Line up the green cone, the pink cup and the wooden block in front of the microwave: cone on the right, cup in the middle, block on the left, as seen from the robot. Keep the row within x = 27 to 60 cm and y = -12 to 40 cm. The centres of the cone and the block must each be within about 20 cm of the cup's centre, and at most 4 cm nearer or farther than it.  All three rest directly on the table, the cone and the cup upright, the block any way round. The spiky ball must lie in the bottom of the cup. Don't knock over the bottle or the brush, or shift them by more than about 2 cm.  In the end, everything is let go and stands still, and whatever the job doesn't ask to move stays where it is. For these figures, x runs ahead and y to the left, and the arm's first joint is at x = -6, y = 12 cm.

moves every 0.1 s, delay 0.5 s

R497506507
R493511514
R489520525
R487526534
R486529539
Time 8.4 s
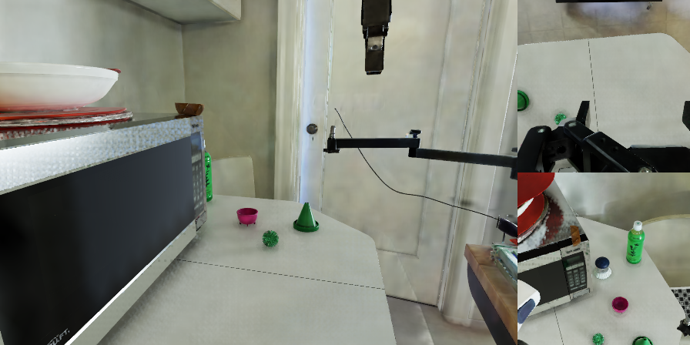C514 R539498362505600500467502406084e650414328

R485530542
R484530542500499499500
R483528543
R486520535
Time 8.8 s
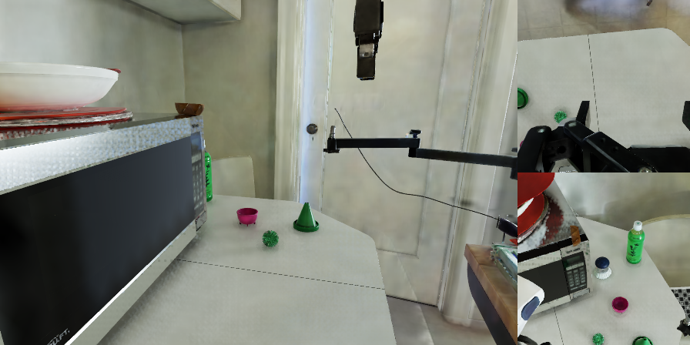C514 R537501365504600500467501406084e647413329

R485519536
R484520537501499499500
R482523541
R486519535
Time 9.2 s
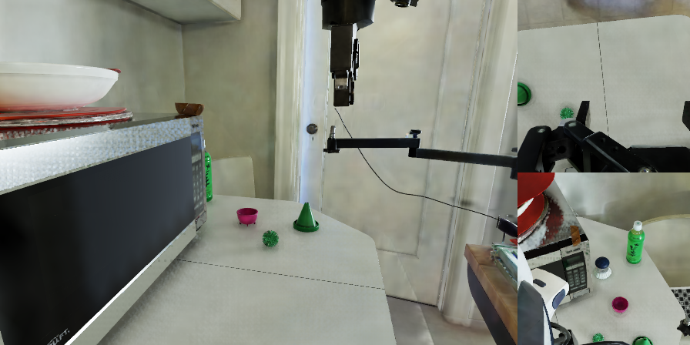C514 R532510375503600499466501406084e638411333

R486521536
R484522538
R482525541501499500500
R485520535
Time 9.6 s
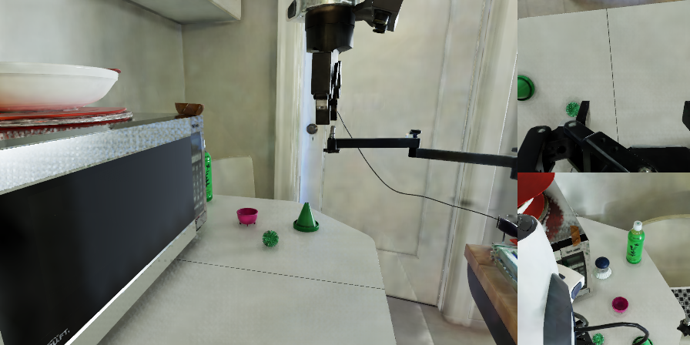C514 R528517383503600499466500406084e628409337

R485522535
R483523536
R481525539
R483521532
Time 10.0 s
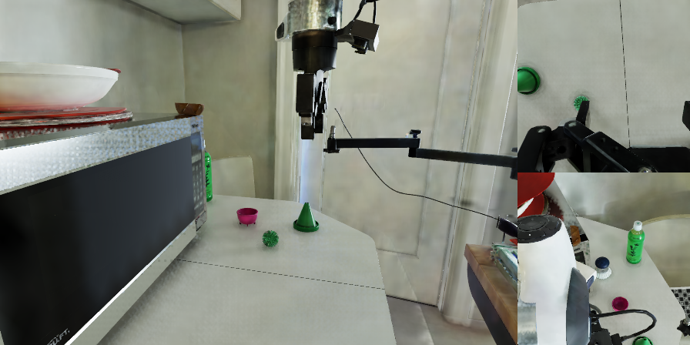C514 R524523391503600499466500406084e620409340

R482523533
R480524534
R479527538
R482522532
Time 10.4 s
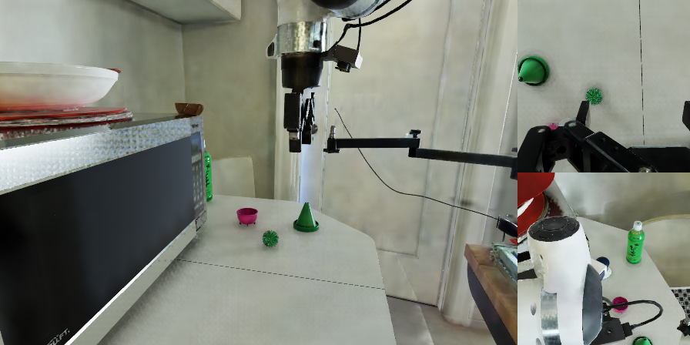C514 R520531401503600501466502406084e609411345

R482524534
R480525535499500501500
R479527538
R482522532
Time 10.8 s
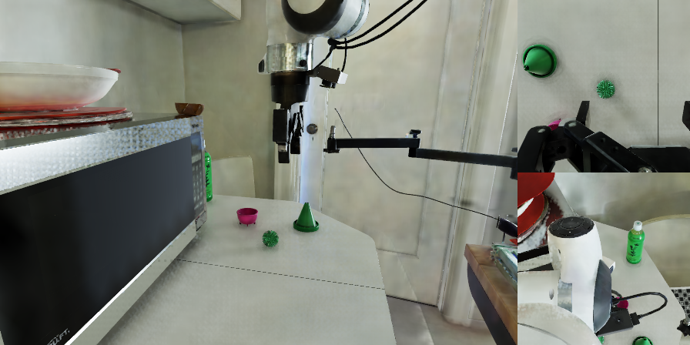C514 R515538410503600501466502406084e600414350

R482524534
R480525535
R478527539498500502500
R481523533
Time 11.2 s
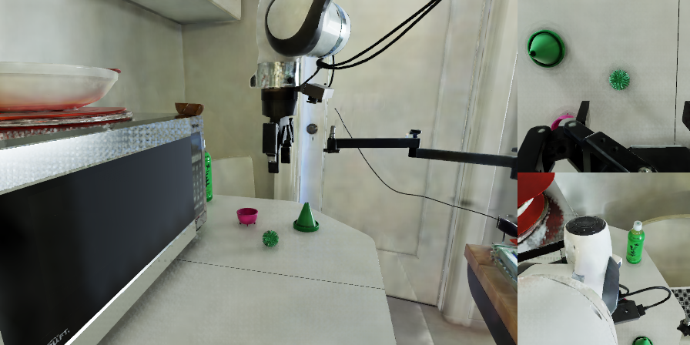C514 R511545418503600501466502406084e590418355

R481525534
R479526535
R476528537
R479524530
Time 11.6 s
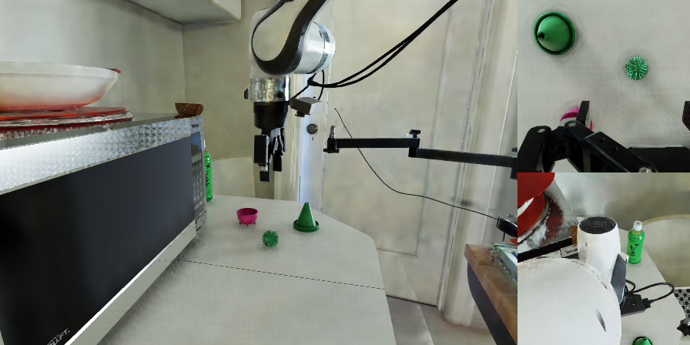C514 R507551427503600501465502406084e583424360

R480525529
R481523527498500502500
R482521525498500502500
R483518523497500502500
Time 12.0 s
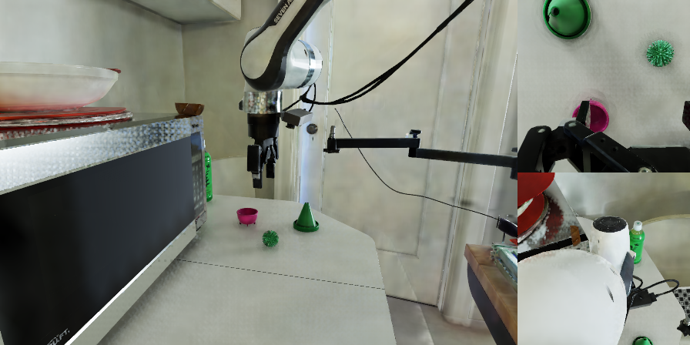C514 R503558436502600502465502406084e576431366

R485516519497500501500
R488511513497499501500
R491510508497499501500
R492510505496499501500
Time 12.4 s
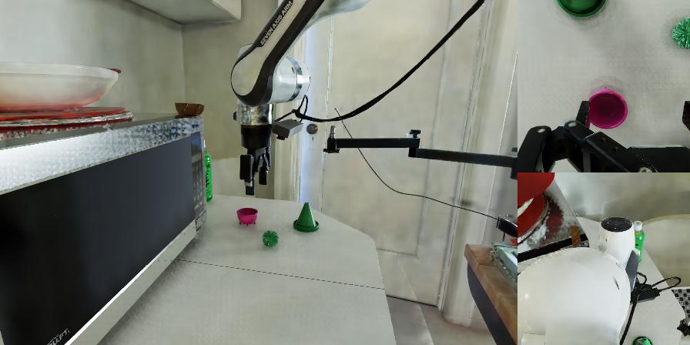C514 R498565444502600502465503407084e571438371

R493510504496499501500
R494510504496500501500
R495510504497500501500
R495510504497500501500
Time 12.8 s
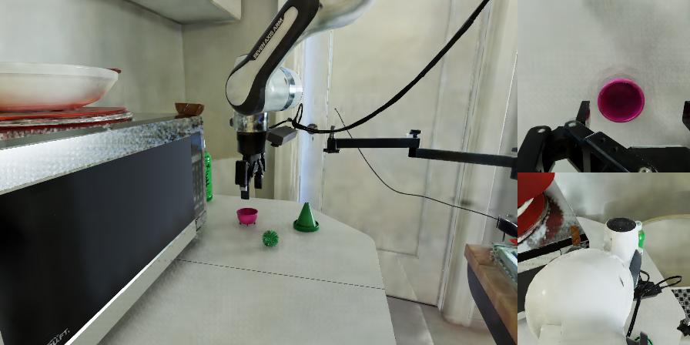C514 R495569450501600503464503407084e568444375

R495509503497499501500
R495506502497499501500
R495504501497499501500
R496503501497500501500
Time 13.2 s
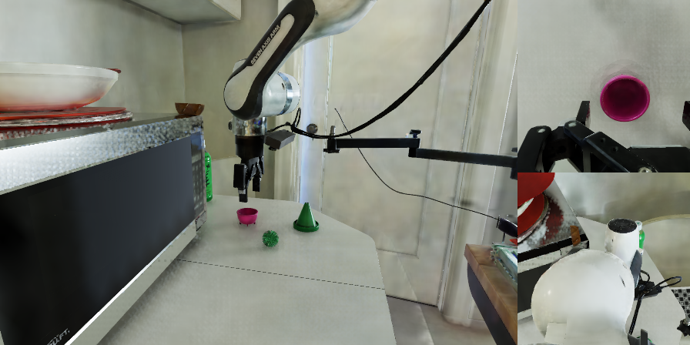C514 R494572451500600503464503407084e567447376

R496502500497500501500
R497502500497500501500
R498501499497499500500
hold
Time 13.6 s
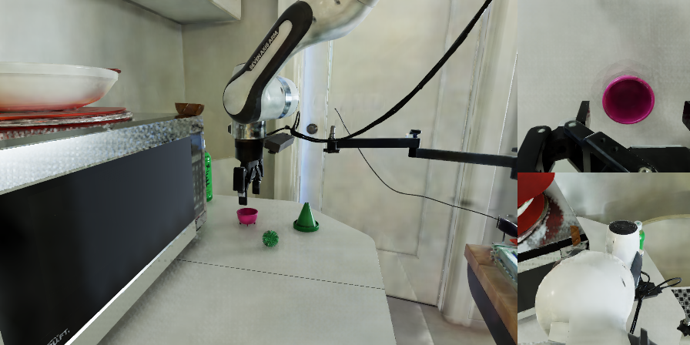C514 R494574452501600503464503407084e566448377

hold
hold
hold
hold
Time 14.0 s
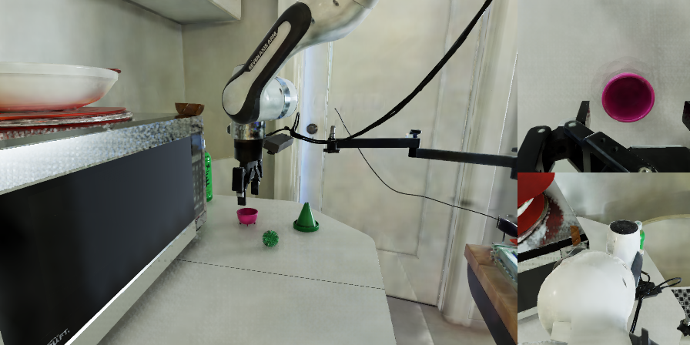C514 R493574452500600502464502407084e566449378

hold
hold
R499509502
R498517503499500500500
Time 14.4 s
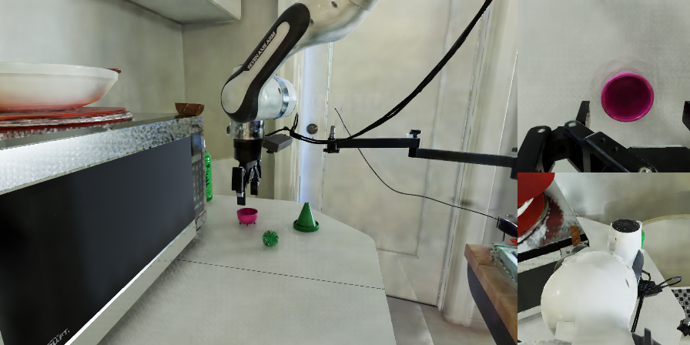C514 R493574452500600500465500406084e566450378

R497522504
R497520505
R497517505
R497514505
R497511504
R497510504
R496510504
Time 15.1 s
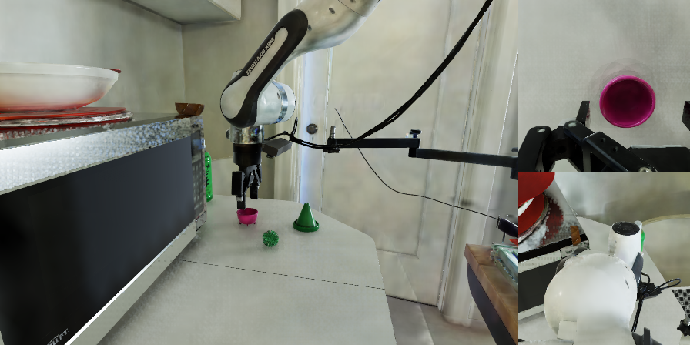C514 R493578452501600499465499406084e565452379

R496511504
R496511504
R496508504
R496505504
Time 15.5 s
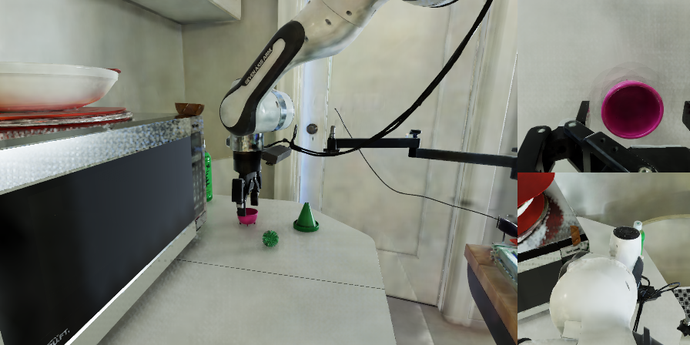C514 R493582453502600498465499406084e564456381

R497502504
R497501504
R498501503
R499501502
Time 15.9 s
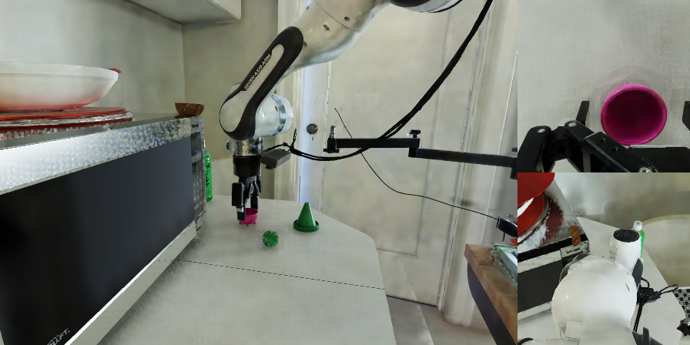C514 R493585452502600497465498406084e563457381

R500501501500500501460
R500501500500500500460
R501500499500500500460
R501500499500500500460
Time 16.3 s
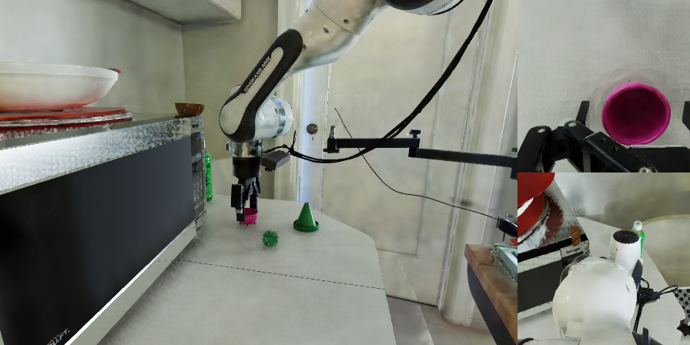C514 R492586453501600498465499406084e563458381

R500500499500500500460
R501500499500500500460
R501500499500500500460
R501500499500500500460
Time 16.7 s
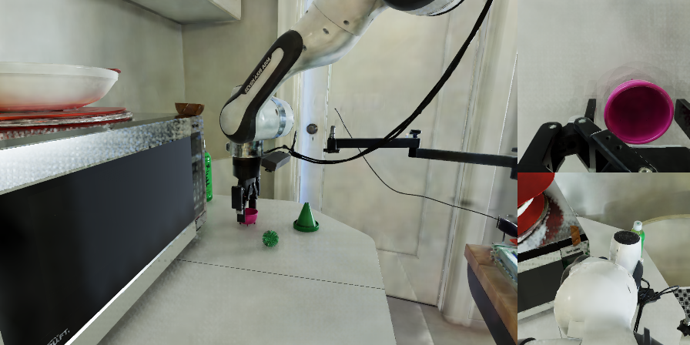C514 R492586454500600499465499406068e563458382

hold
hold
hold
hold
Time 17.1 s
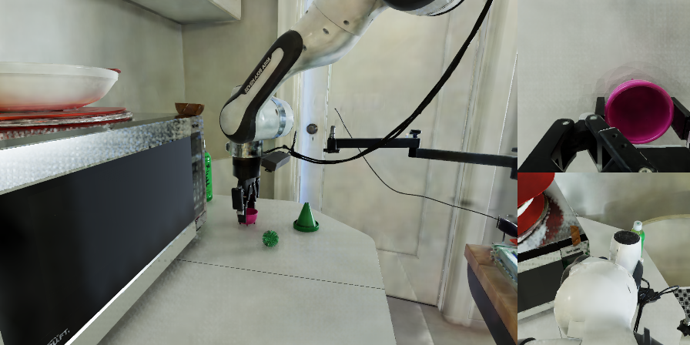C514 R492586454500600499465499406058e563458382

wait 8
R501487498
R501475498
R502463488
R502453478
R505456463
R507463453
R509471447
R509479460
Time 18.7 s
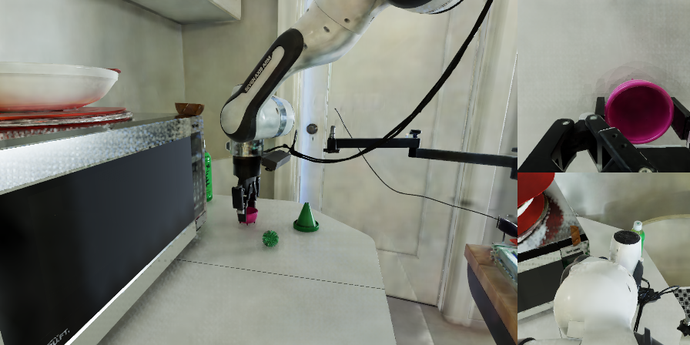C514 R491584454499600499465499406058e564457381

R510483461501502498490
R511485462501503498490
R511485458502503499490
R509486467502503499490
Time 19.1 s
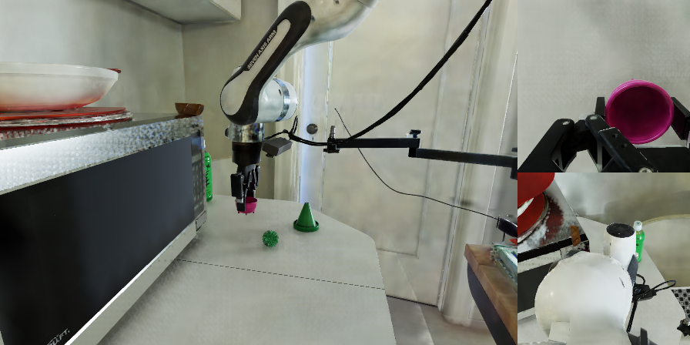C514 R491575445498600498467498406058e566447376

R508486464502502499490
R509486462502502499490
R509487458502502499490
R507488467503502499490
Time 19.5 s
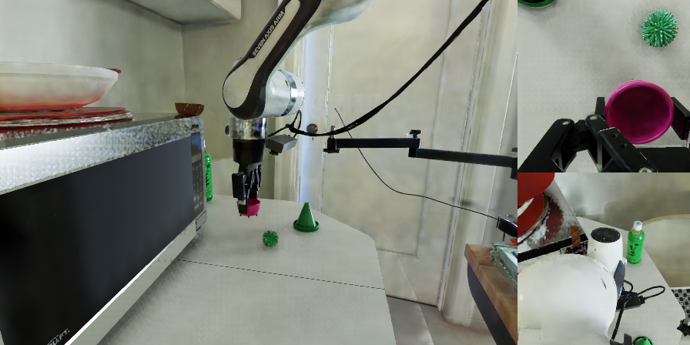C514 R493572434499600497467497406058e568440371

R508489466503502499490
R508490464503502499490
R509491460503502499490
R507491469503502499490
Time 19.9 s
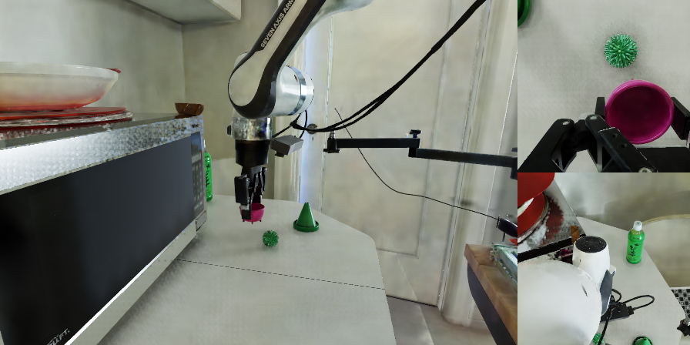C514 R496571420499600496467496406058e571434365

R507492467503502499490
R508493466503502499490
R508494462503501499490
R506494470
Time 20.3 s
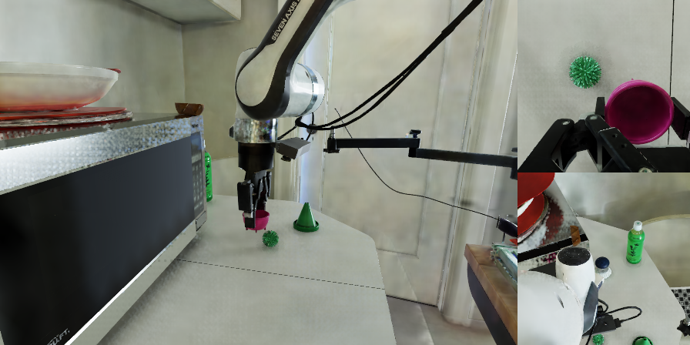C514 R498571408499600496466496406058e574430360

R505494468
R506494466502502500490
R506495462502502500490
R504494470502502500490
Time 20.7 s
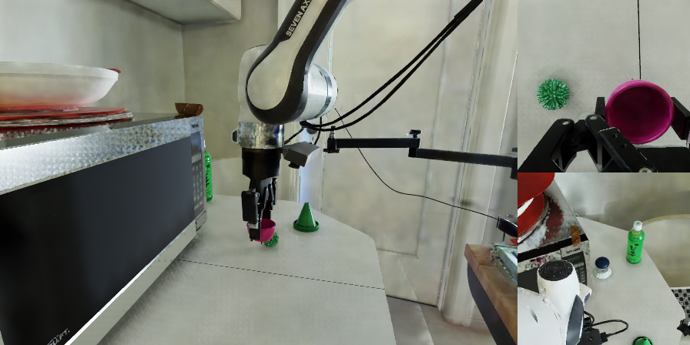C514 R501571396500600497466497406058e576427355

R504496469503502500490
R504498467503502500490
R504500464503502500490
R502498474
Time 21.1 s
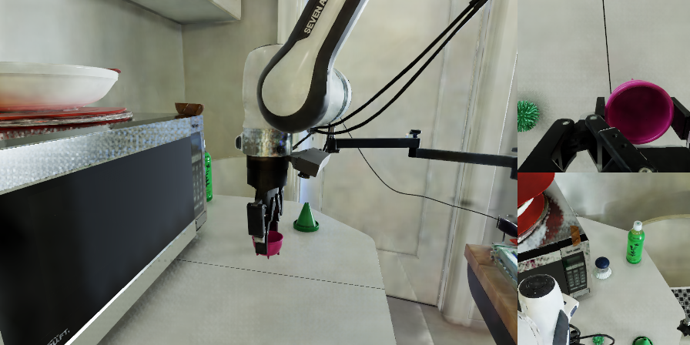C514 R504573386500600497466497406058e577425352

R500504482
R498507490
R497511494
R495513495
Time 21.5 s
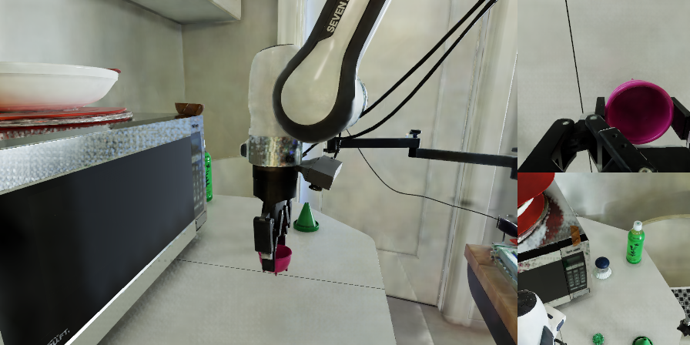C514 R507575374501600497466497406058e578423348

R493514498
R491513500
R490511502
R489510502
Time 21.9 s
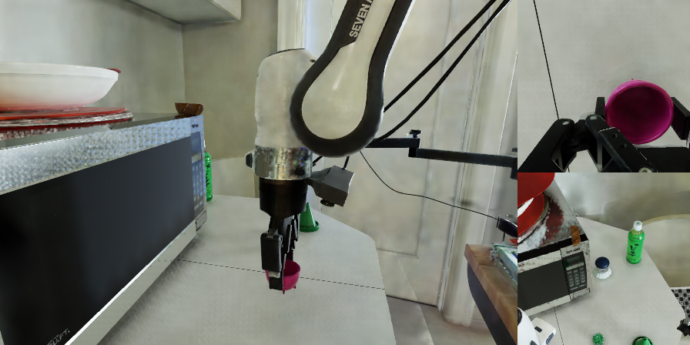C514 R510578366500600497466498406058e578423346

R488509503
R487509503
R487508503
R486505503
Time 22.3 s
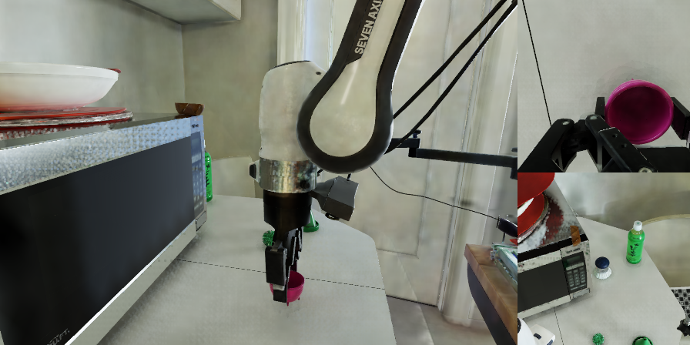C514 R511582365501600498466498406058e576424346

R486503504
R485501504
R485500504
R485499504
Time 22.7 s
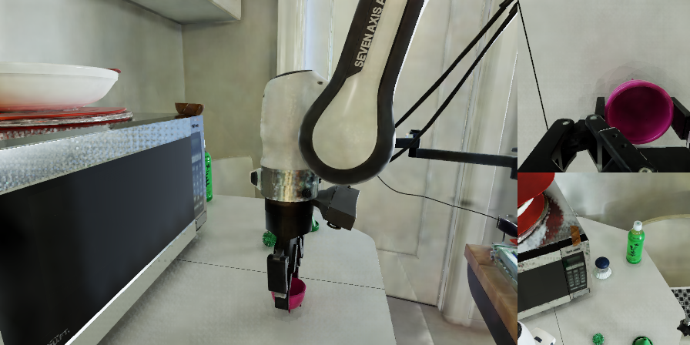C514 R512585365501600498466499406058e574426346

R485499504
R488500503500501500527
R493501502500500500527
R498501501500500499527
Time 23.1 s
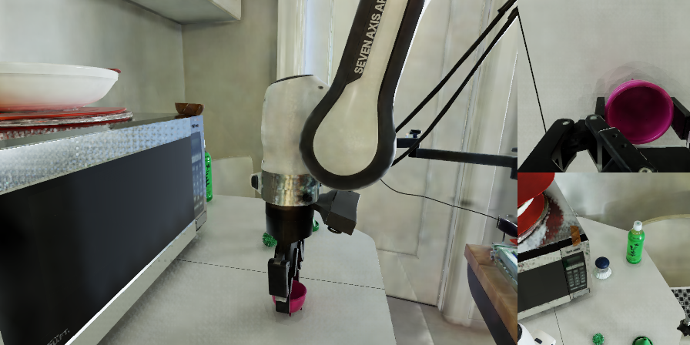C514 R512586364501600498466499406058e573427346

R501501501500500499520
R503500501500500499512
R503499501
R502498501
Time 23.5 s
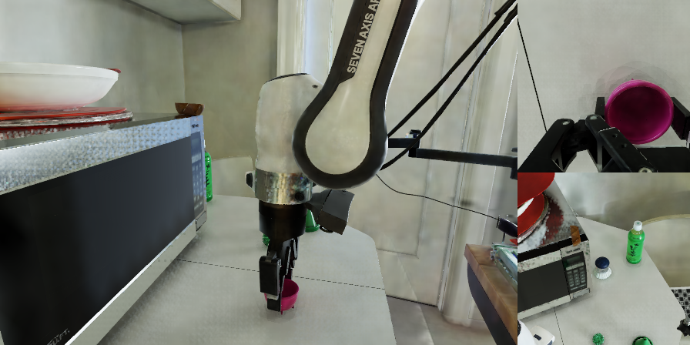C514 R508585365499600499465498406061e572427346

R502498500
R501498500
R501498499
R501498499
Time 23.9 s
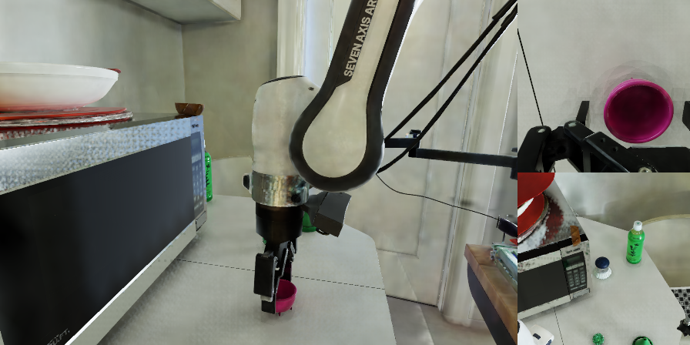C514 R508586365499600499465499406084e571428347

R501498499
R501498499
R501498499
R501498499
R501498499
R501498499
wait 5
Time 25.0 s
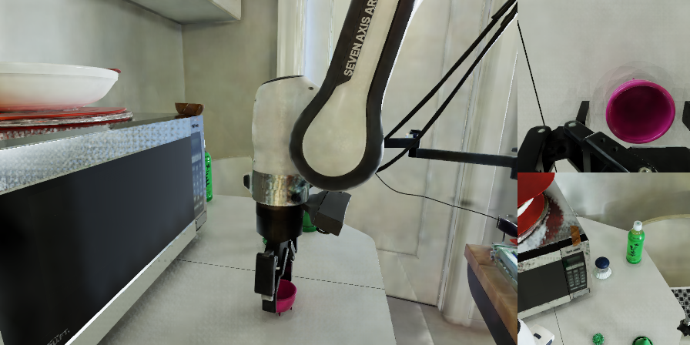C514 R508586365500600499465499406084e571428347

hold
hold
hold
hold
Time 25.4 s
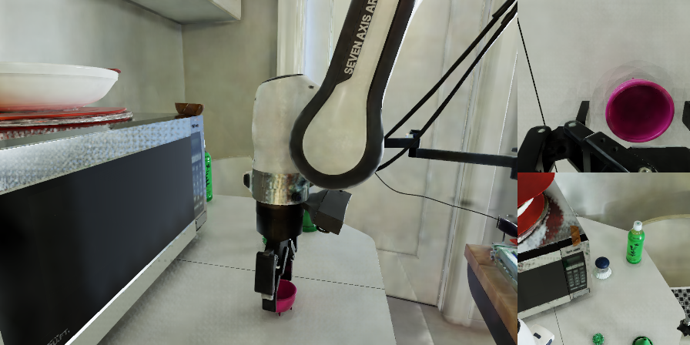C514 R508586365500600499465499406084e572428347

R499488500
R499476501
R500467507
R502462513
R504470528
R505479540
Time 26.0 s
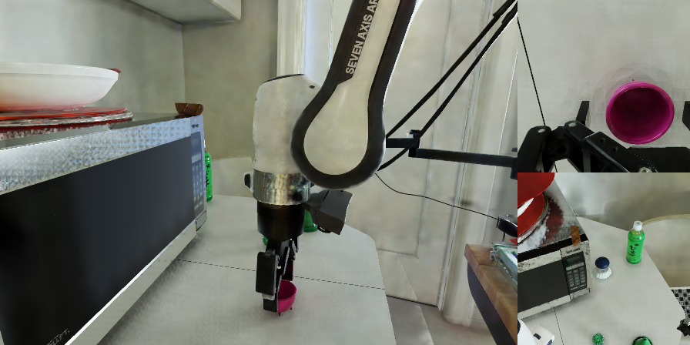C514 R508585365500600499465499406084e572427347

R505490544
R504496549
R501498551
R498497553
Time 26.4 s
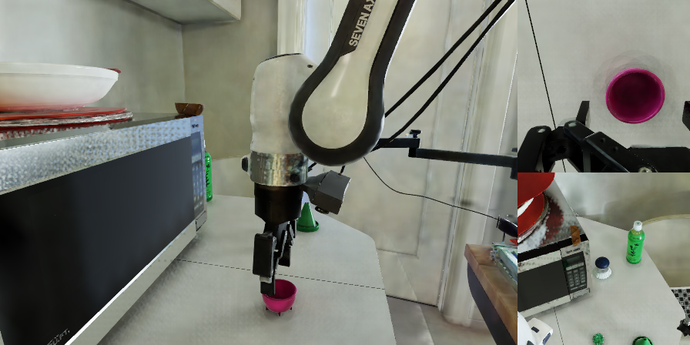C514 R507577366500600499465499406084e577424346

R496499542
R495501543500498499474
R495502544500498499474
R495502550500498499477
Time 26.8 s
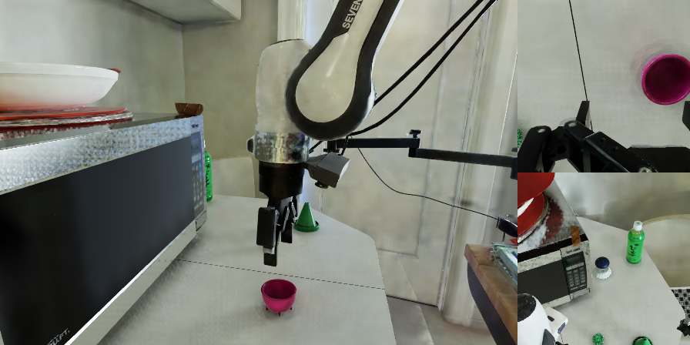C514 R509572378499600499463499407084e581421349

R495504542500498499486
R495503545500498499495
R494503546
R494502547
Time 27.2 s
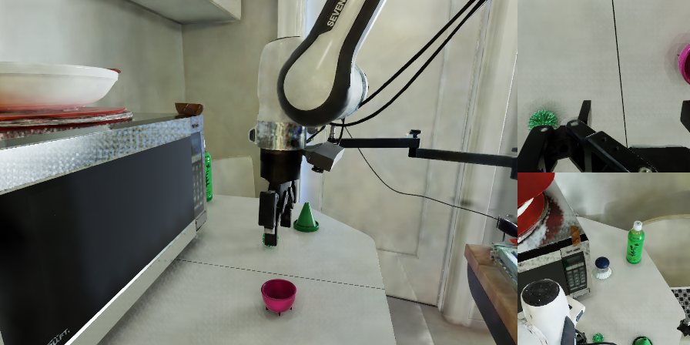C514 R509570390499600499463499407077e582422352

R494503542
R495505538
R494507532
R494508529
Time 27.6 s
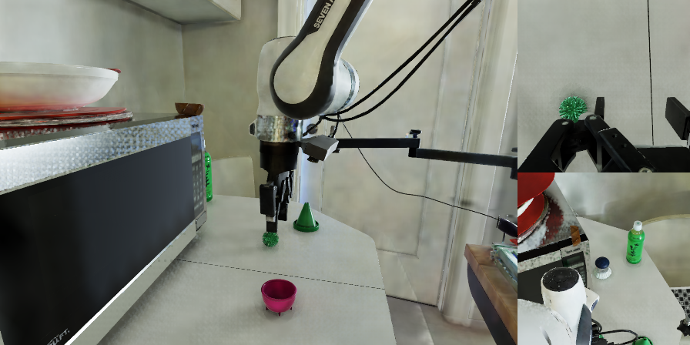C514 R509568401499600500463500407058e582423356

R494508526
R495508522
R495511518
R495514514
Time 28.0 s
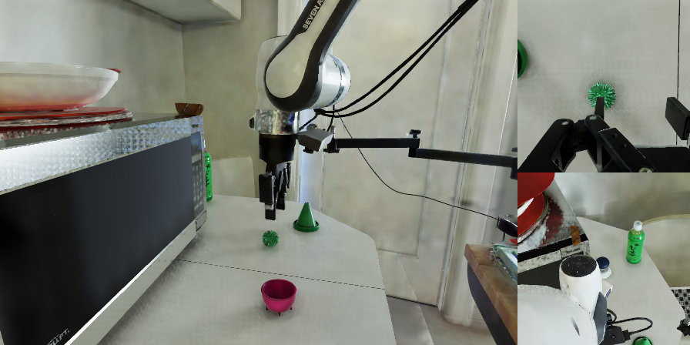C514 R509566411500600500463500407058e581424359

R495517512
R495519511
R494519512
R494516511
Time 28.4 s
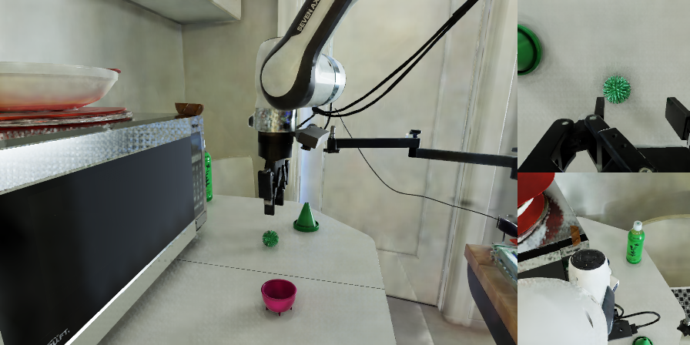C514 R508566417500600500463500407058e580425361

R493513511
R493511510
R492509510
R493509509
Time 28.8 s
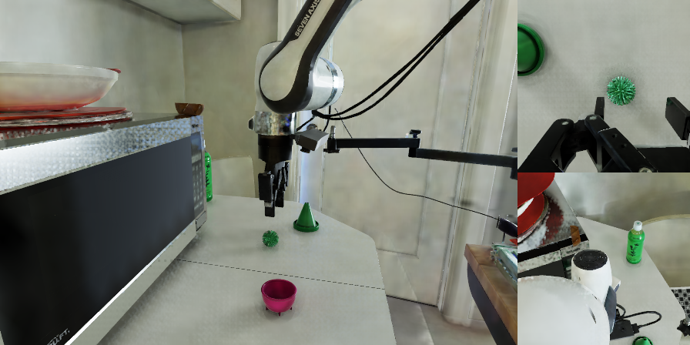C514 R509567418501600500464500407058e579426362

R493509509
R494509508
R495507505
R496505503
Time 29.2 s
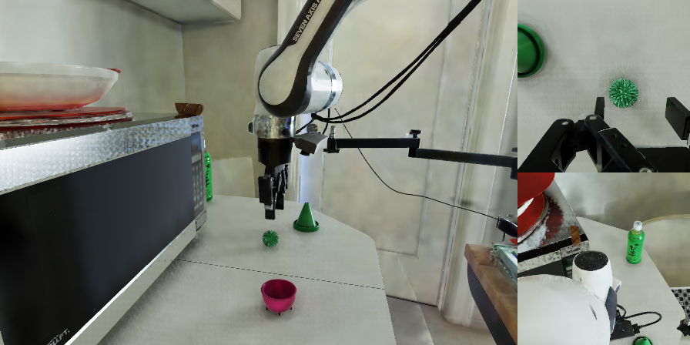C514 R509569418501600500464501407058e578427362

R497502501
hold
R500497498
R500497498
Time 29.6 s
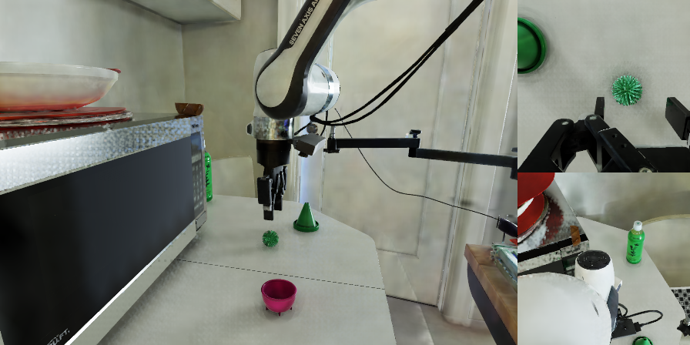C514 R508570420501600500465500406058e577429363

R501497498
R501498498
R501498498
R501498498
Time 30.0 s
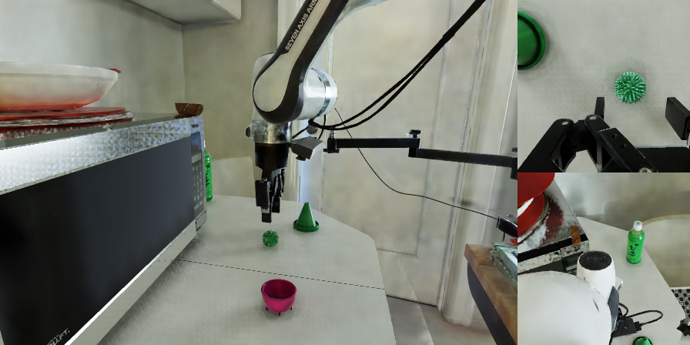C514 R507572421500600500465500406058e576430364

R501498498
R501498498
R501498498
R501498497
R502499497
R502500497
R502500498
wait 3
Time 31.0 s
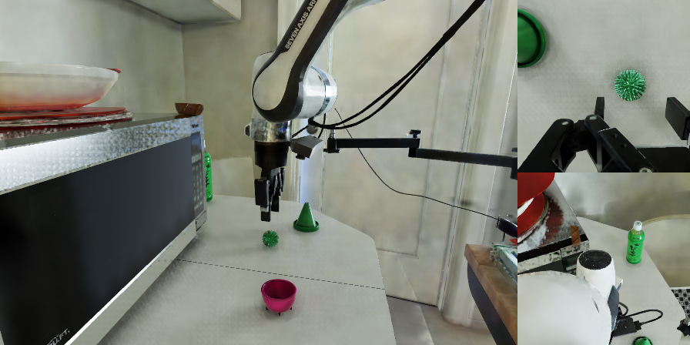C514 R506571421500600500465500406058e576430364

hold
R500510500
R500520499
R500528499
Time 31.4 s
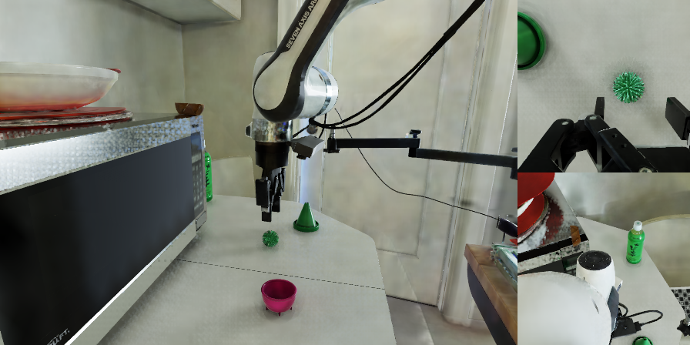C514 R507571420500600500465500406058e576430364

R498532501
R497532503
R497529505
R496524506
R495520507
R494518507
R494517507
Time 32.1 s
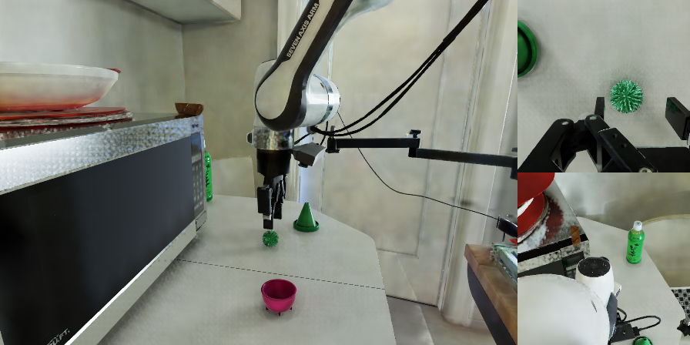C514 R508576419500600499465499406058e574431365

R493517508
R493517508
R493514508
R493512508
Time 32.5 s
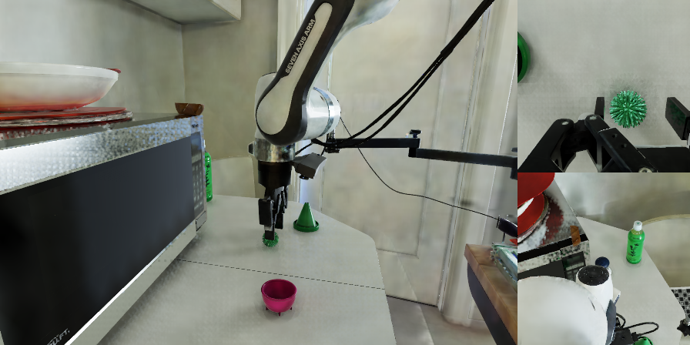C514 R509581418501600499464500407058e572434366

R493509508
R494508508
R494508508
R494508508
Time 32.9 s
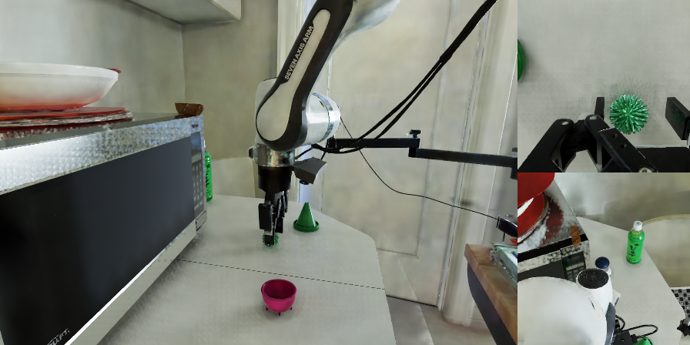C514 R509584418501600500464500407058e571435366

R495508507501499500460
R496506505501500500460
R498504502500500500460
R499501501500500500460
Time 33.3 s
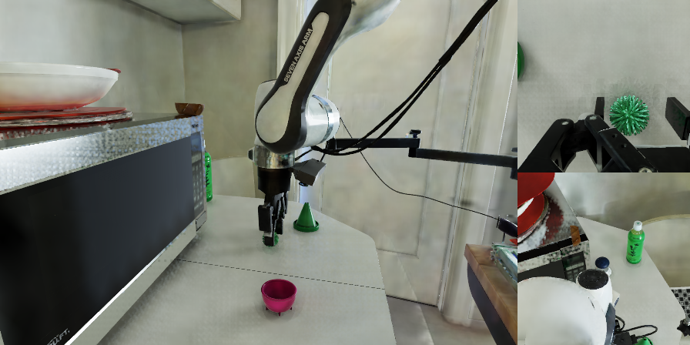C514 R509584418501600500464500407058e570436367

R500499500500500500463
R500498500500500500471
R501498499500500500472
R501498499500500500472
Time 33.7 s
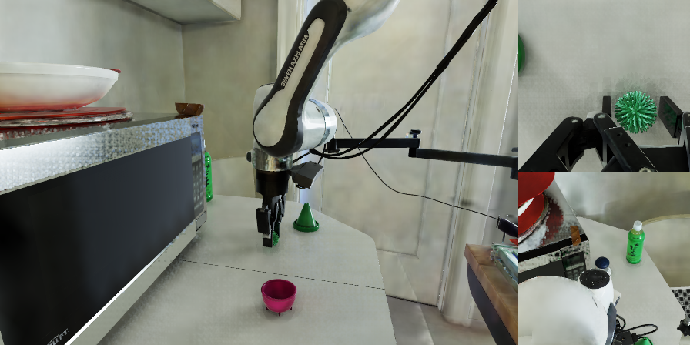C514 R507586420500600500465500407042e569438368

R501498499
R501498499
R501498499
R501498499
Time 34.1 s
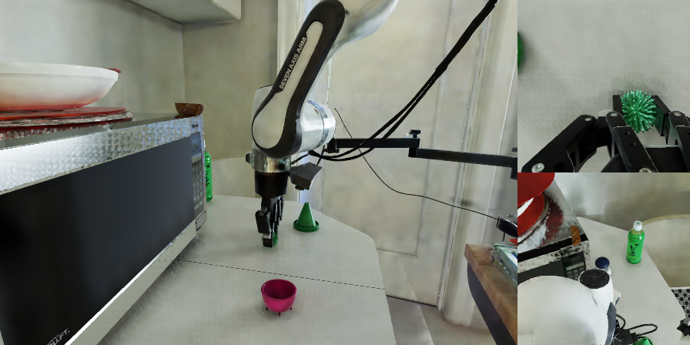C514 R507587420500600500465500406029e569438368

R501498499
R501498499
R501498499
R501498499
R502498499
R502499499
R502499498
R502500498
R502500498
R502500498
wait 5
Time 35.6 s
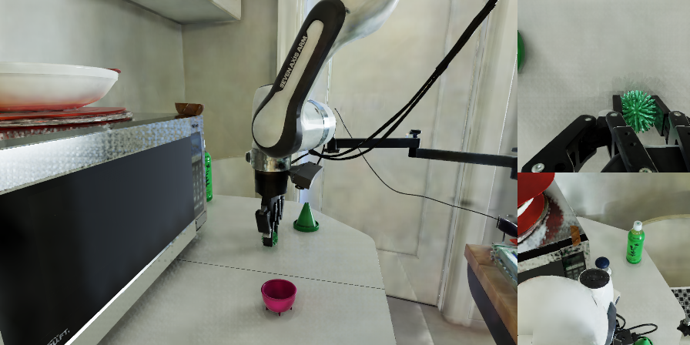C514 R507586420500600500465500406029e569438368

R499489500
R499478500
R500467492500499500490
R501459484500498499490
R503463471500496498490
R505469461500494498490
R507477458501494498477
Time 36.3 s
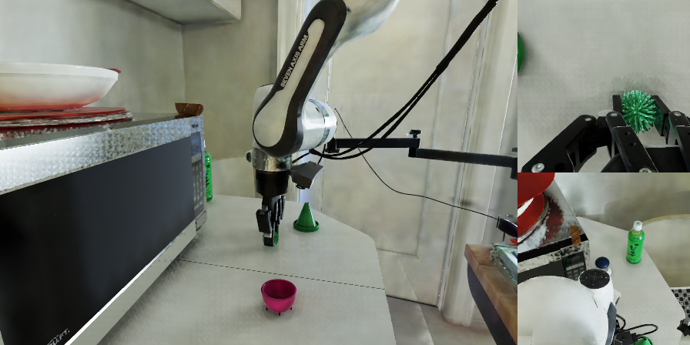C514 R507586420500600500464500407029e569438368

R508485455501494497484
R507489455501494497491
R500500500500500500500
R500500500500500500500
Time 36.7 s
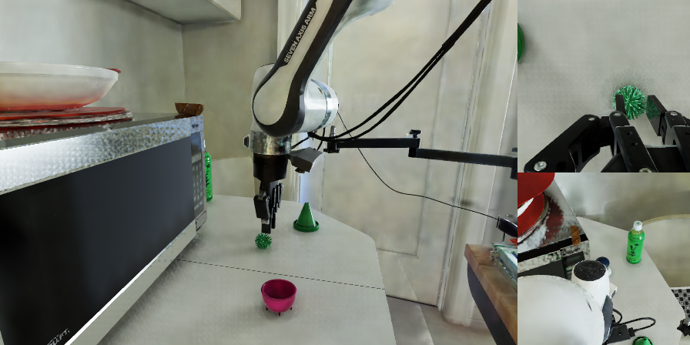C514 R505576415498600499467499406020e574431364

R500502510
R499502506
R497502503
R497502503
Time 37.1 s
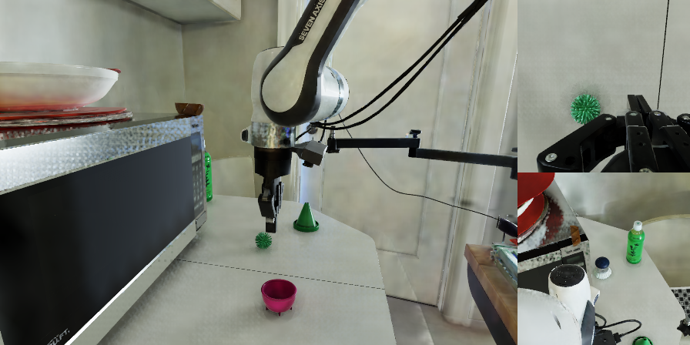C514 R506571402499600498474498403000e578426358

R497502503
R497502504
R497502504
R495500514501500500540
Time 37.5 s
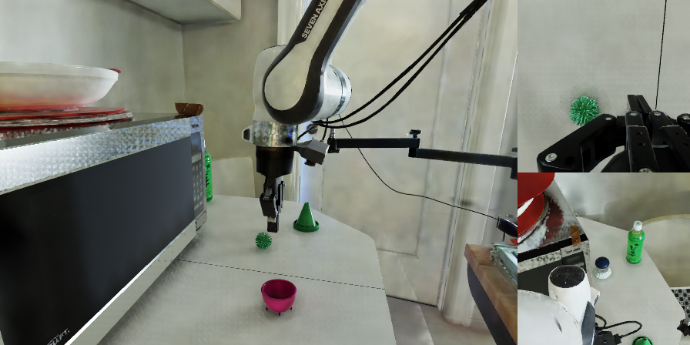C514 R507571402499600498474498404000e579425358

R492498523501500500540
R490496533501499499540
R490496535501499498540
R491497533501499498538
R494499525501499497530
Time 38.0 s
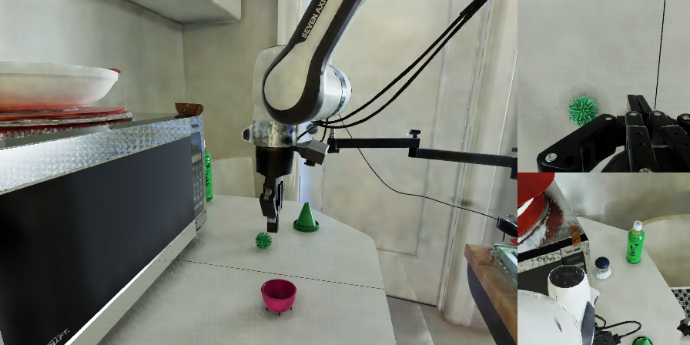C514 R507571402499600498474498404002e579425358

R495501521500498497522
R496501518500498497513
R497501518501498497505
R498502514501499497500
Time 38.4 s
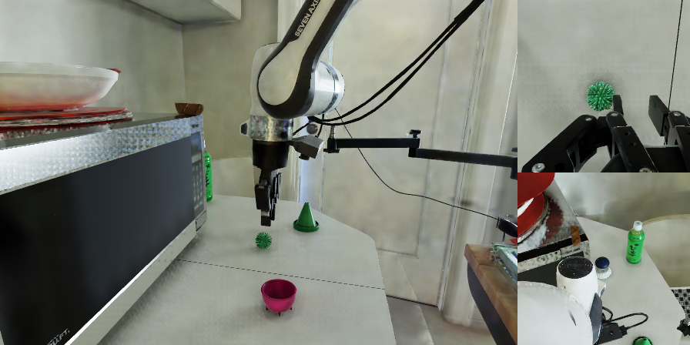C514 R505569409498600499473499404028e579426360

R500505510500499497500
R500509507500499497500
R501511506500499497500
R501513506
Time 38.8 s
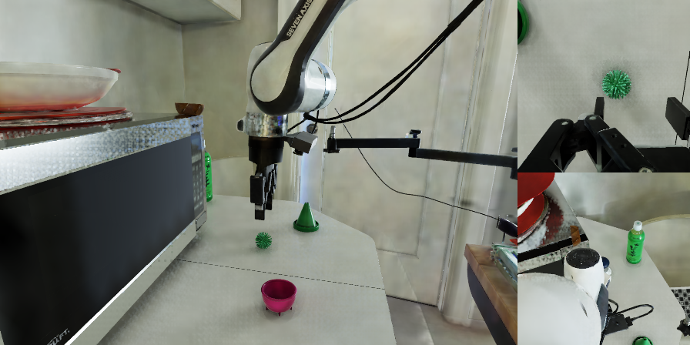C514 R502568415498600500473499404058e577428362

R500512506
R500509506
R499506506
R499504506
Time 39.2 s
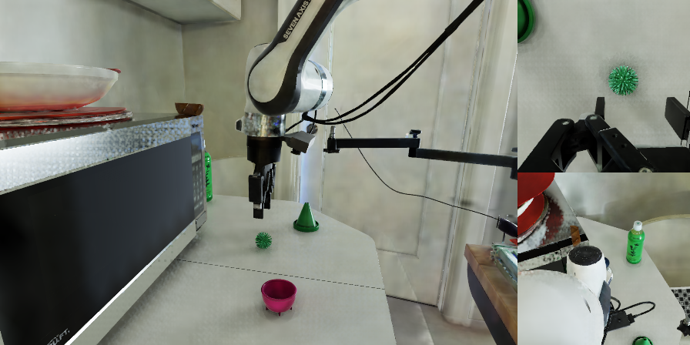C514 R502568417498600500473499404058e576429363

R499503506
R499502505
R500502505
R500502503
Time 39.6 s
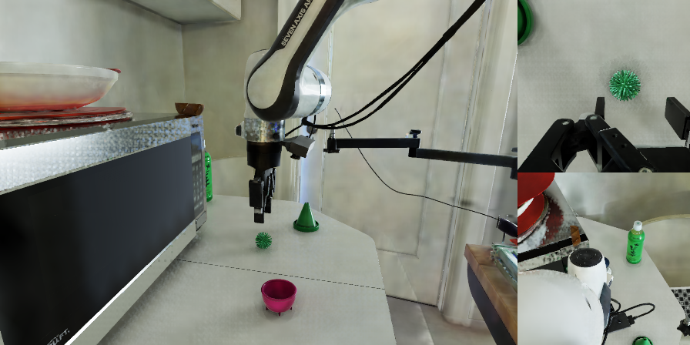C514 R502571417499600499473499404058e575430364

R501502502
R500501500
hold
R500499498
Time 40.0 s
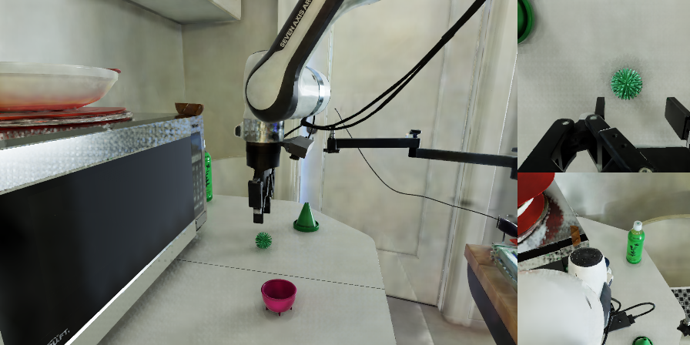C514 R502571418499600500474499404058e575431364

R500498498
R501499498
hold
hold
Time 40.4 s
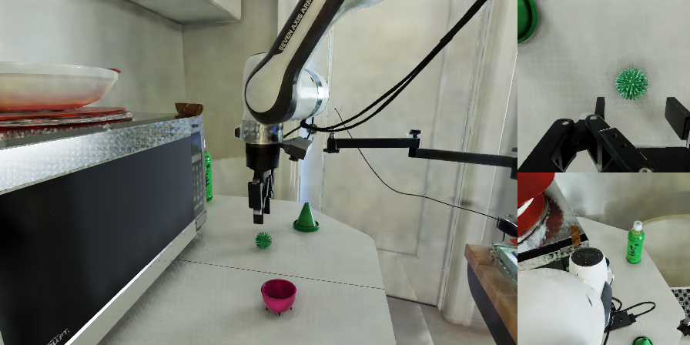C514 R502572419500600500474500403058e574431364

hold
hold
hold
hold
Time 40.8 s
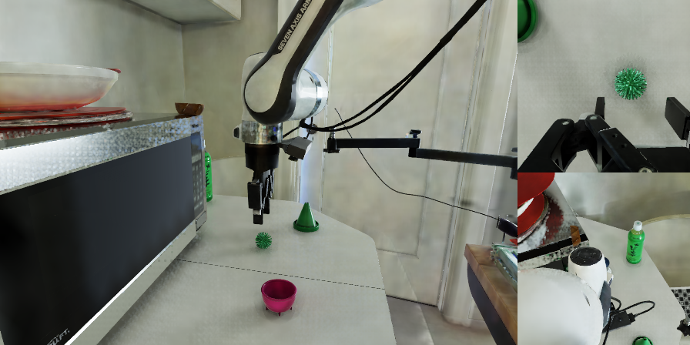C514 R502572419500600500475500403058e574431364

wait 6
R502508497
R503517496
R502524496
R499528498
R496528500
R494526501
R493519501
R492516502501501503500
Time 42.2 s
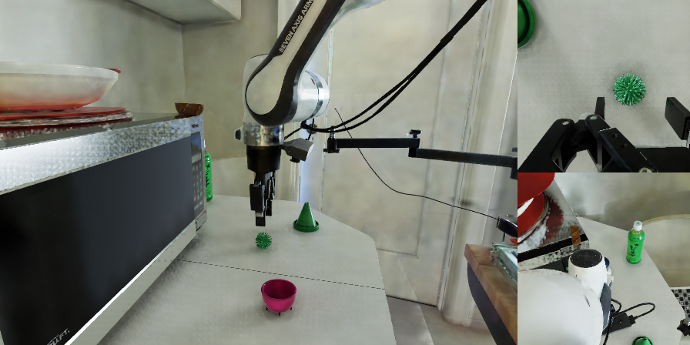C514 R503573418501600499474500403058e574432364

R491514502500501503500
R491515502500501503500
R490516502500501503500
R490517502500501503500
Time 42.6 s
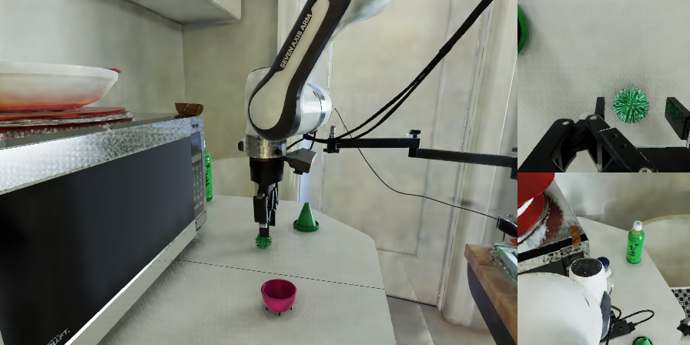C514 R505579417503600500475500403058e571434365

R490516502500501503500
R489513503500501503500
R489510503500501503500
R489508504500501503500
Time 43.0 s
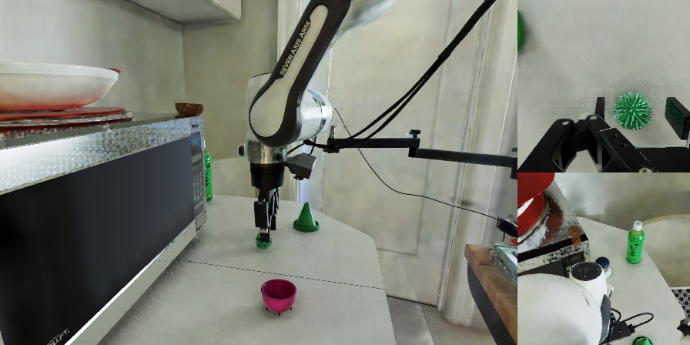C514 R505582417503600500475501403058e570435366

R488507504500501503500
R488507504500501503500
R490506503500501503500
R494506502499501502460
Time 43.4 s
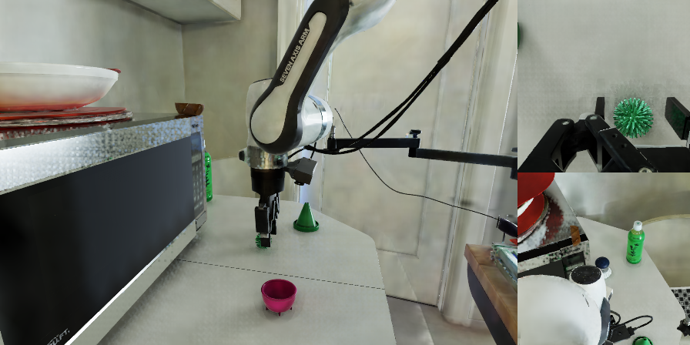C514 R506584417503600500475501403058e569437366

R497503502499501501460
R499501501499500501460
R500499501500499501460
R501498499500499500463
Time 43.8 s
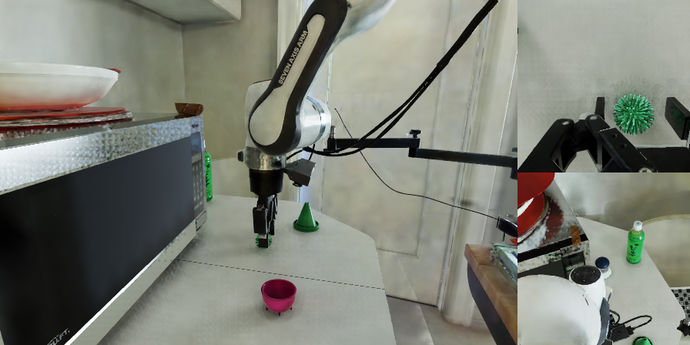C514 R504585417502600501475501403058e569437367

R501498499500499500471
R501498498500499500472
R501498498500499500472
R501498498
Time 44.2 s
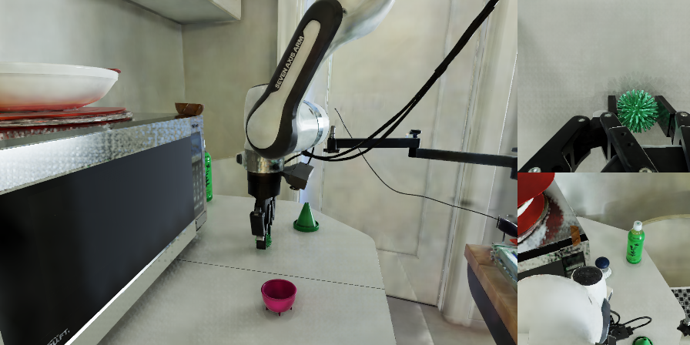C514 R503587418500600500473500404037e568439368

R501498498
R501498499
R502498499
R502498499
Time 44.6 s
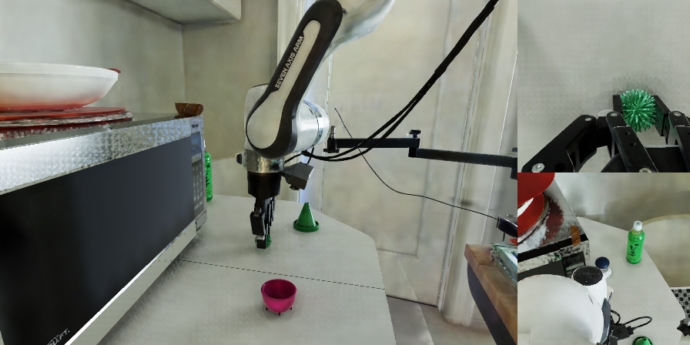C514 R503587418500600500474500403029e568439368

R502498499
R502498499
R502498499
R502499499
R502499499
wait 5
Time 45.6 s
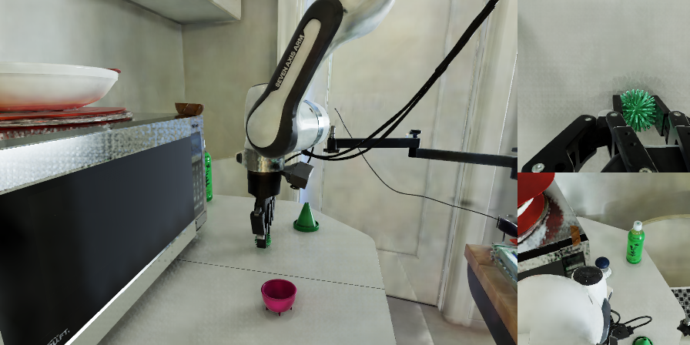C514 R503586418500600500474500403028e568439368

R500488500
R500475499
R501463489
R504456478500498499490
R507462464499497498490
R510471455500496498490
R512480451500496497490
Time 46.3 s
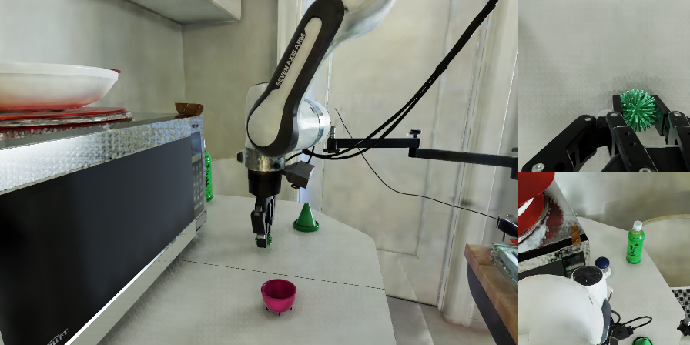C514 R503585418499600500474500403028e569437367

R512488462500498497490
R510492463501498497490
R509494464502497498490
R508496459502496498490
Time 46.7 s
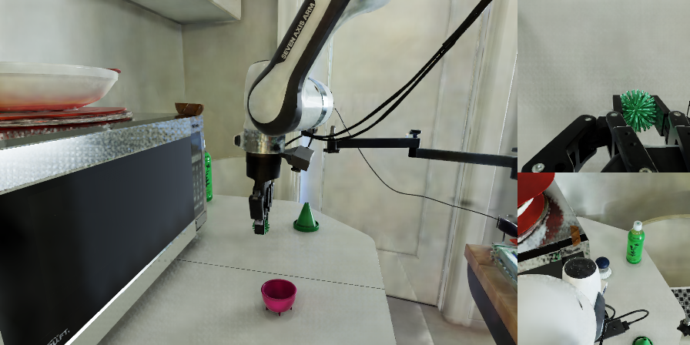C514 R501575412497600500477499403028e574431363

R506496466502497499490
R505496464502497499490
R504495463502497500490
R504495461503496500490
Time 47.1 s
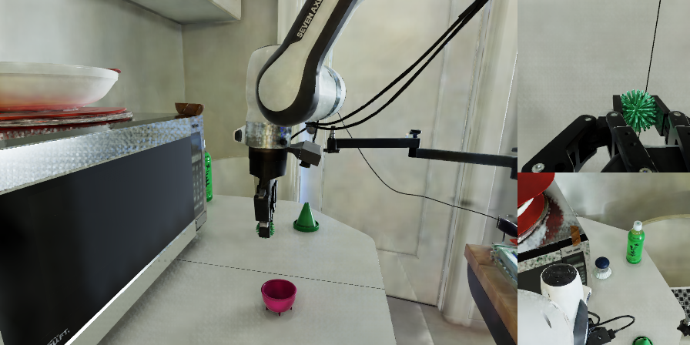C514 R504571398499600498482498402028e578425357

R503495466503497500490
R502494470502497500490
R502494475
R501495479502499500490
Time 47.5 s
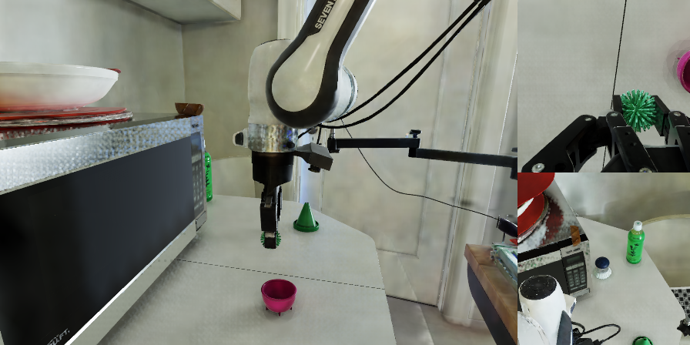C514 R506571386500600498486498401028e580423352

R500495483
R500496486503499500490
R499496489
R499497494
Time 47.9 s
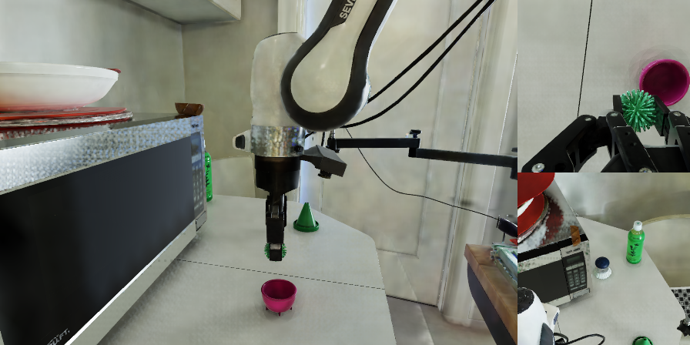C514 R508570375500600498491498400028e582421349

R498499495
R498500495
R497502494502500500490
R497503493
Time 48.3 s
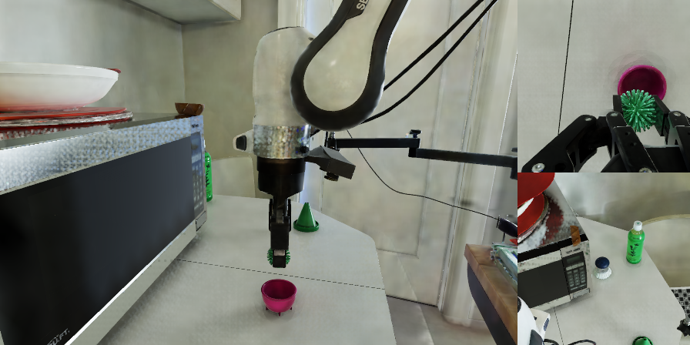C514 R509570369500600498493498400028e584420347

R497502495
R496501498
R496501501
R496500502
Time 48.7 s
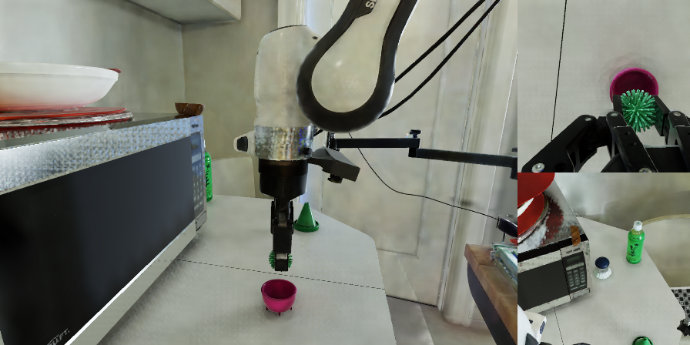C514 R509570366500600498494499400028e584419346

R496500502
R496500502
R496500502
R496500501
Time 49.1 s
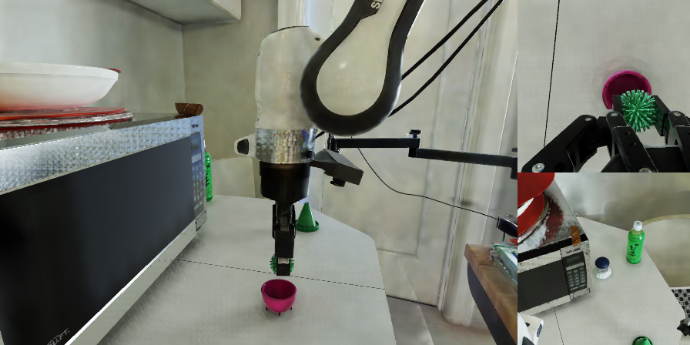C514 R510571365500600498494498400028e584419345

R497501501
R497501502
R498501502
R498501502
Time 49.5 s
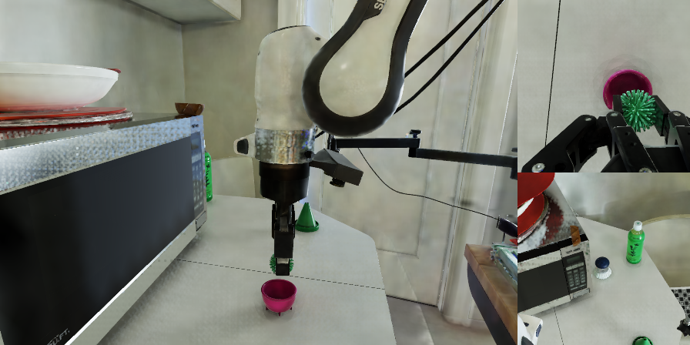C514 R509570365500600500494500400028e584419345

R498501502
R499501501
hold
hold
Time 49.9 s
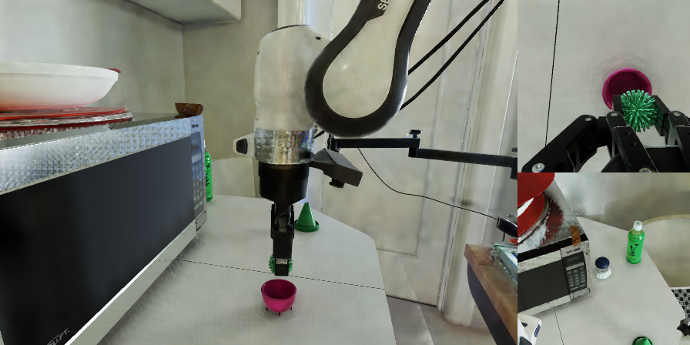C514 R509570364500600500493500400028e584419345

hold
hold
hold
hold
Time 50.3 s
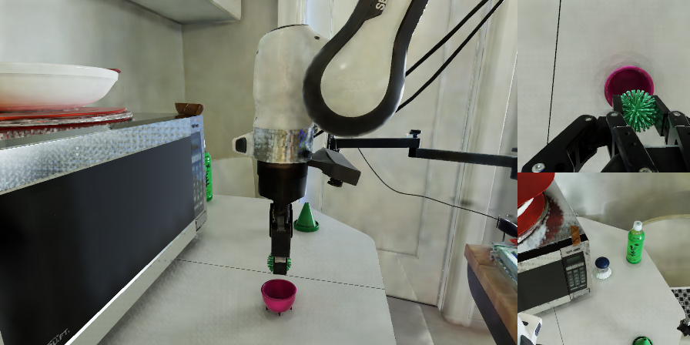C514 R508570365500600500493500400028e584419346

hold
R501507500
R501513500
R500517500
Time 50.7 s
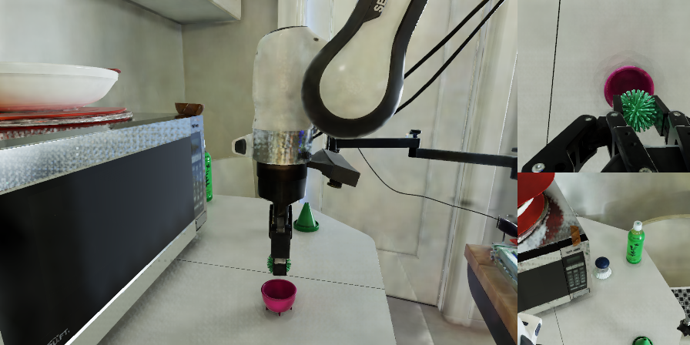C514 R508571365500600500493500400028e583420346

R499515500
R498514500
R497512501
R497511501
R497511501
R497511501
R497511501
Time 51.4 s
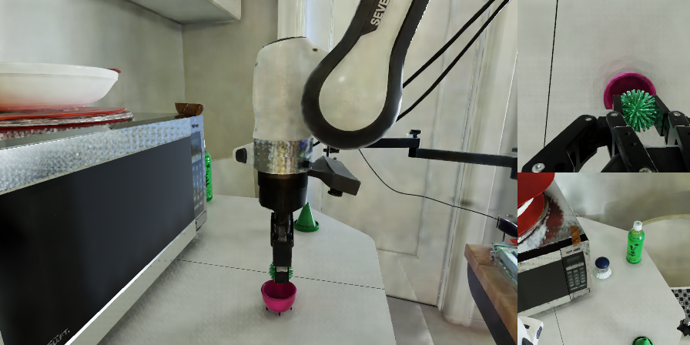C514 R509574365501600500493500400028e581421346

R498508501
R498505501
R498502501
R497500501
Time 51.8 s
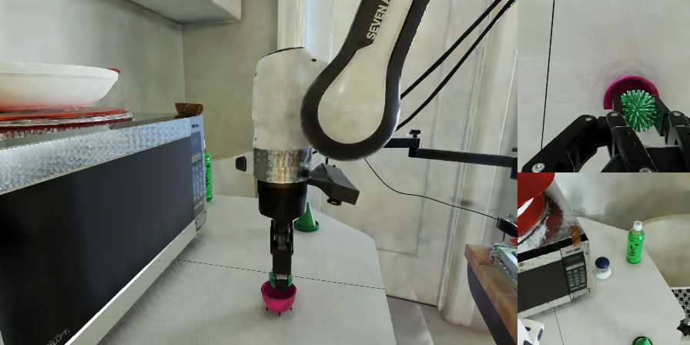C514 R509578365501600500493500400028e578423347

R498500501
hold
R500500500500499501540
R500501500500499500540
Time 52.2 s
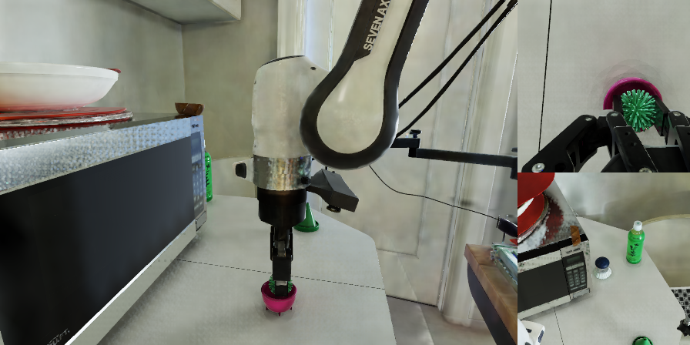C514 R509580365502600500493500400028e577424347

R501500499500499500540
R501500500500499500532
R501500500500499500524
R501500500500500500516
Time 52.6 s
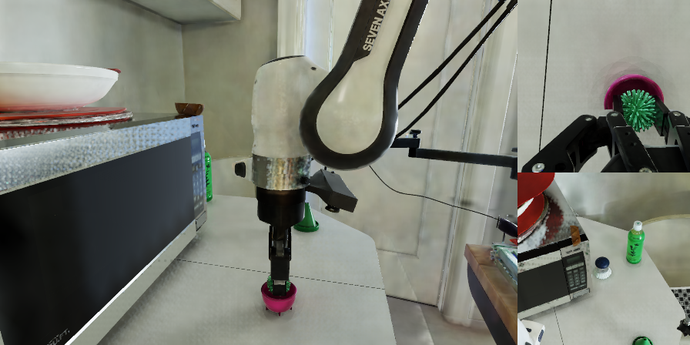C514 R508580365501600500493500400028e577424347

R501500500500500500508
hold
hold
hold
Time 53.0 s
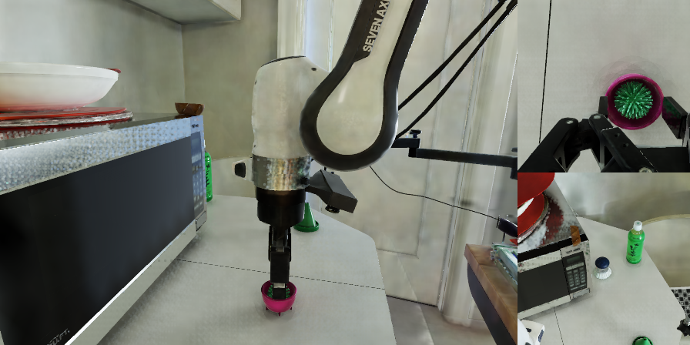C514 R508580365500600500494500400057e576424347

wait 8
R501490501
R501481502
R503477513500499498500
R507474522499498496500
R512477535499496493500
R512481544499496491500
R511486547499495490500
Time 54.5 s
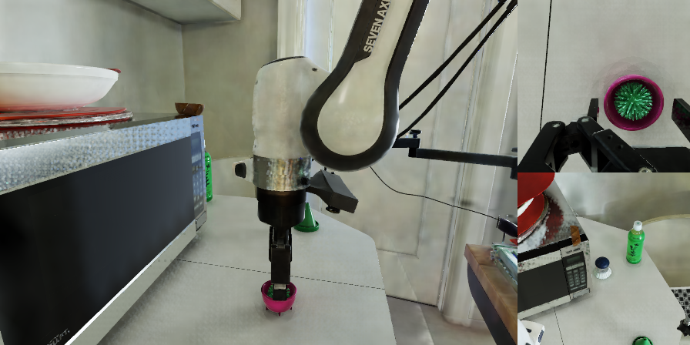C514 R508580365500600500494500400069e577424347

R510489548500494490500
R509491548500494490500
R509494549500494489500
R505497536500496491500
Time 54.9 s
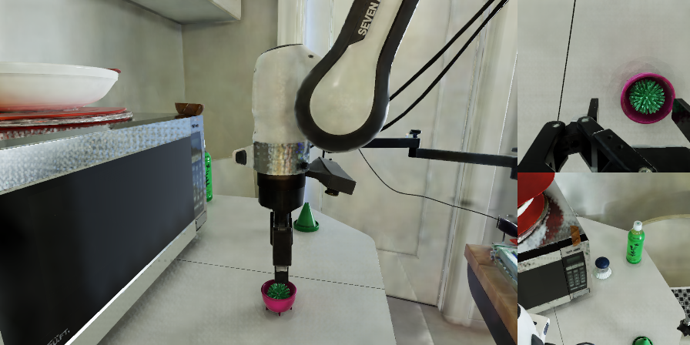C514 R510575371503600500496500400069e580422349

R505498537500495491500
R505498539500495490500
R507497545500494489500
R504497537501496491500
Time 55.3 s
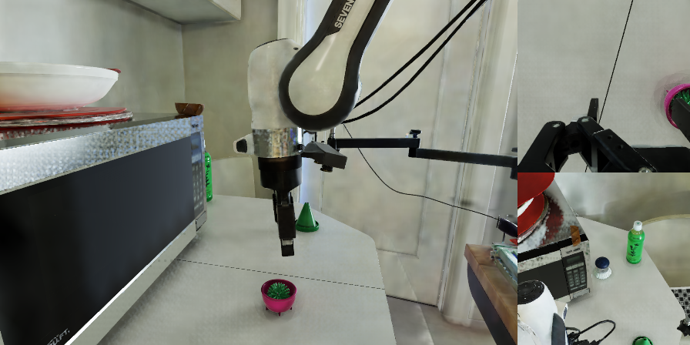C514 R513571385510599500501500400069e581422352

R504497540501496491500
R506496541501495491500
R507495547501494490500
R505496538501496491500
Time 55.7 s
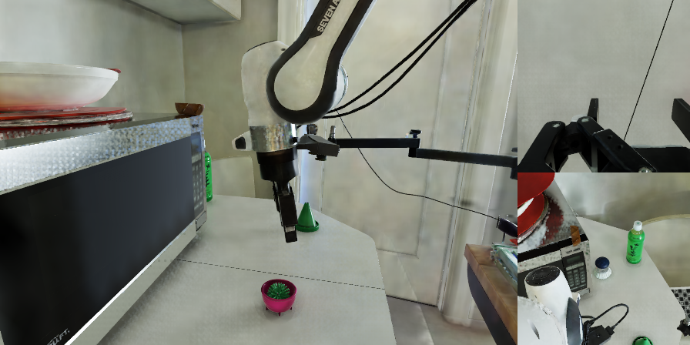C514 R515570394516599500505500400069e580423355

R505496540501496491500
R505496542501495490500
R506495547501494489500
R504496538501496491500
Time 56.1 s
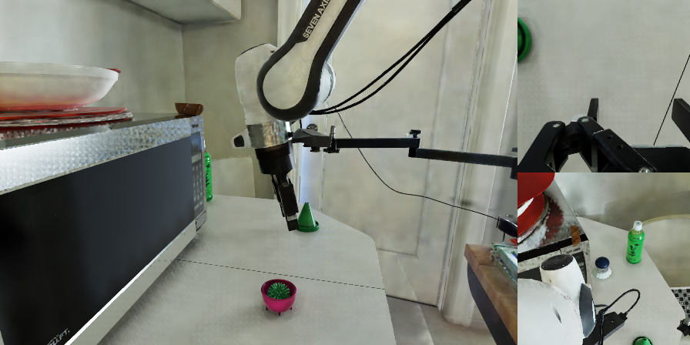C514 R517569407524597502509500400069e578426358

R503496540501496491500
R504496542501495490500
R504494545502495489500
R502496538502496491500
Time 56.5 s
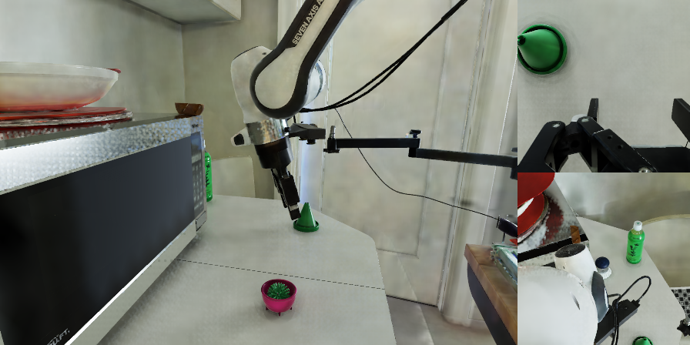C514 R519568418530595504514500401069e575429362

R502498535502497491500
R502499530501497492500
R502499528501497492500
R501499525501497493500
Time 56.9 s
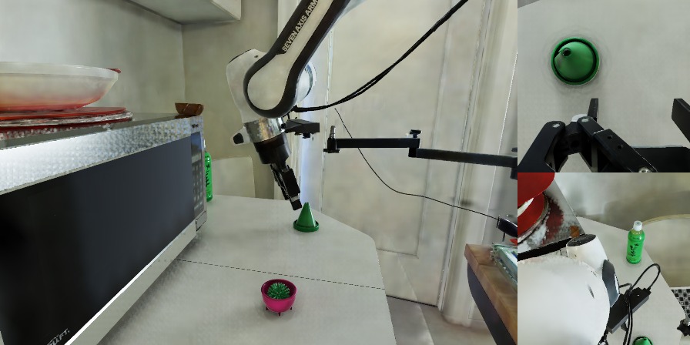C514 R521566429536593506518500402069e573433365

R501498521502498494500
R501501516502499495500
R502503512501499496500
R503504509501499496500
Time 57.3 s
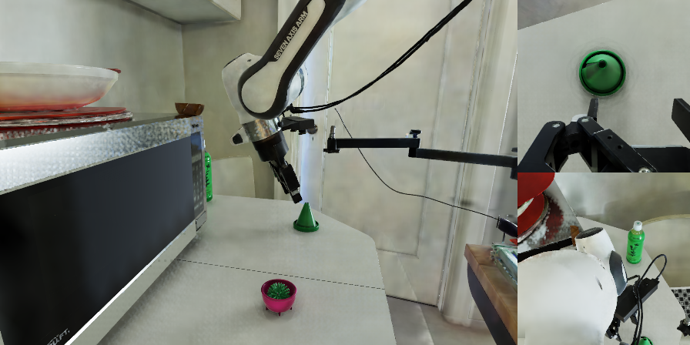C514 R522566438541591509521500402069e570437368

R504505509501499496500
R503506509501499496500
R502504509501499497500
R500502508
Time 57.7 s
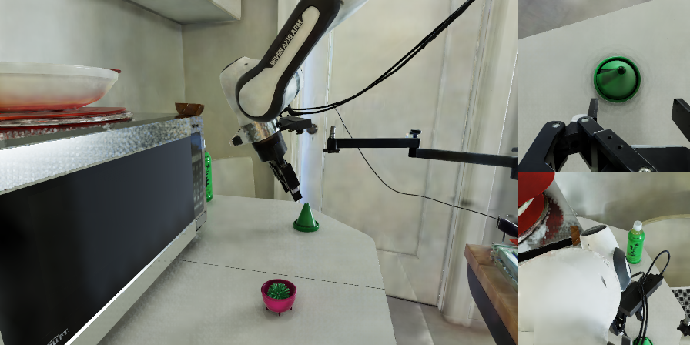C514 R523566443543590510523500403069e569439370

R499500507
R498499507
R497498507
R498499505
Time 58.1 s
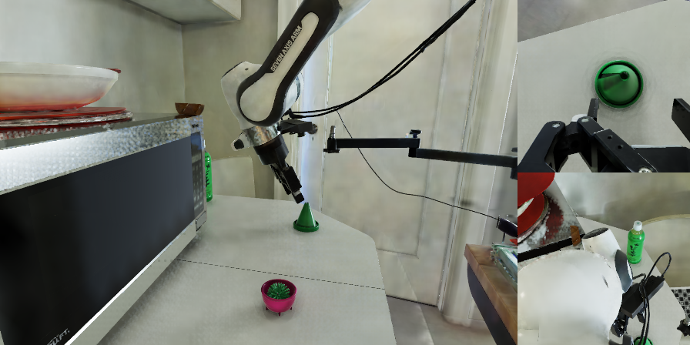C514 R525568444545589510523499403069e568441371

R499500503
hold
hold
hold
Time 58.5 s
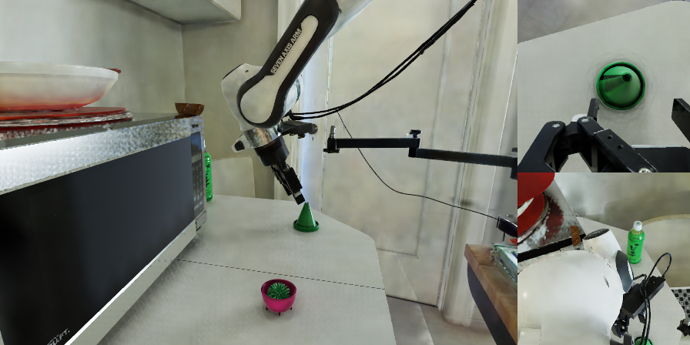C514 R525569445545589510524499403069e568441371

hold
hold
hold
hold
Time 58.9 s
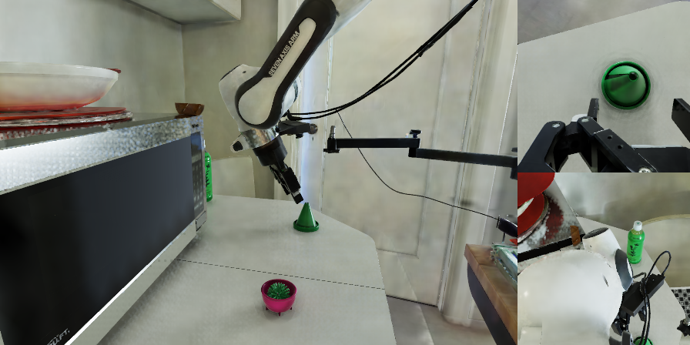C514 R524569446546588511524500403069e567442371

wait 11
R506508499
R512517500
R516525501
R515528503
R512528505
R509525505
R506521505
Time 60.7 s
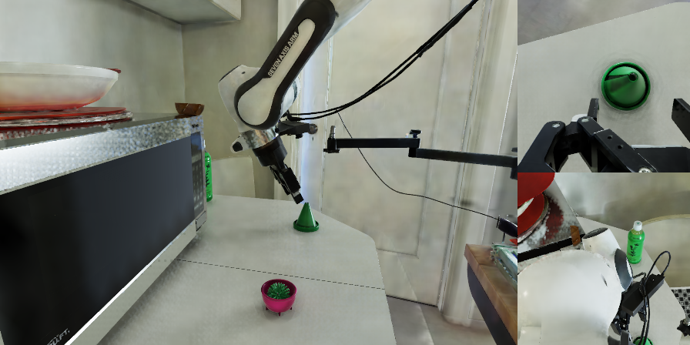C514 R525569446547588511524500403069e567443372

R504518505
R503515505
R503514505
R503514506
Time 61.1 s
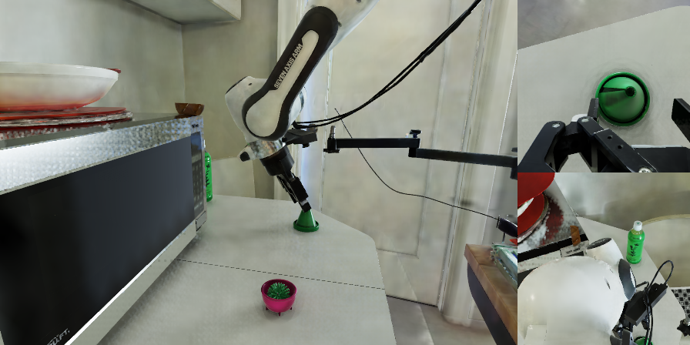C514 R530575445548587510523499403069e566444372

R503515506
R502513505
R501511505
R500508504
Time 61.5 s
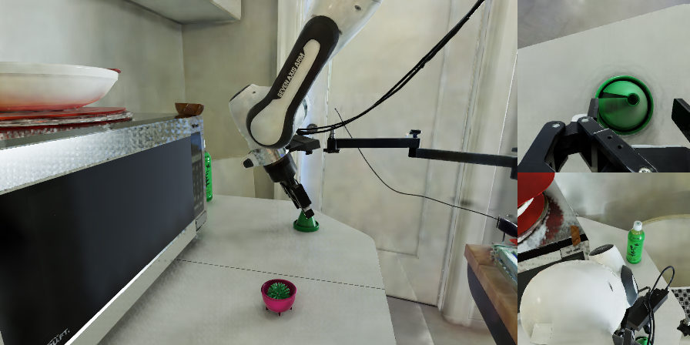C514 R532579446548587510523499403069e566445373

R499507504
R499506504
R499506503
R499504502
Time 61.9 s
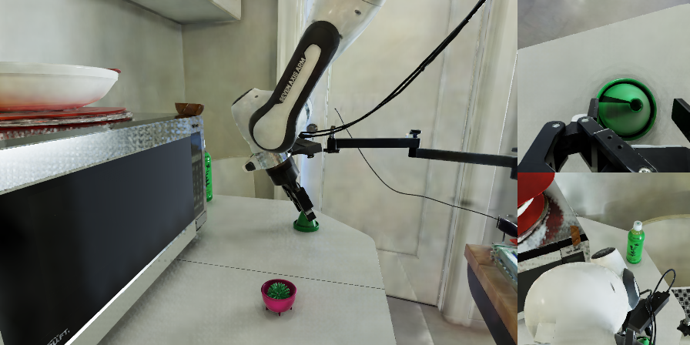C514 R533581446548587510523499403069e565446374

R499503500500500501460
R498501499500500500460
R498500498500500500460
R498500498500500500460
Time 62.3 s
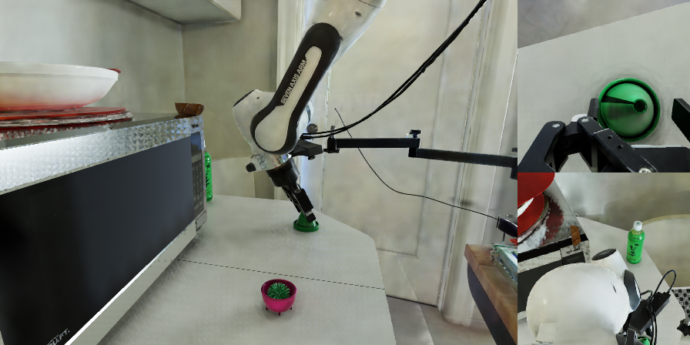C514 R533582447547587511524500403069e565446374

R499499499500501500460
R500499499500501500460
R500499499499501500460
R500499499499500500460
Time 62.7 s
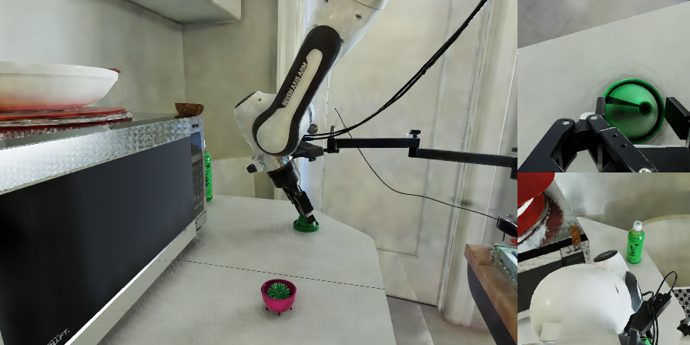C514 R533583448547588512524500403052e565447375

hold
hold
hold
hold
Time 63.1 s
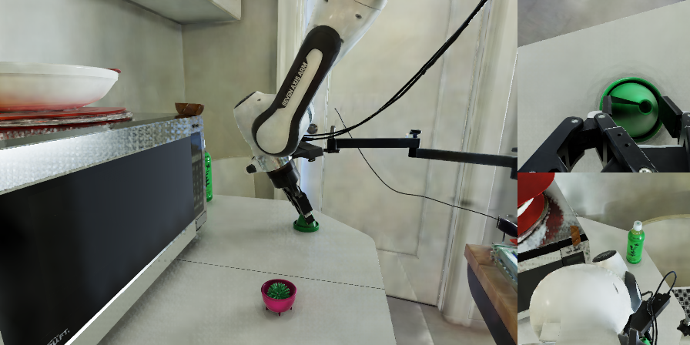C514 R533583447547588512524500403046e565447375

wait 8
R496489500
R492478499
R487469492500501500490
R485464485500502501490
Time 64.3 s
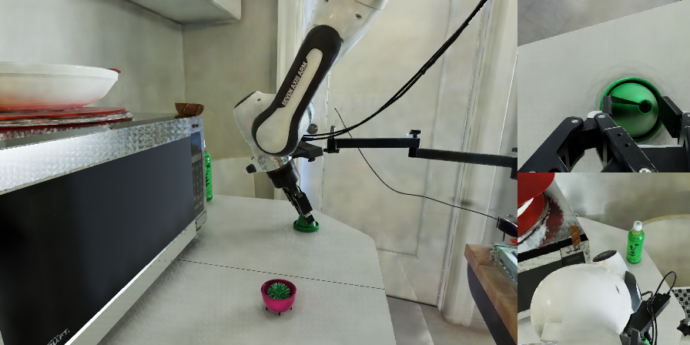C514 R533583447547588511524500403046e566447375

R485472471501504501490
R487481459501506502490
R491491456501507502490
R493497451501509501490
R494499450501510501490
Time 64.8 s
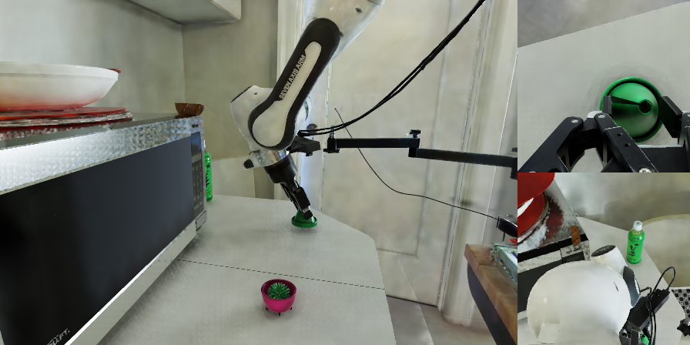C514 R531578446547588511524499403046e566445374

R493499448501510501490
R492498447502511500490
R491497447502511500490
R490496447502511500490
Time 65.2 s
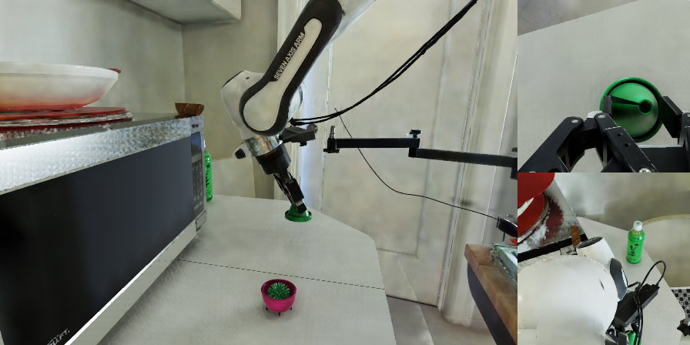C514 R526572437546588509521499402046e568440370

R494496462501509500490
R495496463501509500490
R494496462501510500490
R492496456501511500490
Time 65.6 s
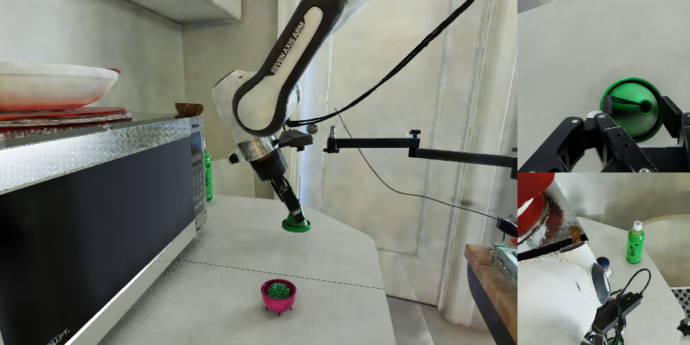C514 R523573425547588506515499401046e567438366

R489497452502511500490
R489499453502510500490
R493499463502508500490
R498508475502507500490
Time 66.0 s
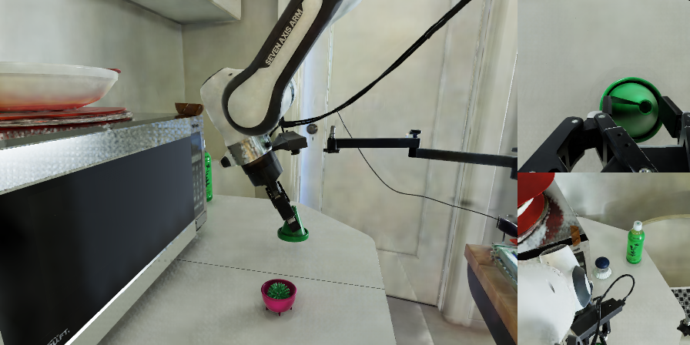C514 R520572411548588502507499400046e567437361

R501514485502506500490
R503518490502506500490
R501519493502505501490
R499521495502504501490
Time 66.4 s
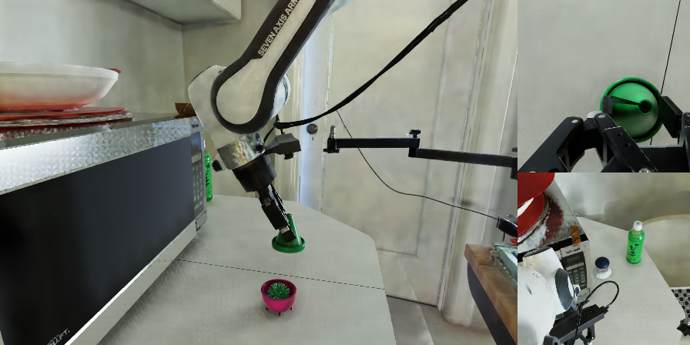C514 R516572399548588499500498400046e566436359

R498520497502503501490
R497519498502503502490
R497518499502503502490
R496518500502504502490
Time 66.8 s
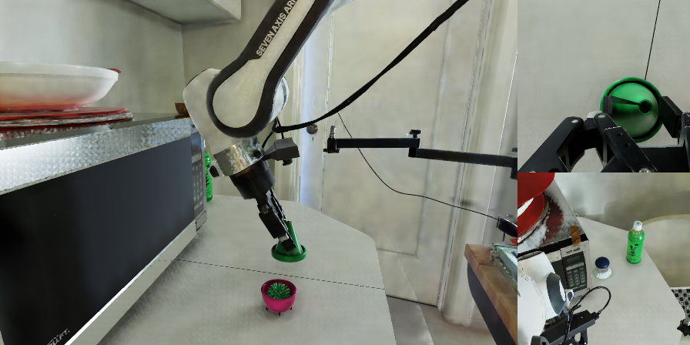C514 R516574393549587497497499400046e565436357

R496518500502504502490
R496515500502504502490
R496512501503503502490
R496510501503503502490
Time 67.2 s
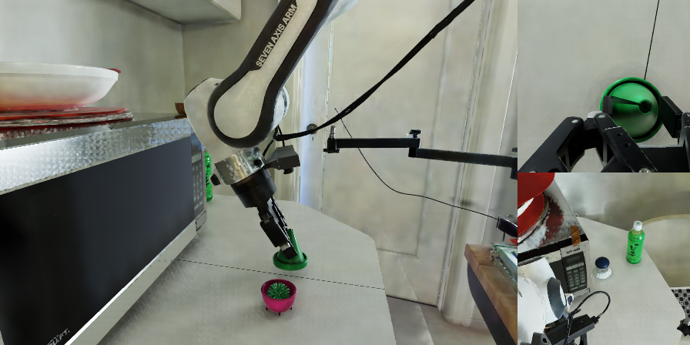C514 R516578392549587497497498400046e564438357

R496508501503503501490
R496508501503503501490
R496508501503503501490
R497507501502502501490
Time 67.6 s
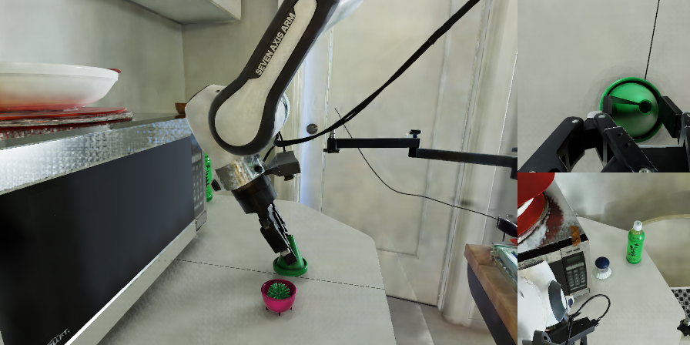C514 R517580392549587496496498400046e563439358

R498505501501502501522
R499502502501501500522
R500500503501501500522
R499499502500500500516
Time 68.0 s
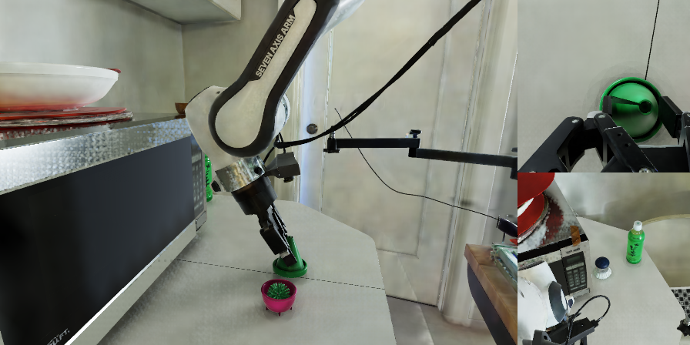C514 R516581392549587497495499400046e563440358

R499499501500500500508
hold
hold
hold
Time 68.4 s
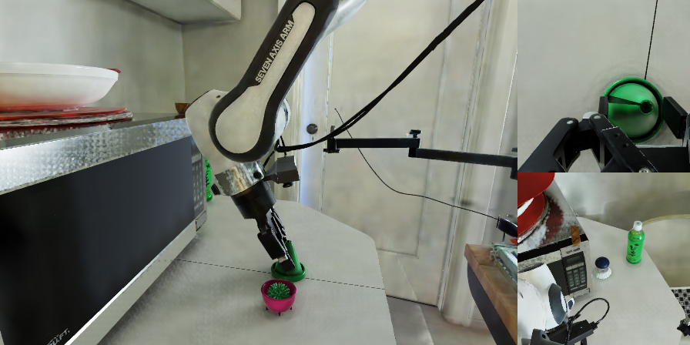C514 R516583391548588497494500400057e562440358

hold
hold
hold
hold
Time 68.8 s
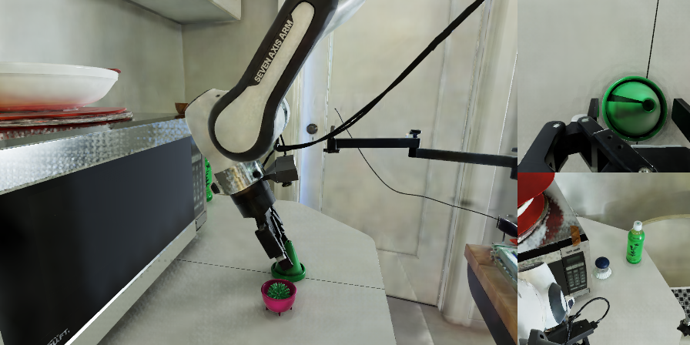C514 R515583392548588497493500400069e562440357

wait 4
R498488500
R495477501
R491456502500500502500
R488438504500501503500
R487424508501503508500
R488418512502505512500
R488418517502506514500
R490422520502507515500
R489428523502507515488
R486433525502507514488
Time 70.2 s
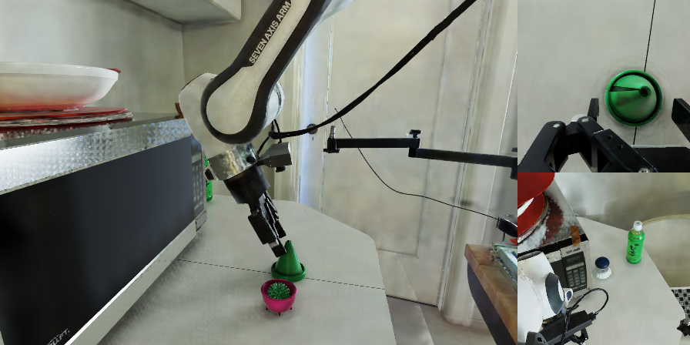C514 R511574393546589497492501400069e565437357

R481436527502507513490
R476438529502507512500
R472440531502507511500
R469441533502507510500
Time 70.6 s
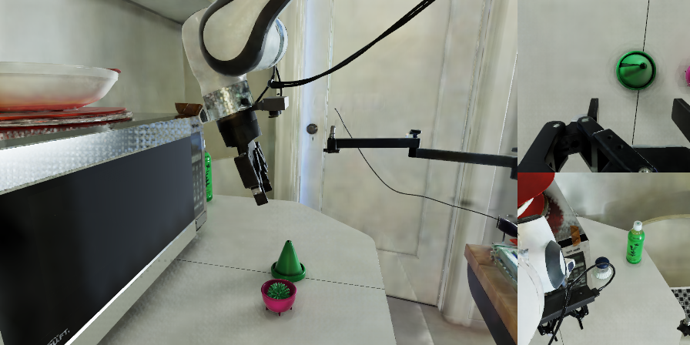C514 R503550400533594498486503401067e574427355

R466443534502507510500
R464444536502508510500
R461447537503508509500
R458450539503509509500
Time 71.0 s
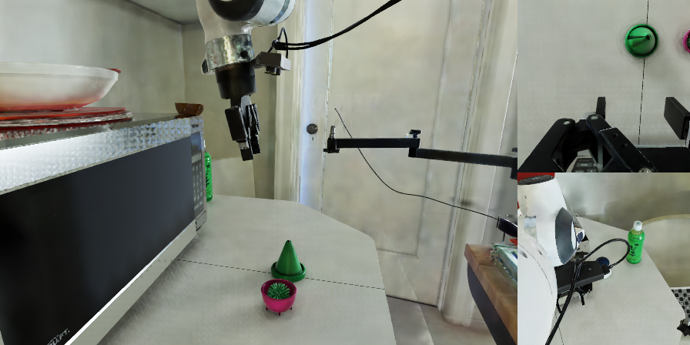C514 R497533407520598498479502402056e581423354

R455455539503509508500
R452458539503509508500
R459469534502507506500
R468481528501506505500
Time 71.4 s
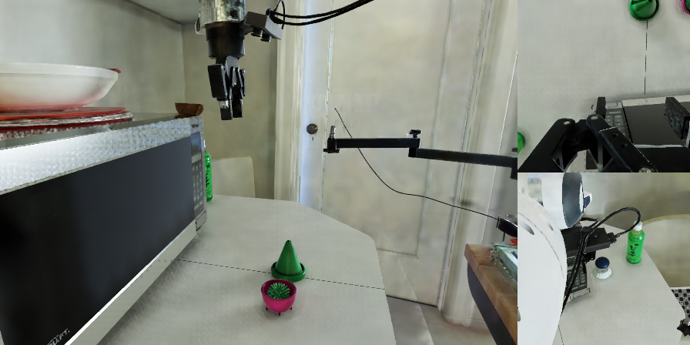C514 R485513417506600499472501404056e582423356

R477490522501505503500
R483495518500505502500
R488495515500505501500
R491499512500504501500
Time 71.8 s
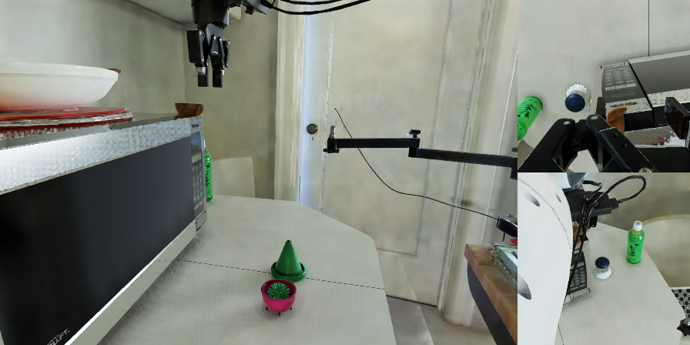C514 R472498425496600502466501406056e577427359

R494503511500504501500
R496507510500503501500
R496509509500503501500
R497507509500503501500
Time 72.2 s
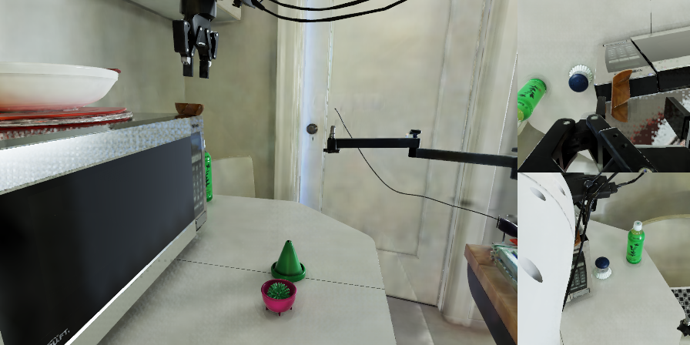C514 R465494430492600503463500407056e572432363

R497504509500503501500
R497501509500503501500
R498500509501503501500
R499500508500503501500
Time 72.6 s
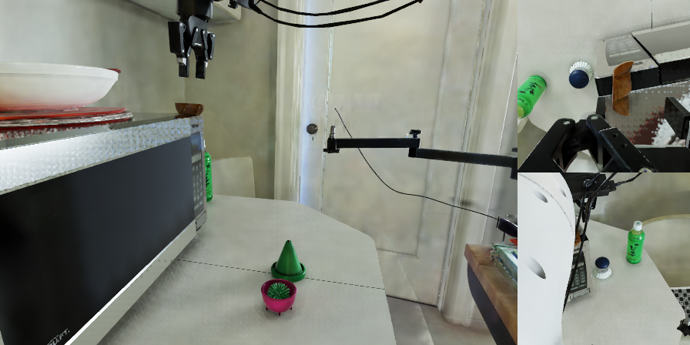C514 R463494431492600504463500407056e570434364

R499500508500503501500
R499500507500503501500
R499500504
hold
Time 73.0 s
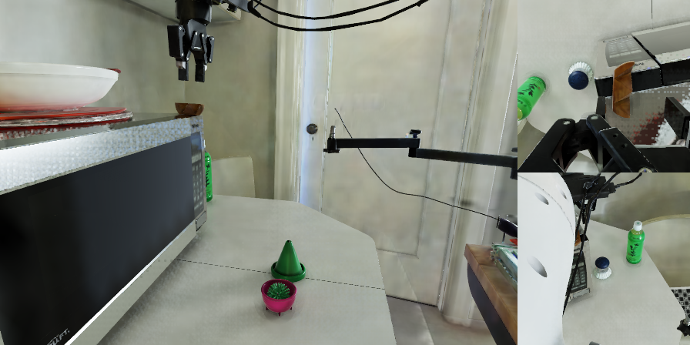C514 R463496431492600503463500407056e570435364

hold
hold
hold
hold
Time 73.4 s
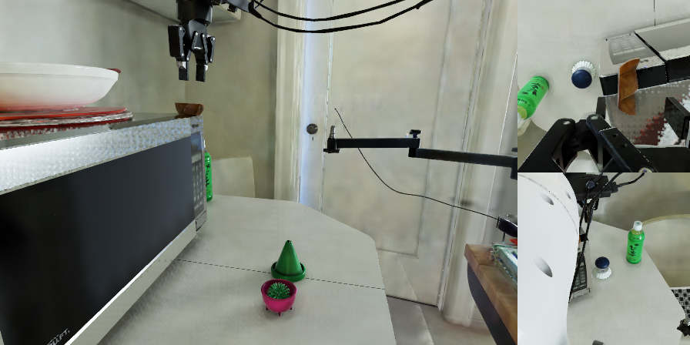C514 R463496433492600504460500408056e569436365

hold
hold
R501511501501498500500
R501522501501497500500
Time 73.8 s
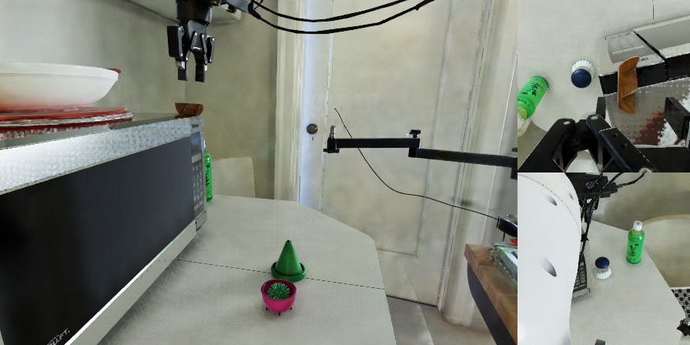C514 R462496433491600503460500409056e569436365

R501530501501497500500
R502533501501497499500
R503529500501497499500
R503523500501496499500
R504518500501496500500
R504514500501496500500
R504512499501497500500
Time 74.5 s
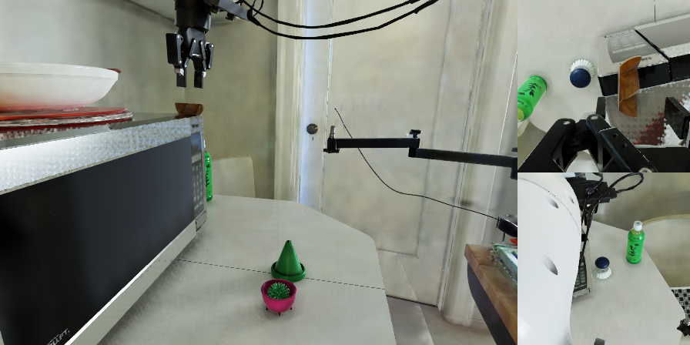C514 R461500433490599504459500409056e569437365

R504511499501497499500
R504511499501497499500
R504512499501497499500
R504510499501497499500
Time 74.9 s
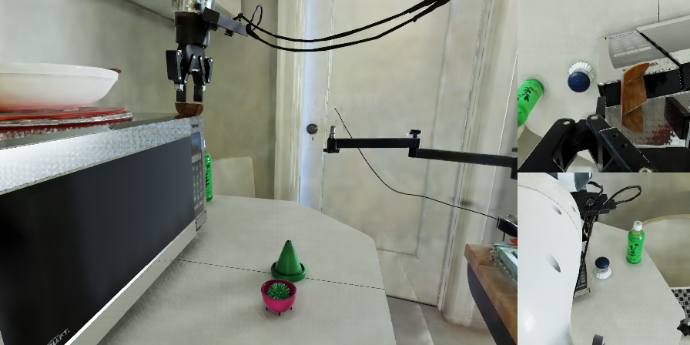C514 R460507434491599504460500408056e568438366

R504507499501497499500
R504504499501497500500
R504502500501497500500
R505502499501497500500
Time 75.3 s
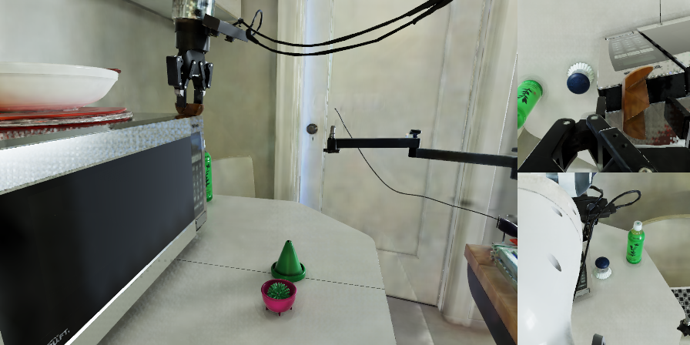C514 R460510434491599504460500408056e568438366

R505502499501497499500
R505502499501498499460
R505500499501498499460
R504498499501499500460
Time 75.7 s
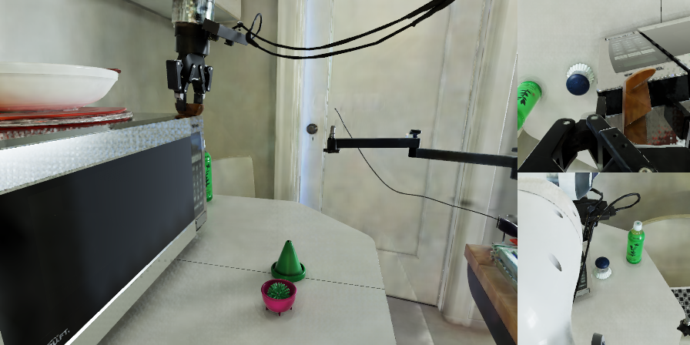C514 R460512434491599504460500408056e568438366

R504497499501499500460
R503497499500500499464
R503499499500500499473
R501500499500500499476
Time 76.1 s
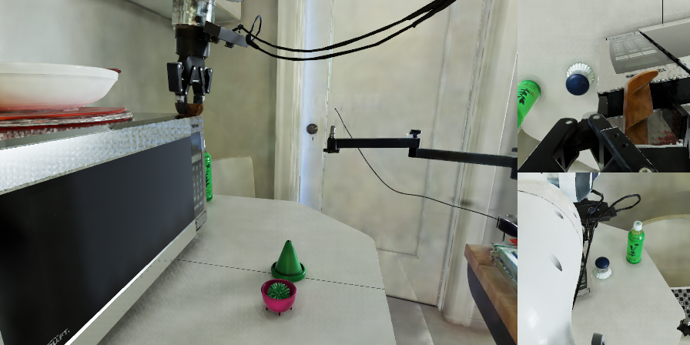C514 R460513434491599504462500408049e568438366

R501501499500500499476
R500500499500500499476
hold
hold
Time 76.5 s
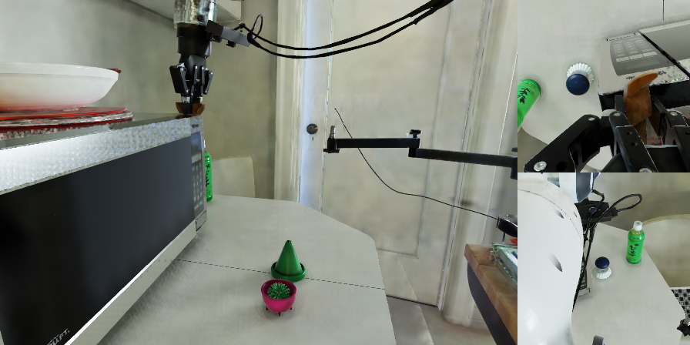C514 R461512434490599504463500407024e569437365

hold
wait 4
R499499502
R499499502
R499500502
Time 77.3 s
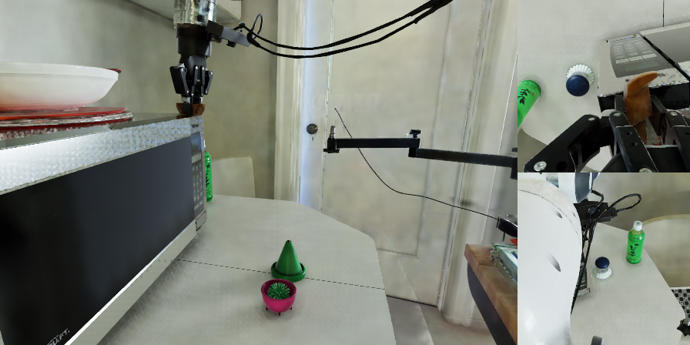C514 R461512433491599504463501407024e569437365

R499501502
R499501502
R499501501
R499501501
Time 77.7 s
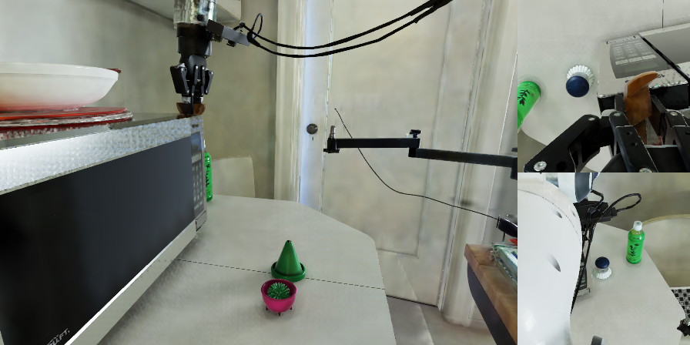C514 R462512433491600504463501407024e569437365

R499502501
R499502501
R498502501
R498501501
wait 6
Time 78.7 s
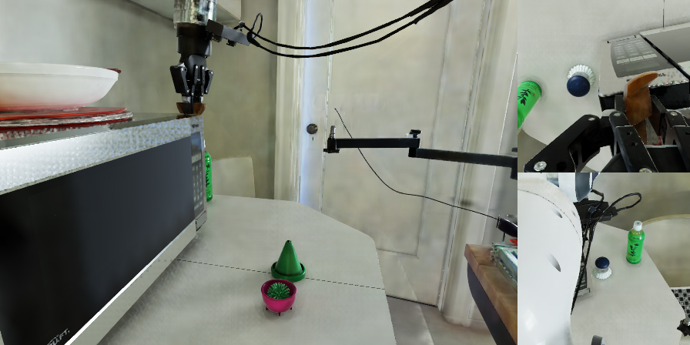C514 R461512433491600504463501407024e568437365

R502490498
R504480497
R509478489500501501490
R516479481500502501490
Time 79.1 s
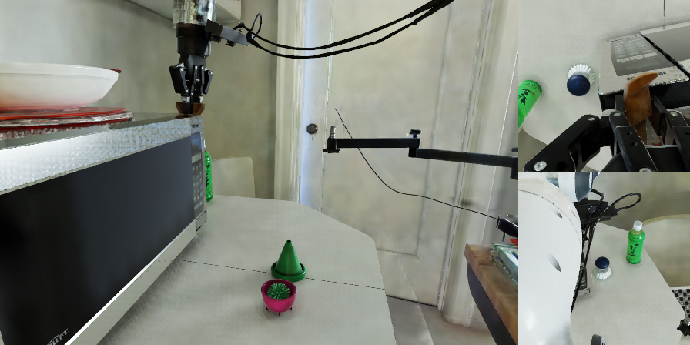C514 R461512434491600504463501407024e568437365

R524489469500503500490
R532499459500504499490
R535507454500504500490
R536513452500504501490
R537517452500504501490
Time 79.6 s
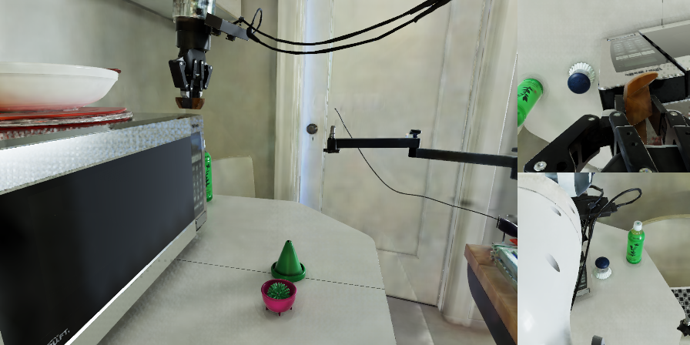C514 R461508433491599504462501407024e569436365

R536517456500504501490
R535520456500504501490
R533522455501504502490
R531524453501504502490
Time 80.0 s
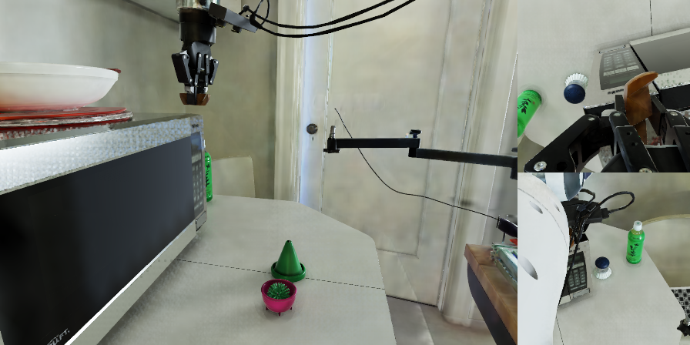C514 R465507426492600504459501409024e573430361

R526518462501503502490
R525518462501503502490
R524519461501503502490
R524523458500503502490
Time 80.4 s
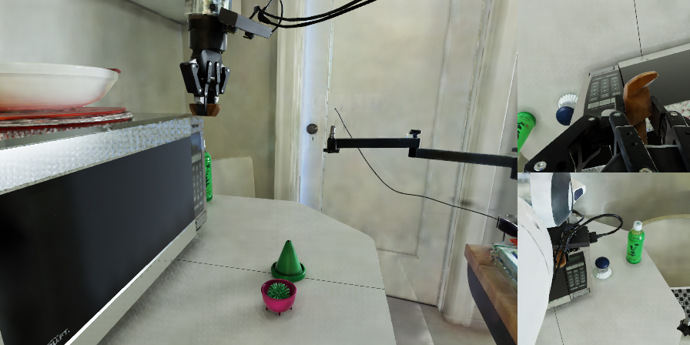C514 R473513414494600504454501411024e581423355

R521519463500502502490
R520520463500502502490
R520522462501503502490
R521525458501504502490
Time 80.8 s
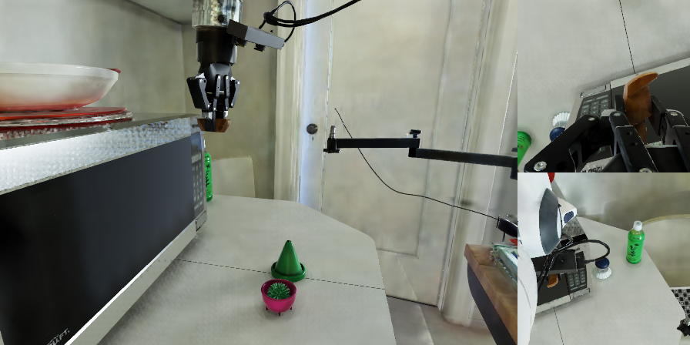C514 R479520405494600504451501413024e586419351

R519520464501503503490
R519520463500502503490
R520521463500503503490
R521524460500503502490
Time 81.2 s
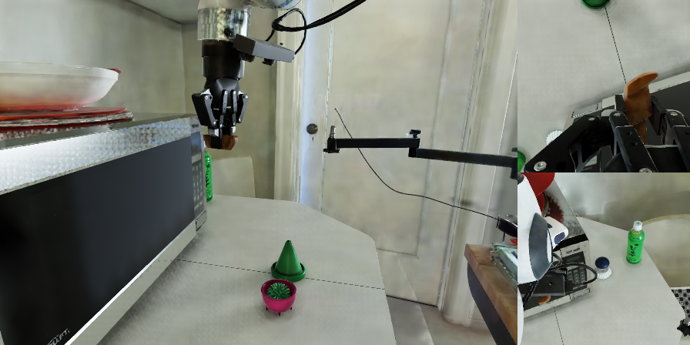C514 R483527396495600504448501415024e588418348

R518519466501502502490
R518520464501502502490
R518521463501503502490
R519525460500504502490
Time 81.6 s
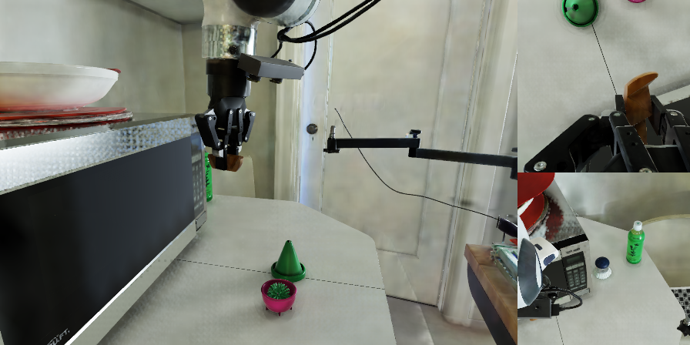C514 R486535387495600504444501417024e589417347

R517520467500503502490
R517521467500502502490
R516523466500502502490
R517528462500503502490
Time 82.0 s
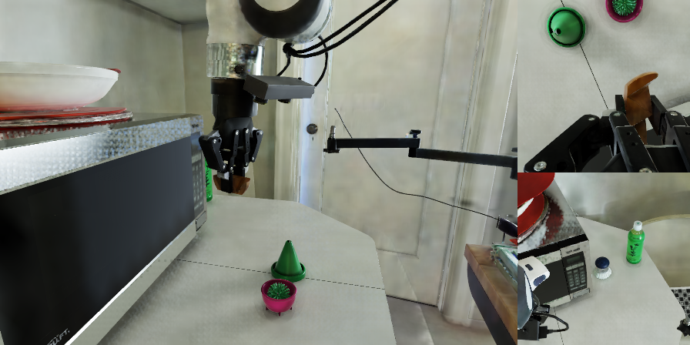C514 R489542378496600504442501419024e590416345

R515524468500502502490
R515526467500503502490
R514527467500503502490
R515530464500503502490
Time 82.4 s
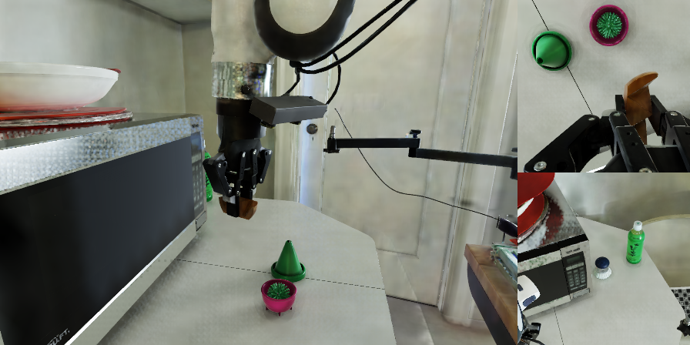C514 R492549369496600504439501421024e589417343

R514524469
R514526468500502501490
R514527468500503501490
R514531465500503502490
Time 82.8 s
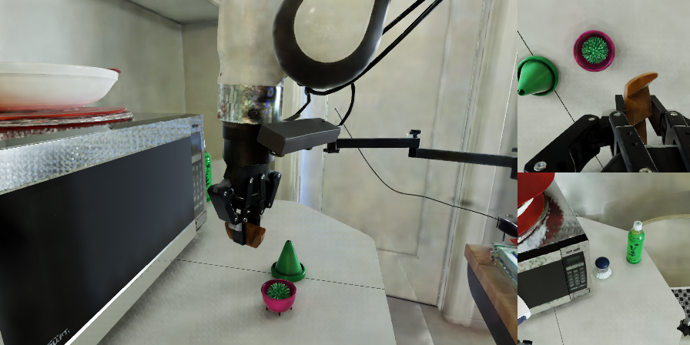C514 R495557360497600504436501423024e587417342

R513526471
R513528475499502502490
R511527481
R510526484
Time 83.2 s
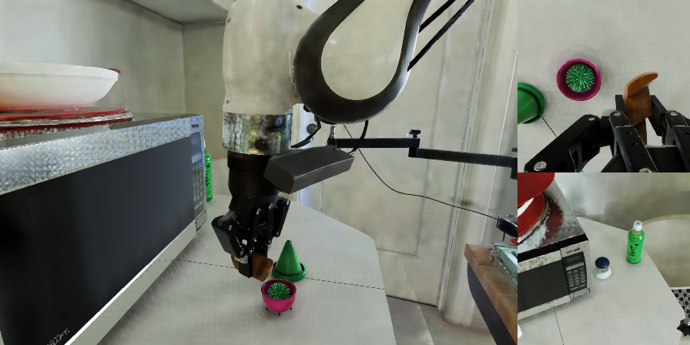C514 R498565352497600504434501425024e583419340

R509524486
R509520487
R508516490
R506512493
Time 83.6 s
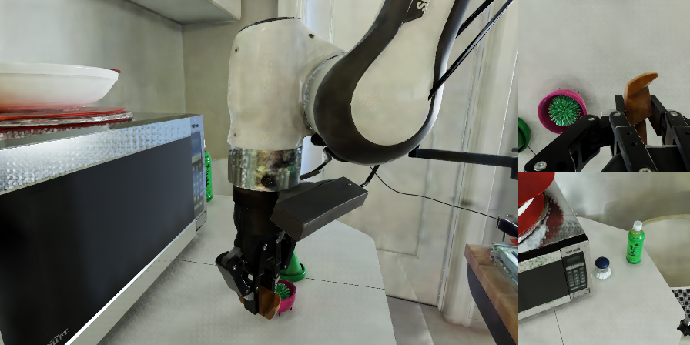C514 R500574345497600504432501427024e578422338

R505510495
R504508496
R503508496
R503508496
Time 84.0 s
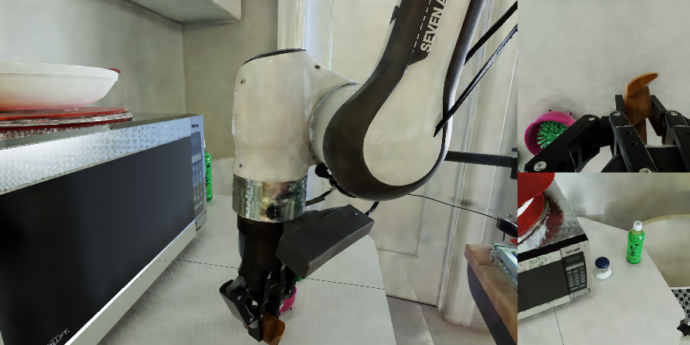C514 R502581342497600504431501428024e573426337

R503507496
R503504497
R503501497
R502499497
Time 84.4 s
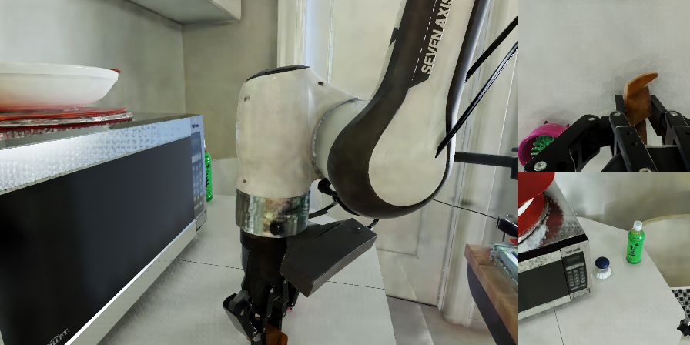C514 R502585341497600504431501428024e571428337

R502497498
R503497497
R504497498
R505498498500501500533
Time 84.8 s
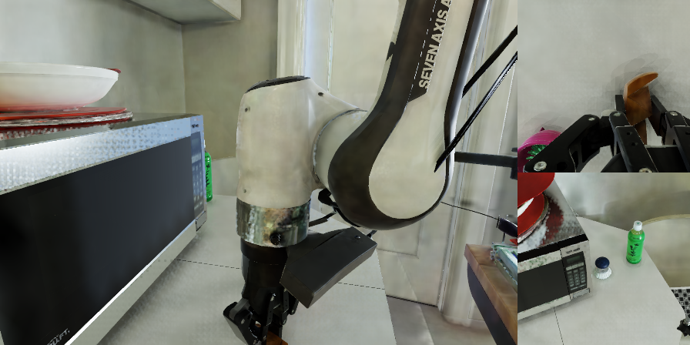C514 R502587341497600504431501428024e569429337

R506498499500501500533
R504497500500501500532
R503497500500500500524
R502496500500500500516
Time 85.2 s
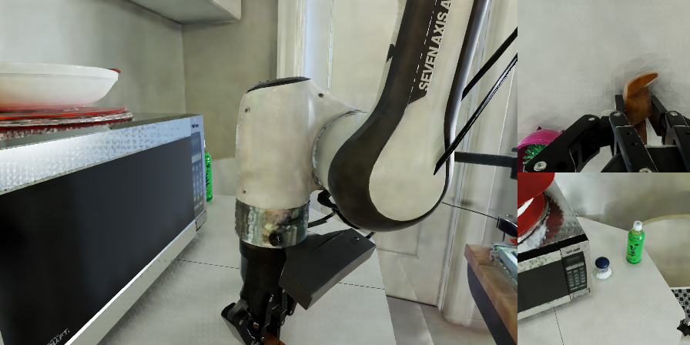C514 R502587340496600504431500427024e568429337

R501496500500500500508
R501497500
hold
hold
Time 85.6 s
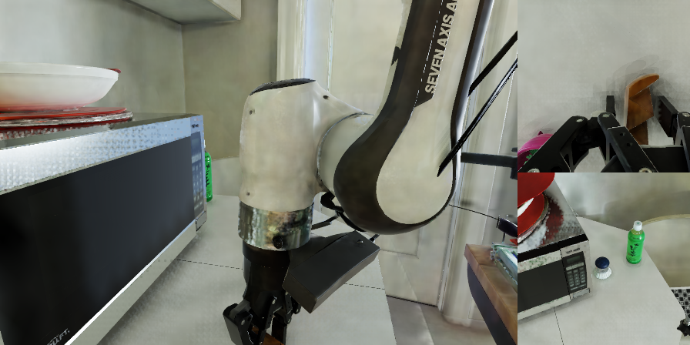C514 R503588340496600504431500428044e569429336

hold
hold
hold
hold
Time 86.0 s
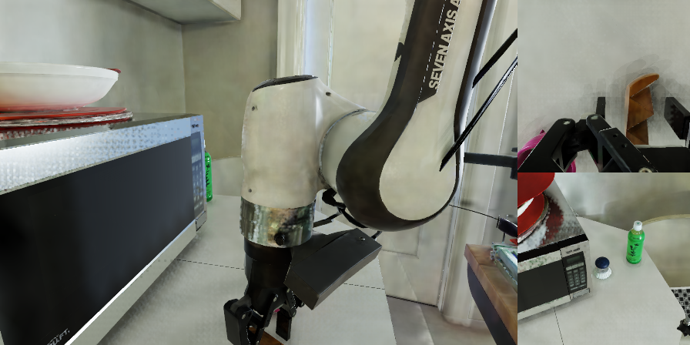C514 R503587340496600504431500428056e569429337

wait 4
R501488500
R502476500
R507453498
R513434496
R518422494
R522417492
R520428493
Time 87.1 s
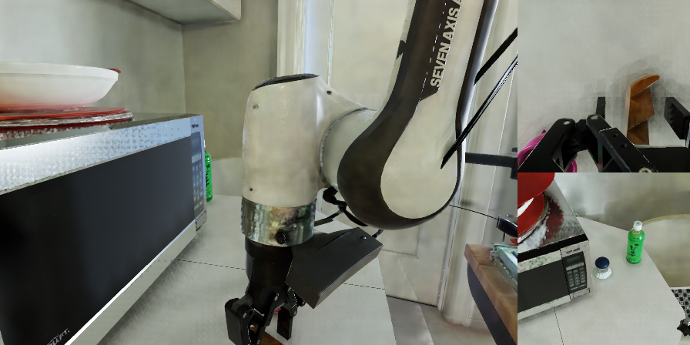C514 R503586340496600504431500428056e571428337

R517442493
R512465494
R508483495
R505495495
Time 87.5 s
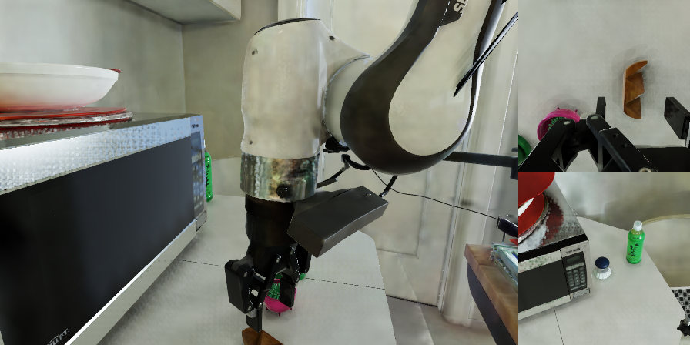C514 R504574340497600505431501428056e580421337

R502500495
R500501495
R499500495
R499500496
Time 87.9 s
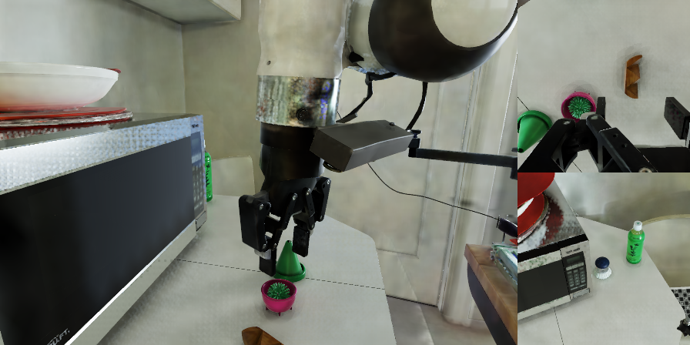C514 R508554340496600505430501428056e599412337

R499500497
hold
hold
R499500502
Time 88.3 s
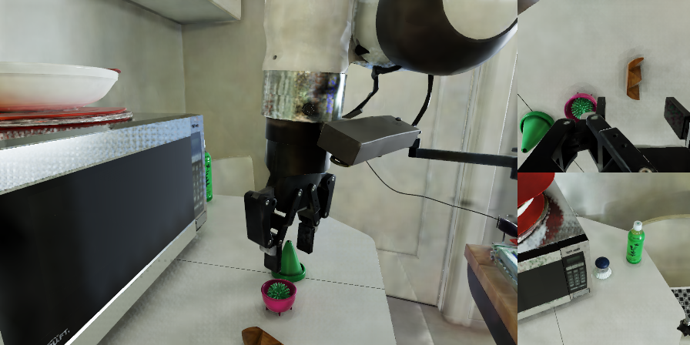C514 R509553339496600505430501428056e601412337

R499500502
hold
hold
hold
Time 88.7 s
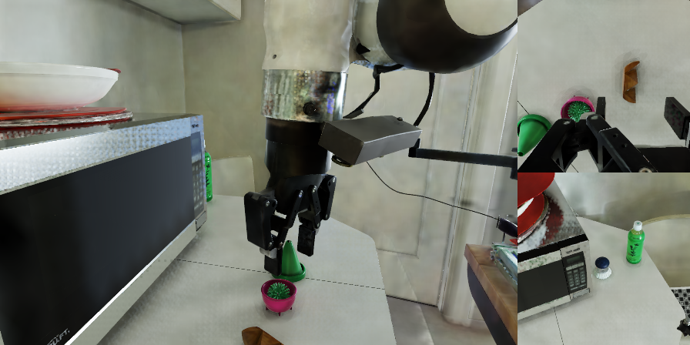C514 R509553338496600504431500428056e601412337

hold
hold
hold
hold
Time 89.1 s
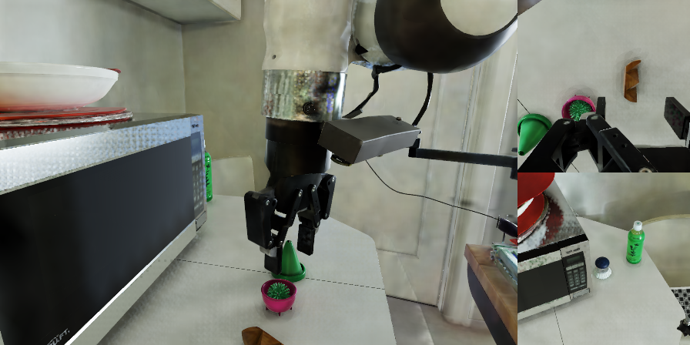C514 R509553339496600504431500428056e601412337

hold
hold
hold
hold
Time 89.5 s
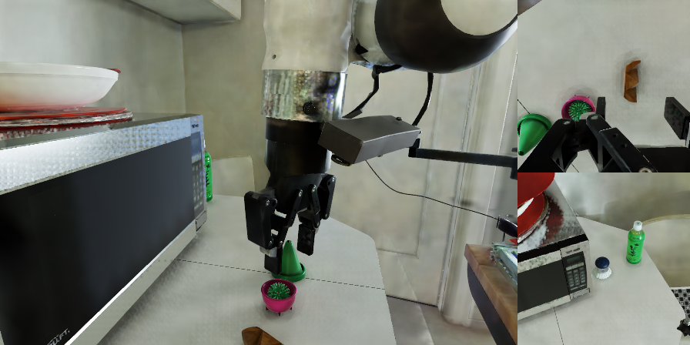C514 R509553338496600504431500428056e601412337

hold
hold
hold
hold
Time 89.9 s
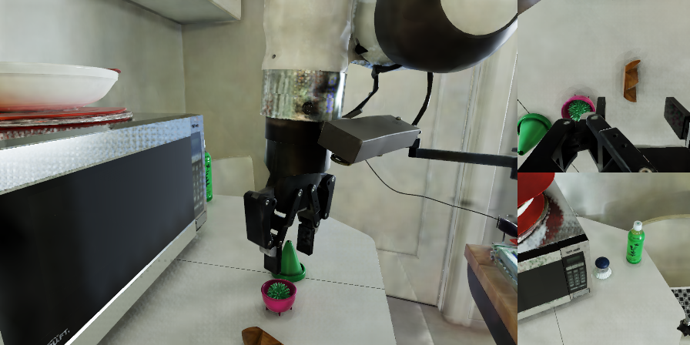C514 R509553338496600504431500428056e601412337

done
